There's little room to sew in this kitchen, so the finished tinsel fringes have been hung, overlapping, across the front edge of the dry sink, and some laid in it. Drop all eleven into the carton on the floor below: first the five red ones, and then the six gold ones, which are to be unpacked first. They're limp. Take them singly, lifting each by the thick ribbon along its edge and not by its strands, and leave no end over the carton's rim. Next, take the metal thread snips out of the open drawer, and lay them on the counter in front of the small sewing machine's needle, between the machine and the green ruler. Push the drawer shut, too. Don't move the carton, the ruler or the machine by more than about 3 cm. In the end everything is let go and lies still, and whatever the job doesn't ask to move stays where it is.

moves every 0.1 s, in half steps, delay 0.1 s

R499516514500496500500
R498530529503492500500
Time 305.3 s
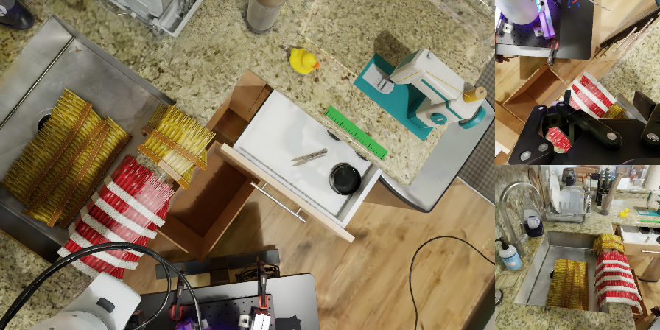C583 R453655186487596474402483488088e516581098

R495566565508480499493
R493598594514468498493
R492626618518452496478
R489642628519440495484
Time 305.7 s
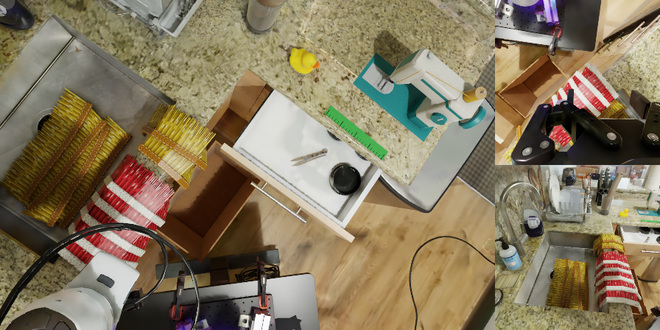C583 R453664195488597478404483478080e514579104

R487646634521432496469
R485646637524428496478
R483644639524428496479
R481640639524430496489
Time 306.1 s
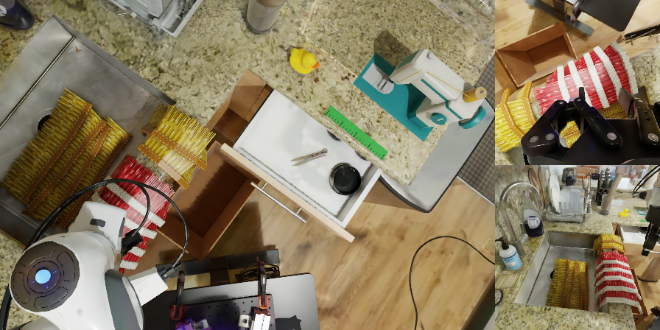C583 R452686214496599488416490447050e508577123

R480624631520440498495
R478610622514450498500
R484582599511466499500
R491560584508476499500
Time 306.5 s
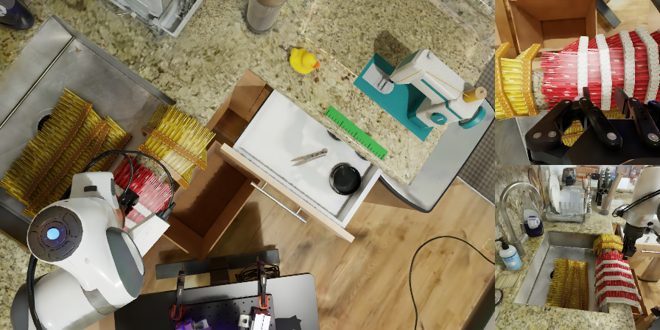C583 R450706230500600497435497424042e501579142

R495530559506486499500
R497508540504492501500
R499496527503494500500
R501490521
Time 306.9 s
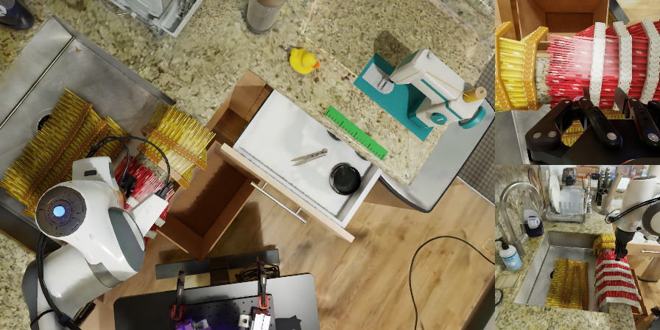C583 R449712237500600498440498420042e499582151

R504490518
R505492516
R506496512
R504498508
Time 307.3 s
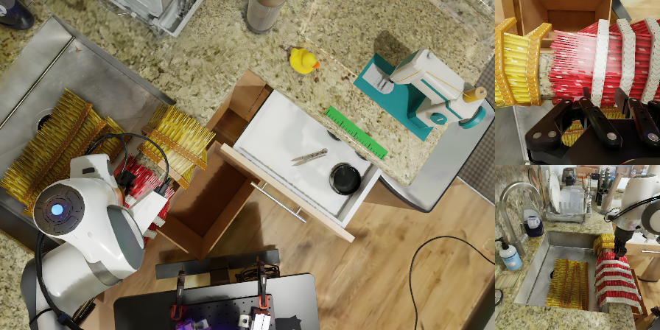C583 R449711238500600499441499419042e499582152

R502500504
hold
hold
hold
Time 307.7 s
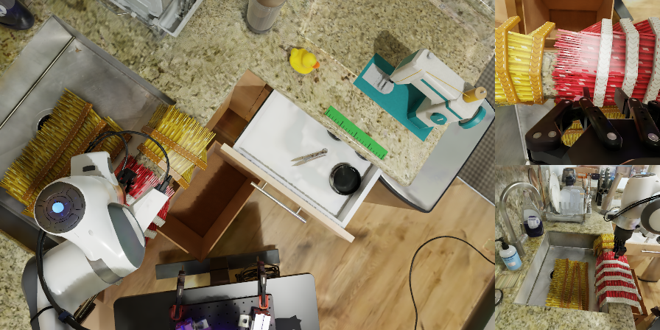C583 R449711239500600500441500419042e499582152

hold
hold
hold
R488508503
R474516510500502500500
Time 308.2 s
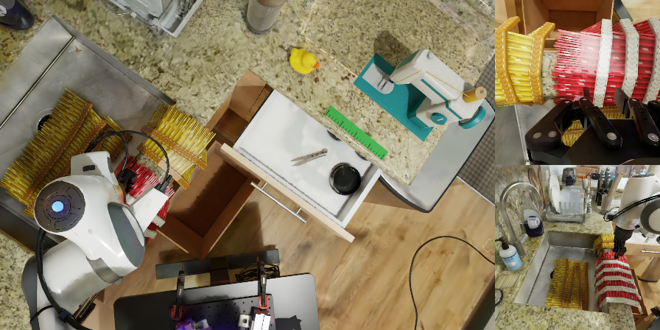C583 R449711239500600499441500419042e499583152

R465536516
R457552520502506501500
R463558515502506501500
R471556511502506501500
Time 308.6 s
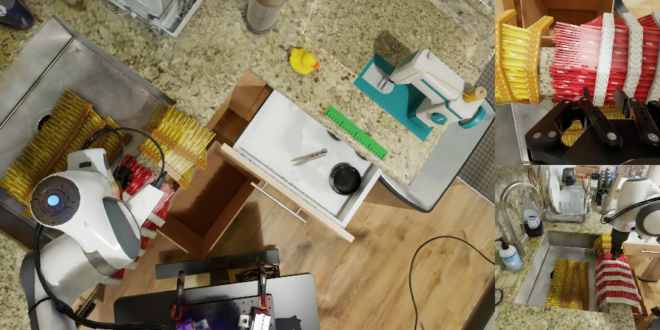C583 R446715241501600499442499419042e497584156

R481548508503506502500
R488540506504506501500
R491528505504504501500
R493518502504504501500
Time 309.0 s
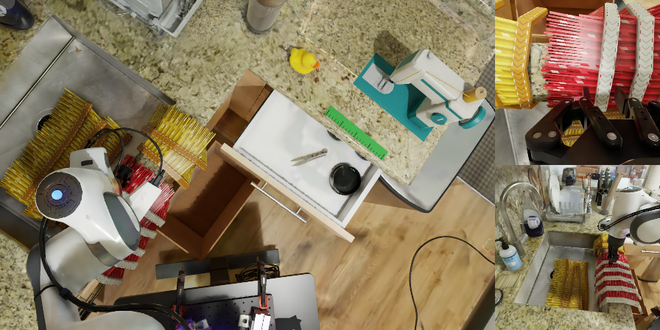C583 R445723241501600498441499419042e495587161

R493510502504506501460
R494506501504506501460
R494506498504506501460
R495508496503504502470
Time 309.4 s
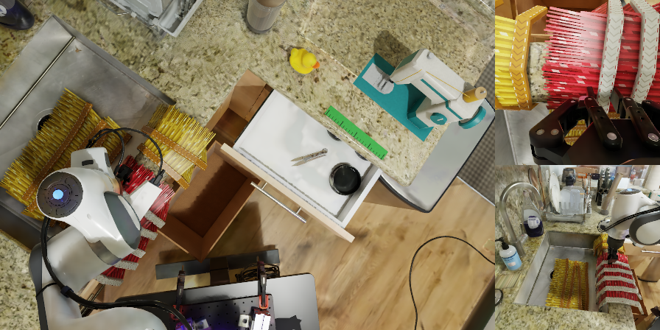C583 R445723242501600498441499419026e495588162

R501492493503504502479
R506478489503504502480
R516442482503504502480
R528408474503504502480
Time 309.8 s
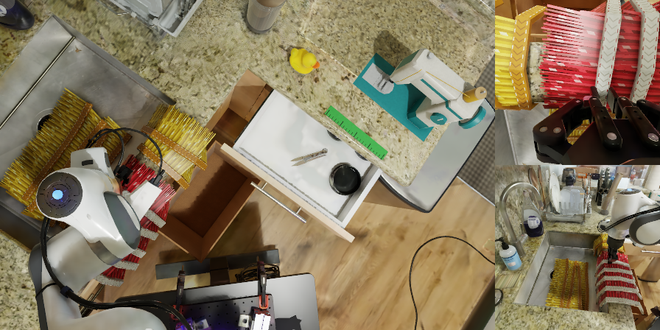C583 R445723242501600498441499419020e495587161

R545360459
R556326444
R569310434
R579308427
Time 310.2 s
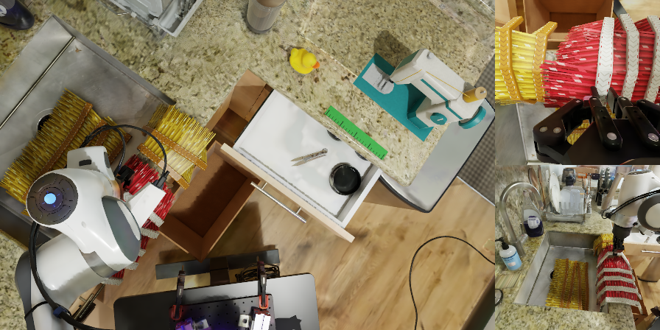C583 R450706240502600498441500420020e499582150

R609338425
R633368426
R658436433504500505490
R671492440502500507490
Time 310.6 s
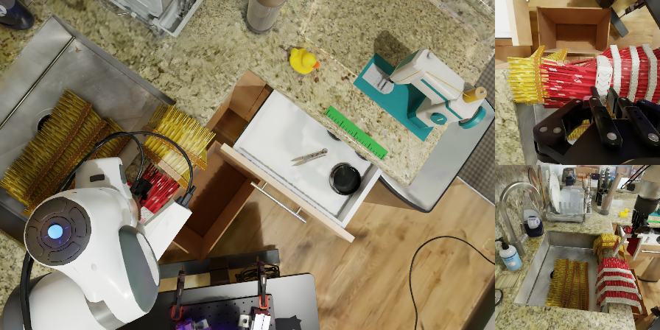C583 R466681234503600499441501420020e507577130

R663554449501500506490
R651594455501500506490
R609618470504498505490
R576626478505498504490
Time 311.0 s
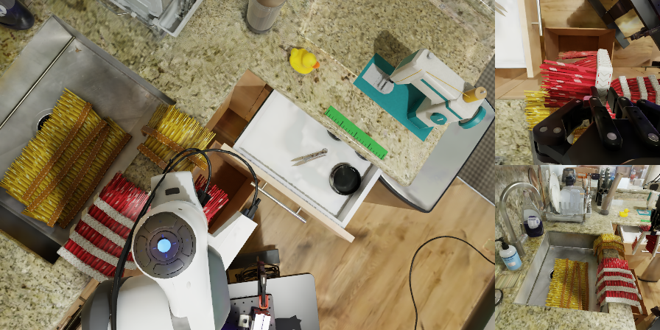C583 R494689228501600497440498420020e512576121

R538606487506498502490
R515586494506498502490
R503552500506500502490
R500526503506500502490
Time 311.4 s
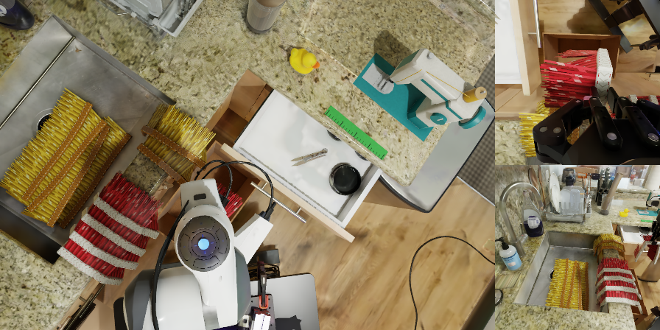C583 R498702226501600497441498419020e512576125

R500510503506500502490
R500502503506500502490
R500500503506500502490
R500500503506500502490
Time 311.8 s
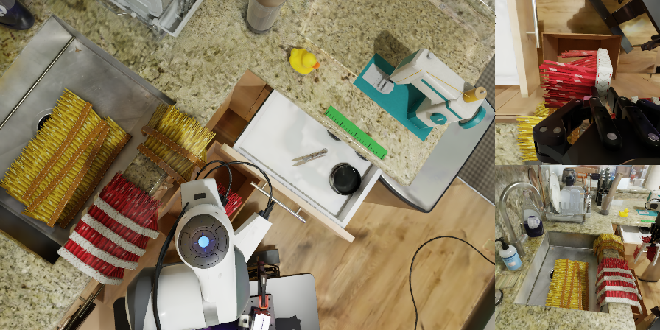C583 R498704226501600497441498419020e512576126

hold
R501500496504500501522
R499496494502500501522
R481496495502500501522
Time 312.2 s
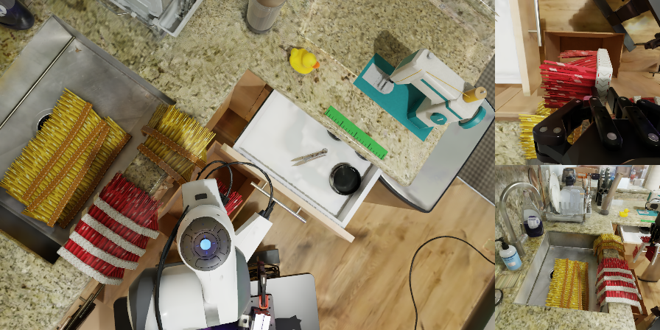C583 R499704226500600499441500419023e512576126

R460496497502500501515
R413502498500500500506
R372510499
R332516501
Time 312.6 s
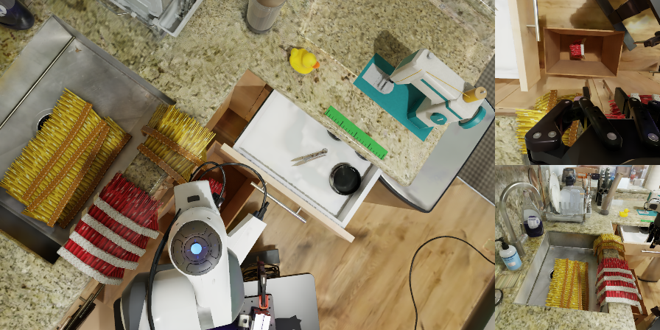C583 R494704226501600501443501418042e511576126

R310520507499506502500
R303526512496506502500
R303530517495508504500
R318532519493508502500
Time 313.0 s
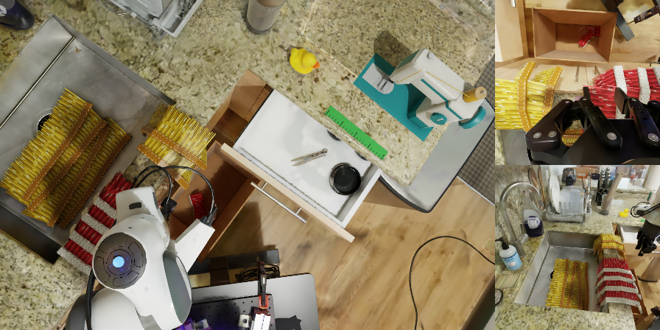C583 R468705225501600503444503417042e507577130

R336532519493508502500
R373528518493506502500
R403524518494506501500
R439520516496506499500
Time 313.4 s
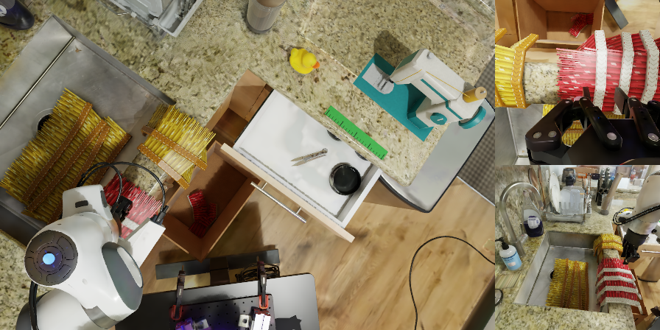C583 R446707225499600502443501418042e502578139

R465516513497506498500
R478512508497506498500
R482510507497504498500
R484508505497504498500
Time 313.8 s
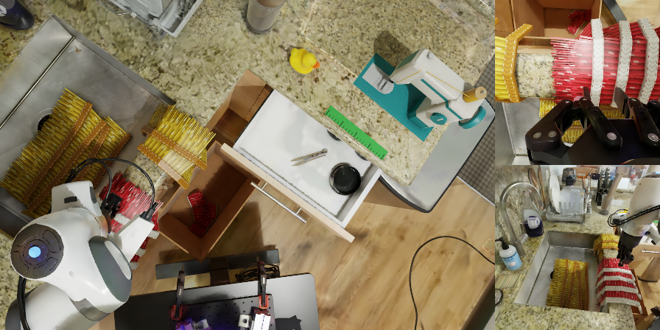C583 R442708227499600501442500418042e500579143

R485510503497504498500
R486510502
R490508500
R496504499
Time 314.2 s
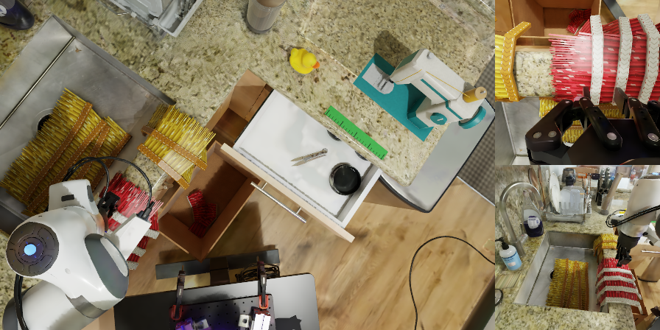C583 R441709227499600501441500419042e499580144

hold
R504496498
R504496498
R504496498
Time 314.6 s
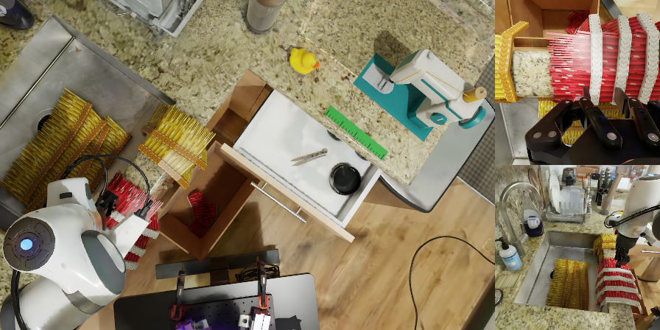C583 R440710228500600500441500419042e498580146

R504498498
R504498498
R504498498
R504498498
R504498498
R496504505
R489512511
R477530523500502500500
R467546533
R466560531
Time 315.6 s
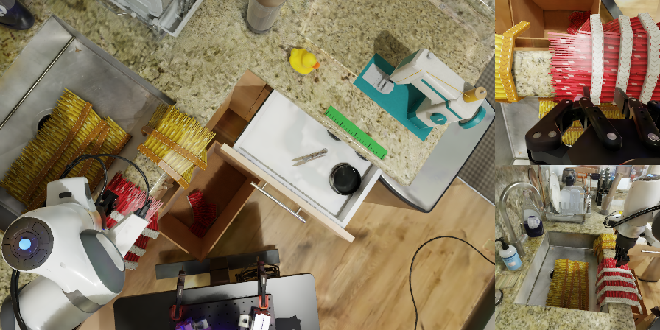C583 R440710228501600500441501419042e498581147

R466568527
R474566520
R481558515
R486548512
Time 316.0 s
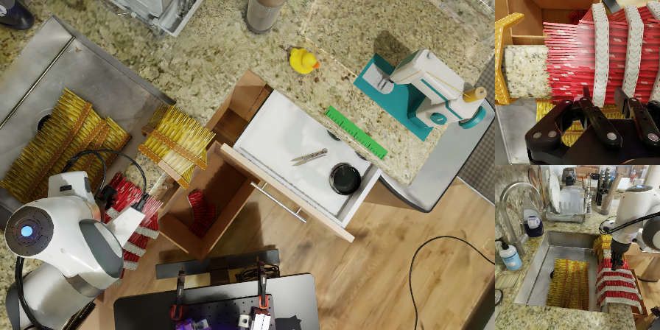C583 R438718230501600499441500420042e495584153

R487540510
R490530510
R490526510
R491520508503502502460
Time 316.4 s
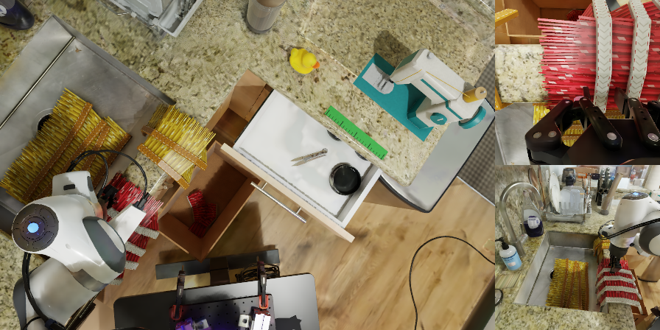C583 R437722230501600499441500420042e494585156

R494516508503502502460
R495514506503502502461
R494512505503502502470
R499498502503500502479
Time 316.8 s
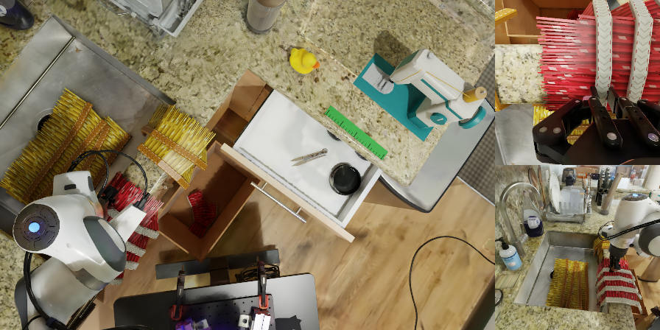C583 R437723230501600499440500420020e494585157

R504482498503500502481
R516448489503500502481
R528414481503500502481
R543368467
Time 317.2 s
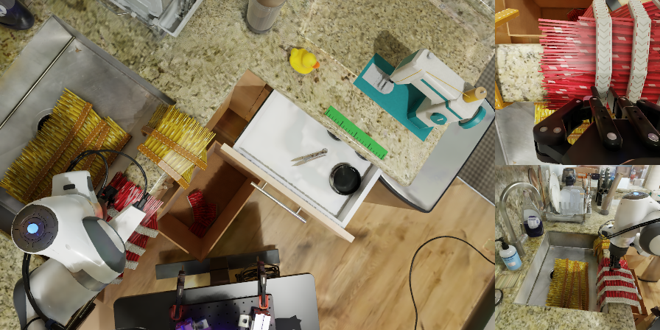C583 R438719231502600500440501420020e496584152

R556334454
R569318447
R579316440
R607342436501498506490
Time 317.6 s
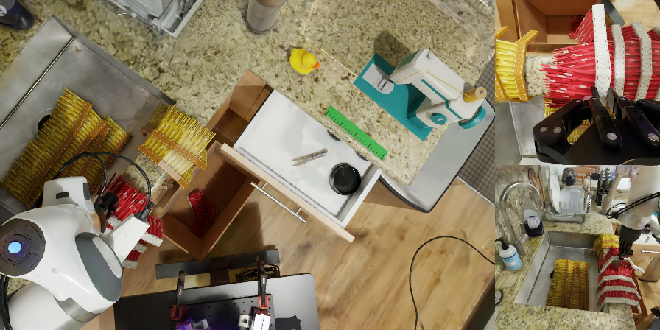C583 R444698227503600500439501420020e501579138

R630372434499496507490
R655438440499496507490
R668492446499496507490
R662556451499496507490
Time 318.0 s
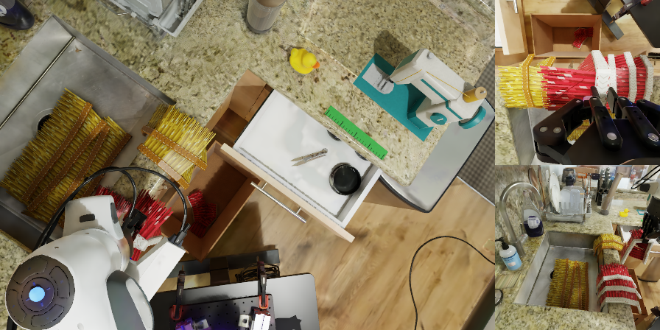C583 R464679220503600500439502421020e511577117

R651596458499496507490
R610620472502494507490
R576628483504494505490
R541606493505494504490
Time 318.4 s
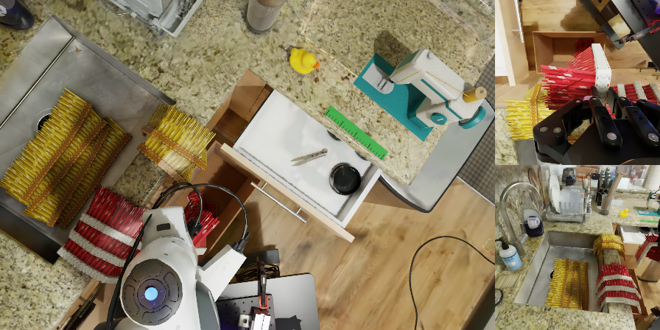C583 R486691214501600498439499421020e515578110

R519584502506494502490
R505550509504494501490
R503528512503496502490
R502512514503496502490
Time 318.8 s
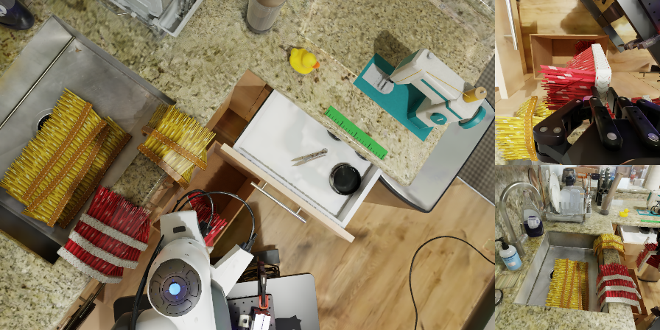C583 R490703212501600498439499420020e514577113

R502506514505496504490
R502504514505496504490
R502506514505496504490
R503506510
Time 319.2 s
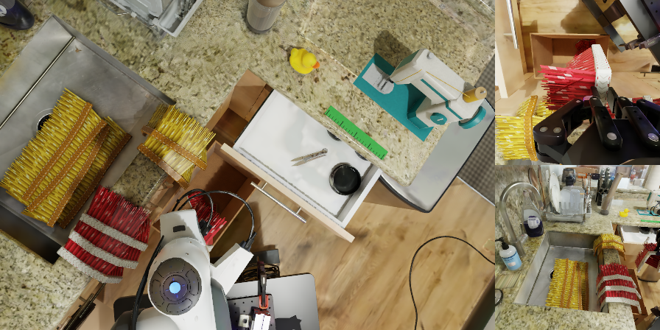C583 R490703213501600499440500420020e514577114

R502506507
R500504503
hold
hold
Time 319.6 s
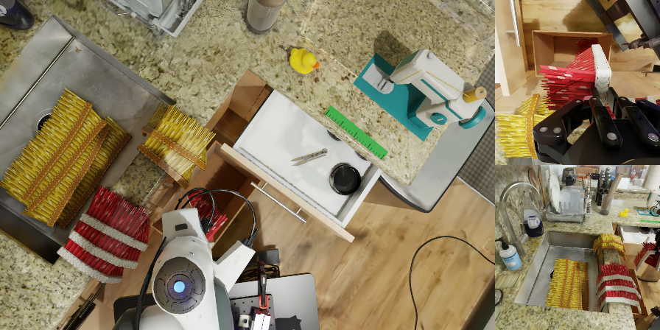C583 R490704214500600500441500419020e514577115

R496500499
hold
hold
hold
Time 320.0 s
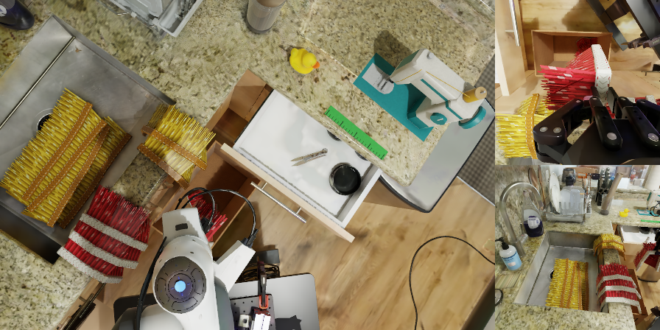C583 R490704214500600500441500419020e514577115

hold
hold
R498498499500500500522
R498496499500500500522
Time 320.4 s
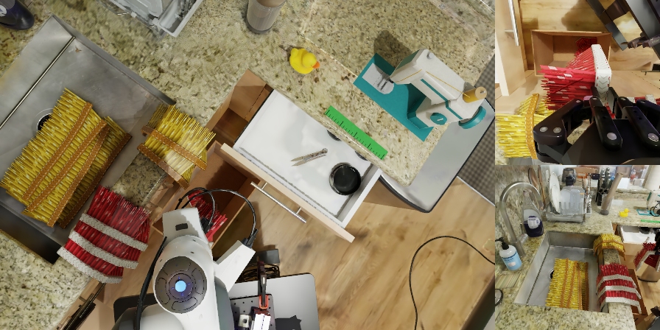C583 R490704214500600500441500419019e514577115

R482498501500500500522
R463500502500500500515
R418504508500500500506
R379508513
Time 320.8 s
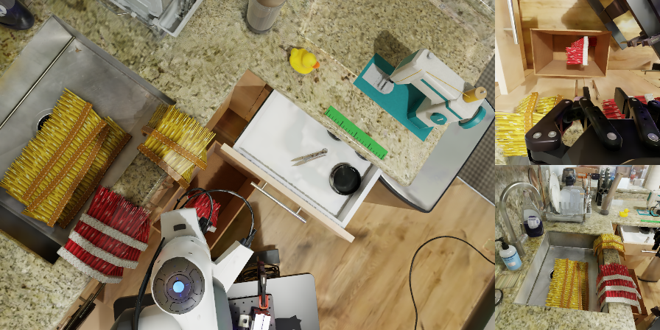C583 R488704214499600500441500419042e513577115

R343514517
R322520521
R315524524
R312526527495504496500
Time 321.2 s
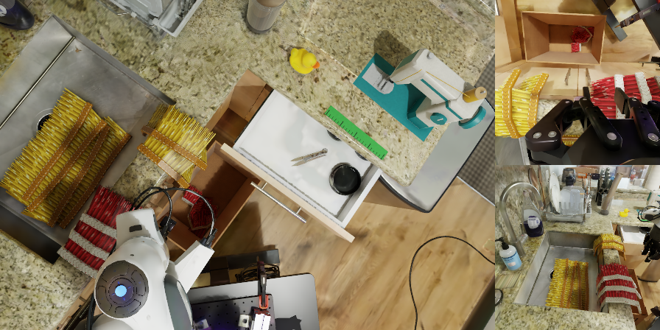C583 R467705215499600502443501418042e509577122

R331526526494504498500
R350524528497504498500
R389520525498504496500
R419516523498504496500
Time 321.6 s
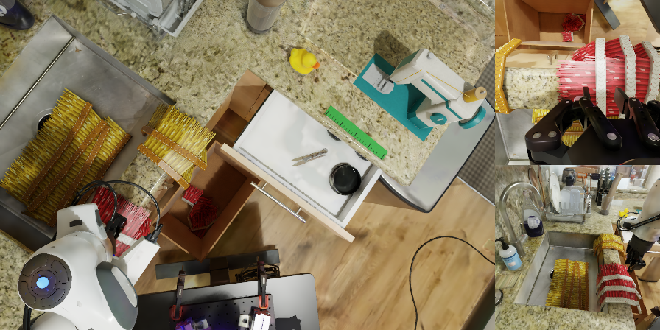C583 R443708216498600500443499418042e502578134

R451510518499504494500
R475504513499504494500
R488500509502504494500
R494498505502502494500
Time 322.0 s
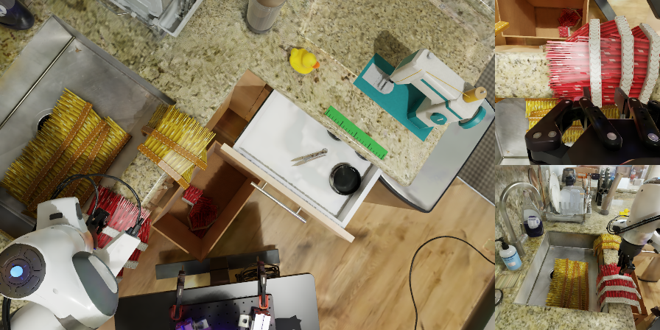C583 R435710219497600499442498419042e499579141

R498498503502502494500
R496498502502502494500
R497498500
hold
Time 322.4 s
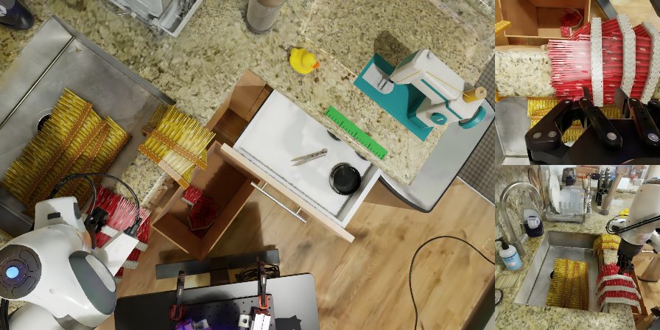C583 R435709219499600501442500419042e498579141

hold
hold
hold
hold
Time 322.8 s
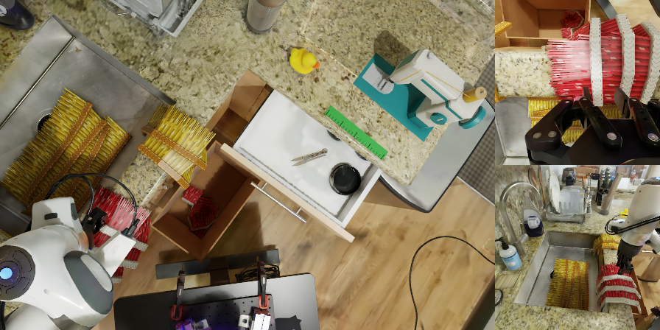C583 R434709219500600500441500419042e498579142

hold
hold
R491506505500494500500
R481514511500488500500
R466530521499478502500
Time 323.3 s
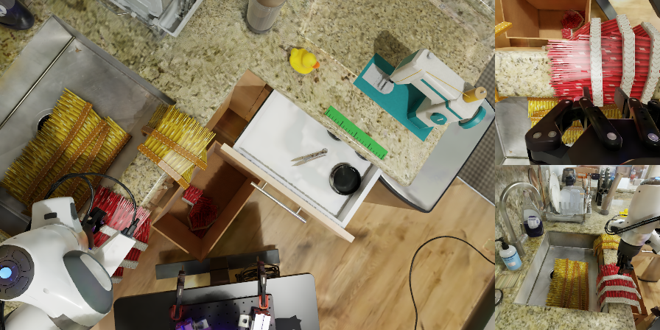C583 R434709219500600500442501419042e498580142

R454544527499466502500
R459556527499472502500
R466562524500480503500
R478558516499488504500
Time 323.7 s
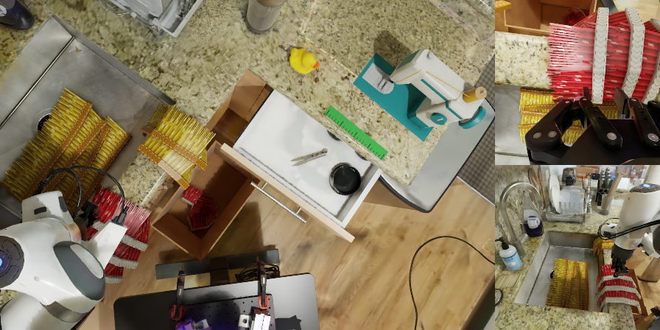C583 R430714222502600500451501413042e495582148

R487548510499492504500
R491538508502494504500
R495530509502494504500
R498522509505496504500
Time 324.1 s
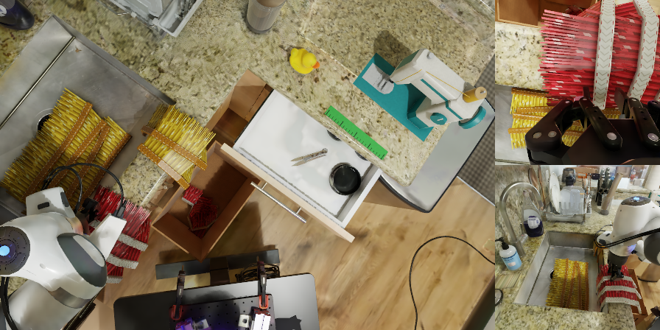C583 R428722222502600498453499412042e492585154

R499516507505496504500
R501510506505498504460
R503506502503498502460
R504506501503498502461
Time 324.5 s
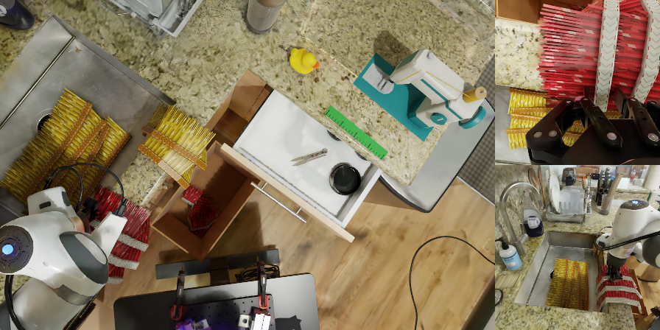C583 R428724222501600499454499411035e491586156

R504506498502498504470
R508492496502498504479
R513476493502498504480
R522444484502498504480
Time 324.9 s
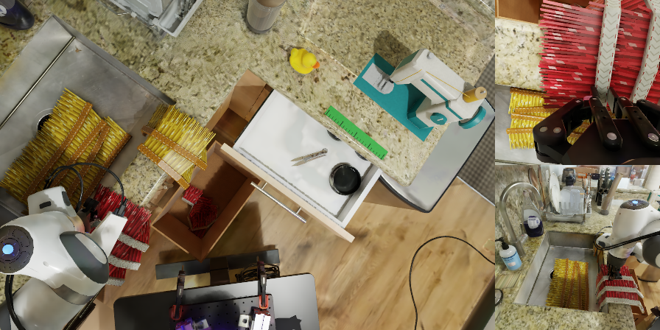C583 R428724223501600499454500411020e492585155

R534412476502498504480
R549368462
R562334452
R576318448503498502490
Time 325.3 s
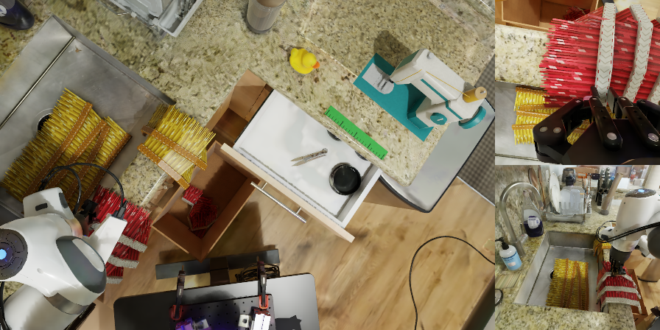C583 R431714222502600498453499411020e495582148

R587312443503500502490
R613336449504502505490
R637360457502506507490
R665414473502508507490
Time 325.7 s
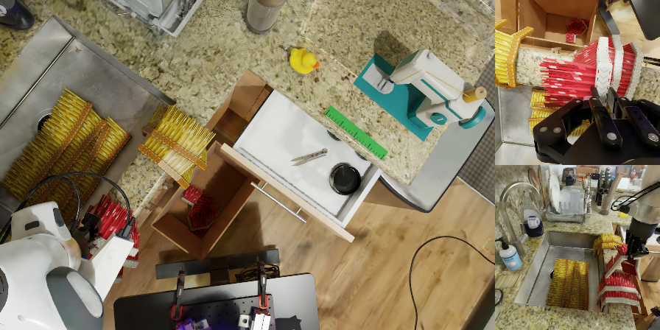C583 R444685217503600499451501413020e506577126

R679456484501508508490
R680506496501508508490
R677540503499510507490
R663572508501508506490
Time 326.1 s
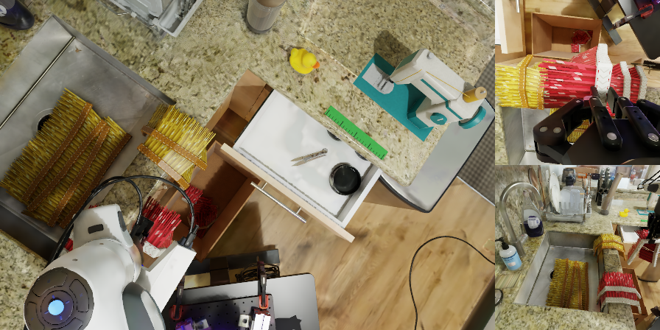C583 R468679217502600499446500416020e513577114

R650594515505506504490
R611608513506504505490
R578614510505502504490
R544598506
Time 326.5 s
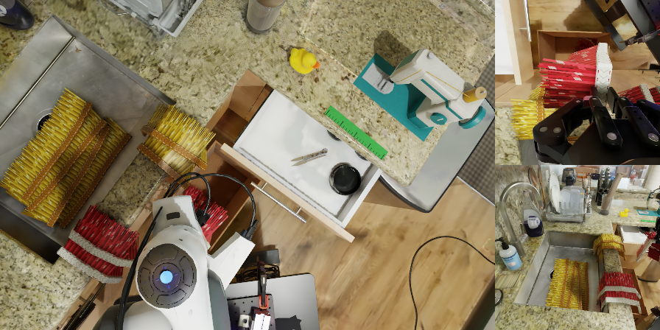C583 R490692219501600498441499420020e514577114

R521580506
R511550506506496502490
R508526506506496502490
R506510505506496502490
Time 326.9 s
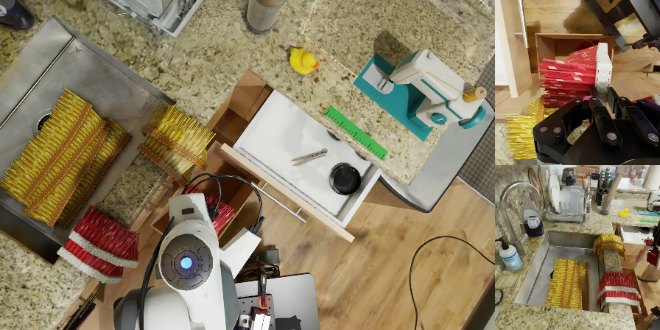C583 R493703219501600497440498420020e513576120

R506502505506496502490
R506502505506496502490
R506502505506496502490
R507502501506498502490
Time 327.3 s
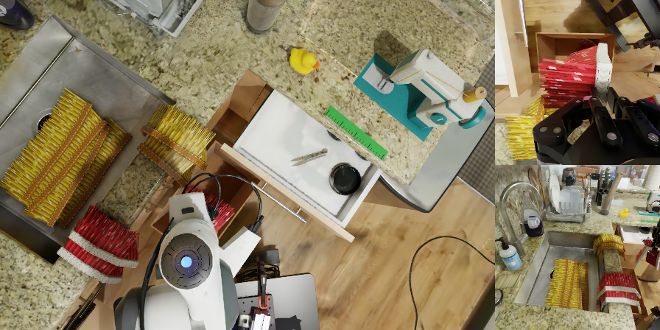C583 R493704220501600498440499420020e513576121

R507502498
R505500496
R501496496
R500494497
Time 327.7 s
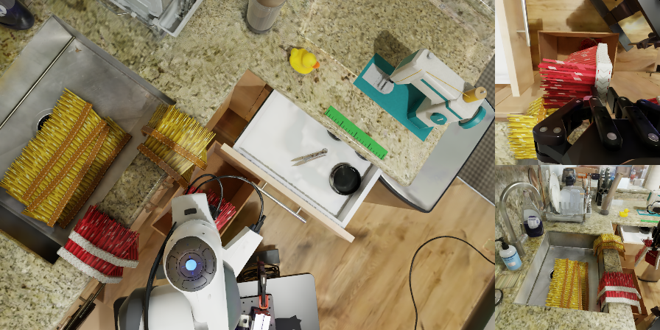C583 R494705220501600500441500419020e513576121

R498494499
R498496499
hold
hold
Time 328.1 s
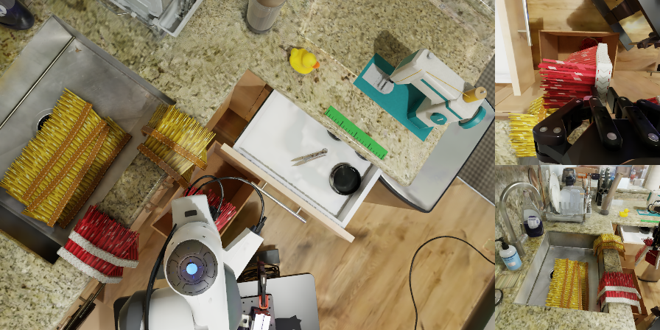C583 R494704220500600501441501419020e513576120

hold
hold
R498500499497500500522
R498498499497500500522
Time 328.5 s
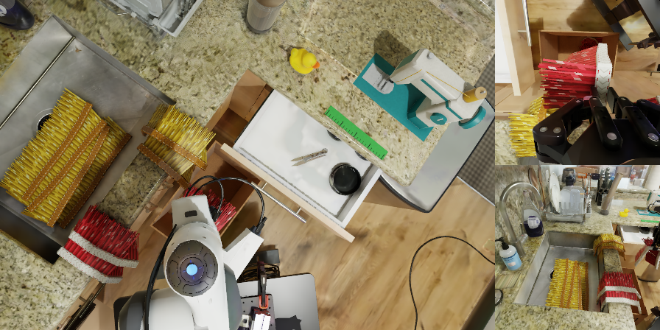C583 R494704220500600501441501419020e513576119

R480498497497500500522
R462500493497500500515
R418504485497500500506
R376508477
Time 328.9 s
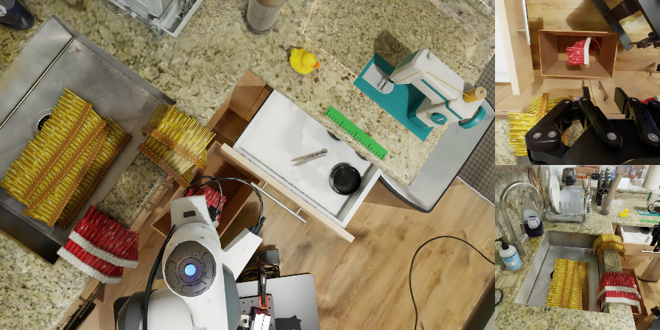C583 R493704220500600501442501419042e513576119

R340512472
R321516470
R313520474
R310522477
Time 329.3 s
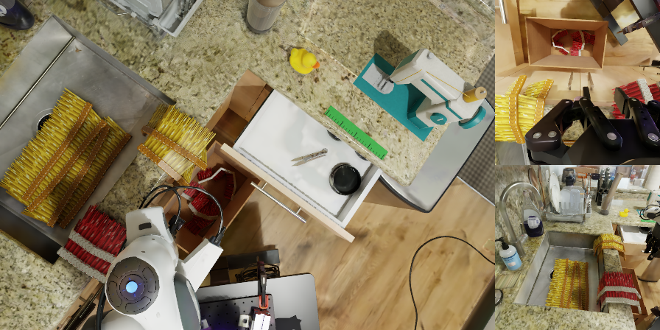C583 R472704214501600501443501418042e510576120

R311526480
R309528481496506502500
R325528484496506502500
R341528486496504502500
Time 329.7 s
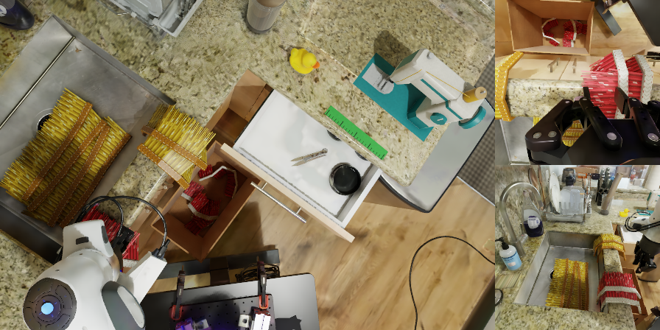C583 R446706209500600502443502418042e505577126

R376526493
R406522498
R439520503
R462516506
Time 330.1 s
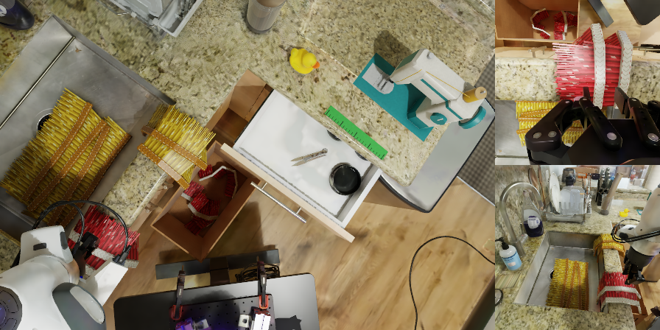C583 R430707207499600500442500418042e500578133

R475514506
R479510504
R482510504
R482510504
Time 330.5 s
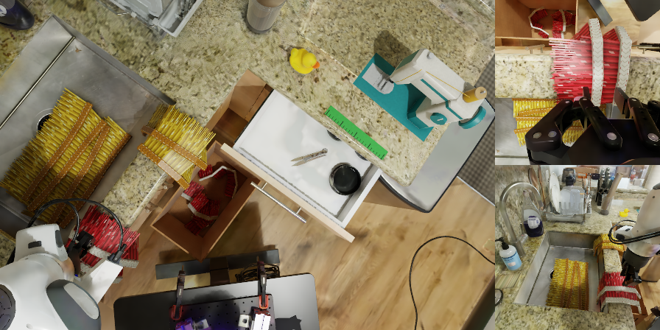C583 R428708207499600500442499418042e499578136

R483510502
R487508500
R493504499
hold
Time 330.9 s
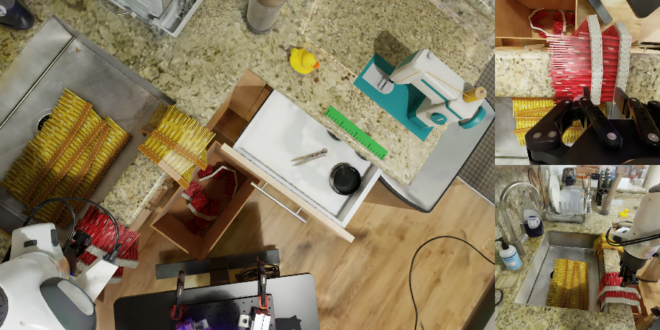C583 R426709207500600500441500419042e497579138

hold
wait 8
R495506504
R487514510
R475532519500498500500
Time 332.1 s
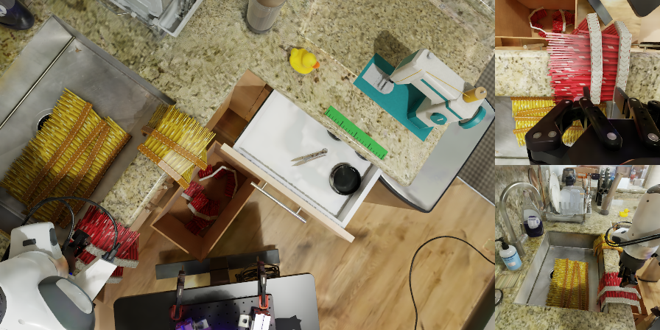C583 R426709208500600500441500419042e497579139

R464550527
R463564525
R468572518
R477568513
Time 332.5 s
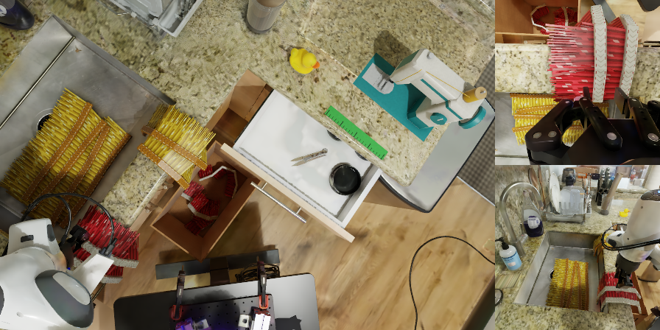C583 R424714210500600501442501418042e495580143

R484558508
R489548507
R492542507
R494532508
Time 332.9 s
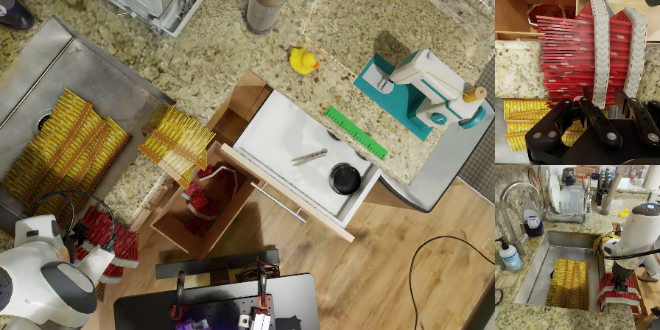C583 R422722210500600500443500418042e492583149

R495528506
R496522505500500500460
R498518503500500500460
R498514503499500502461
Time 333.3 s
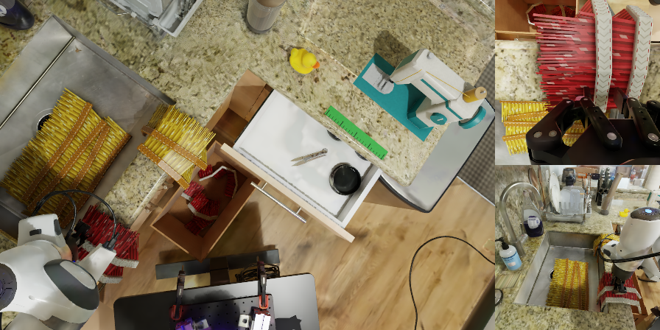C583 R422723210501600500443500418035e491584150

R498514503499500502470
R503498500499500502479
R508484496499500502481
R519452489499500502481
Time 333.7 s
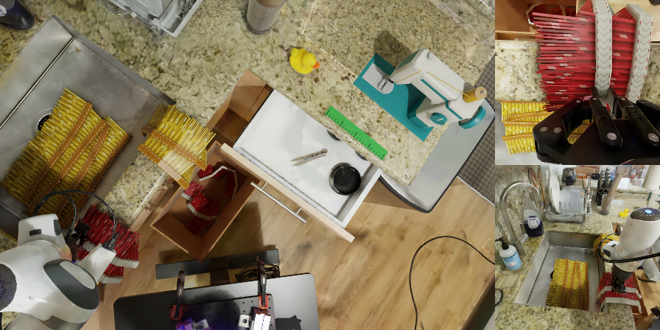C583 R422723210501600500443500418019e492583150

R528420481499500502481
R546376467
R559342457
R572324452
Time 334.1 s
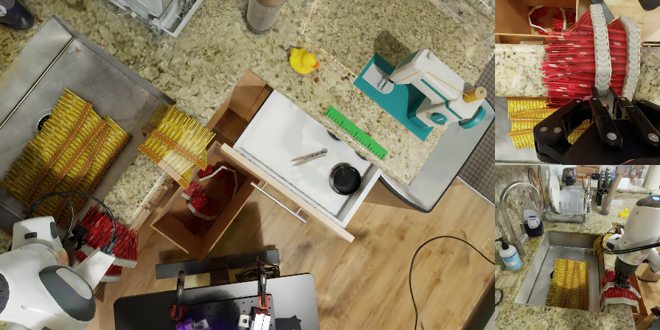C583 R424713209501600500442500419019e495581142

R584318451
R613338466
R636360481
R659410507
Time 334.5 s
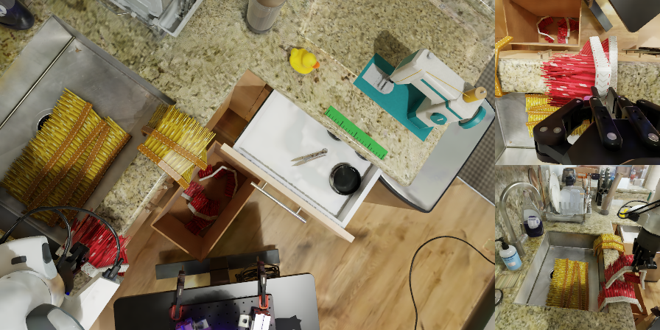C583 R435687205502600501442502419019e506577121

R670450525
R673496541496500505490
R672524552
R669542560
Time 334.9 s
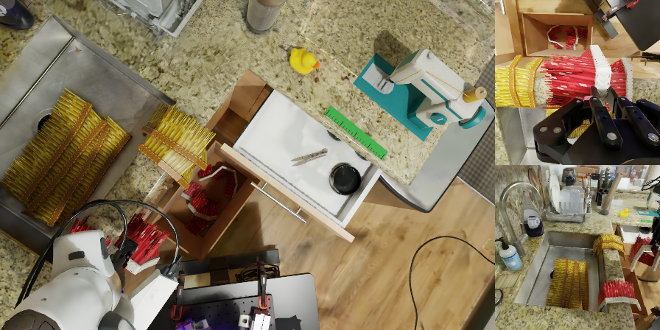C583 R460678210501600501441501420019e514578108

R662550565
R651570566
R640588568
R607608555
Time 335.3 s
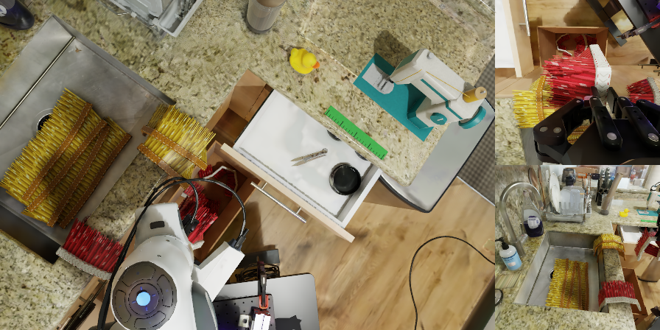C583 R486684219501600501440501420019e515578110

R580620544499496502490
R545606530
R522586520
R512554514
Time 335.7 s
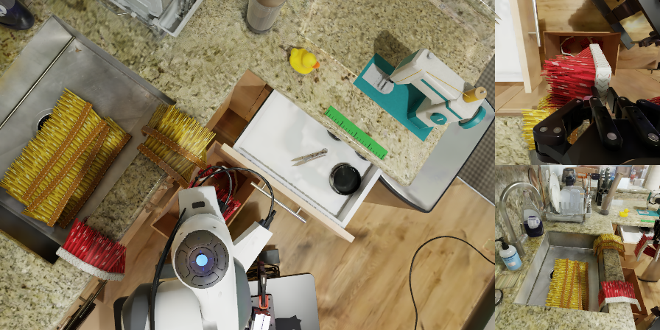C583 R498699224500600500440500420019e514576120

R509528512
R507512511
R508506509
R507506508
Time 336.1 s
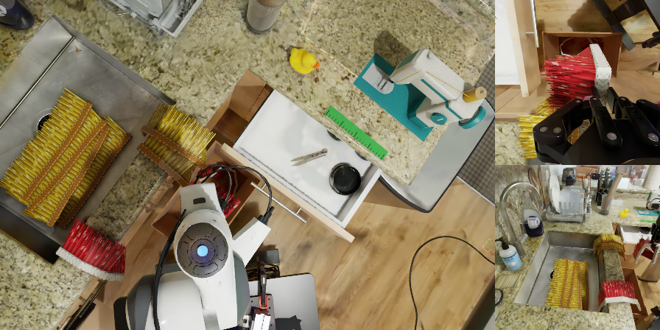C583 R498704225500600499440500420019e513576124

R507506508
R508506506
R506506505
R503506502
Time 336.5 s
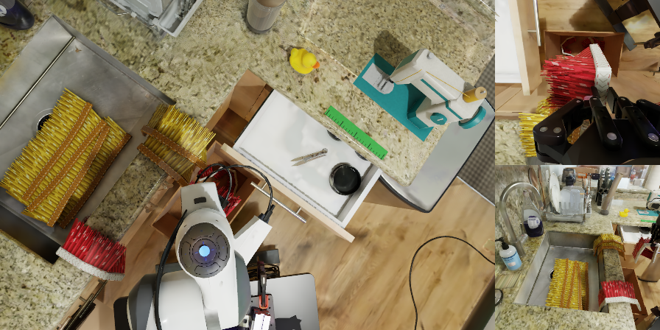C583 R498704226500600500441500419019e513576125

hold
hold
hold
hold
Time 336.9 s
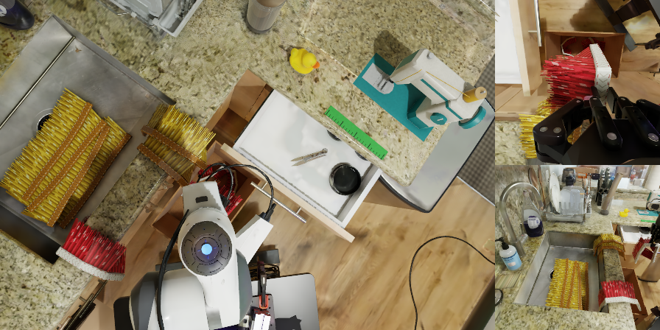C583 R499705226500600500441500419019e513576125

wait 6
R497496500500500500523
R497494500500500500523
R479494494500500500523
R463496486500500500515
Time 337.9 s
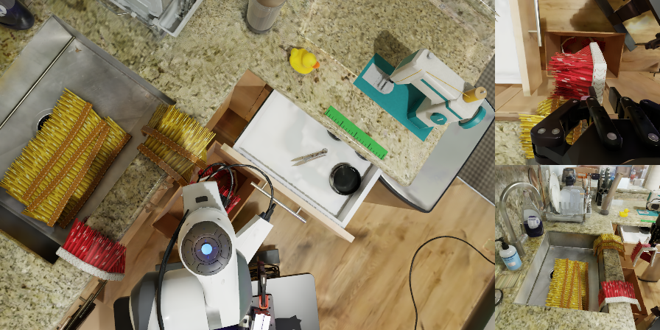C583 R499704226500600500441500419031e513576125

R421500472500502500507
R385504456
R353506442
R337510432
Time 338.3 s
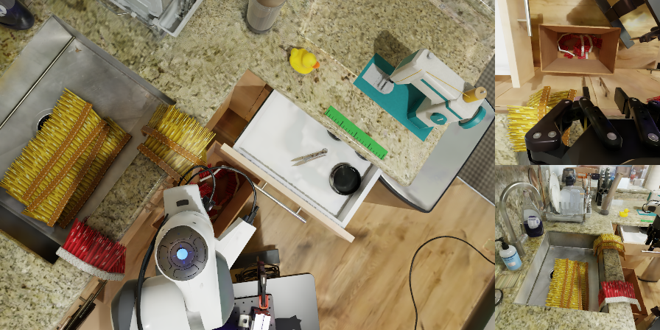C583 R488705223500600500442500418042e511576125

R334510430
R334512430
R337514432
R337516437
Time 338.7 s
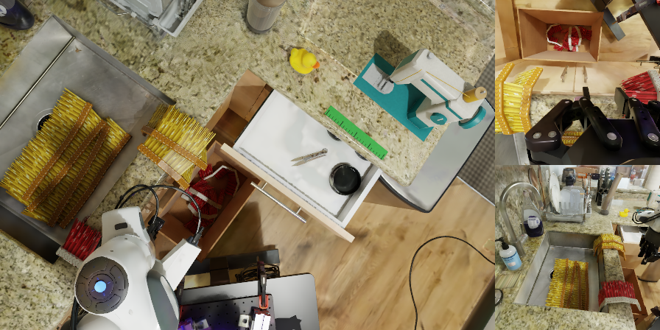C583 R462706213500600501443500418042e508576124

R333518441
R329520446
R344520453496504499500
R361520461496504499500
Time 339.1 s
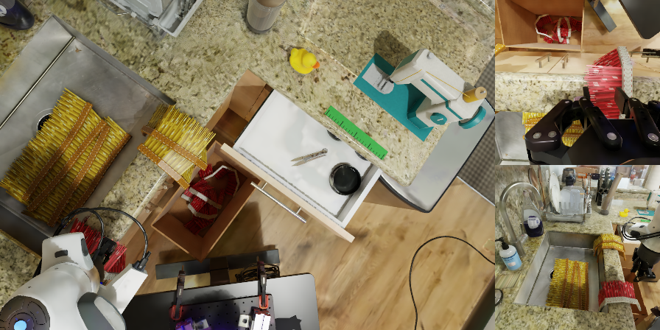C583 R437707203500600502443501418042e503577127

R396518475496504499500
R423516486
R457514497
R479510501501504496500
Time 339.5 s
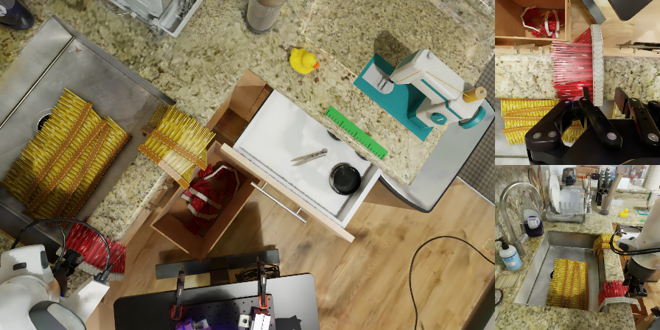C583 R420708198498600499442498418042e498578133

R492508504502502494500
R496506502502502494500
R497504500
R497504500
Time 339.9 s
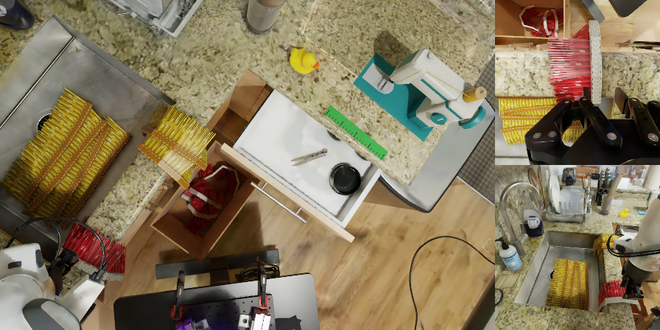C583 R420709198498600499442498419042e497578135

R498504499
hold
hold
hold
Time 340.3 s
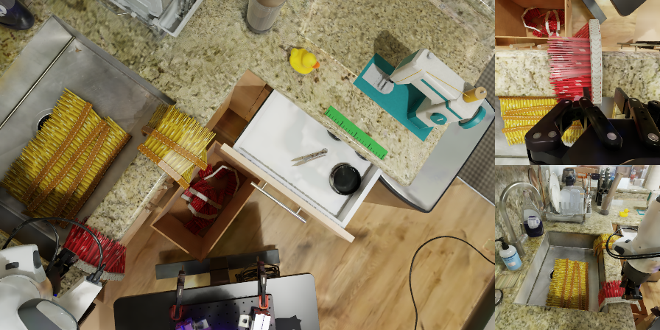C583 R419709198500600500441500419042e496579136

hold
hold
hold
hold
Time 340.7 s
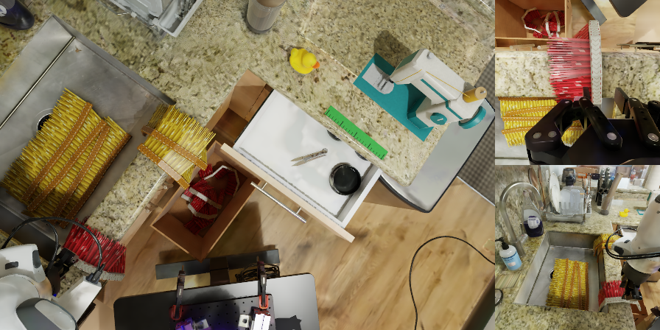C583 R419709198500600500441500419042e496579136

hold
R492506507500496500500
R483514512500492500500
R468534518500486500500
R456552524499480502500
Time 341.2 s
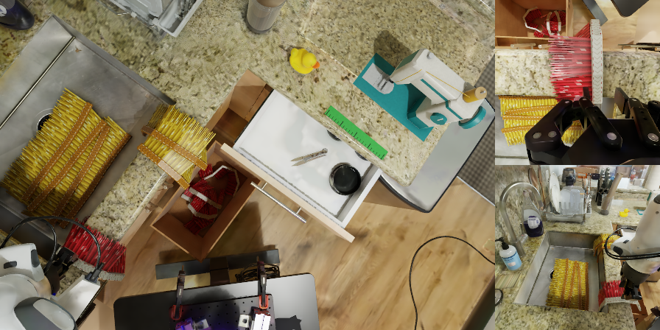C583 R419710199501600500443501418042e495579137

R460564519498482503500
R467570517498488503500
R479564511499492504500
R485552509499494504500
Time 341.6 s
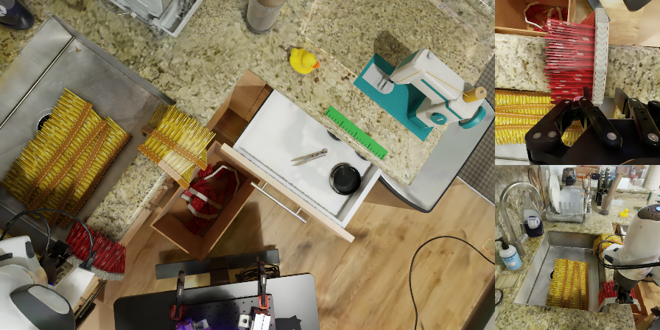C583 R415718201502600500448501415042e491582145

R492540507
R494534508
R497524508
R498518506
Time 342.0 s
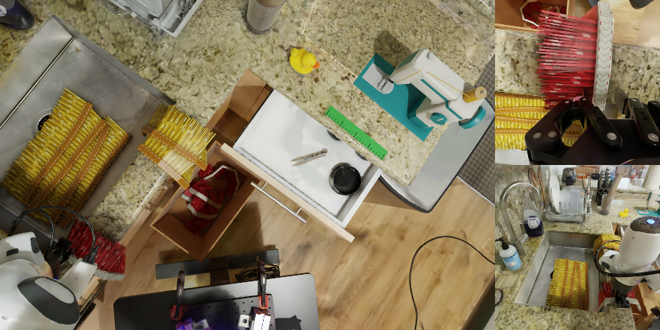C583 R414724201502600498450500414042e489584150

R498512506504500505460
R499508504504500505460
R500508503503500502460
R504508501503500502469
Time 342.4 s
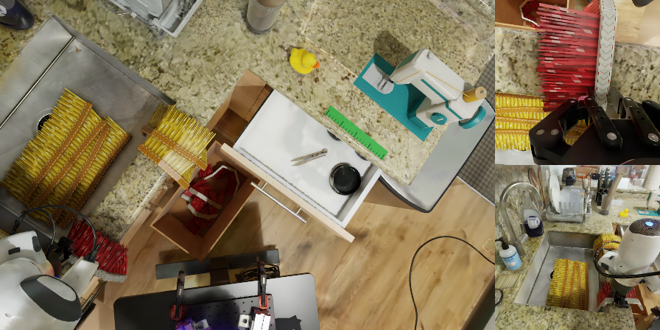C583 R414725201501600499450499413026e488585150

R507494498503502502478
R512478494502502504481
R523446487502502504481
R532414479502500504481
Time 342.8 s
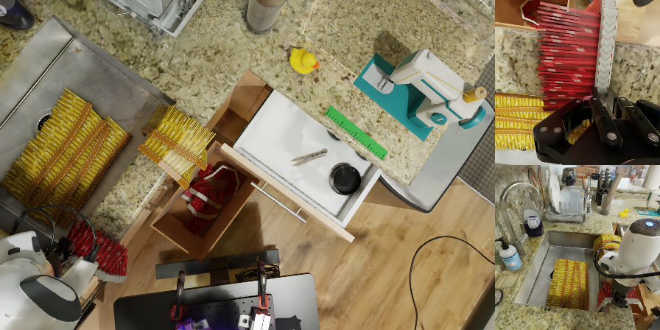C583 R414725201501600499450500414019e489584149

R549370467
R561336457
R577318453
R587312453
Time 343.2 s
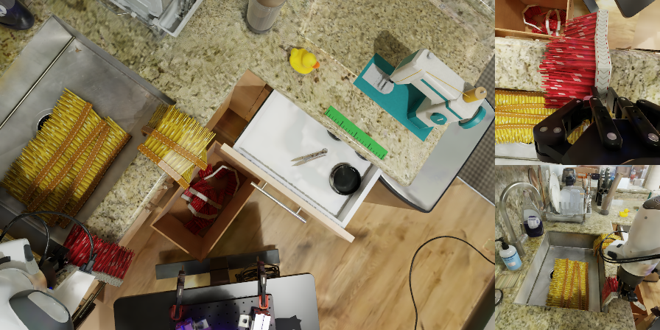C583 R417709198502600498449499414019e495580138

R613330466505500504490
R636352478504502505490
R660400502502504507490
R675442519499504507490
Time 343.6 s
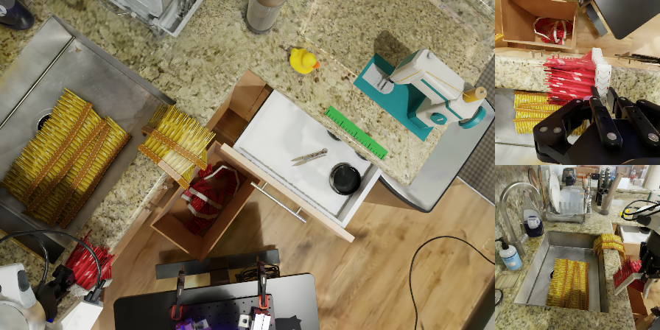C583 R431683195503600500448501415019e509577116

R680488536499504507490
R678518544499504507490
R673540551501502506490
R670550555502502504490
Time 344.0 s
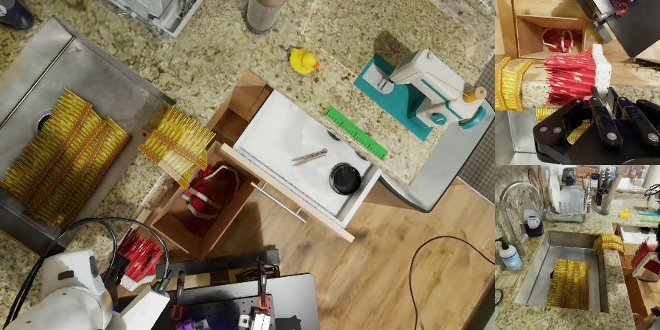C583 R458679202502600498444500417019e517579105

R656570557505502504490
R644586556506502505490
R609602542506500505490
R578612533505498504490
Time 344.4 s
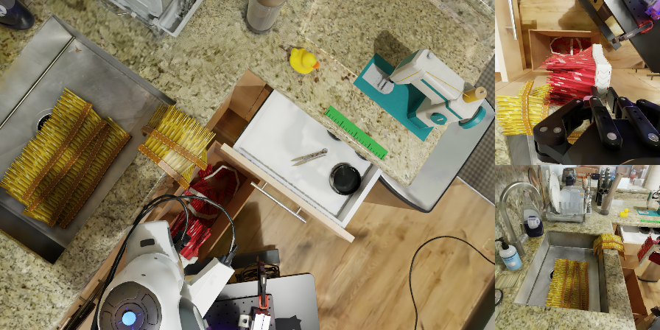C583 R484690211501600498440500420019e517578107

R544600521
R522582514
R510552510
R508528509503496502490
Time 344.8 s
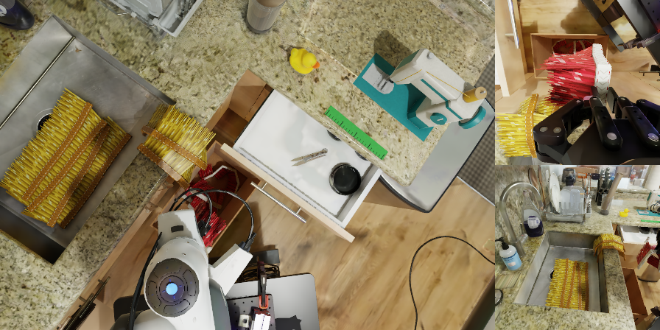C583 R489702213501600498440499420019e515577113

R507512508505496504490
R507504508505496504490
R507502508505496504490
R507502508505496504490
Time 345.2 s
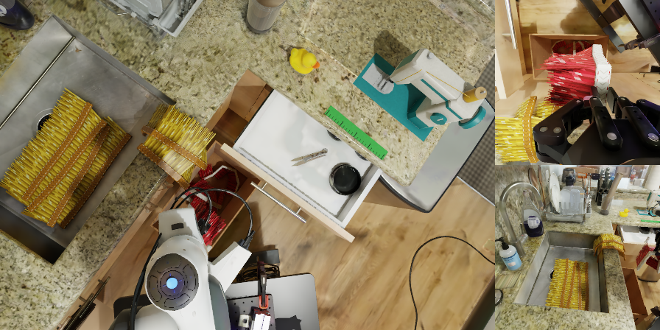C583 R489704213501600498440499420019e515577116

R506502505505498504490
R504504501
hold
hold
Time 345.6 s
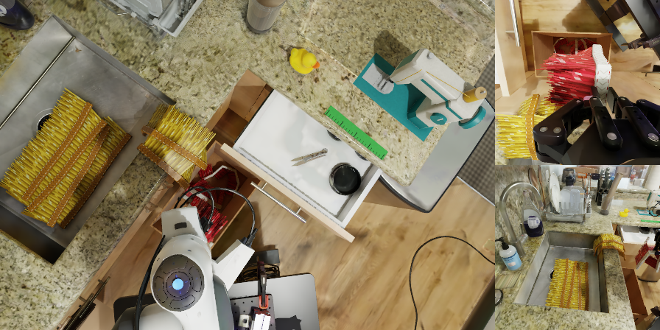C583 R490704214501600499441500419019e515577116

R497498498
R496496499
R496496499
R497496498
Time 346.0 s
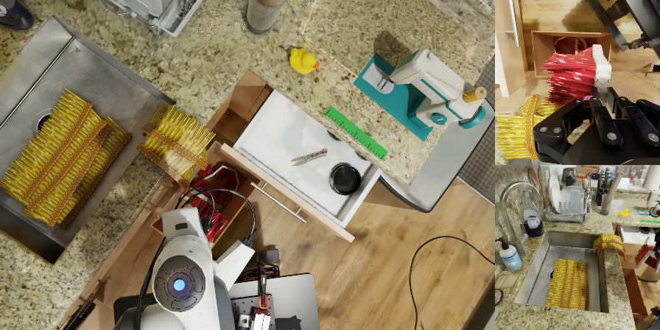C583 R490705214500600500441500419019e515577116

R498496499
hold
hold
hold
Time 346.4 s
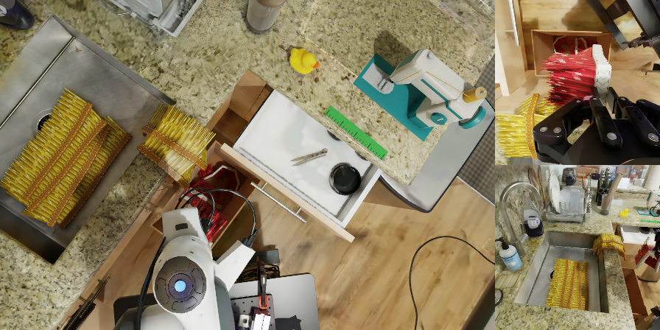C583 R490704214500600500441500419019e515577115

hold
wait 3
R498498499498500499523
R498496499498500499523
R494498518498500499523
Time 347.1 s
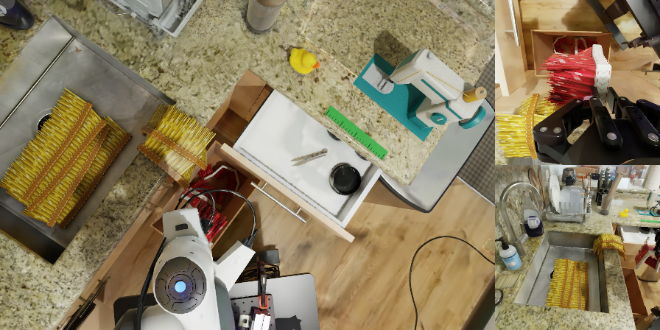C583 R490704214500600500441500419023e515577115

R488500539498500499515
R475506587498500499507
R462514630
R451526672
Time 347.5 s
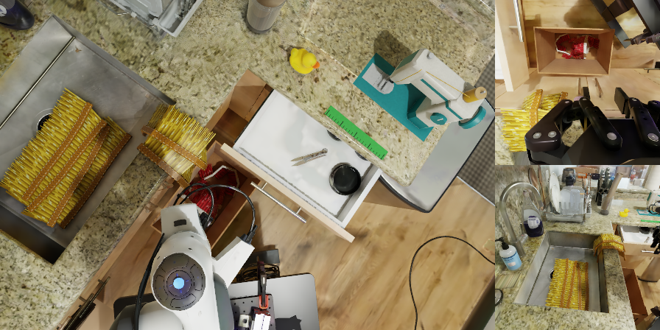C583 R489702219499600502441501420042e514577119

R442540696
R437550709494498498500
R436554713494498498500
R438554697494498498500
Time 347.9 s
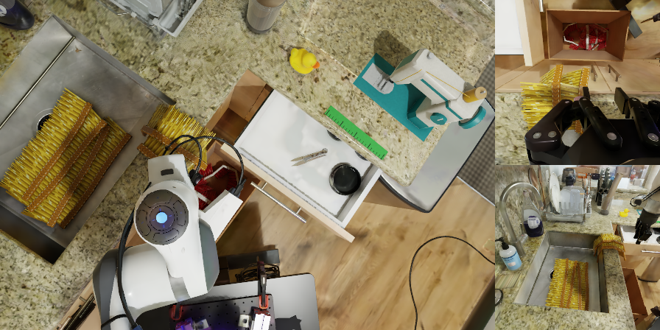C583 R483702243499600503441502420042e508578140

R443550678491500498500
R453542638491500498500
R464536606491500498500
R476528567494500498500
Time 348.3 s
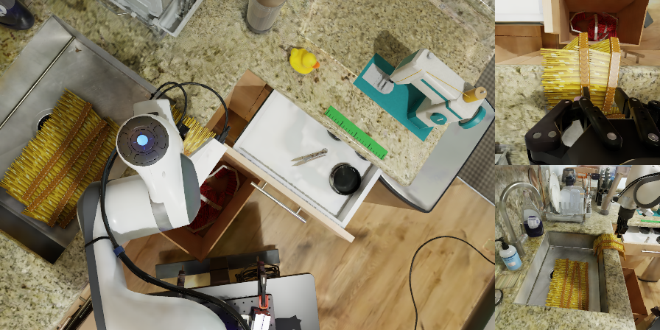C583 R476706266499600502441501419042e502586161

R482524539
R487520520
R490518510
R491518508
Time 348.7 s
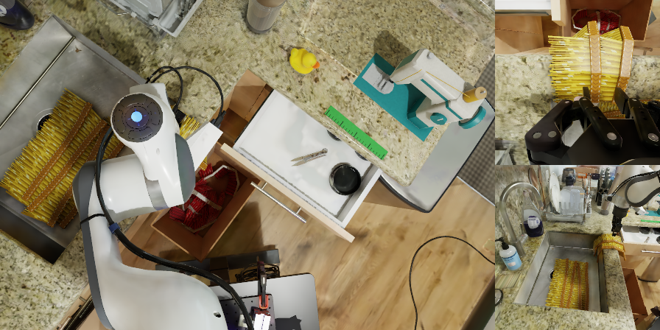C583 R475707272499600502441501419042e501589166

R492518507
R492518507
R495514506
R496508505
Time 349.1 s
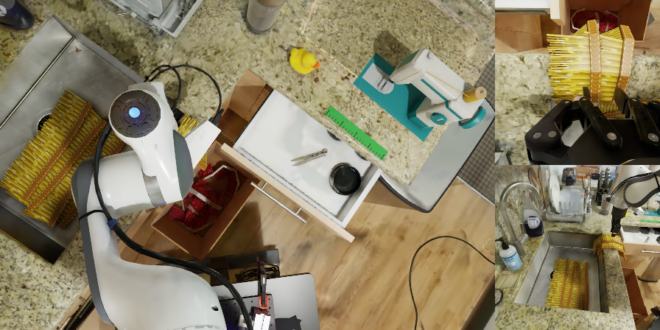C583 R474709272500600500441500419042e500590168

hold
hold
R501496498
R501496496
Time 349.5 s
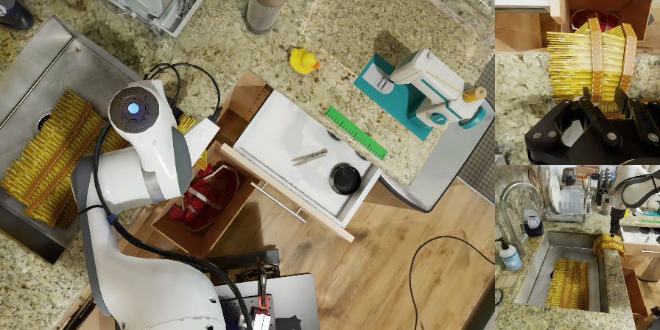C583 R473710273500600500441500419042e500591169

R501496496
R501498496
R501498496
R502498497
R504498495
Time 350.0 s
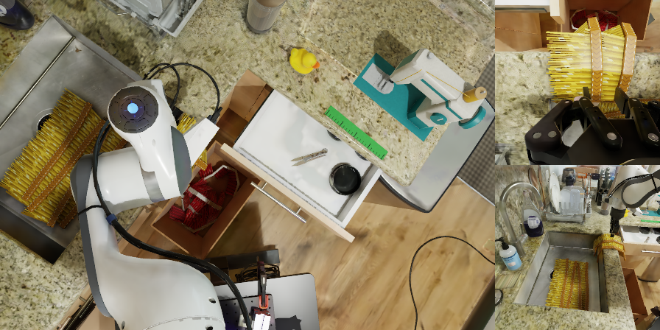C583 R473710273500600500441500419042e500591169

R504498495
R498508503500496500500
R491520511
R487540517500492500500
R483558522500490500500
R486564525500492500500
R489564527503492500500
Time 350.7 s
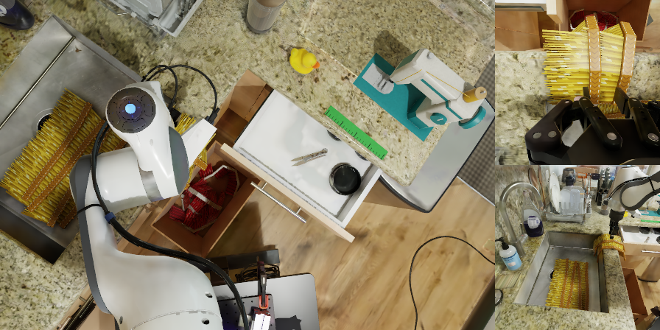C583 R472713272500600498441499419042e499592171

R495556526504492501500
R497548523504494501500
R500536520504494501500
R499526517504494501500
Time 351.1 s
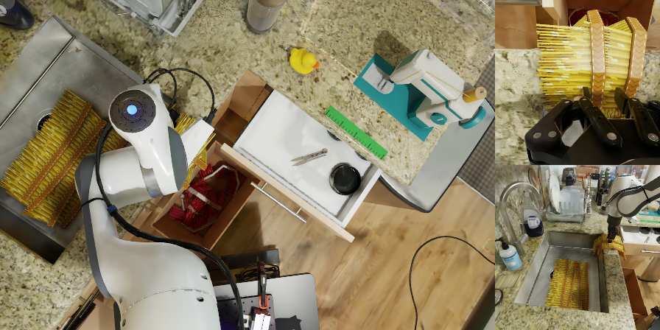C583 R471720273500600498442498419042e498595174

R499518517504494501460
R499514514504494501460
R500514513504494501460
R500514513504494501469
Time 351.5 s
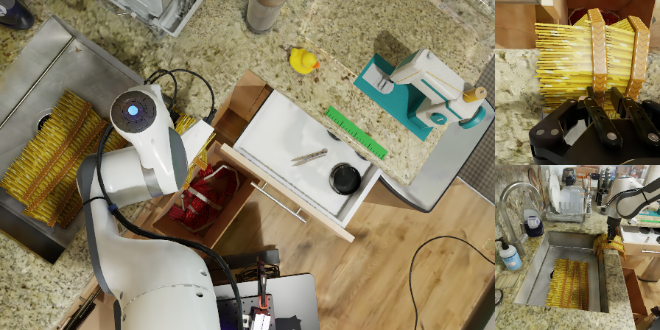C583 R471722273500600498442499419026e498596175

R507498508504494501478
R510482503504494501481
R524444496504494501481
R537408485503494500481
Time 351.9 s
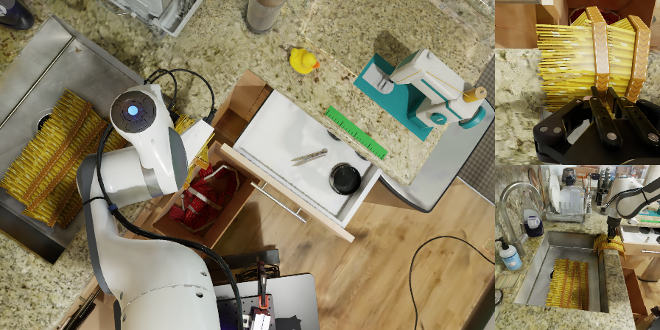C583 R471721274500600498442499419019e498595174

R552362469503494500490
R564330456503494500490
R571318434503494500490
R575320416
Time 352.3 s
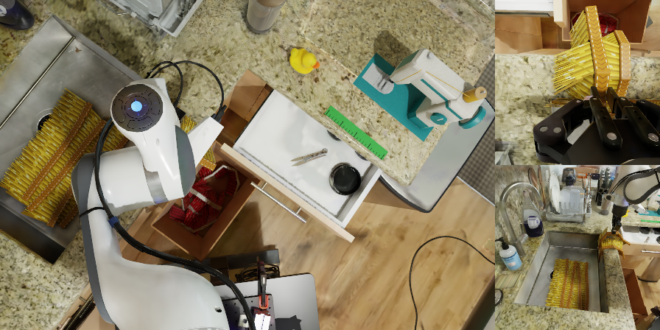C583 R476703272500600499442499419019e501589165

R576356379501496498490
R574394350
R564458322501496498490
R557508306503496500490
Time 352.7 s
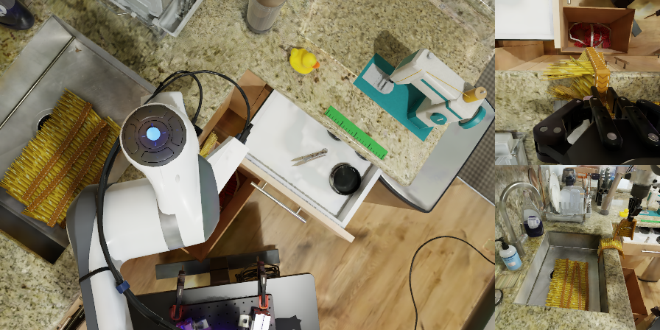C583 R486680257500600499441499419019e508579145

R548560307503498500490
R544592319506498499490
R537612361508498499490
R528620398508500499490
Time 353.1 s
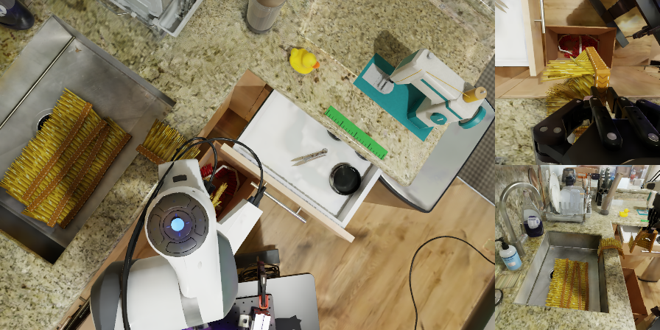C583 R492689227500600496441496419019e513576124

R520600445508500499490
R514578475508500499490
R508544499508500499490
R507520511508500499490
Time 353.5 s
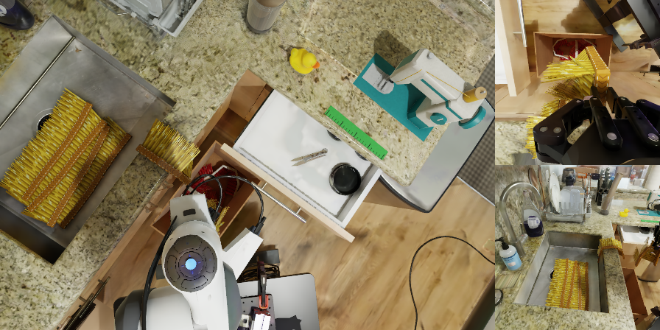C583 R493702218499600497441497419019e514576119

R506508515507500498490
R507504518506500499490
R505502516
R505502516
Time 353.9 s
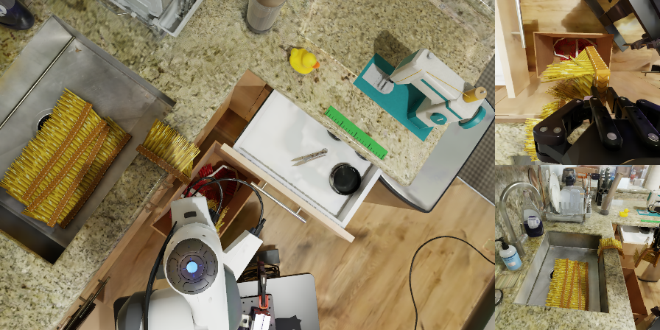C583 R493704218499600498441498420019e514576119

R507504513
R507504508
R505504504
hold
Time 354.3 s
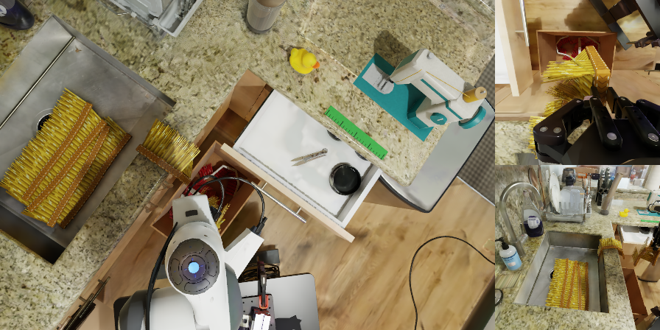C583 R494704220499600500440499420019e513576120

hold
hold
hold
hold
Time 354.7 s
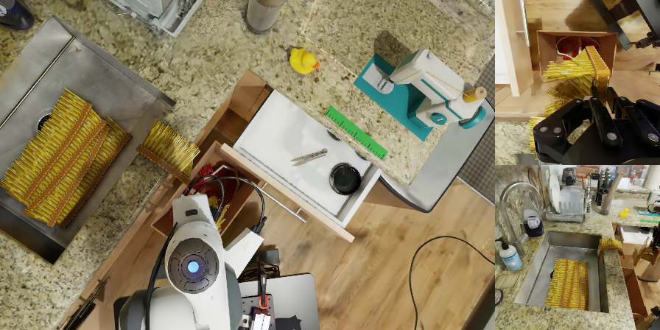C583 R494704220500600500441500420019e513576120

R500496500500498500523
R500494500500498500523
R492496514500498500523
R482498527500500500515
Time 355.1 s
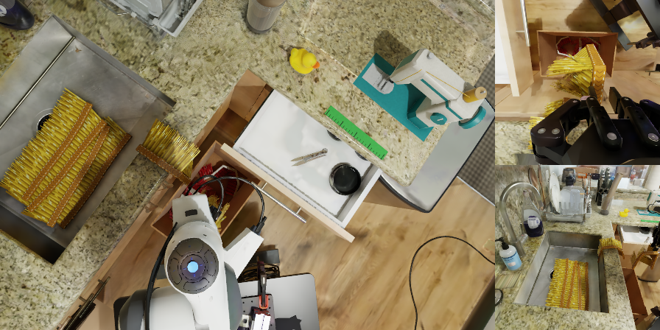C583 R494704220500600500441500419030e513576121

R459504562500500500507
R440510590
R419520622
R404528641
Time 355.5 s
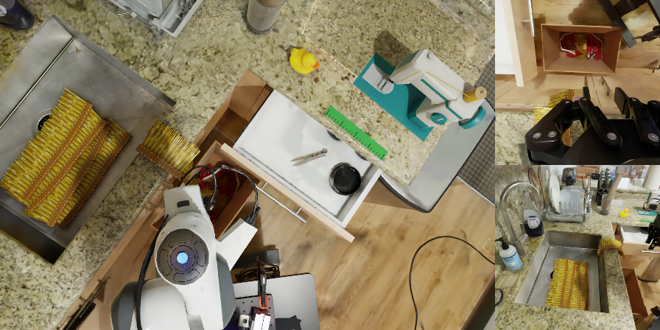C583 R490703227500600502442502419042e511577126

R395534652494502501500
R393536655494502501500
R402534639494502501500
R416530622493504499500
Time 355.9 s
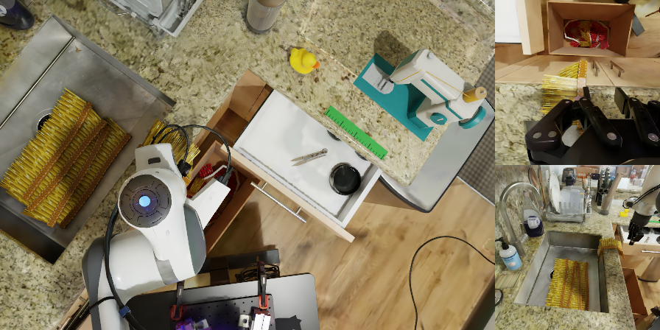C583 R477705247500600503442502418042e506580146

R437524591493504499500
R453516567492504497500
R469508540494502498500
R481502521494502498500
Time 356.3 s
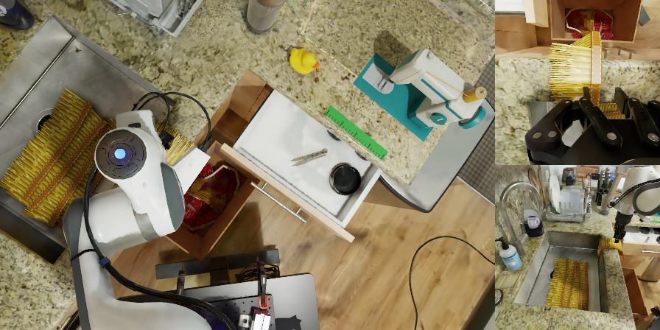C583 R468709261499600502442501419042e501585160

R488498506494502498500
R492496501494502498500
R492496497
R492498497
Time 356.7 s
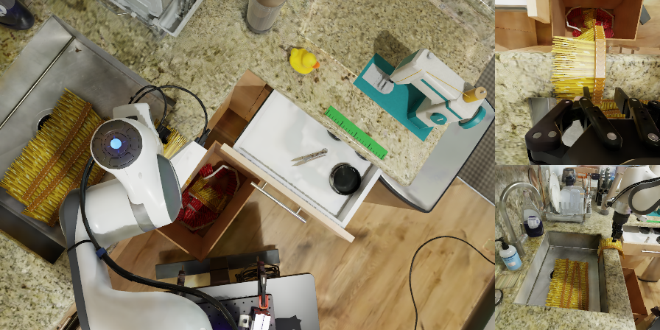C583 R467709263499600501442501419042e500587162

R492500497
R496502499
hold
hold
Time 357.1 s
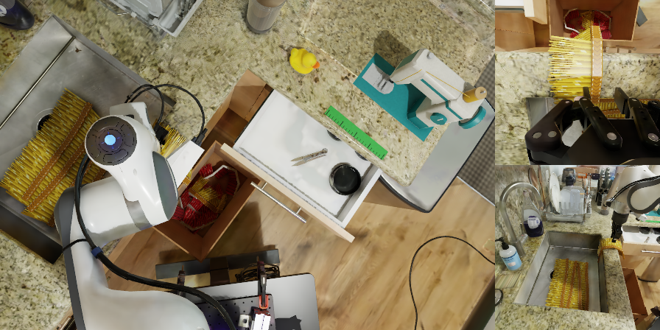C583 R466709262500600500441499419042e500587163

hold
hold
hold
hold
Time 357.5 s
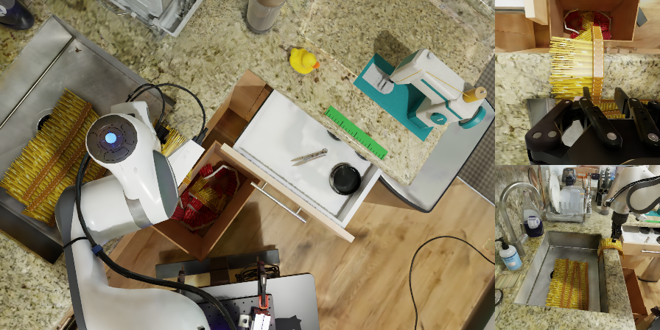C583 R466709262500600499441499419042e499588164

hold
R489506504
R481514511500498500500
R471532521500494500500
R464548530500492500500
R471558528500494500500
R479562527
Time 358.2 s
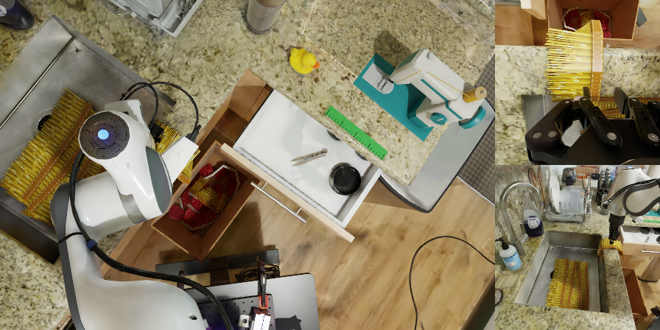C583 R463713264500600498443499418042e498589166

R490556520
R495548516
R499538512506498499500
R500530510506498499500
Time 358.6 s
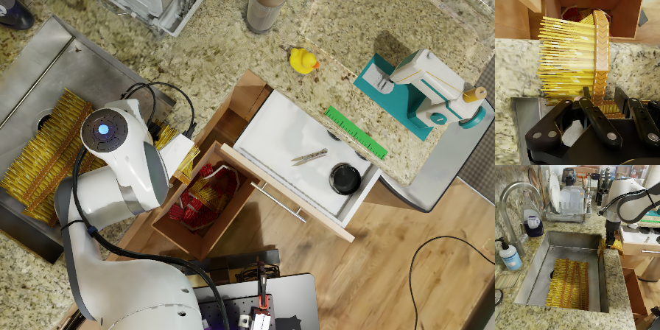C583 R461721265500600497443498418042e496593171

R501522508506498502500
R501516506
R502512504504498501460
R502508501504498501460
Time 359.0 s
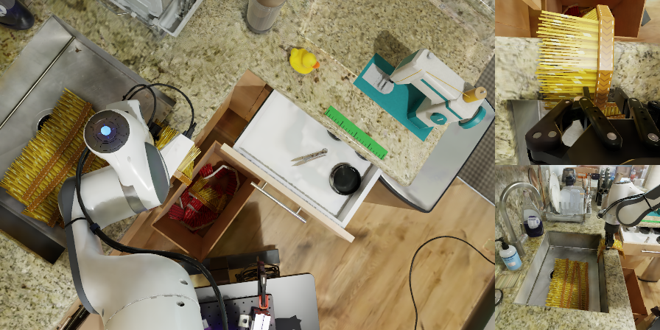C583 R461724266500600498444498417041e496594173

R503506500504498501460
R503506500504498501470
R508492496504498501479
R512476491504498501481
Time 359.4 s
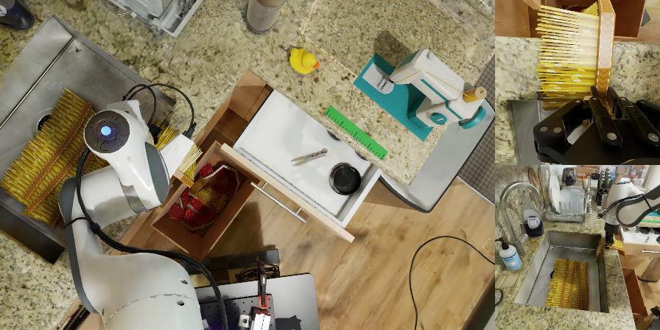C583 R461724266500600498444498417019e496594173

R522442484504498501481
R534408476504498501481
R551362461
R560330448
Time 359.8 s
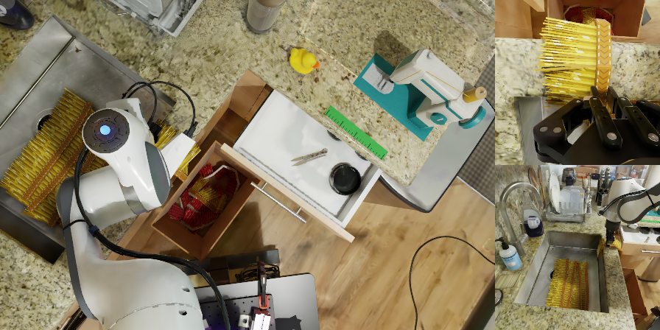C583 R462718266501600499443499418019e497592169

R570314435
R574312424
R588338399503498502490
R597364381
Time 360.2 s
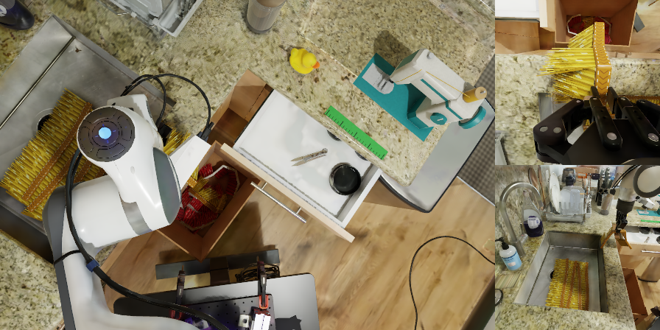C583 R471692261502600499443500418019e503583154

R609430356502500504490
R615486341
R607552342501500506490
R596594349
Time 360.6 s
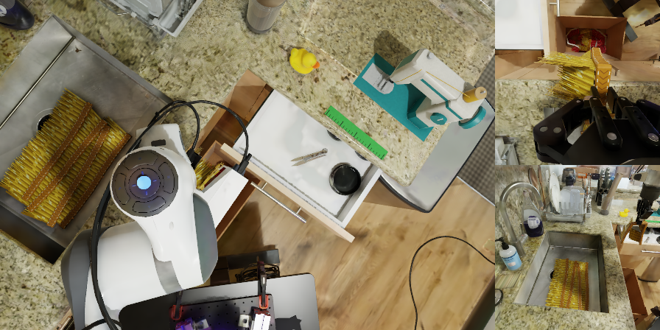C583 R487680244502600498441500419019e510577134

R568618386505498504490
R548626416508498503490
R526602450508498503490
R516578472506496502490
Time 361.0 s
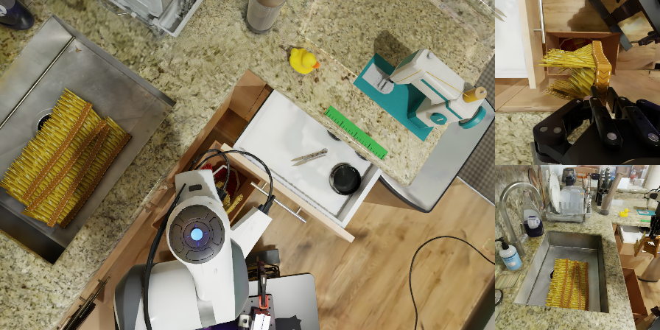C583 R497696228501600497440498420019e513576125

R511544489506496502490
R508522499506496502490
R508510503506496502490
R508506503506496502490
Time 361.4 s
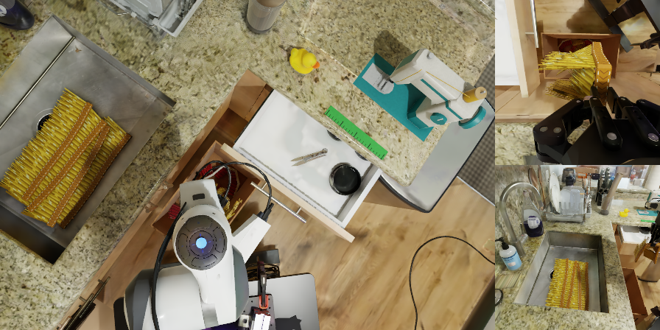C583 R498703225501600497440498420019e513576126

R508506503506496502490
R507506501
R504502498
hold
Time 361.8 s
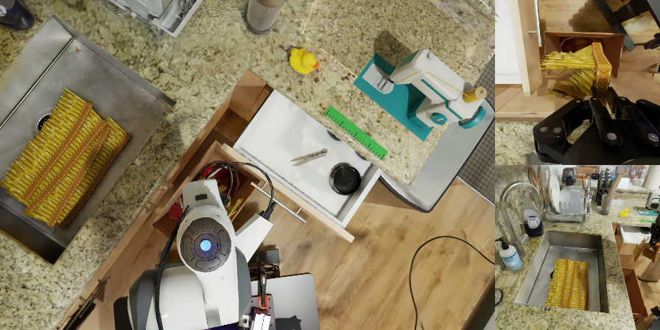C583 R499704226500600499441500419019e513576126

R495498496
R494496498
R495496496
R498496499
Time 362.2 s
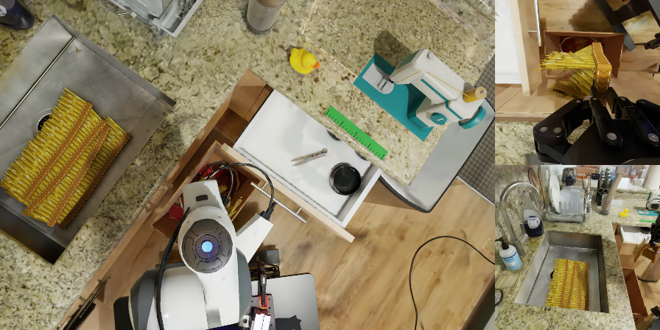C583 R499704226500600500441500419019e512576126

R500496497
hold
hold
hold
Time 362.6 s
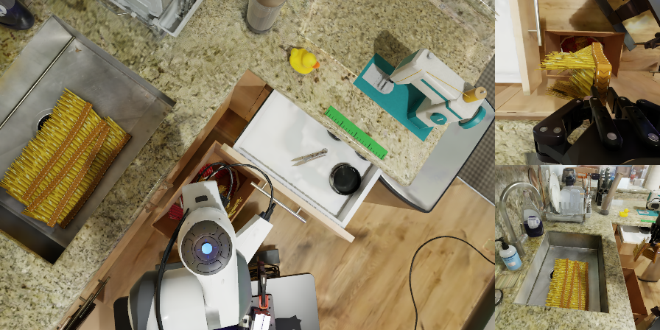C583 R499704226500600500441500419019e512576125

R500498500500502500523
R500496500500502500523
R484496508498504499523
R466496514498508499515
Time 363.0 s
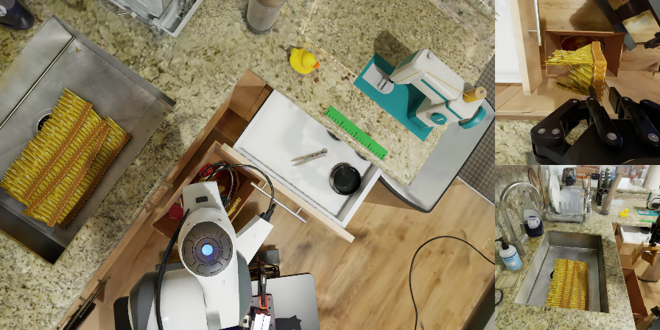C583 R499704226500600500441500419031e512576125

R424496532498522499507
R390496551498532499500
R356500568496546499500
R336508581494558501500
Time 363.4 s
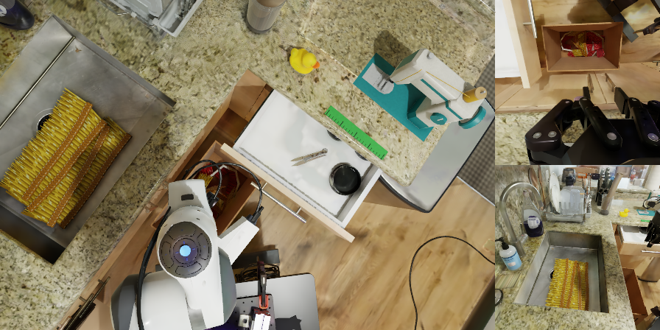C583 R489701229500600503434502425042e510576127

R327514586493568499500
R325516589490574500500
R325518592490580500500
R327518593491584498500
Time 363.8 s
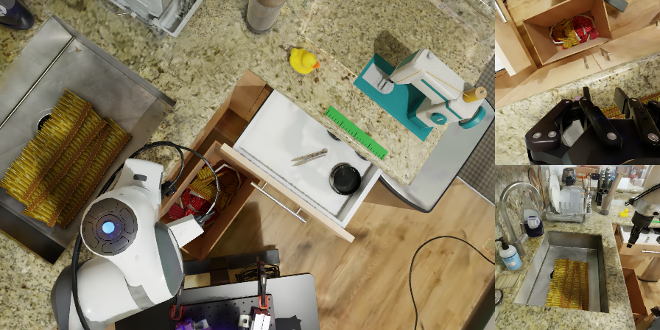C583 R464699239498600503413500451042e505578139

R330520596491586495500
R332520595492586494500
R331522597492584494500
R331524597493582492500
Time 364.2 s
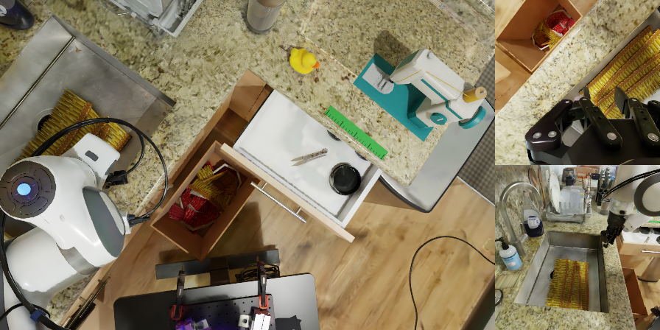C583 R438698249496600502400496491042e497584154

R333530598493578492500
R332536600495574491500
R341566597496566489500
R348596595496560489500
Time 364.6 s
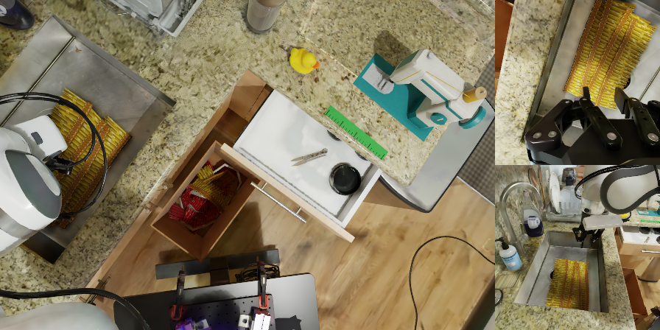C583 R413697260495600501404495529042e486595168

R382644581497542488500
R411680565499528489500
R452704546500516487500
R480710532501508488500
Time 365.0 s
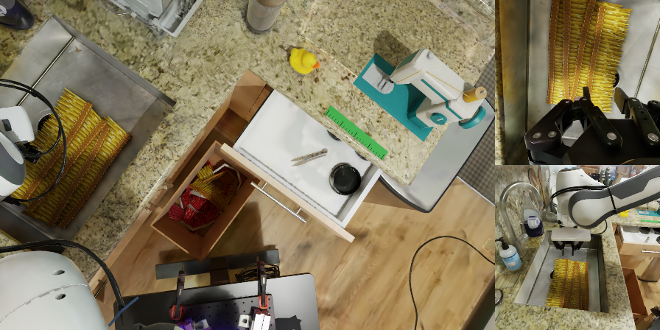C583 R395713268495600498412496548042e473613180

R494690524504504488500
R501668516506504489500
R501628511506502489500
R499598507507502491500
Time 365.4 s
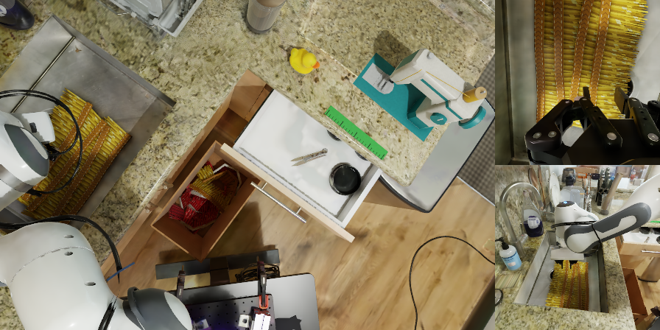C583 R395741270496600497413498550042e468628186

R499564507507502491500
R499542507506502489500
R501530506506502489500
R501528506506500489500
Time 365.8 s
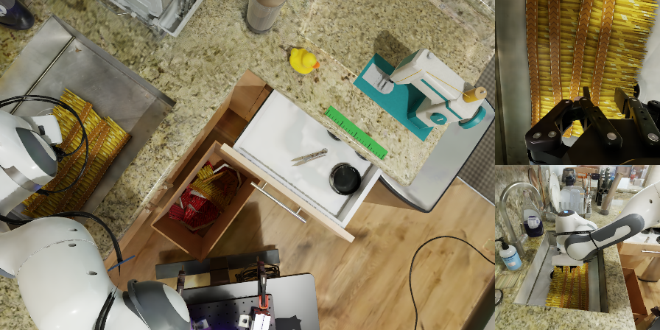C583 R394745270496600498413497550042e467632187

R503530502504500488500
R504532501504500488500
R503530500502502491500
R502522501502502494500
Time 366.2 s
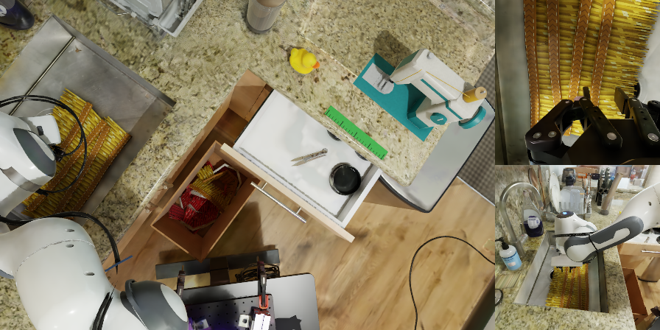C583 R394747271498600500413498550042e466633187

R503510502
R503500502
R503494502
R503492500
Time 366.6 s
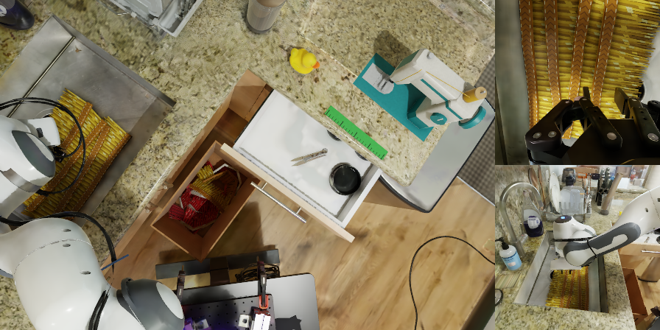C583 R394749271500600501414500550042e465635187

R502494497
R502498494
R502498494
R502498494
R502498494
R502498494
R502498494
R492512494497504500500
R482526491497510500500
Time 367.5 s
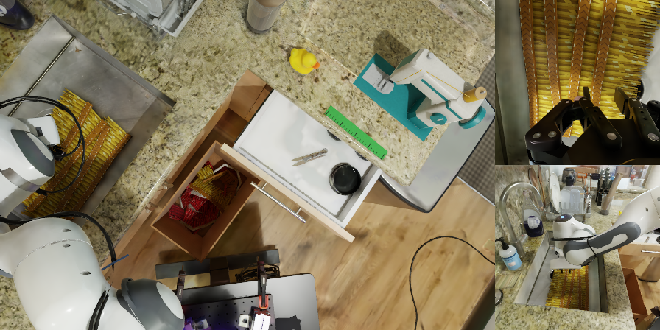C583 R394749271500600501414500551042e465635187

R475548493499514502500
R467568497499516502500
R470574502500512503500
R474570510502508504500
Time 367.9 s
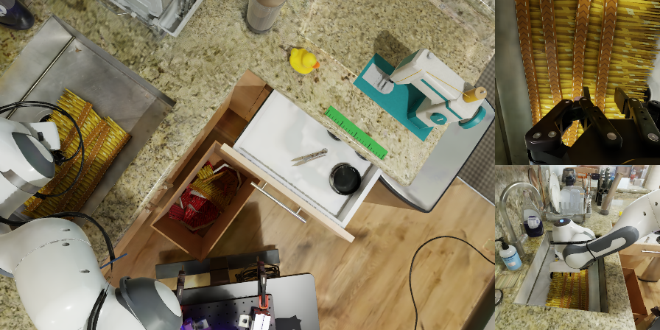C583 R393754269502600499417502556042e464638187

R478560516502504504500
R480550520504502505500
R481536518505502504500
R483526515505502504500
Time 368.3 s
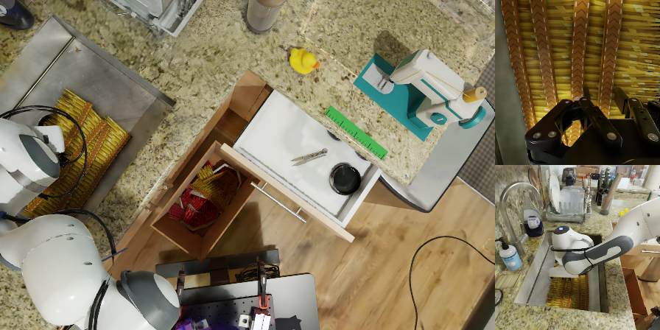C583 R393762268502600498418503557042e463644188

R485518513506502505460
R487516510506500505460
R488516509505500504460
R491516505505500504470
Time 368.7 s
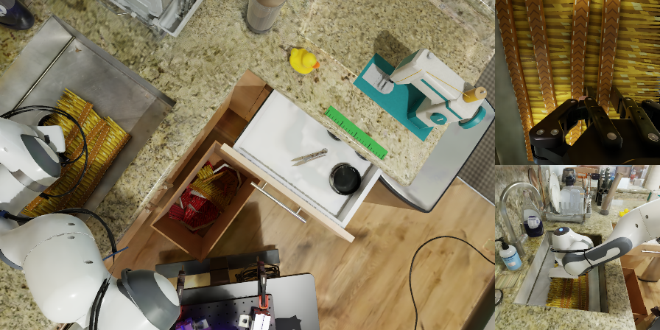C583 R393763269502600498418502558026e463645188

R491500505503500502479
R488484509503500502481
R483448512503500502481
R479410514503500502481
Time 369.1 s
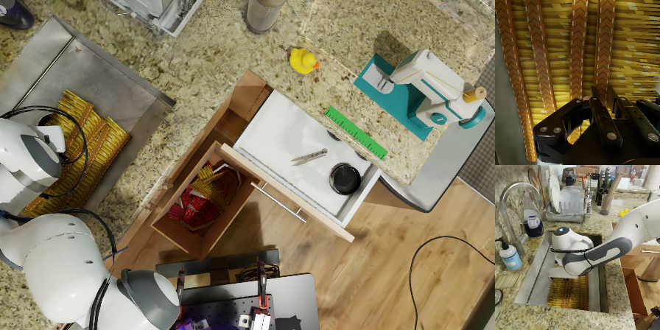C583 R392762269501600499418502558019e463645188

R479362517
R482326514
R491306508
R500302503
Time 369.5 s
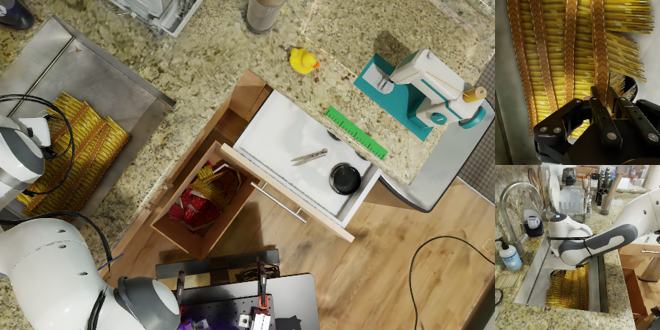C583 R390744272501600500418500558019e463637186

R512306497
R523312493
R537318488
R546322483
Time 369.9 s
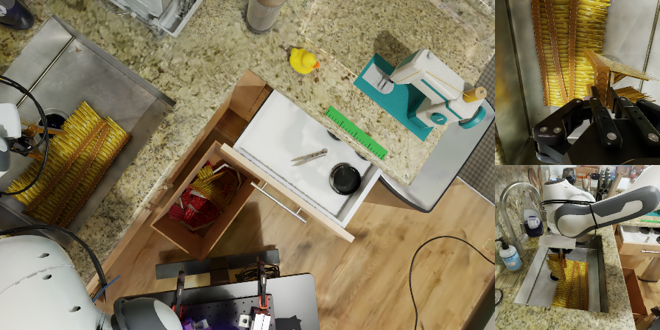C583 R391714273502600501419500559019e467623182

R569334470496498505490
R587344459496496505490
R618372439495496504490
R641396422495496504490
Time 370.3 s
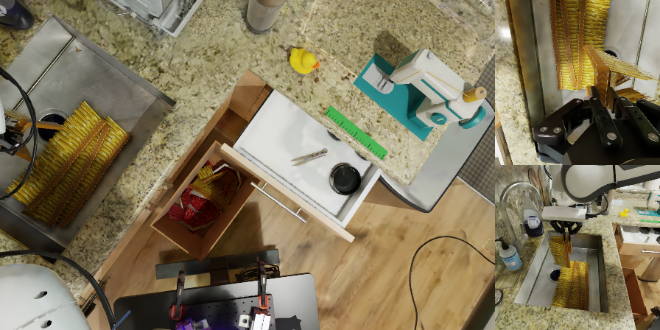C583 R400688272502600502420500560019e474609176

R659438403495496504490
R670468391496496505490
R672494385498496506490
R672506383499496507490
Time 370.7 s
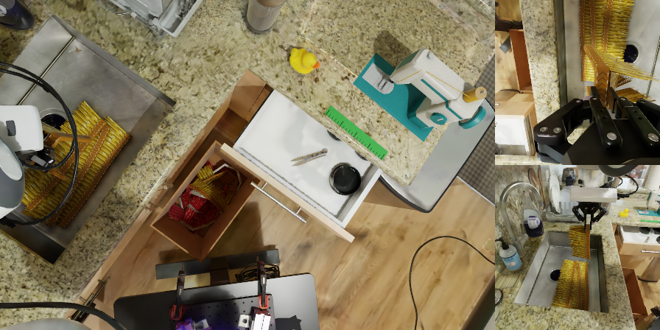C583 R423677262503600499420503560019e487592164

R671510384501496508490
R667508386503496510490
R664506389505496509490
R660502394507496511490
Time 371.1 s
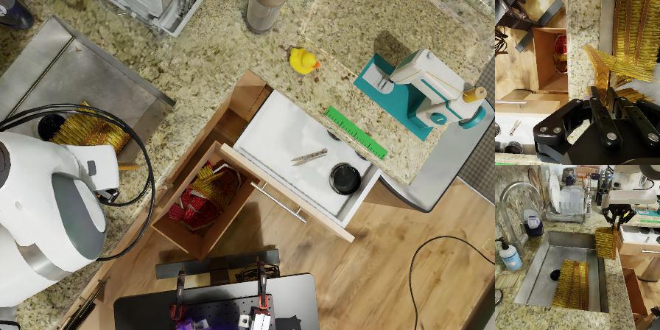C583 R450678247505600497420506560019e500581146

R658502397507496511490
R658500400507496511490
R658508404508496509490
R658514410509494507490
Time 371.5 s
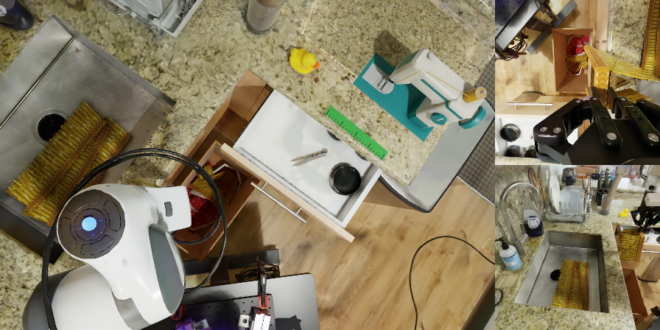C583 R475680232503600495421505561019e512577127

R645546420511494506490
R631574429511494506490
R592598453511494506490
R560610471510494503490
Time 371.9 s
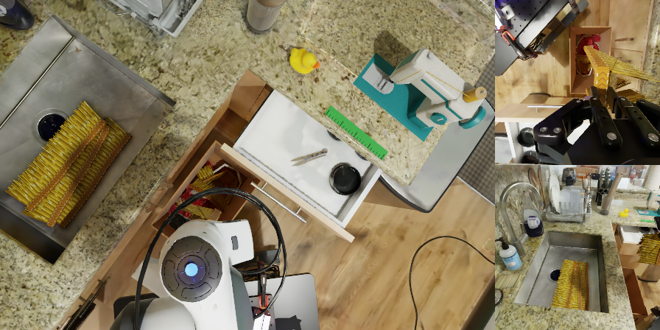C583 R498688218501600496421504561019e519577113

R531592493509494502490
R514570508509494502490
R508538522507496501490
R509516527507496501490
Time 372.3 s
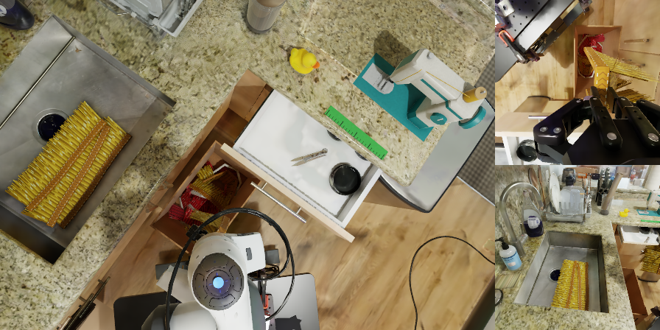C583 R503703212500600497420502560019e520578112

R510502530507496501490
R510496530507496501490
R508494529507496501490
R508494529507496501490
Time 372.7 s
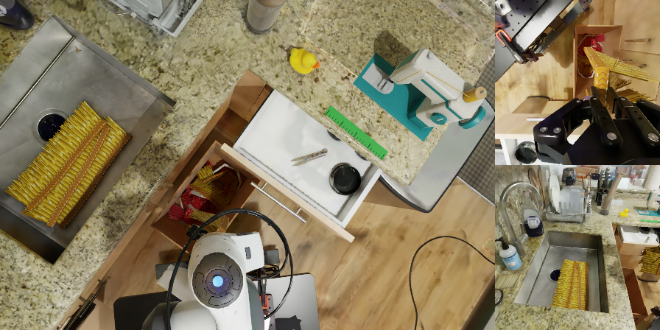C583 R503704213500600498420501560019e519577113

R509496525
R507498518
R503498512
R501498508
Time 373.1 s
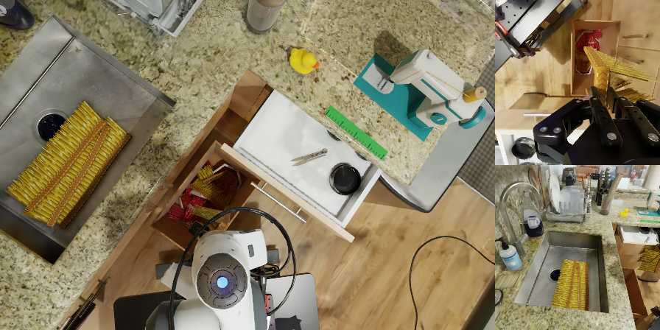C583 R504704215500600501419499559019e519577114

R499498504
hold
hold
hold
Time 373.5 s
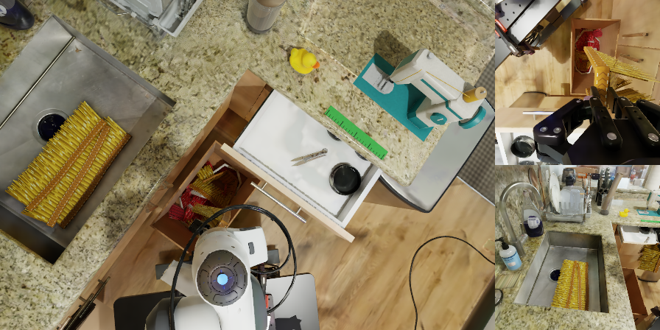C583 R504704216500600501419500559019e519577115

hold
R498498499497500500523
R498496499497500500523
R481494505497500500523
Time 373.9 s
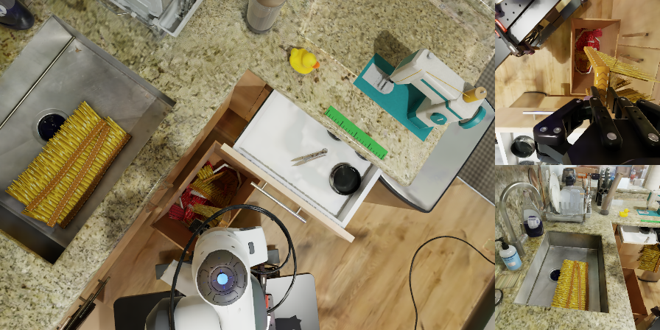C583 R504704216500600501419500559023e519577115

R464496510497500500515
R421496527497500500507
R383498541
R346500558496506502500
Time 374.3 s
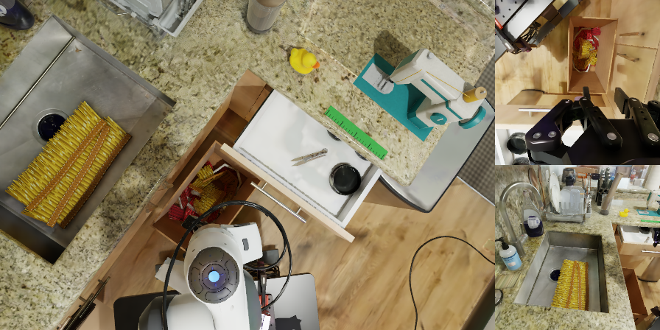C583 R500702219500600502418499557042e518577117

R326504568494508501500
R321506574494508501500
R319508577493510502500
R322510577493510502500
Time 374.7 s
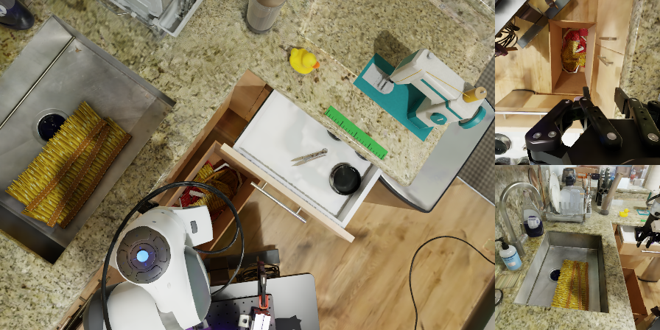C583 R476701229501600503418499557042e511577129

R322508577492510501500
R320506576492510501500
R317506576492510501500
R317504576492510501500
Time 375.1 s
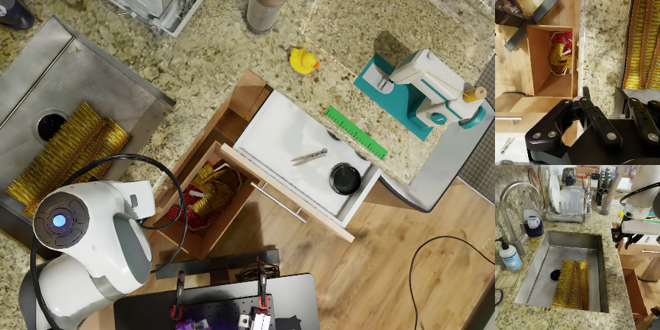C583 R451701240500600503419499558042e501580145

R319504577493510502500
R319508580494510501500
R319512580494510501500
R326540578494508498500
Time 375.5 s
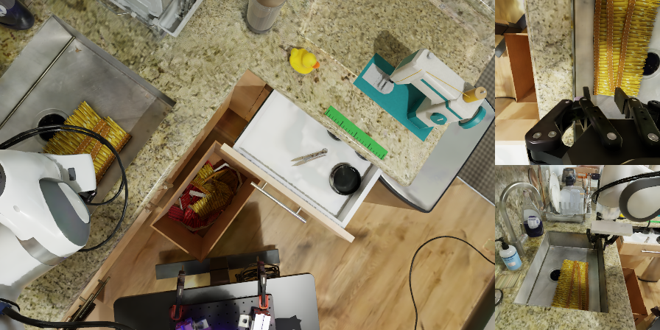C583 R426700251499600502420498560042e489588159

R333566575495508496500
R365614560495506496500
R393650546497506498500
R435674528497506498500
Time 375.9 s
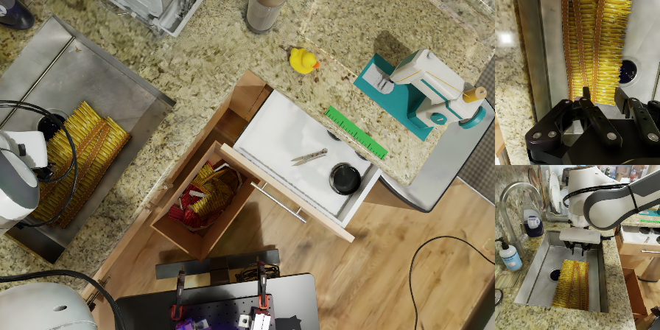C583 R404710261499600501421499561042e477603172

R462680516498506499500
R478660508
R488638503
R488596503504506501500
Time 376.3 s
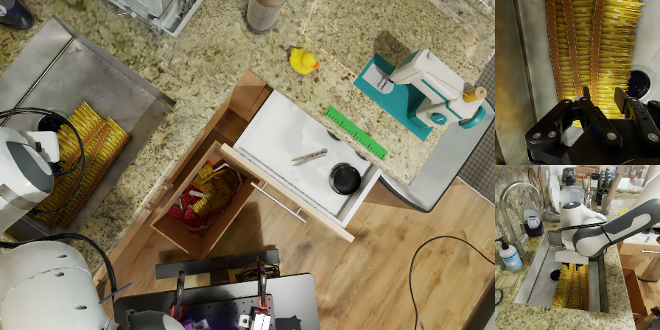C583 R400738262500600498421501561042e470618181

R486566502504504501500
R486530502
R484508501
R486496499
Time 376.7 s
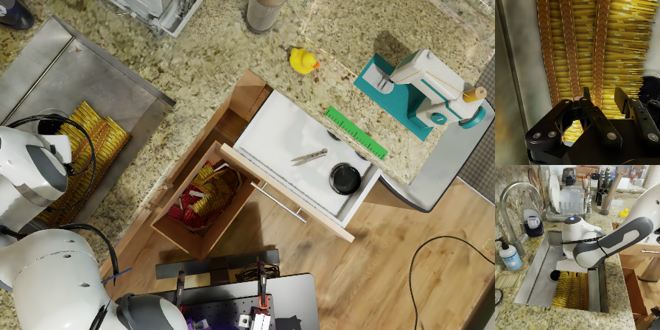C583 R401749263500600499421501562042e468625184

R486492499
R488494499
R490496497
R495498496
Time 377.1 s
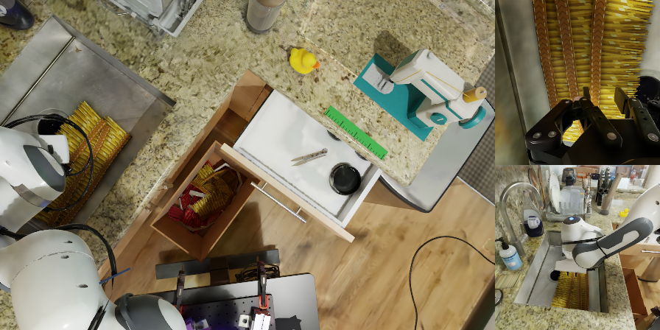C583 R399749263500600500422500562042e467625184

hold
hold
hold
hold
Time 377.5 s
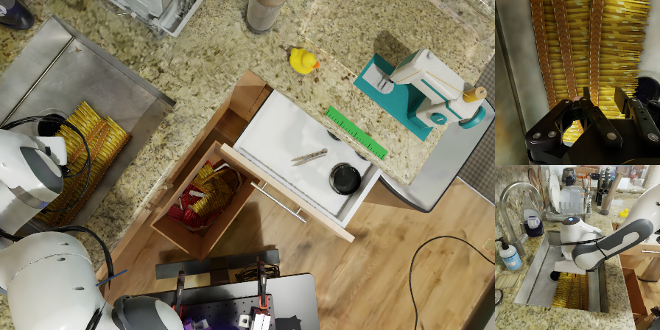C583 R399749263500600500422500563042e466625183

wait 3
R496514492499496502500
R488530486499492502500
R485552483499488502500
R482572484499486502500
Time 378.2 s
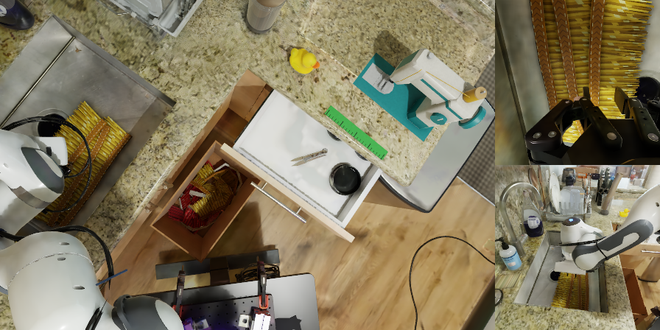C583 R399750262500600500422500562042e466626183

R486574489499488502500
R490566497499490502500
R491552505499492502500
R490542510499494502500
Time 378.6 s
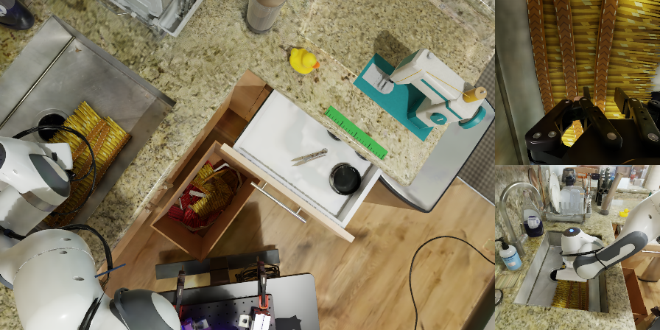C583 R398760259501600500420501560042e464630184

R490530510
R491522508
R494514505500494503460
R495510504500494503460
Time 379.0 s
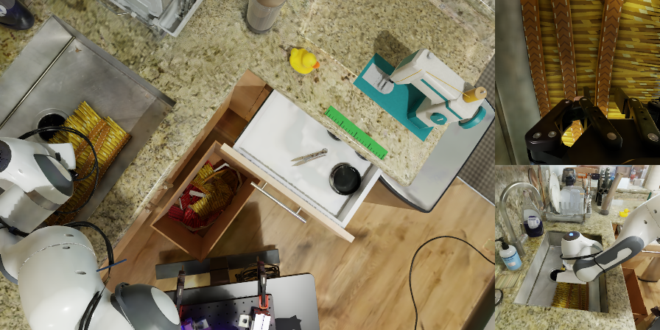C583 R398764260501600500420501560041e464633185

R497506500499494502460
R502508497497496500470
R501492496498496499479
R500478497498496499480
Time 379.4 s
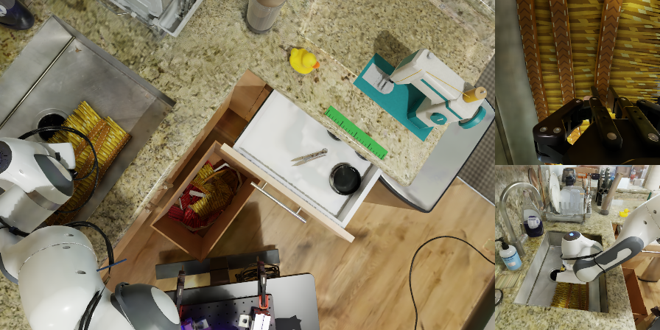C583 R397764260500600501420499559020e464633185

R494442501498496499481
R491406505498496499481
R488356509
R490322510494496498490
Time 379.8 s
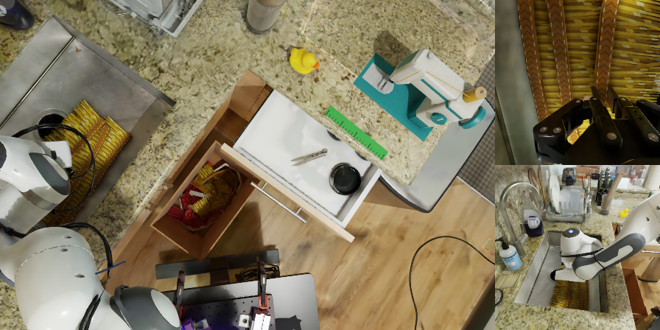C583 R396758262499600502419498559015e464630184

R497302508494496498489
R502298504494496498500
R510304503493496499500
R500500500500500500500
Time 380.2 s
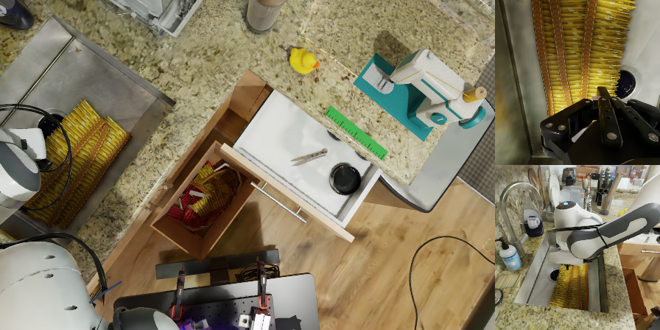C583 R394729266500600503420498559000e467620180

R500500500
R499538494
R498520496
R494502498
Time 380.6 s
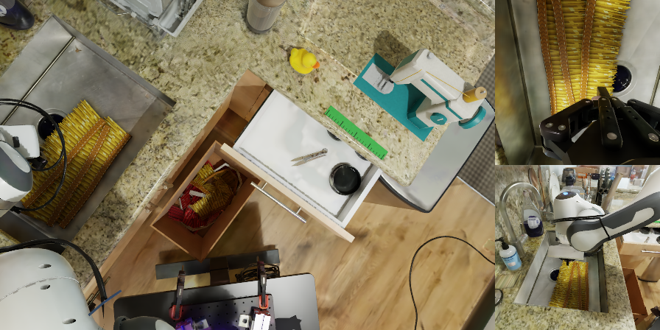C583 R395726266501600504420499559000e468617179

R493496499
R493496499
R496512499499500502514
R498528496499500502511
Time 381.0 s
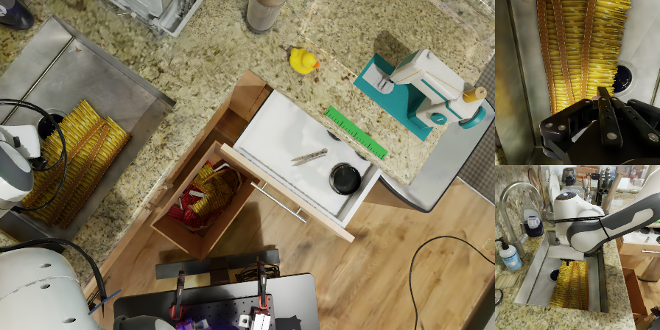C583 R395726266501600504420499559001e468617179

R502564494496500502537
R506598492493500502528
R510616490492500504529
R511620493492500504522
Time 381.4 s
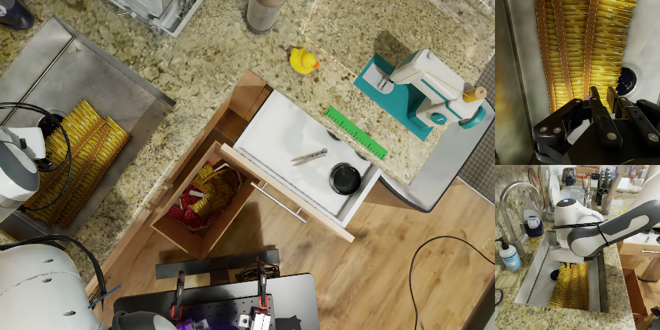C583 R396733266501600503420499560024e467620180

R509596495494498505513
R505570496494498505505
R500538500495498504500
R496516502496498505500
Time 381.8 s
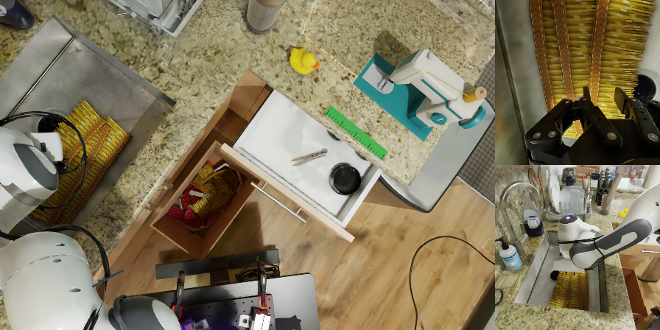C583 R398748264502600501420501561042e465626183

R495504504496498505500
R495502504496498505500
R495502504496496505500
R496504502496496505500
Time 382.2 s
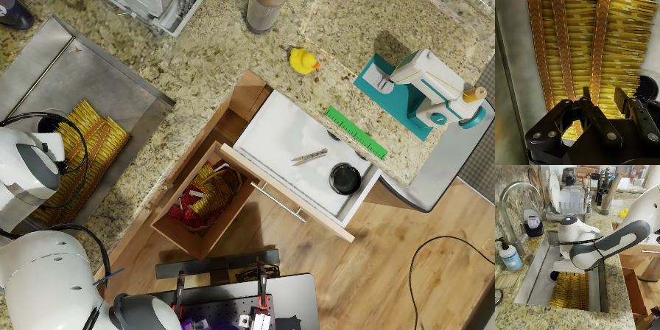C583 R398749264501600501420501560042e465627183

R496504502
R497504500
R496504499
R494504498
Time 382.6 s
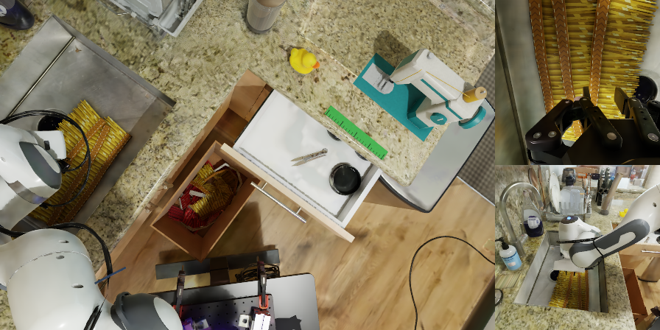C583 R398749265500600500420500560042e466627184

R494502498
hold
hold
hold
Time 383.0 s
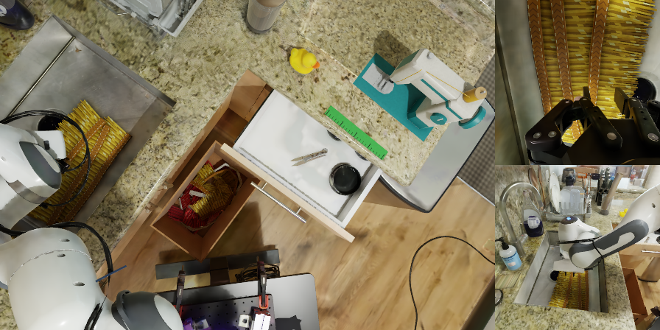C583 R397749265499600499419500559042e465628184

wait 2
R498508493
R490516487
R483536482
R477552477
R480560487
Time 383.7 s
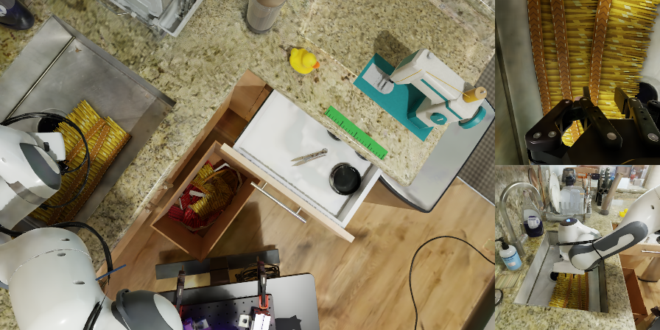C583 R396752262499600498419501559042e465630184

R482562494
R488552503506504499500
R491542508506504499500
R494534511506506499500
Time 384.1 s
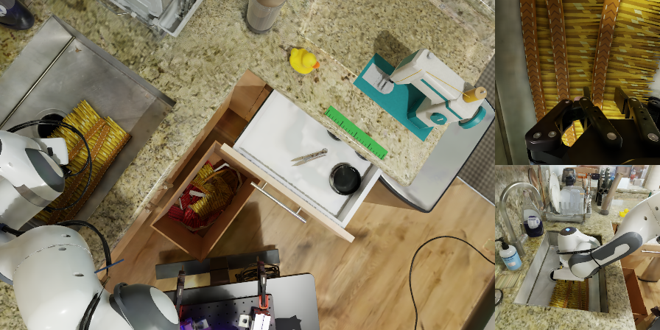C583 R394760261499600497418501558042e463634185

R494528511506504499500
R497520508504504498500
R499516504504504498500
R500510503504504498460
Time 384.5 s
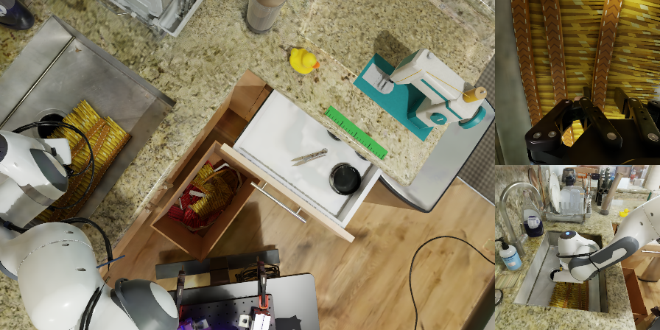C583 R394764261499600497419501558042e463637186

R502506501504504498460
R504508498504504498460
R506510495504504498470
R505494496504504498479
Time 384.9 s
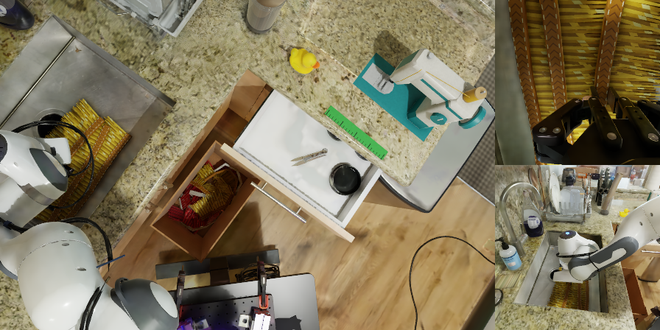C583 R394764261499600498419500558021e463638186

R502480497504504498481
R499442502504504498481
R494406505504504498481
R493354509502504497490
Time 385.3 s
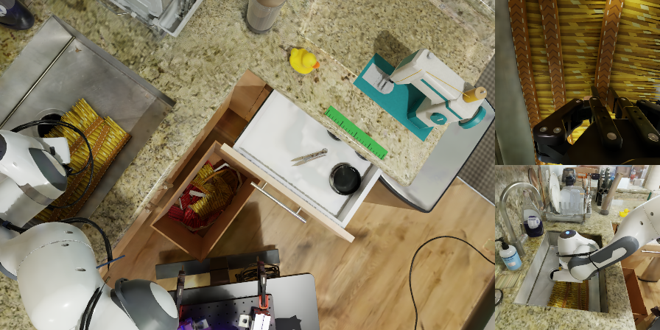C583 R393762262498600498419499558020e463636185

R495318509501504496490
R502296507501504496490
R509292505501504496490
R522296504499504494490
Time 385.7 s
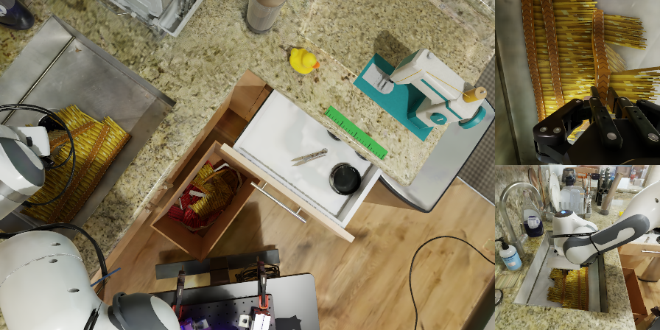C583 R390734266497600500419498558020e466625182

R532304504499504494490
R542310505
R549312505
R571322497
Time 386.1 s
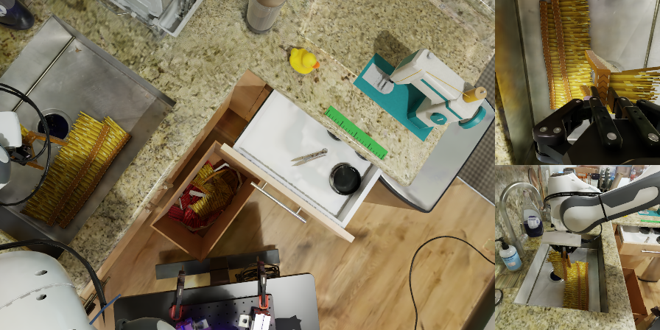C583 R393708268498600500419499559020e469615179

R589328486
R624360464
R651388445
R676434419
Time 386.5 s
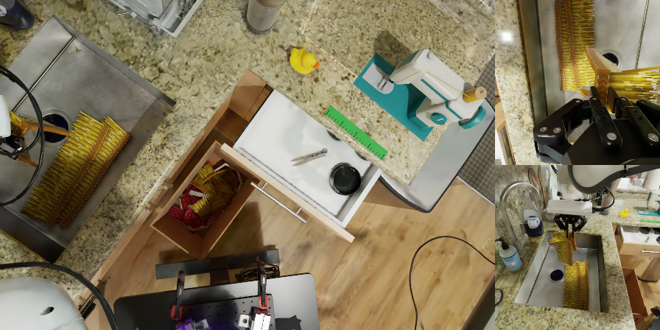C583 R403684270498600500419499559020e477604173

R694468400
R698492388
R699506383
R697510379
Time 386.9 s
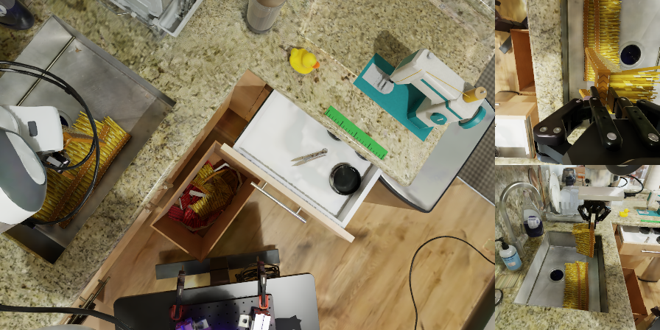C583 R428677262501600498419502559020e489589161

R694510380
R691508380
R689508383505500504490
R687508386506500505490
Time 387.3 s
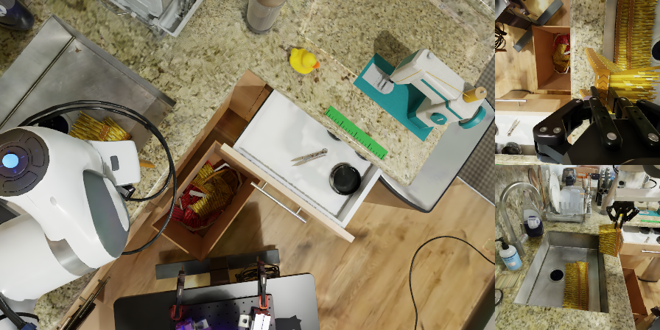C583 R456679249501600497419503559020e502580145

R685508388506500505490
R683516391508500503490
R680524394507500501490
R664558402507498501490
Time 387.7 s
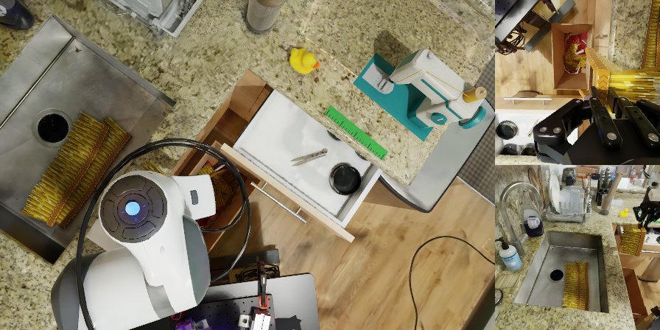C583 R486680235499600496420502560020e513577128

R647588409507498501490
R606612428507498501490
R573624445506498499490
R538606464506498499490
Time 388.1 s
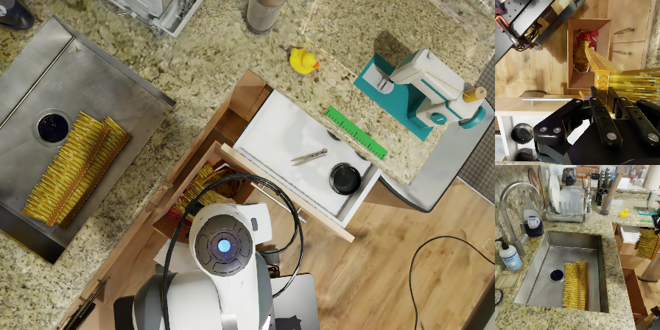C583 R504692226499600497420501560020e518577119

R520586478
R511552489
R511530493
R511514496
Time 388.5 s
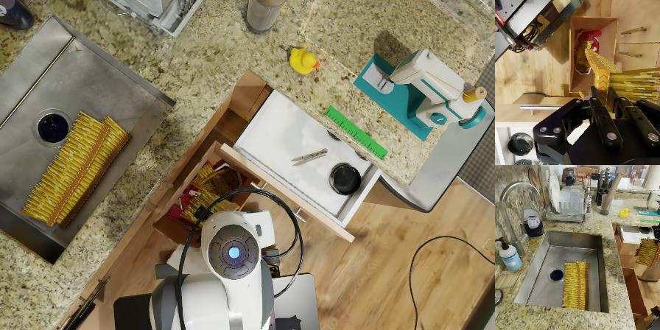C583 R506703223498600498419500559020e518577122

R510508497
R509506495
R509506495
R508506493
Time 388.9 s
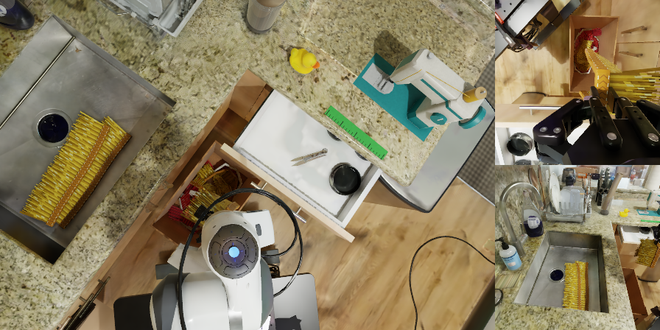C583 R507704223499600499419500559020e518576122

R505504494
R501500496
R498496496
R497494498
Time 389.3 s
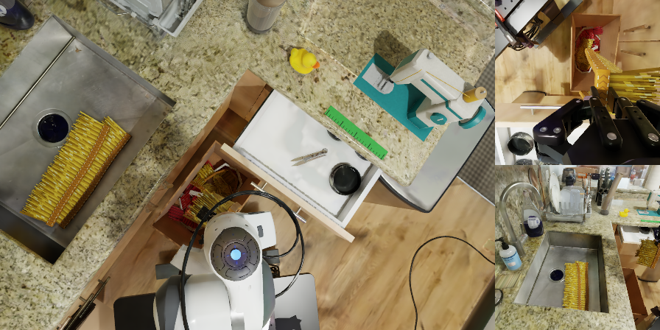C583 R508705222499600499419500559020e518576122

R497494498
R497496498
hold
hold
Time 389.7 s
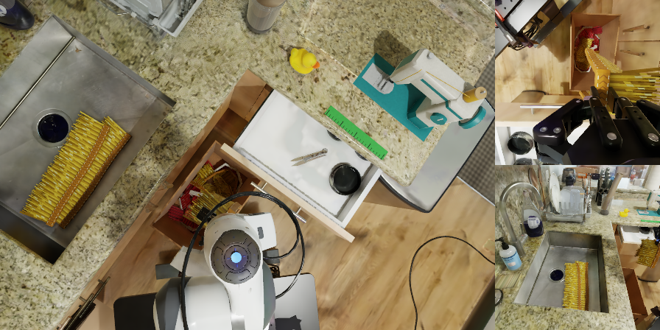C583 R508704222499600500419499559020e518577121

hold
hold
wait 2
R500498500498502499522
R500496500498502499522
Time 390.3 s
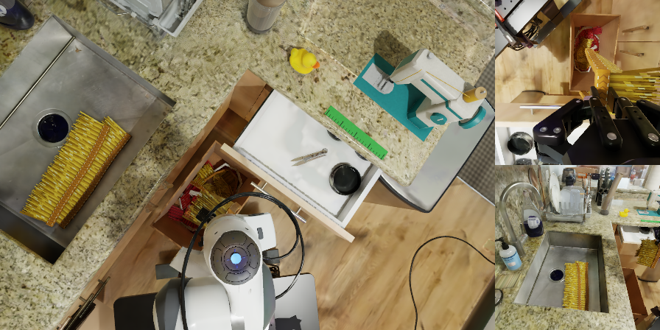C583 R507704222499600500419499559020e518577121

R482496507498500499522
R463494512498500499515
R418494528498498499506
R379492543498496499500
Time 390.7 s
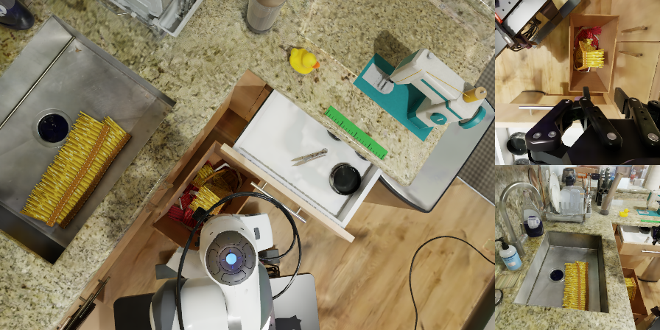C583 R505704222499600500419499559042e518577122

R343496556497494500500
R324502564494494501500
R315508569493494499500
R315512572493494499500
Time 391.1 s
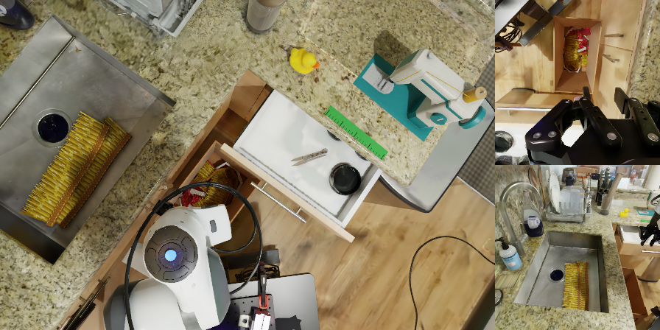C583 R484701228500600503417498555042e514577127

R312514572492494501500
R311516574492494501500
R310516573489494501500
R308516574489494501500
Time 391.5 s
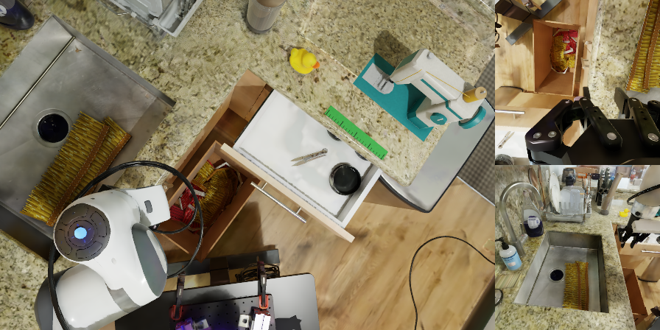C583 R457699237500600504414498551042e504578140

R307520573489494501500
R304522573490494503500
R308548569492494501500
R313574568492494501500
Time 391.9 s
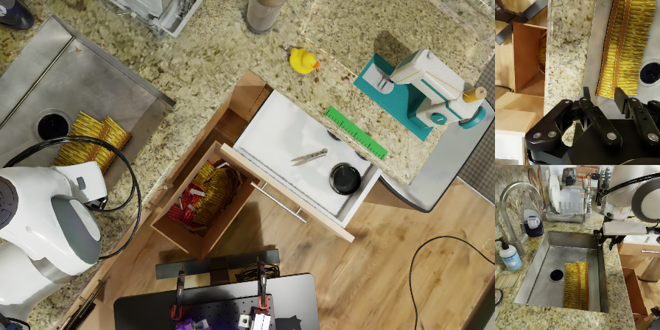C583 R430699246499600503412498548042e492585153

R348624556491496498500
R379664548491498498500
R426696534491500498500
R456708524
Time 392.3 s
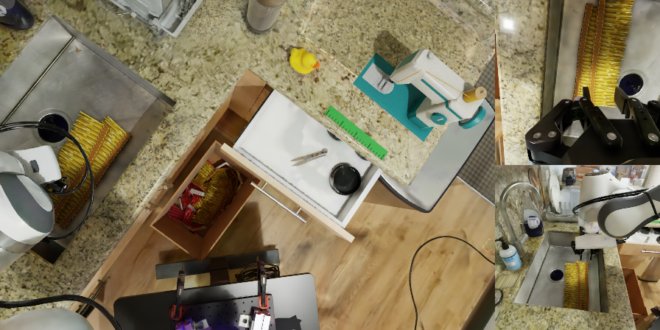C583 R410712251500600501411499546042e480596166

R478694516
R487672510
R490628510
R490596510
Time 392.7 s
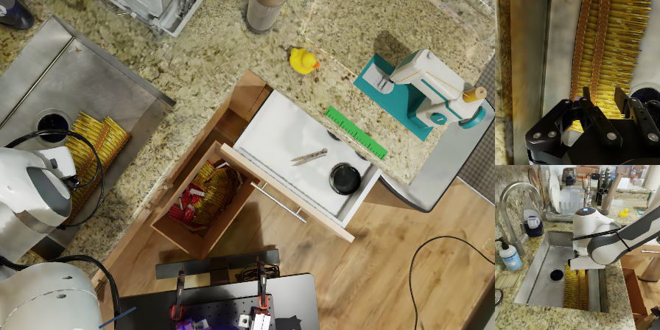C583 R408739252500600499411501545042e472609176

R490558510
R490534510
R491522508
R492518507
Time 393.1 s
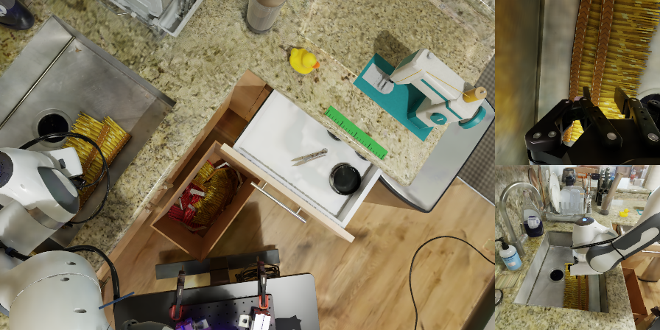C583 R407747252500600499411500546042e470614178

R494520505
R495520504
R495520504
R495516504
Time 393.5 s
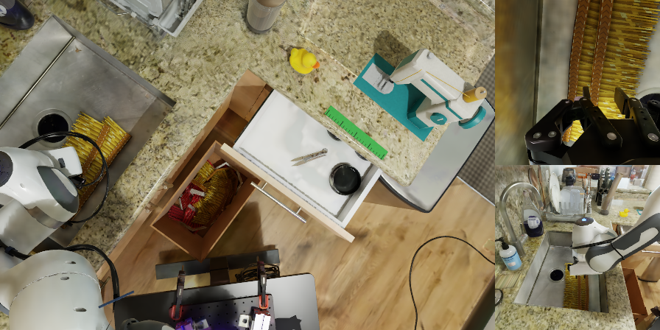C583 R407747253500600499411500546042e470614179

R496510502
R497504500
hold
R498496499
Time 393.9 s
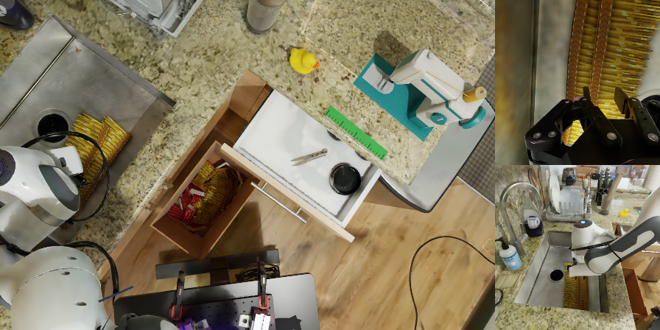C583 R406749253500600499411500546042e469616180

R500496497
R500496497
R501496496
R501496496
R501496496
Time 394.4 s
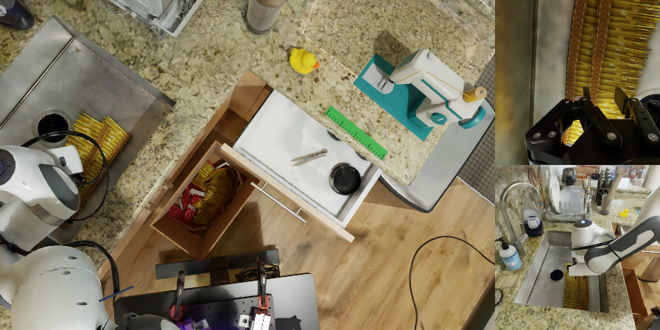C583 R406749254500600499411500546042e469616180

R501496496
R501498496
R495506491500502500500
R488516486500504500500
R482536481500510500500
R477558477500514500500
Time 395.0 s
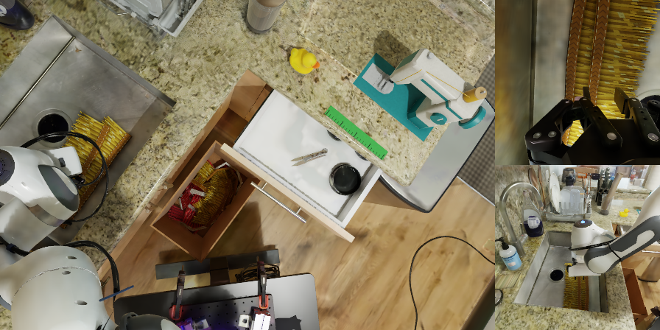C583 R405749253499600499412500547042e469616180

R481570482501512498500
R486574489501508498500
R492564501
R494552511
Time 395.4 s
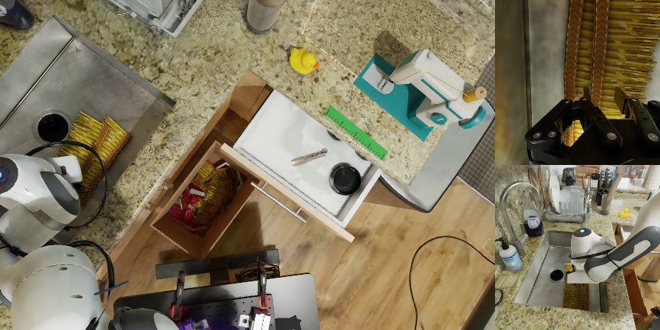C583 R403758249499600498414500551042e467620181

R496542515
R495538516
R496530512
R498526509
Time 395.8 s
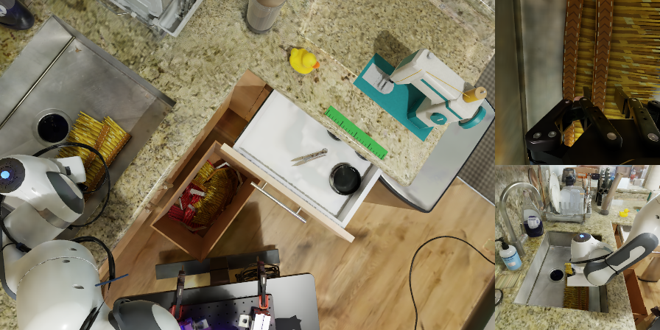C583 R403763249499600498415500552042e466624182

R499520507503500500460
R501514506503500500460
R502512504503500500461
R506512499502500497470
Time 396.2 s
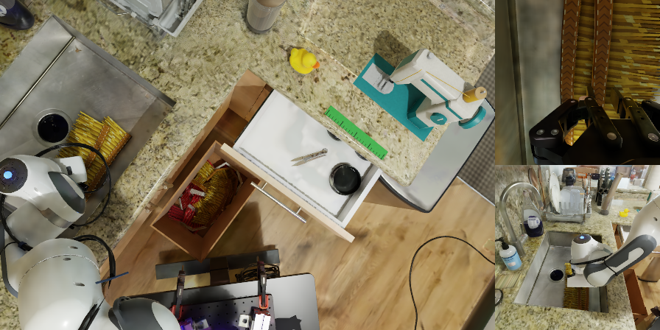C583 R403764250499600499415500552026e466625182

R504498501502500497479
R502484501502500497481
R498450506502500497481
R493414509502500497481
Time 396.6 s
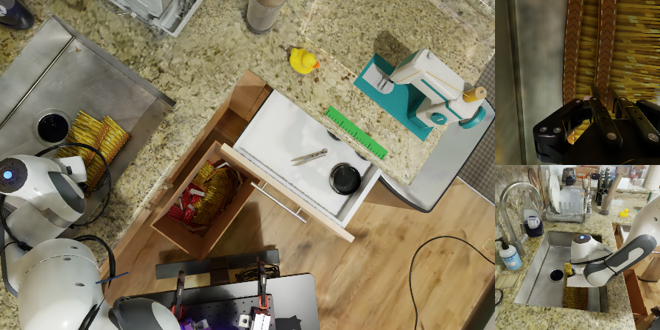C583 R403764250498600499415499552019e466624182

R492366514
R495332514
R502312514
R507306513
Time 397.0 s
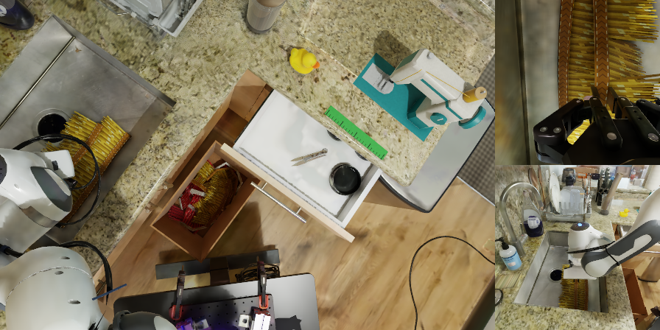C583 R400747253498600500415498552019e468617179

R520310513
R525316514
R535320514
R539324518
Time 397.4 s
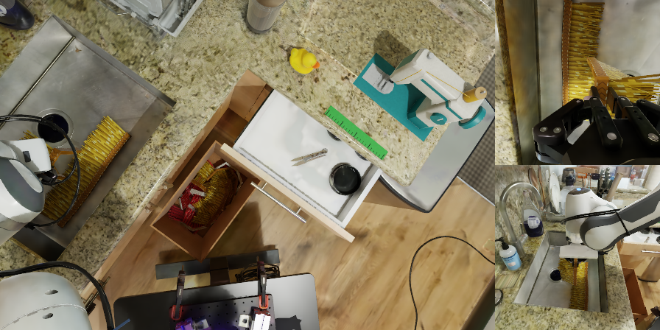C583 R401718257499600501415499553019e474605173

R556328513
R568334510
R598354495496498499490
R623374482
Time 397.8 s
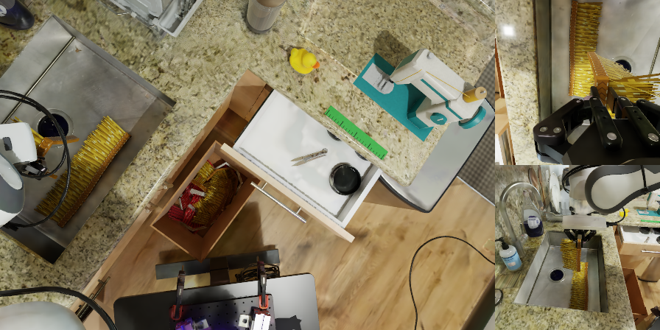C583 R409692261500600501416499554019e480596167

R649414461494500501490
R669448441
R680480424
R683498414497500500490
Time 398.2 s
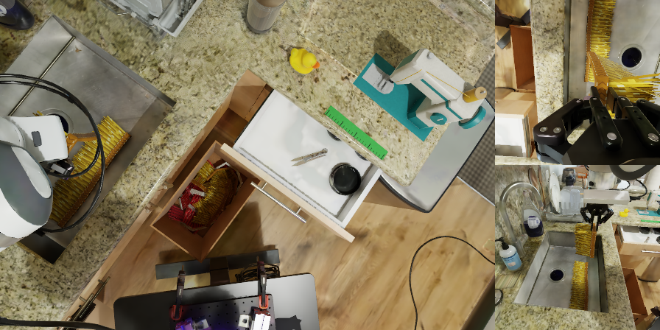C583 R429678259501600500417500555019e491587159

R680506412
R677508412
R677508415502500504490
R678508418
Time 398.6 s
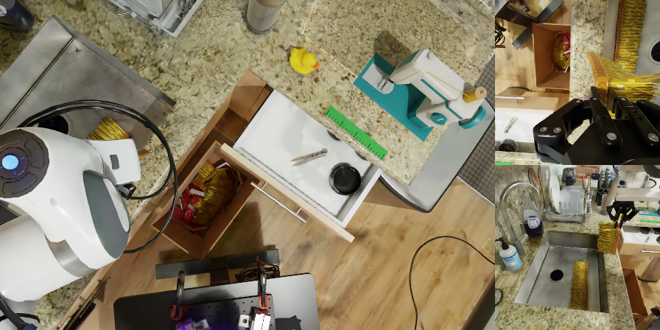C583 R456678250501600498418503557019e502580145

R676506419505500504490
R677506422505498504490
R673516424506498502490
R670526427506496502490
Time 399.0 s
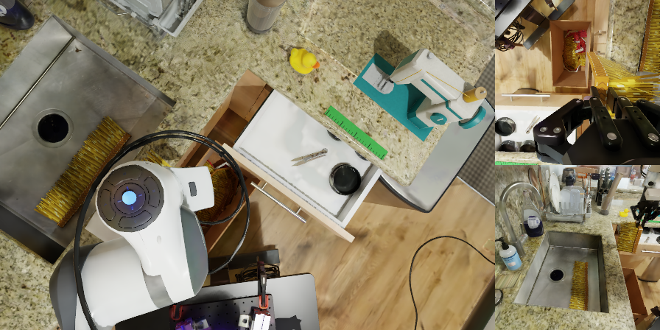C583 R483680240500600497419502559019e512577132

R653560434506496502490
R635588440506496502490
R596608455504496501490
R563616468
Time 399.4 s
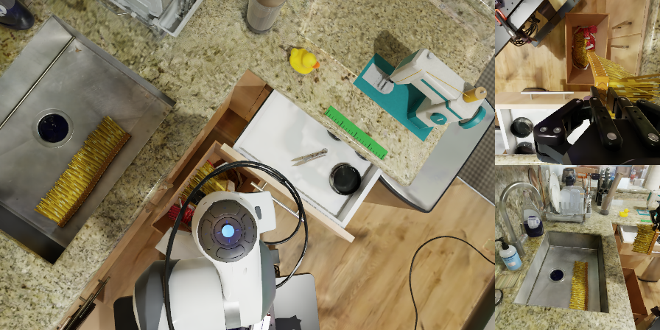C583 R508691230499600498420500561019e517576123

R531596483503494500490
R516576495502494497490
R512546504
R509524507
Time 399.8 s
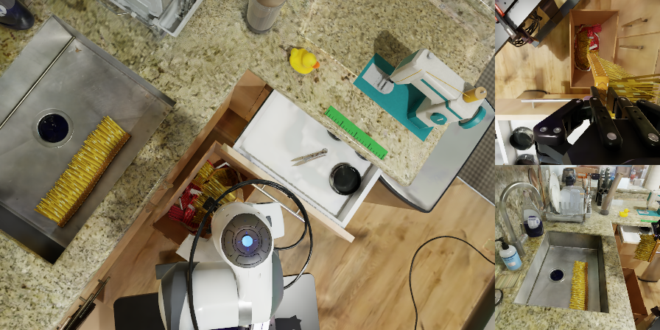C583 R511703227499600499420500560019e517576125

R510508510
R508502509
R509500507
R509502507
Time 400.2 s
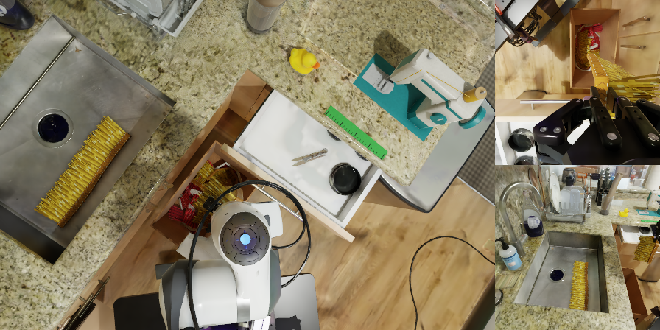C583 R511704227499600499420500560019e517576127

R508502506
R506502505
R503502502
hold
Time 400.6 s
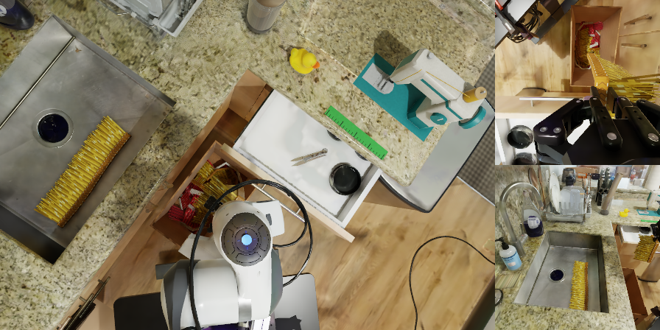C583 R512704228500600500419500559019e517576127

hold
hold
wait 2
R499498502500502500522
R499496502500502500522
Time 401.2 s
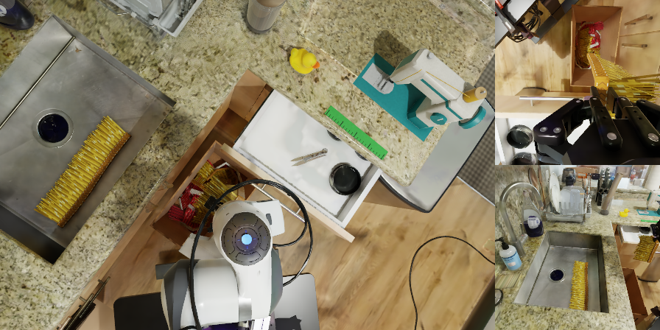C583 R512705228500600500419500558019e517576127

R482494507500502500522
R464494510500500500515
R421494520499500502507
R385494527
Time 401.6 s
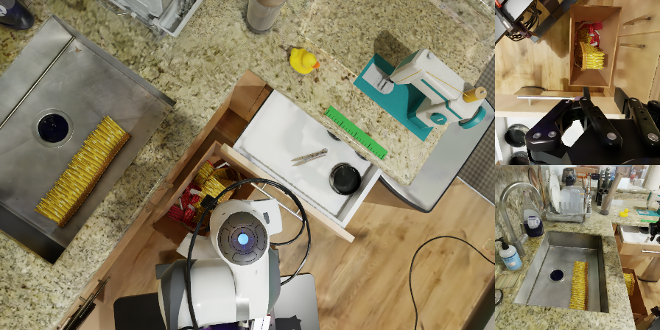C583 R510704229500600500418500557042e517576128

R348496536
R329498542
R319500544494504501500
R319502544494504501500
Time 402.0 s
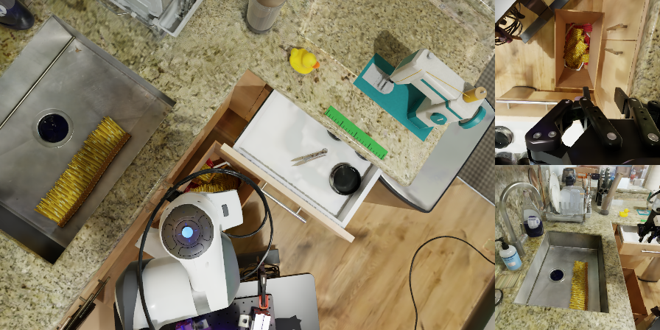C583 R485702235500600502417498556042e511577134

R322502544493504499500
R323502545492504501500
R323502545492504501500
R320502546492504501500
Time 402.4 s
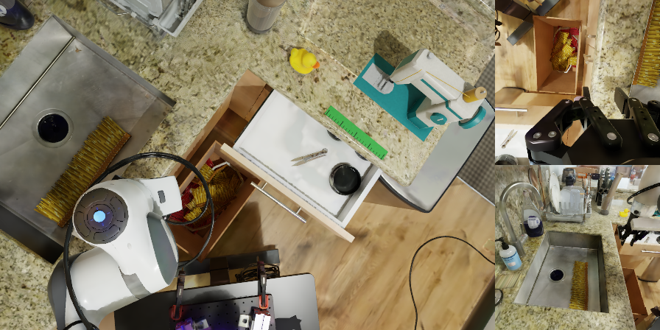C583 R462701241500600503416498554042e504579143

R320506546492504501500
R318512546492504501500
R327542543492504501500
R336570542492504501500
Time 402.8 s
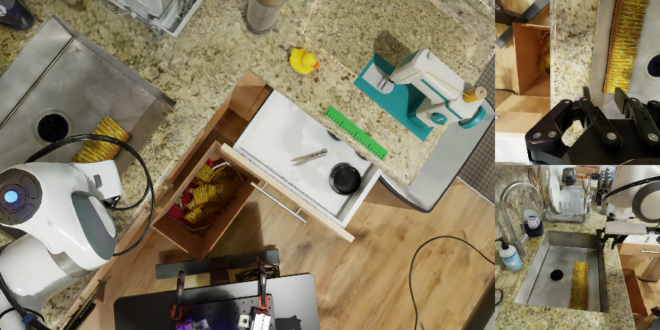C583 R436701247499600503415498553042e493584154

R373616530490504500500
R403650524491504498500
R445672516493506499500
R470680510497506500500
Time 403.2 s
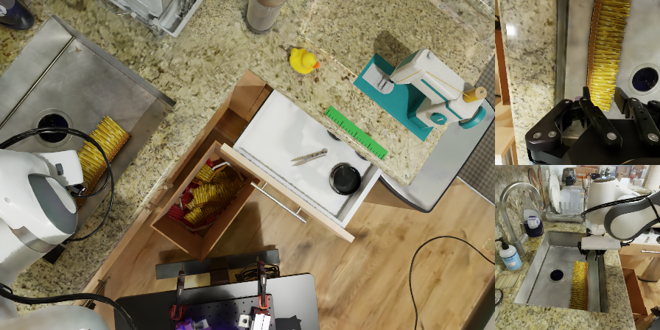C583 R418717251500600501415499553042e482595166

R488660503
R494638501
R494598501
R495568504
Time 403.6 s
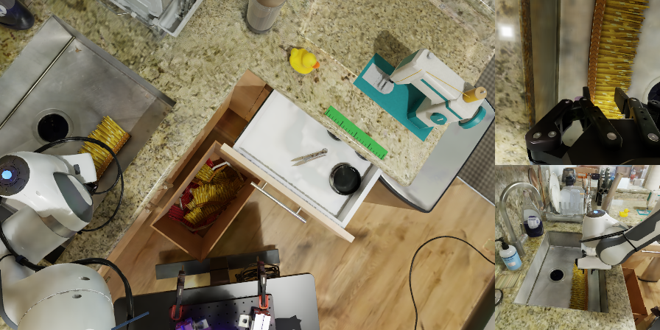C583 R417745250500600500415500553042e475607175

R494534505
R494512505
R495498504
R496494502
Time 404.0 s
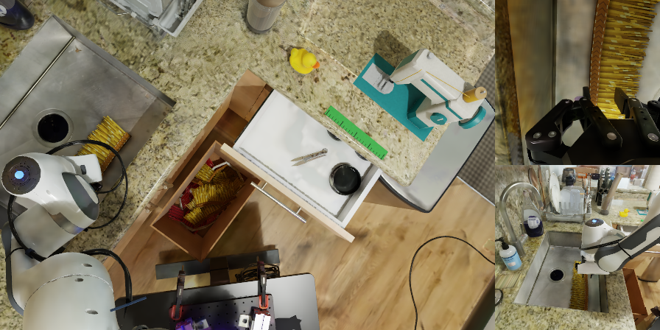C583 R417749251500600500415500553042e473610178

R497496500
hold
R499500494
R499500494
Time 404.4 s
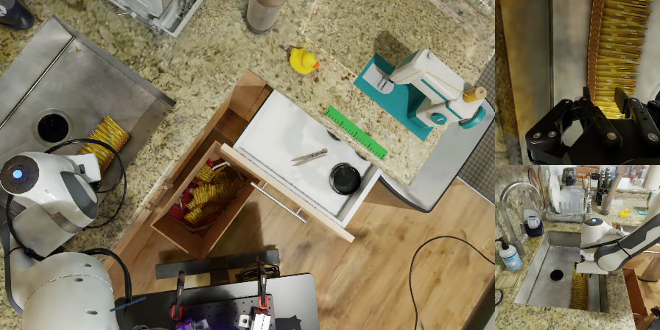C583 R416749252499600501416499555042e473610178

R499500494
R499500494
R501500496
R502500497
hold
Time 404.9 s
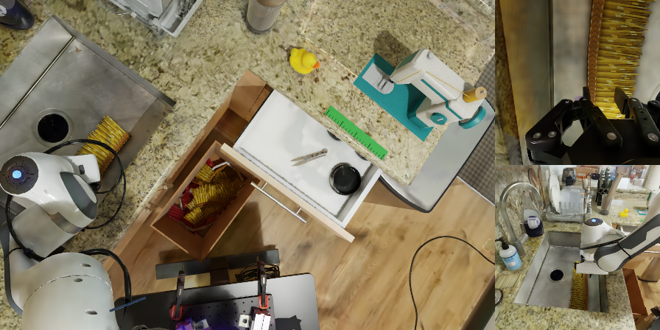C583 R416749251499600500416499555042e473610178

hold
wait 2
R498510496497498498500
R495522494495498496500
R491544493493496492500
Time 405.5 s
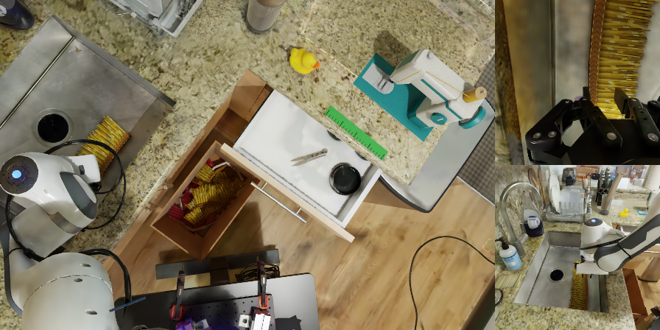C583 R416749250500600499416501555042e473611178

R486564495493494489500
R487572500496494492500
R488574503499496494500
R491562508
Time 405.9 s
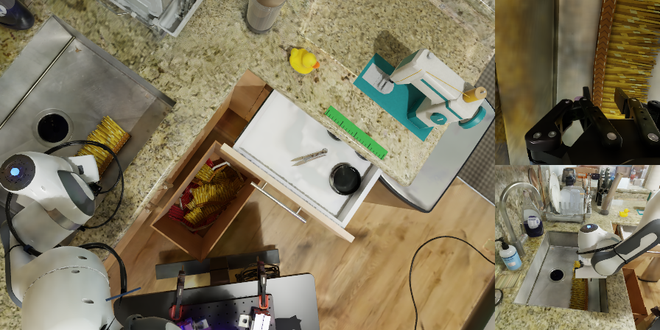C583 R416756248504600495415506552042e470615180

R491550511
R493540515
R493534515
R495528514
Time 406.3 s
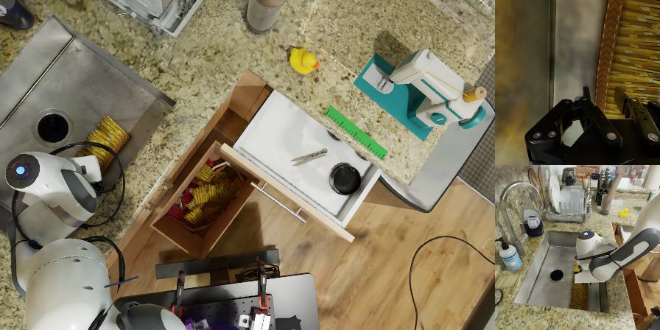C583 R416763247506600494415508552042e469620182

R496522512
R497516510504500501460
R499514507504500501460
R501514506504500501460
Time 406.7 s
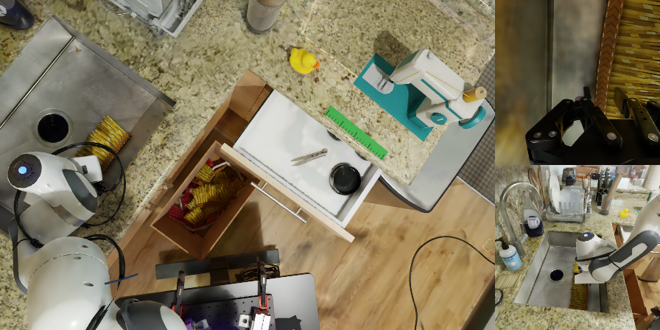C583 R416765248506600494415508552035e468622183

R503516502504500501469
R500502503504500501479
R499486504504500501481
R493450509504500501481
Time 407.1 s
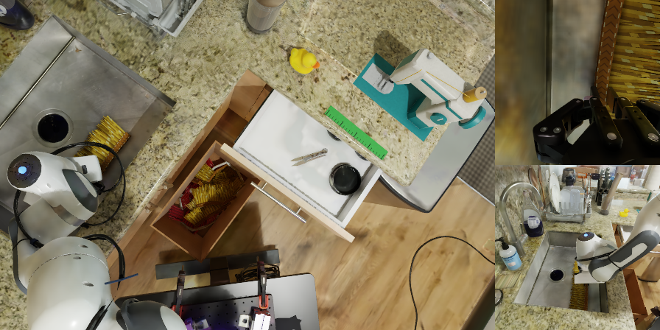C583 R415765248506600494415508552019e468621182

R489414514504500501481
R487364517
R488328516
R493308512
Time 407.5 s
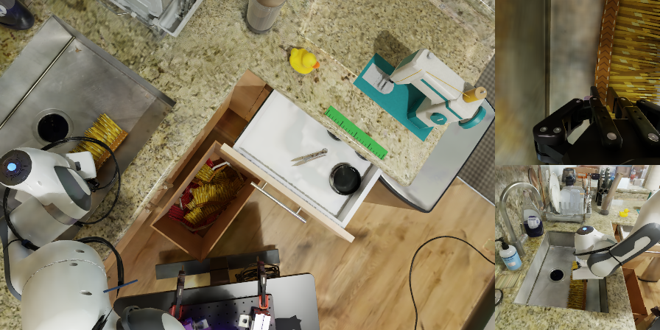C583 R414755251505600495415507552019e470617180

R498302506
R506304502
R512310501
R519316502
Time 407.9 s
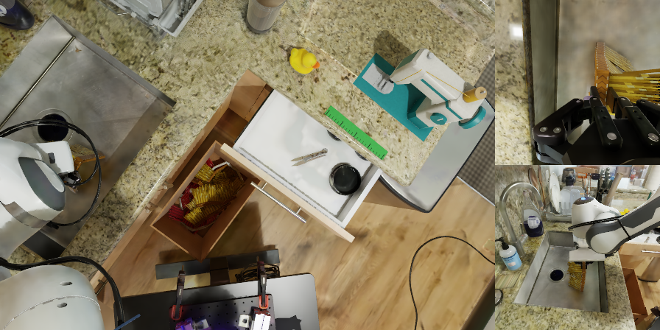C583 R412726254506600496415507552019e475605173

R523318503
R538324497
R552328492499500504490
R582350472499500507490
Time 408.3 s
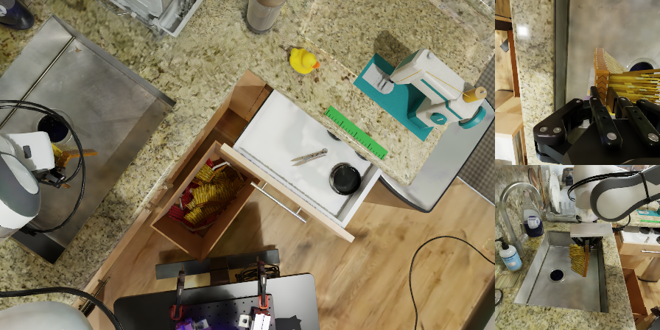C583 R416698255507600497416508554019e481595166

R607370456499500507490
R635414433498498509490
R653448414498498509490
R664482399498498509490
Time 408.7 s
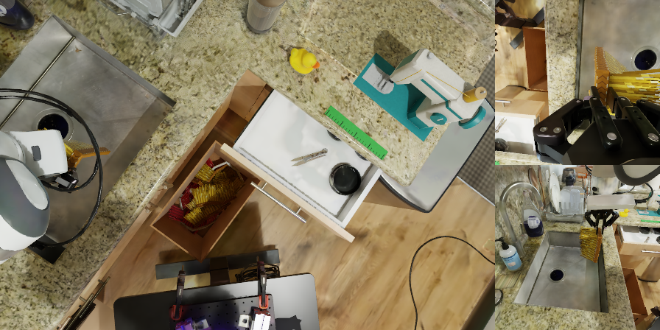C583 R435678252507600498417507556019e493585154

R664502392499500512490
R662510392502500514490
R659514393505498514490
R656512396506498515490
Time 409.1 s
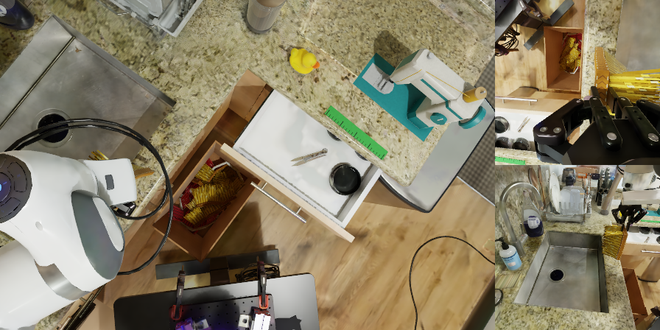C583 R458678241507600495419509557019e504579140

R655512398507498513490
R654520402509498512490
R653532406509498512490
R636564416510496513490
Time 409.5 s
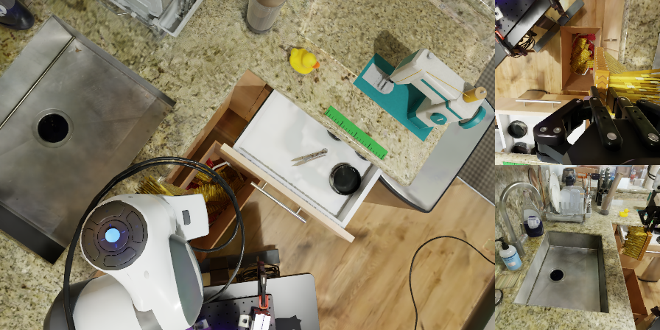C583 R483680228505600495420507559019e515576124

R620592423511496511490
R581612441510496510490
R547618458508496509490
R518598476507494508490
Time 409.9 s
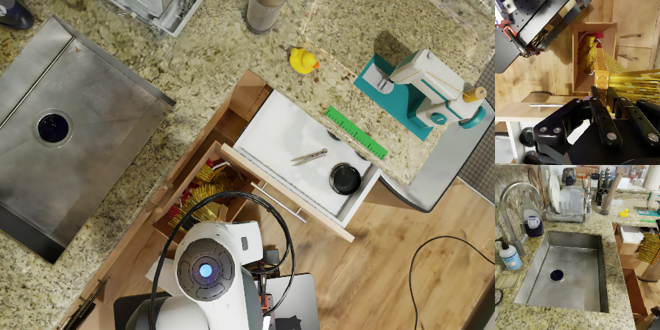C583 R502693218502600497421504561019e520577113

R506576492506494505490
R500546503505496504490
R501526508505496504490
R501512511505496504490
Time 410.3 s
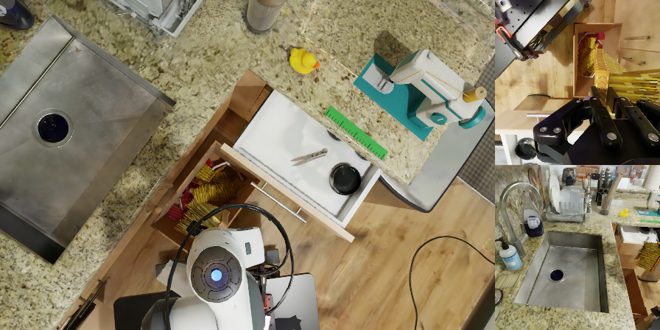C583 R503703215501600497420503560019e520577115

R501506511505496504490
R501504508505496504490
R501504508505496504490
R501504506505496504490
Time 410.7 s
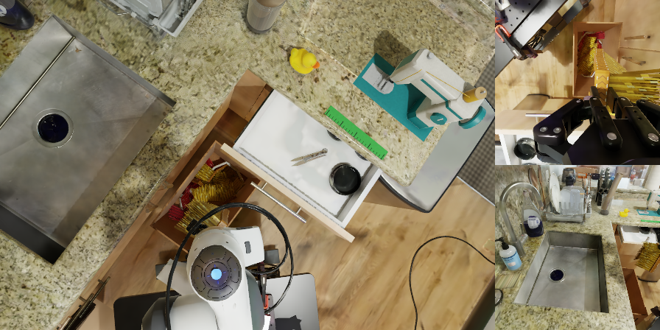C583 R503704215501600498420502560019e520577116

R500504503
hold
hold
hold
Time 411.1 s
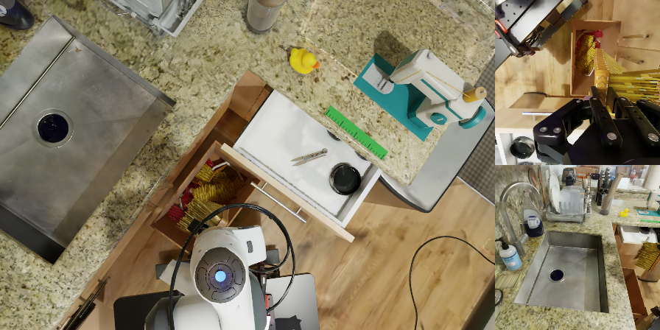C583 R503704216500600500419500558019e520577116

hold
hold
R497498500499502502523
R497496500499502502523
R514498511499504502523
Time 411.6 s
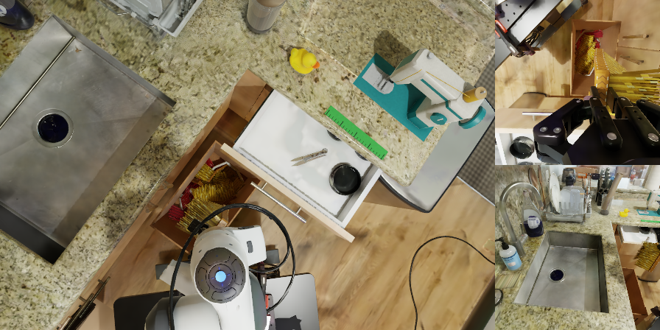C583 R503704216500600500419500559023e520577116

R531500522500506500515
R572506548500512500507
R605514571498518499500
R636522593500526497500
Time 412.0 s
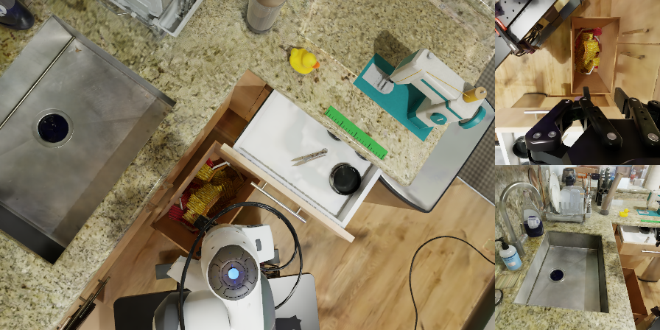C583 R509704219499600501421498562042e520577118

R652530605498532496500
R658536612496536495500
R659538615495540494500
R659540618495542494500
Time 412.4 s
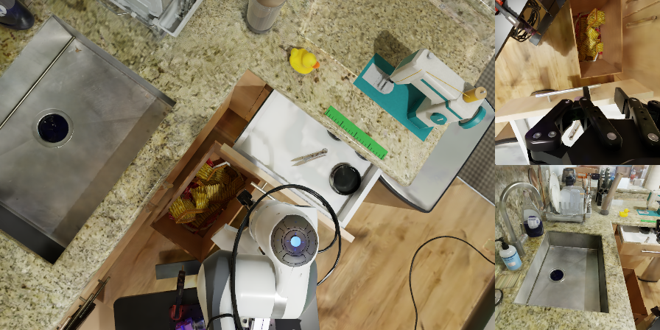C583 R531706231498600503433497574042e519577130

R659540621495542494500
R657550621495540494500
R654558622495538494500
R640586616494534495500
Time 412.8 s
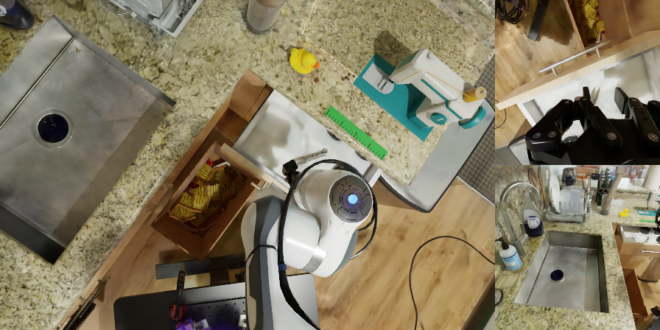C583 R555710246500600504452497588042e518581151

R630610610494530495500
R597628593492520497500
R569638581494512498500
R537618564496506499500
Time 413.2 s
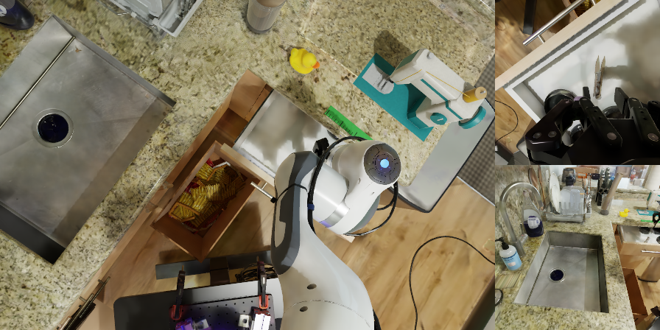C583 R574723258503600502466499594042e520592172

R516594551
R503554538
R497524530
R493506522
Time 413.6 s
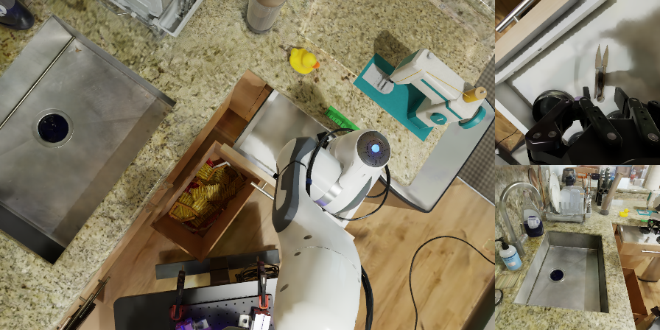C583 R579737263504600500468501595042e522603183

R491500518
R491502511
R492506504
R496506499
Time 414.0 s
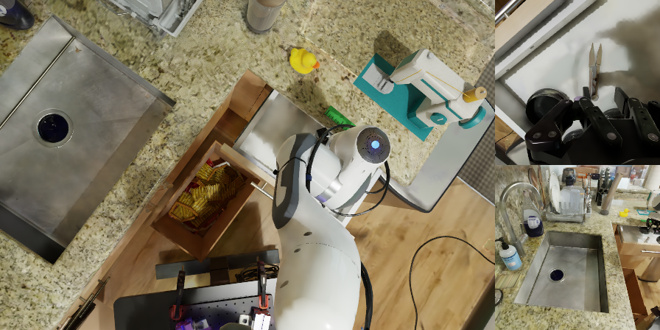C583 R578737266503600501468500595042e522603184

R497506498
R498502496
hold
hold
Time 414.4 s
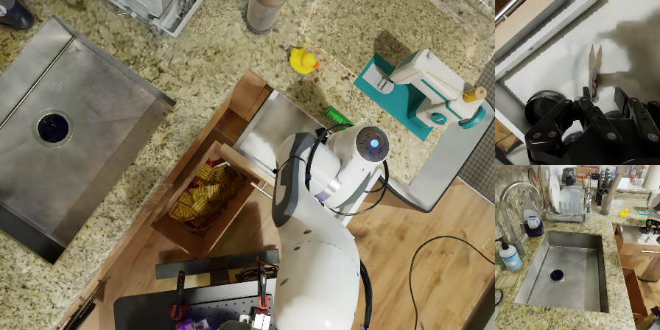C583 R578738266503600501468500595042e522604185

hold
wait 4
R502512501501500498500
R506524502502500494500
R509550505503500490500
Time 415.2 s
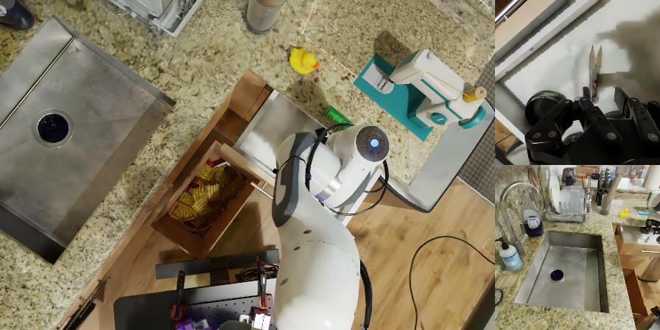C583 R577738266503600500468501595042e522604185

R512572507507498485500
R509580507505500486500
R506580505503500490500
R505564504503500492500
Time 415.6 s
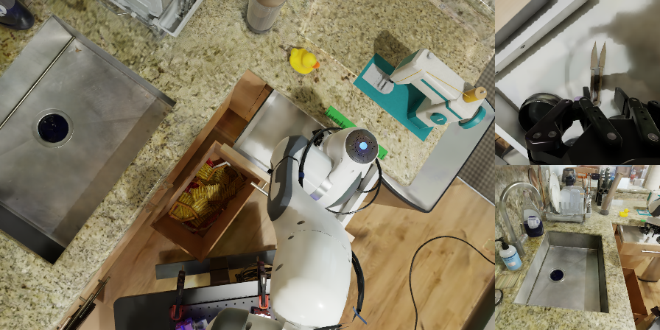C583 R579746266507600501467501595042e522608188

R505548509504500495500
R506536512505500496500
R507532513
R505526509
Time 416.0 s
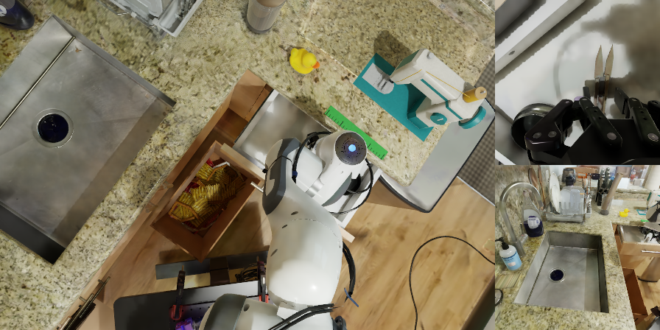C583 R578754265508600501468502595042e522613191

R504520505
R504514505
R504508505
R502506507
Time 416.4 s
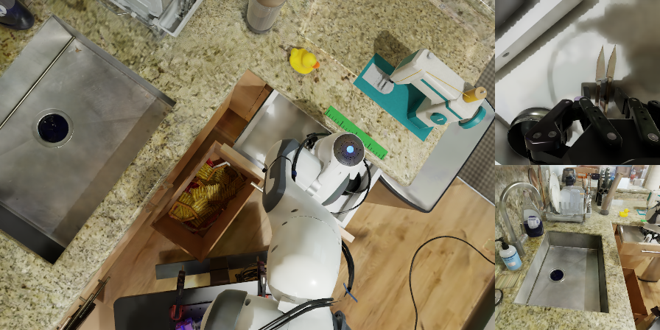C583 R579756265508600501468501595042e523614192

R502504507
R502504507
R504504505
R502504504
R502504501
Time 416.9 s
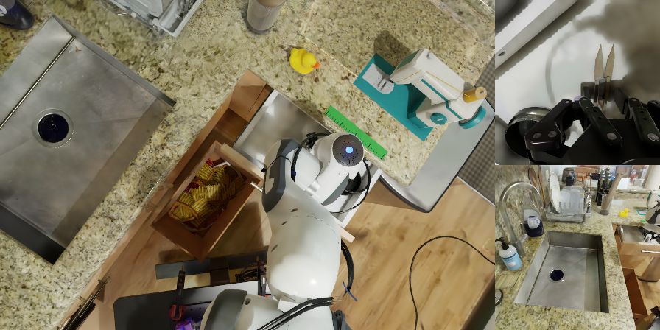C583 R579756266509600503468500595042e523614192

hold
hold
hold
hold
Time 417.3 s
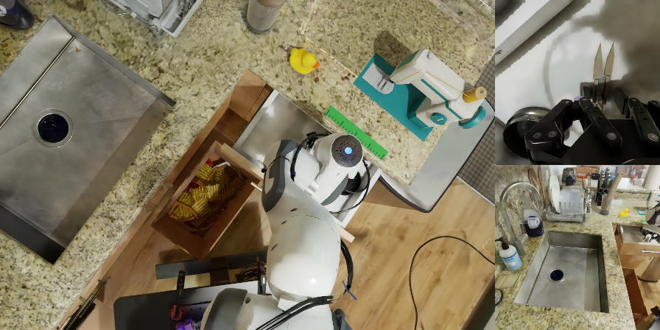C583 R579757266509600503467500595042e523615193

R498500496
R498500496
R498500496
R498500496
R498498496498500499460
R498496496498500499460
R498498496498500499460
R498500493497500500470
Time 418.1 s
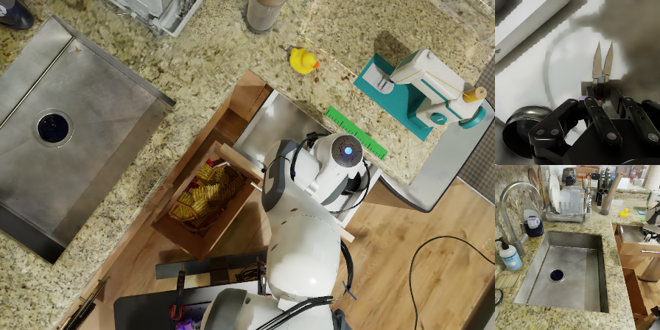C583 R579756267509599504467499594026e523615193

R497486490497500500479
R494472488497500500486
R492442484497500500486
R491410483497500500486
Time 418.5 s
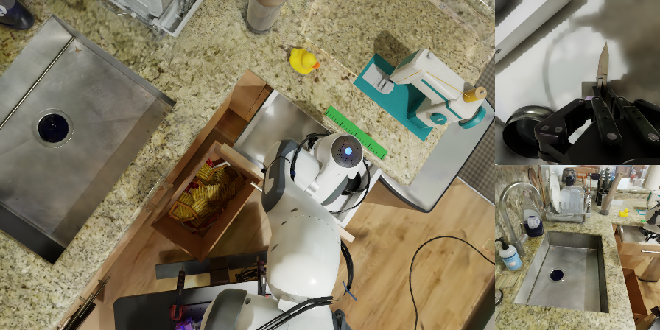C583 R579756266510599504467499595014e523614192

R486366479
R480334474
R478316470497506500490
R476312466499514502490
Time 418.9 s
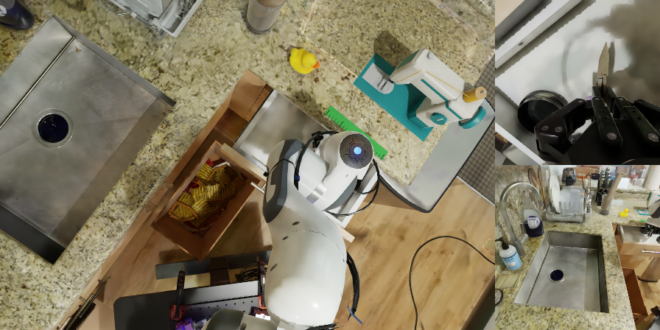C583 R579741266510599504466499594014e520606186

R496322479499536502490
R516334492502556501490
R552374520503572500490
R580410547502582497490
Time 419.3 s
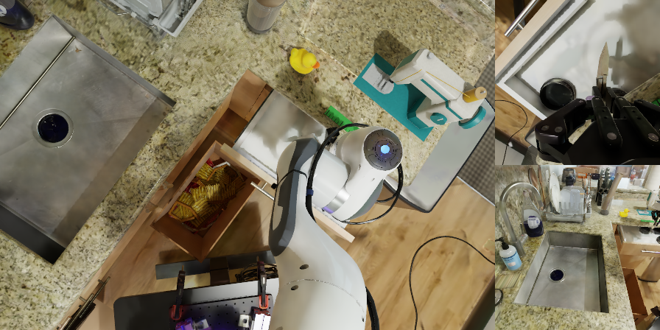C583 R579717265509599505483497598014e518595176

R600452570501586496490
R609484587501590496490
R618512602501588496490
R624526608501584496490
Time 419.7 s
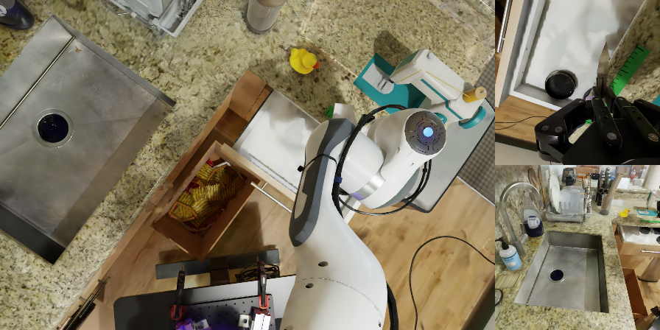C583 R592707272510599505525493597014e520598179

R612536604498566496490
R596540598496550495490
R567538580496530495490
R543532566497518498490
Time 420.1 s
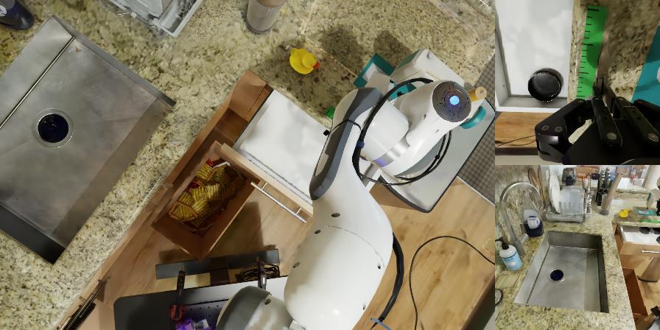C583 R609714284512599502555492583014e528615192

R520516549498510499490
R507500536498506499490
R500490526
R495484519
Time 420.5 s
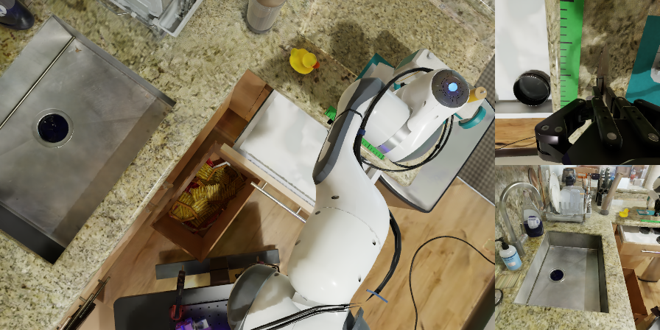C583 R612718288513599501557491582014e531623196

R495484516
R495486514
R499490512
R501494508
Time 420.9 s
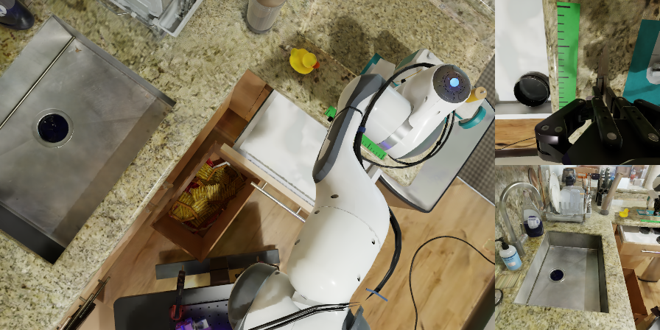C583 R611717290513599501558492581014e532624196

R502498504
hold
hold
hold
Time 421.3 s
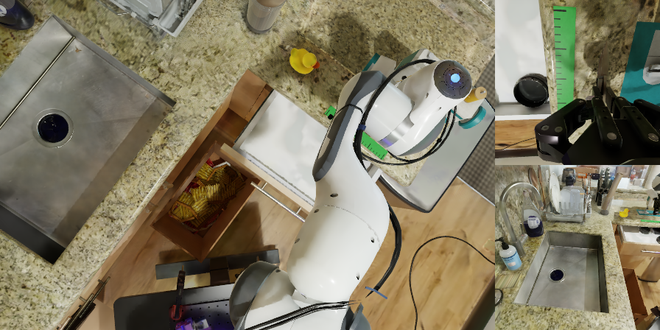C583 R611716291513599501559492581014e532625196

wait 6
R500516503
R499532507
R500546510
R499554514
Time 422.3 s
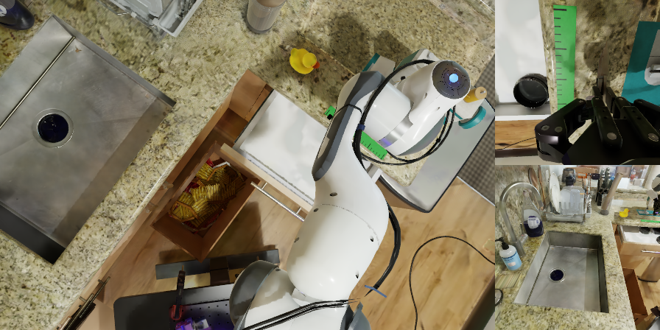C583 R611718291513599500559492581014e532626197

R501552516
R504546518
R505530516506500499520
R505516516506500499520
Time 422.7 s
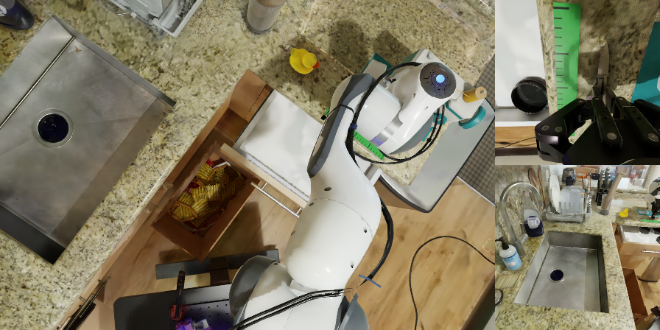C583 R611725290513599498558494581014e533629198

R503506515506500499520
R502502514506500502512
R502504514
R500506513
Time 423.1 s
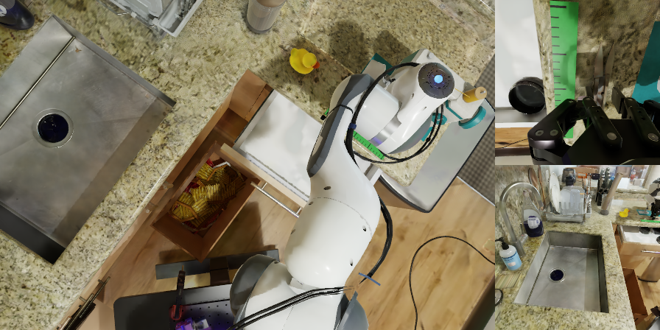C583 R611725291514599498558493581034e533630198

R500506510
R500506510
R499506507
R499504504
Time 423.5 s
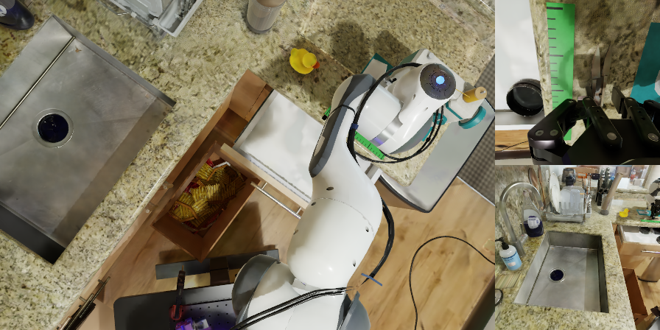C583 R611726292513599500559493581034e534630198

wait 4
R498488496
R495472494
R486442482
R478412470
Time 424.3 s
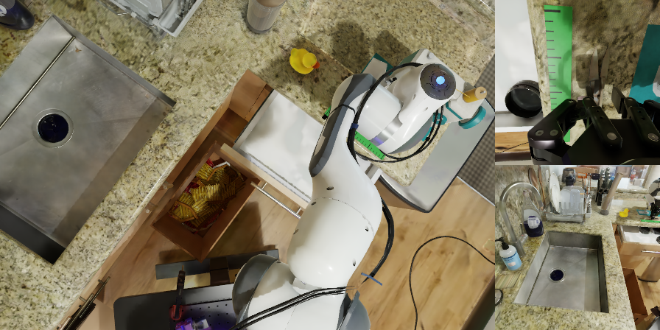C583 R611725293513599501559492581034e533630198

R446390433498488499500
R413380397496476499500
R379412359493454499500
R352450332490436503500
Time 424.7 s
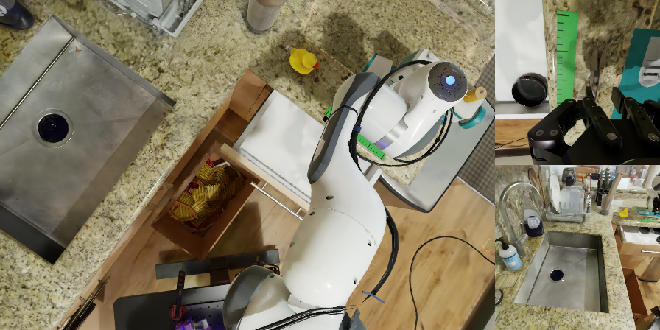C583 R608712290516599503553489584034e528619194

R342490315488422503500
R339522299486414505500
R347538296486410505500
R353534308486406505500
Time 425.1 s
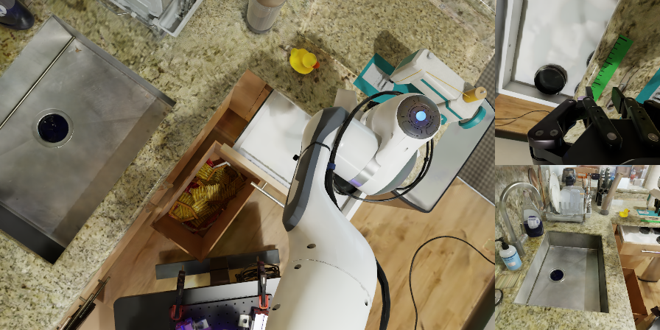C583 R591707275517598506519491598034e518599180

R355522325491404505500
R355512337494404505500
R354508342496402505505
R352510342496402505505
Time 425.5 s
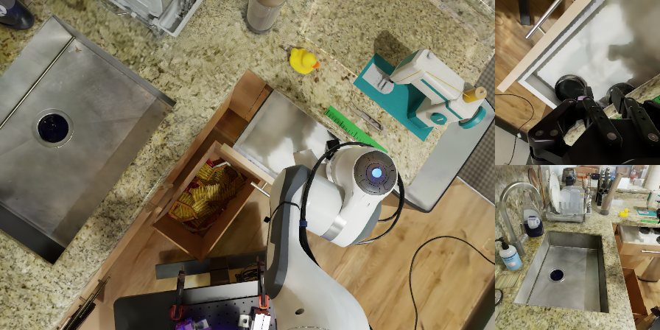C583 R575713254515599506475498597034e516586163

R347526341496404505505
R344542342496408505500
R361582359498422506500
R378614380498434506500
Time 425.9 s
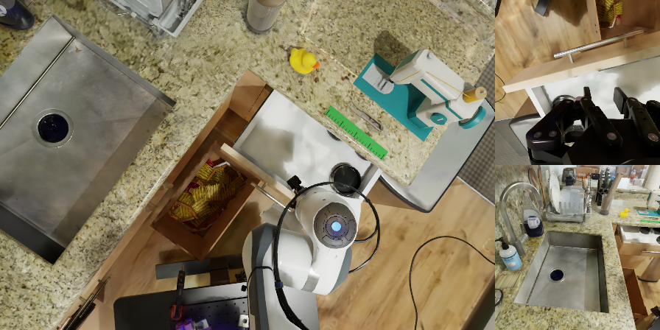C583 R558717236513599509435501576039e518580147

R415642417498456506500
R448660447498474503500
R481656475496484499500e478568665
R503656487494490495500e507582667
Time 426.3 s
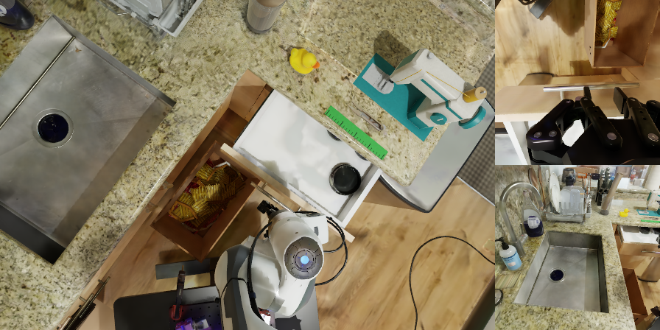C583 R545733226506599513422496562039e516582152

R513630490491492495500
R514598495494494498500
R511554499497494500500
R504524498
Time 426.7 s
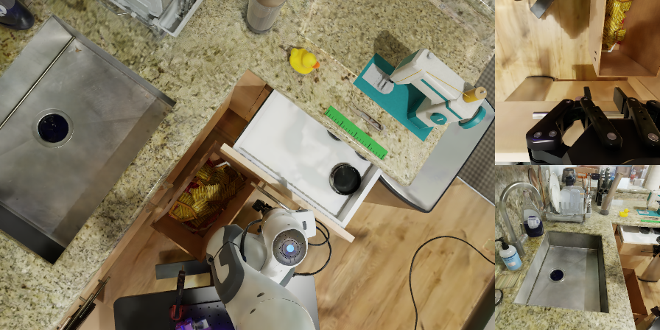C583 R546752225508599511420500561039e518591171

R501506496
R496496492
R496496489
R495496486
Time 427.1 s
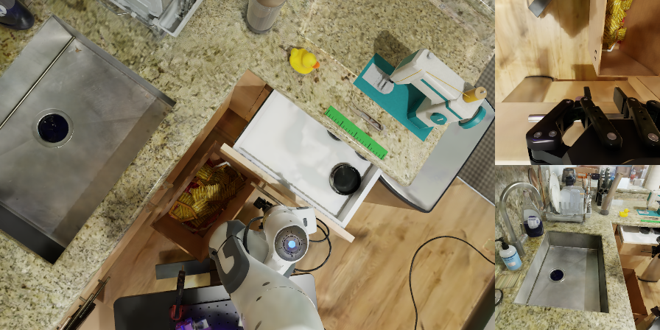C583 R547754227507599511420499560039e520594174

R497496485
R497496485
R497496488
R499494492
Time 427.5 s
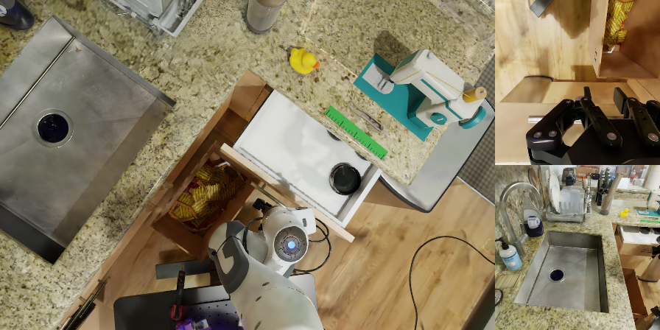C583 R547755226507599511419500559039e520594174

R498494496
R498492499
R500494500
R499496502
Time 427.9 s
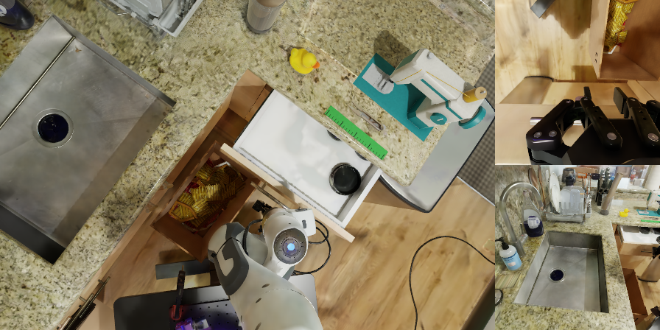C583 R547754225507599511419500559039e520593173

hold
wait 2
R514502518
R528502539
R545502563502500497500
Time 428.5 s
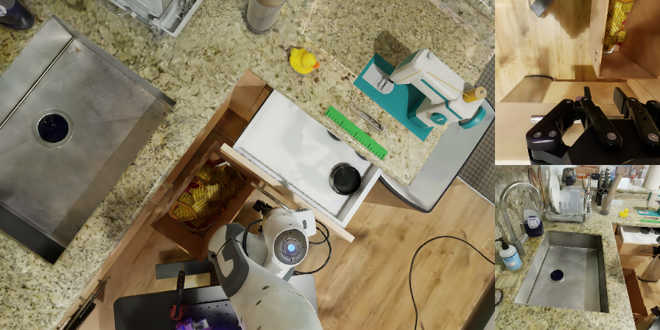C583 R547753226507599512419499559039e520593173

R558506578505500494500
R563512582506500492500
R572514596511500489500
R580514605517500485500
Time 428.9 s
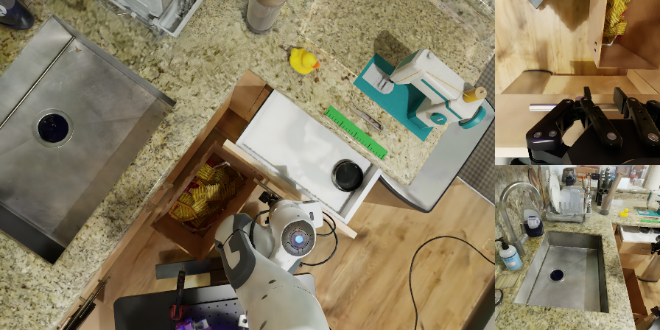C583 R552752233508599514419499559039e521594174

R584514611519500482500
R586514615520498480500
R584514613523498480500
R583514612522498482500
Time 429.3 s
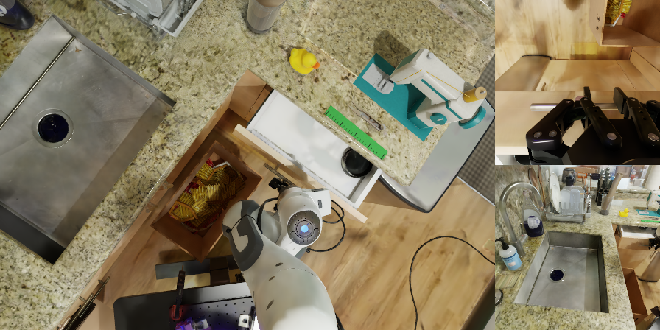C583 R560752244515597522420499559039e523598179

R583514612522498482500
R583514612522498482500
R581514611523498480500
R581514611523498480500
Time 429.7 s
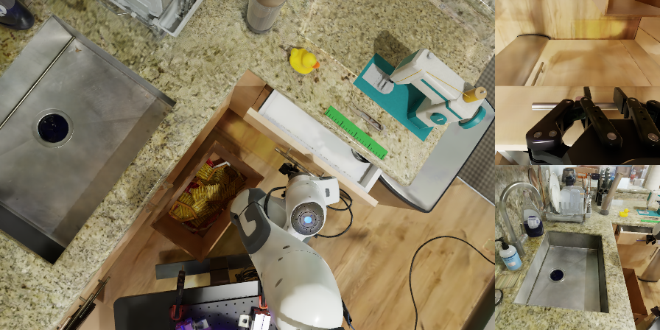C583 R569752256521593530420499559039e526604184

R578514611525498481500
R575514606523498483500
R561512588518498486500
R554512577514498488500
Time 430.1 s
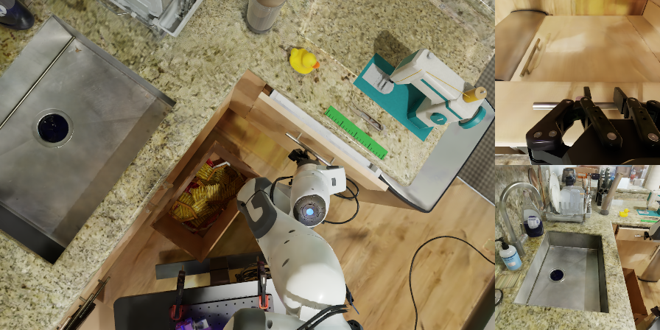C583 R578752267528588539420499559039e529611189

R546512571513498490500
R540512566510498490500
R538512562509498492500
R534510557509496492500
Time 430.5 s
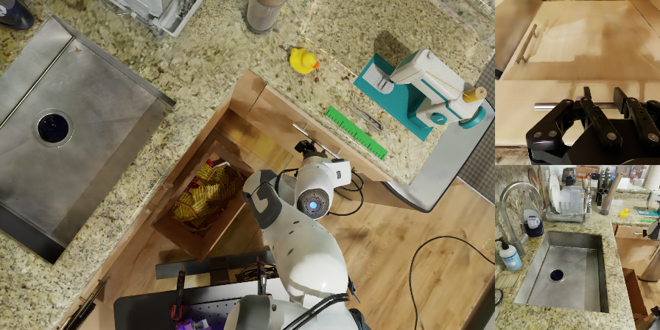C583 R583752274531585543420499560039e531615191

R531510552507496491500
R529510548506496492500
R526510545506496492500
R527510544506496492500
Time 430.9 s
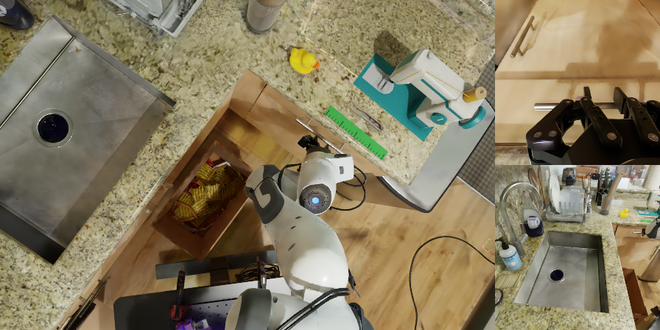C583 R585752277532584544420499560039e532617192

R525510542506496492500
R522510537506496492500
R518510532505496494500
R515510529505496494500
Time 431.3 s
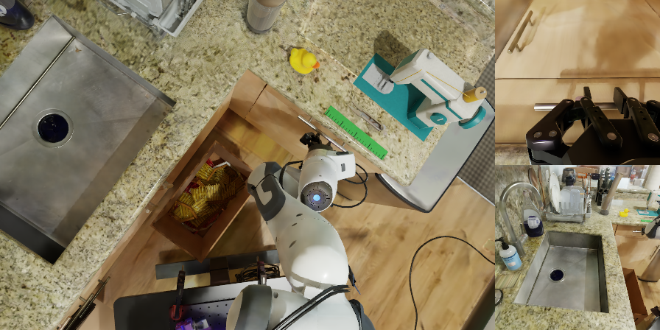C583 R587752279533583545420499560039e532619193

R515510527502496494500
R513510525502496494500
R512508524504496495500
R508506519
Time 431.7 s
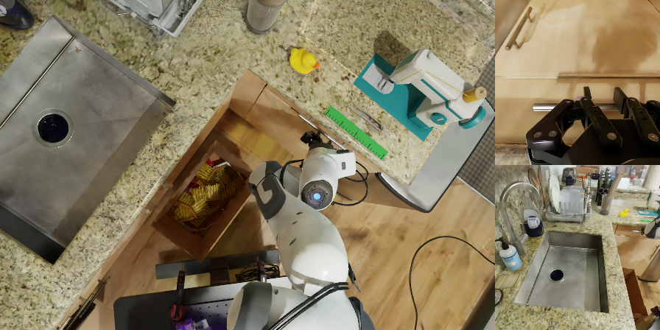C583 R588753281533583546419500559039e533620194

R506500515
R505494509
R502490507
R504488505
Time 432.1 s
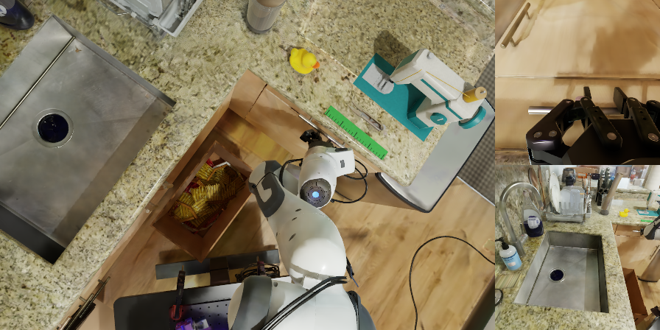C583 R588755282534582547419500558039e533623195

R502488504
R502488504
R502488504
R502488504
R502488504
R502488504
R492482491503502500506
R483476477503502500506
R459458445498502503515
R433440413491502508510
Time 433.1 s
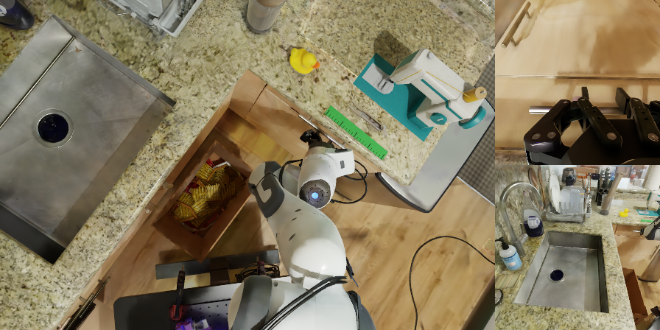C583 R588755282534581547419500558046e532622194

R411408383477502517520
R397382359464502527511
R396356356452502536522
R397340359448502541513
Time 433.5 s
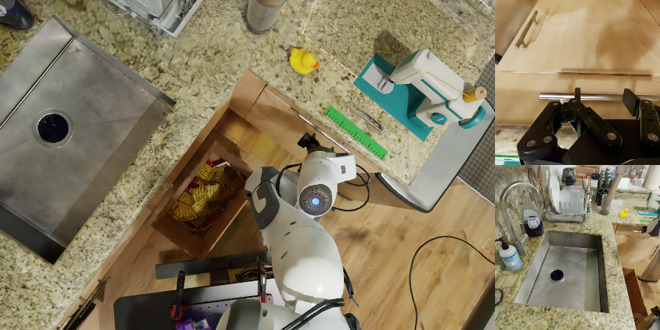C583 R583743275532585542419502558065e526610188

R405352371454502540519
R409376382461504538511
R424424393470504530510
R438458407477504523505
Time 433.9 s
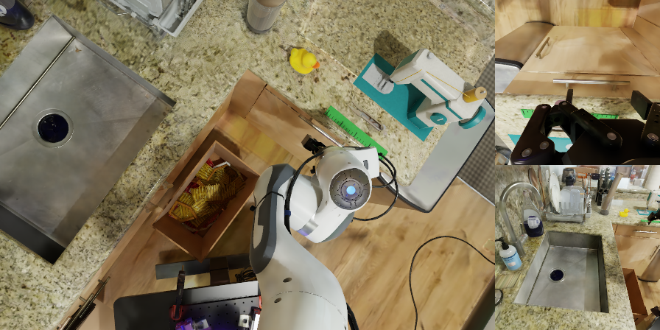C583 R576717267520595525419502558084e515591171

R444494422484502518500
R449516432486502515500
R451526442487500513500
R453528446489500511500
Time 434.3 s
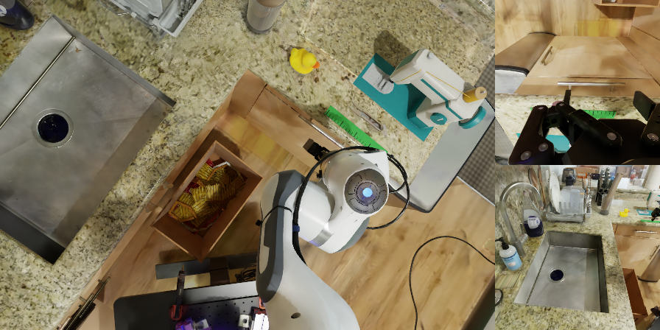C583 R575711263517596521419501559088e515586163

R456526449489500511500
R458524450489500511500
R463518456491500511500
R473510469495500506500
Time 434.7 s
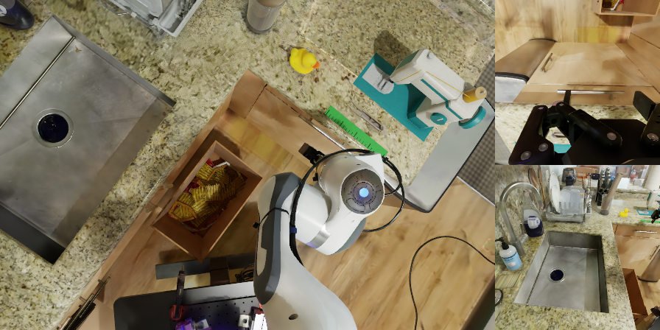C583 R572713259514597518419501559088e515586163

R485502481
R493498492
hold
R503500502
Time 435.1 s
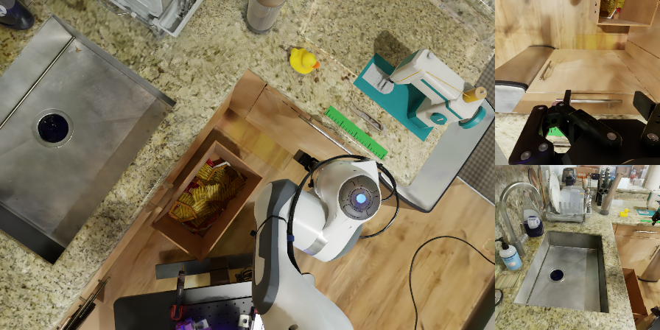C583 R569714256512598516419500559088e515585160

R505502504
R505502504
R505502504
R505502504
R505502504
R505502504
R502502504
R502502504
R502502504
R502502504
R502502504
R502502504
R502502504
R502502504
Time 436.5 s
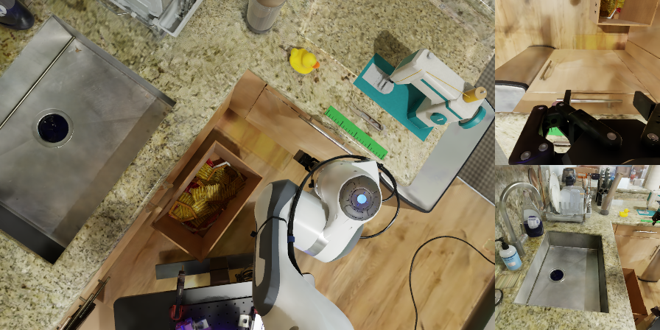C583 R569714256512598516419500559088e515585160

hold
hold
hold
hold
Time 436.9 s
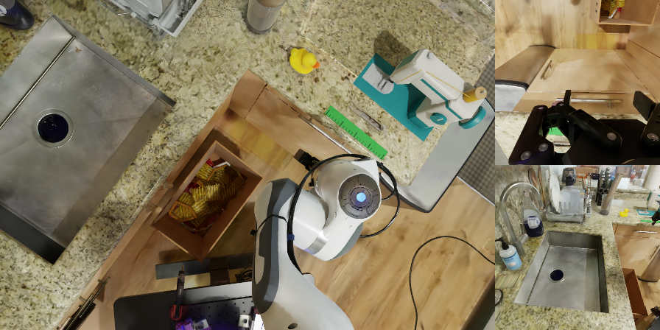C583 R569714256512598516419501559088e515585161

done
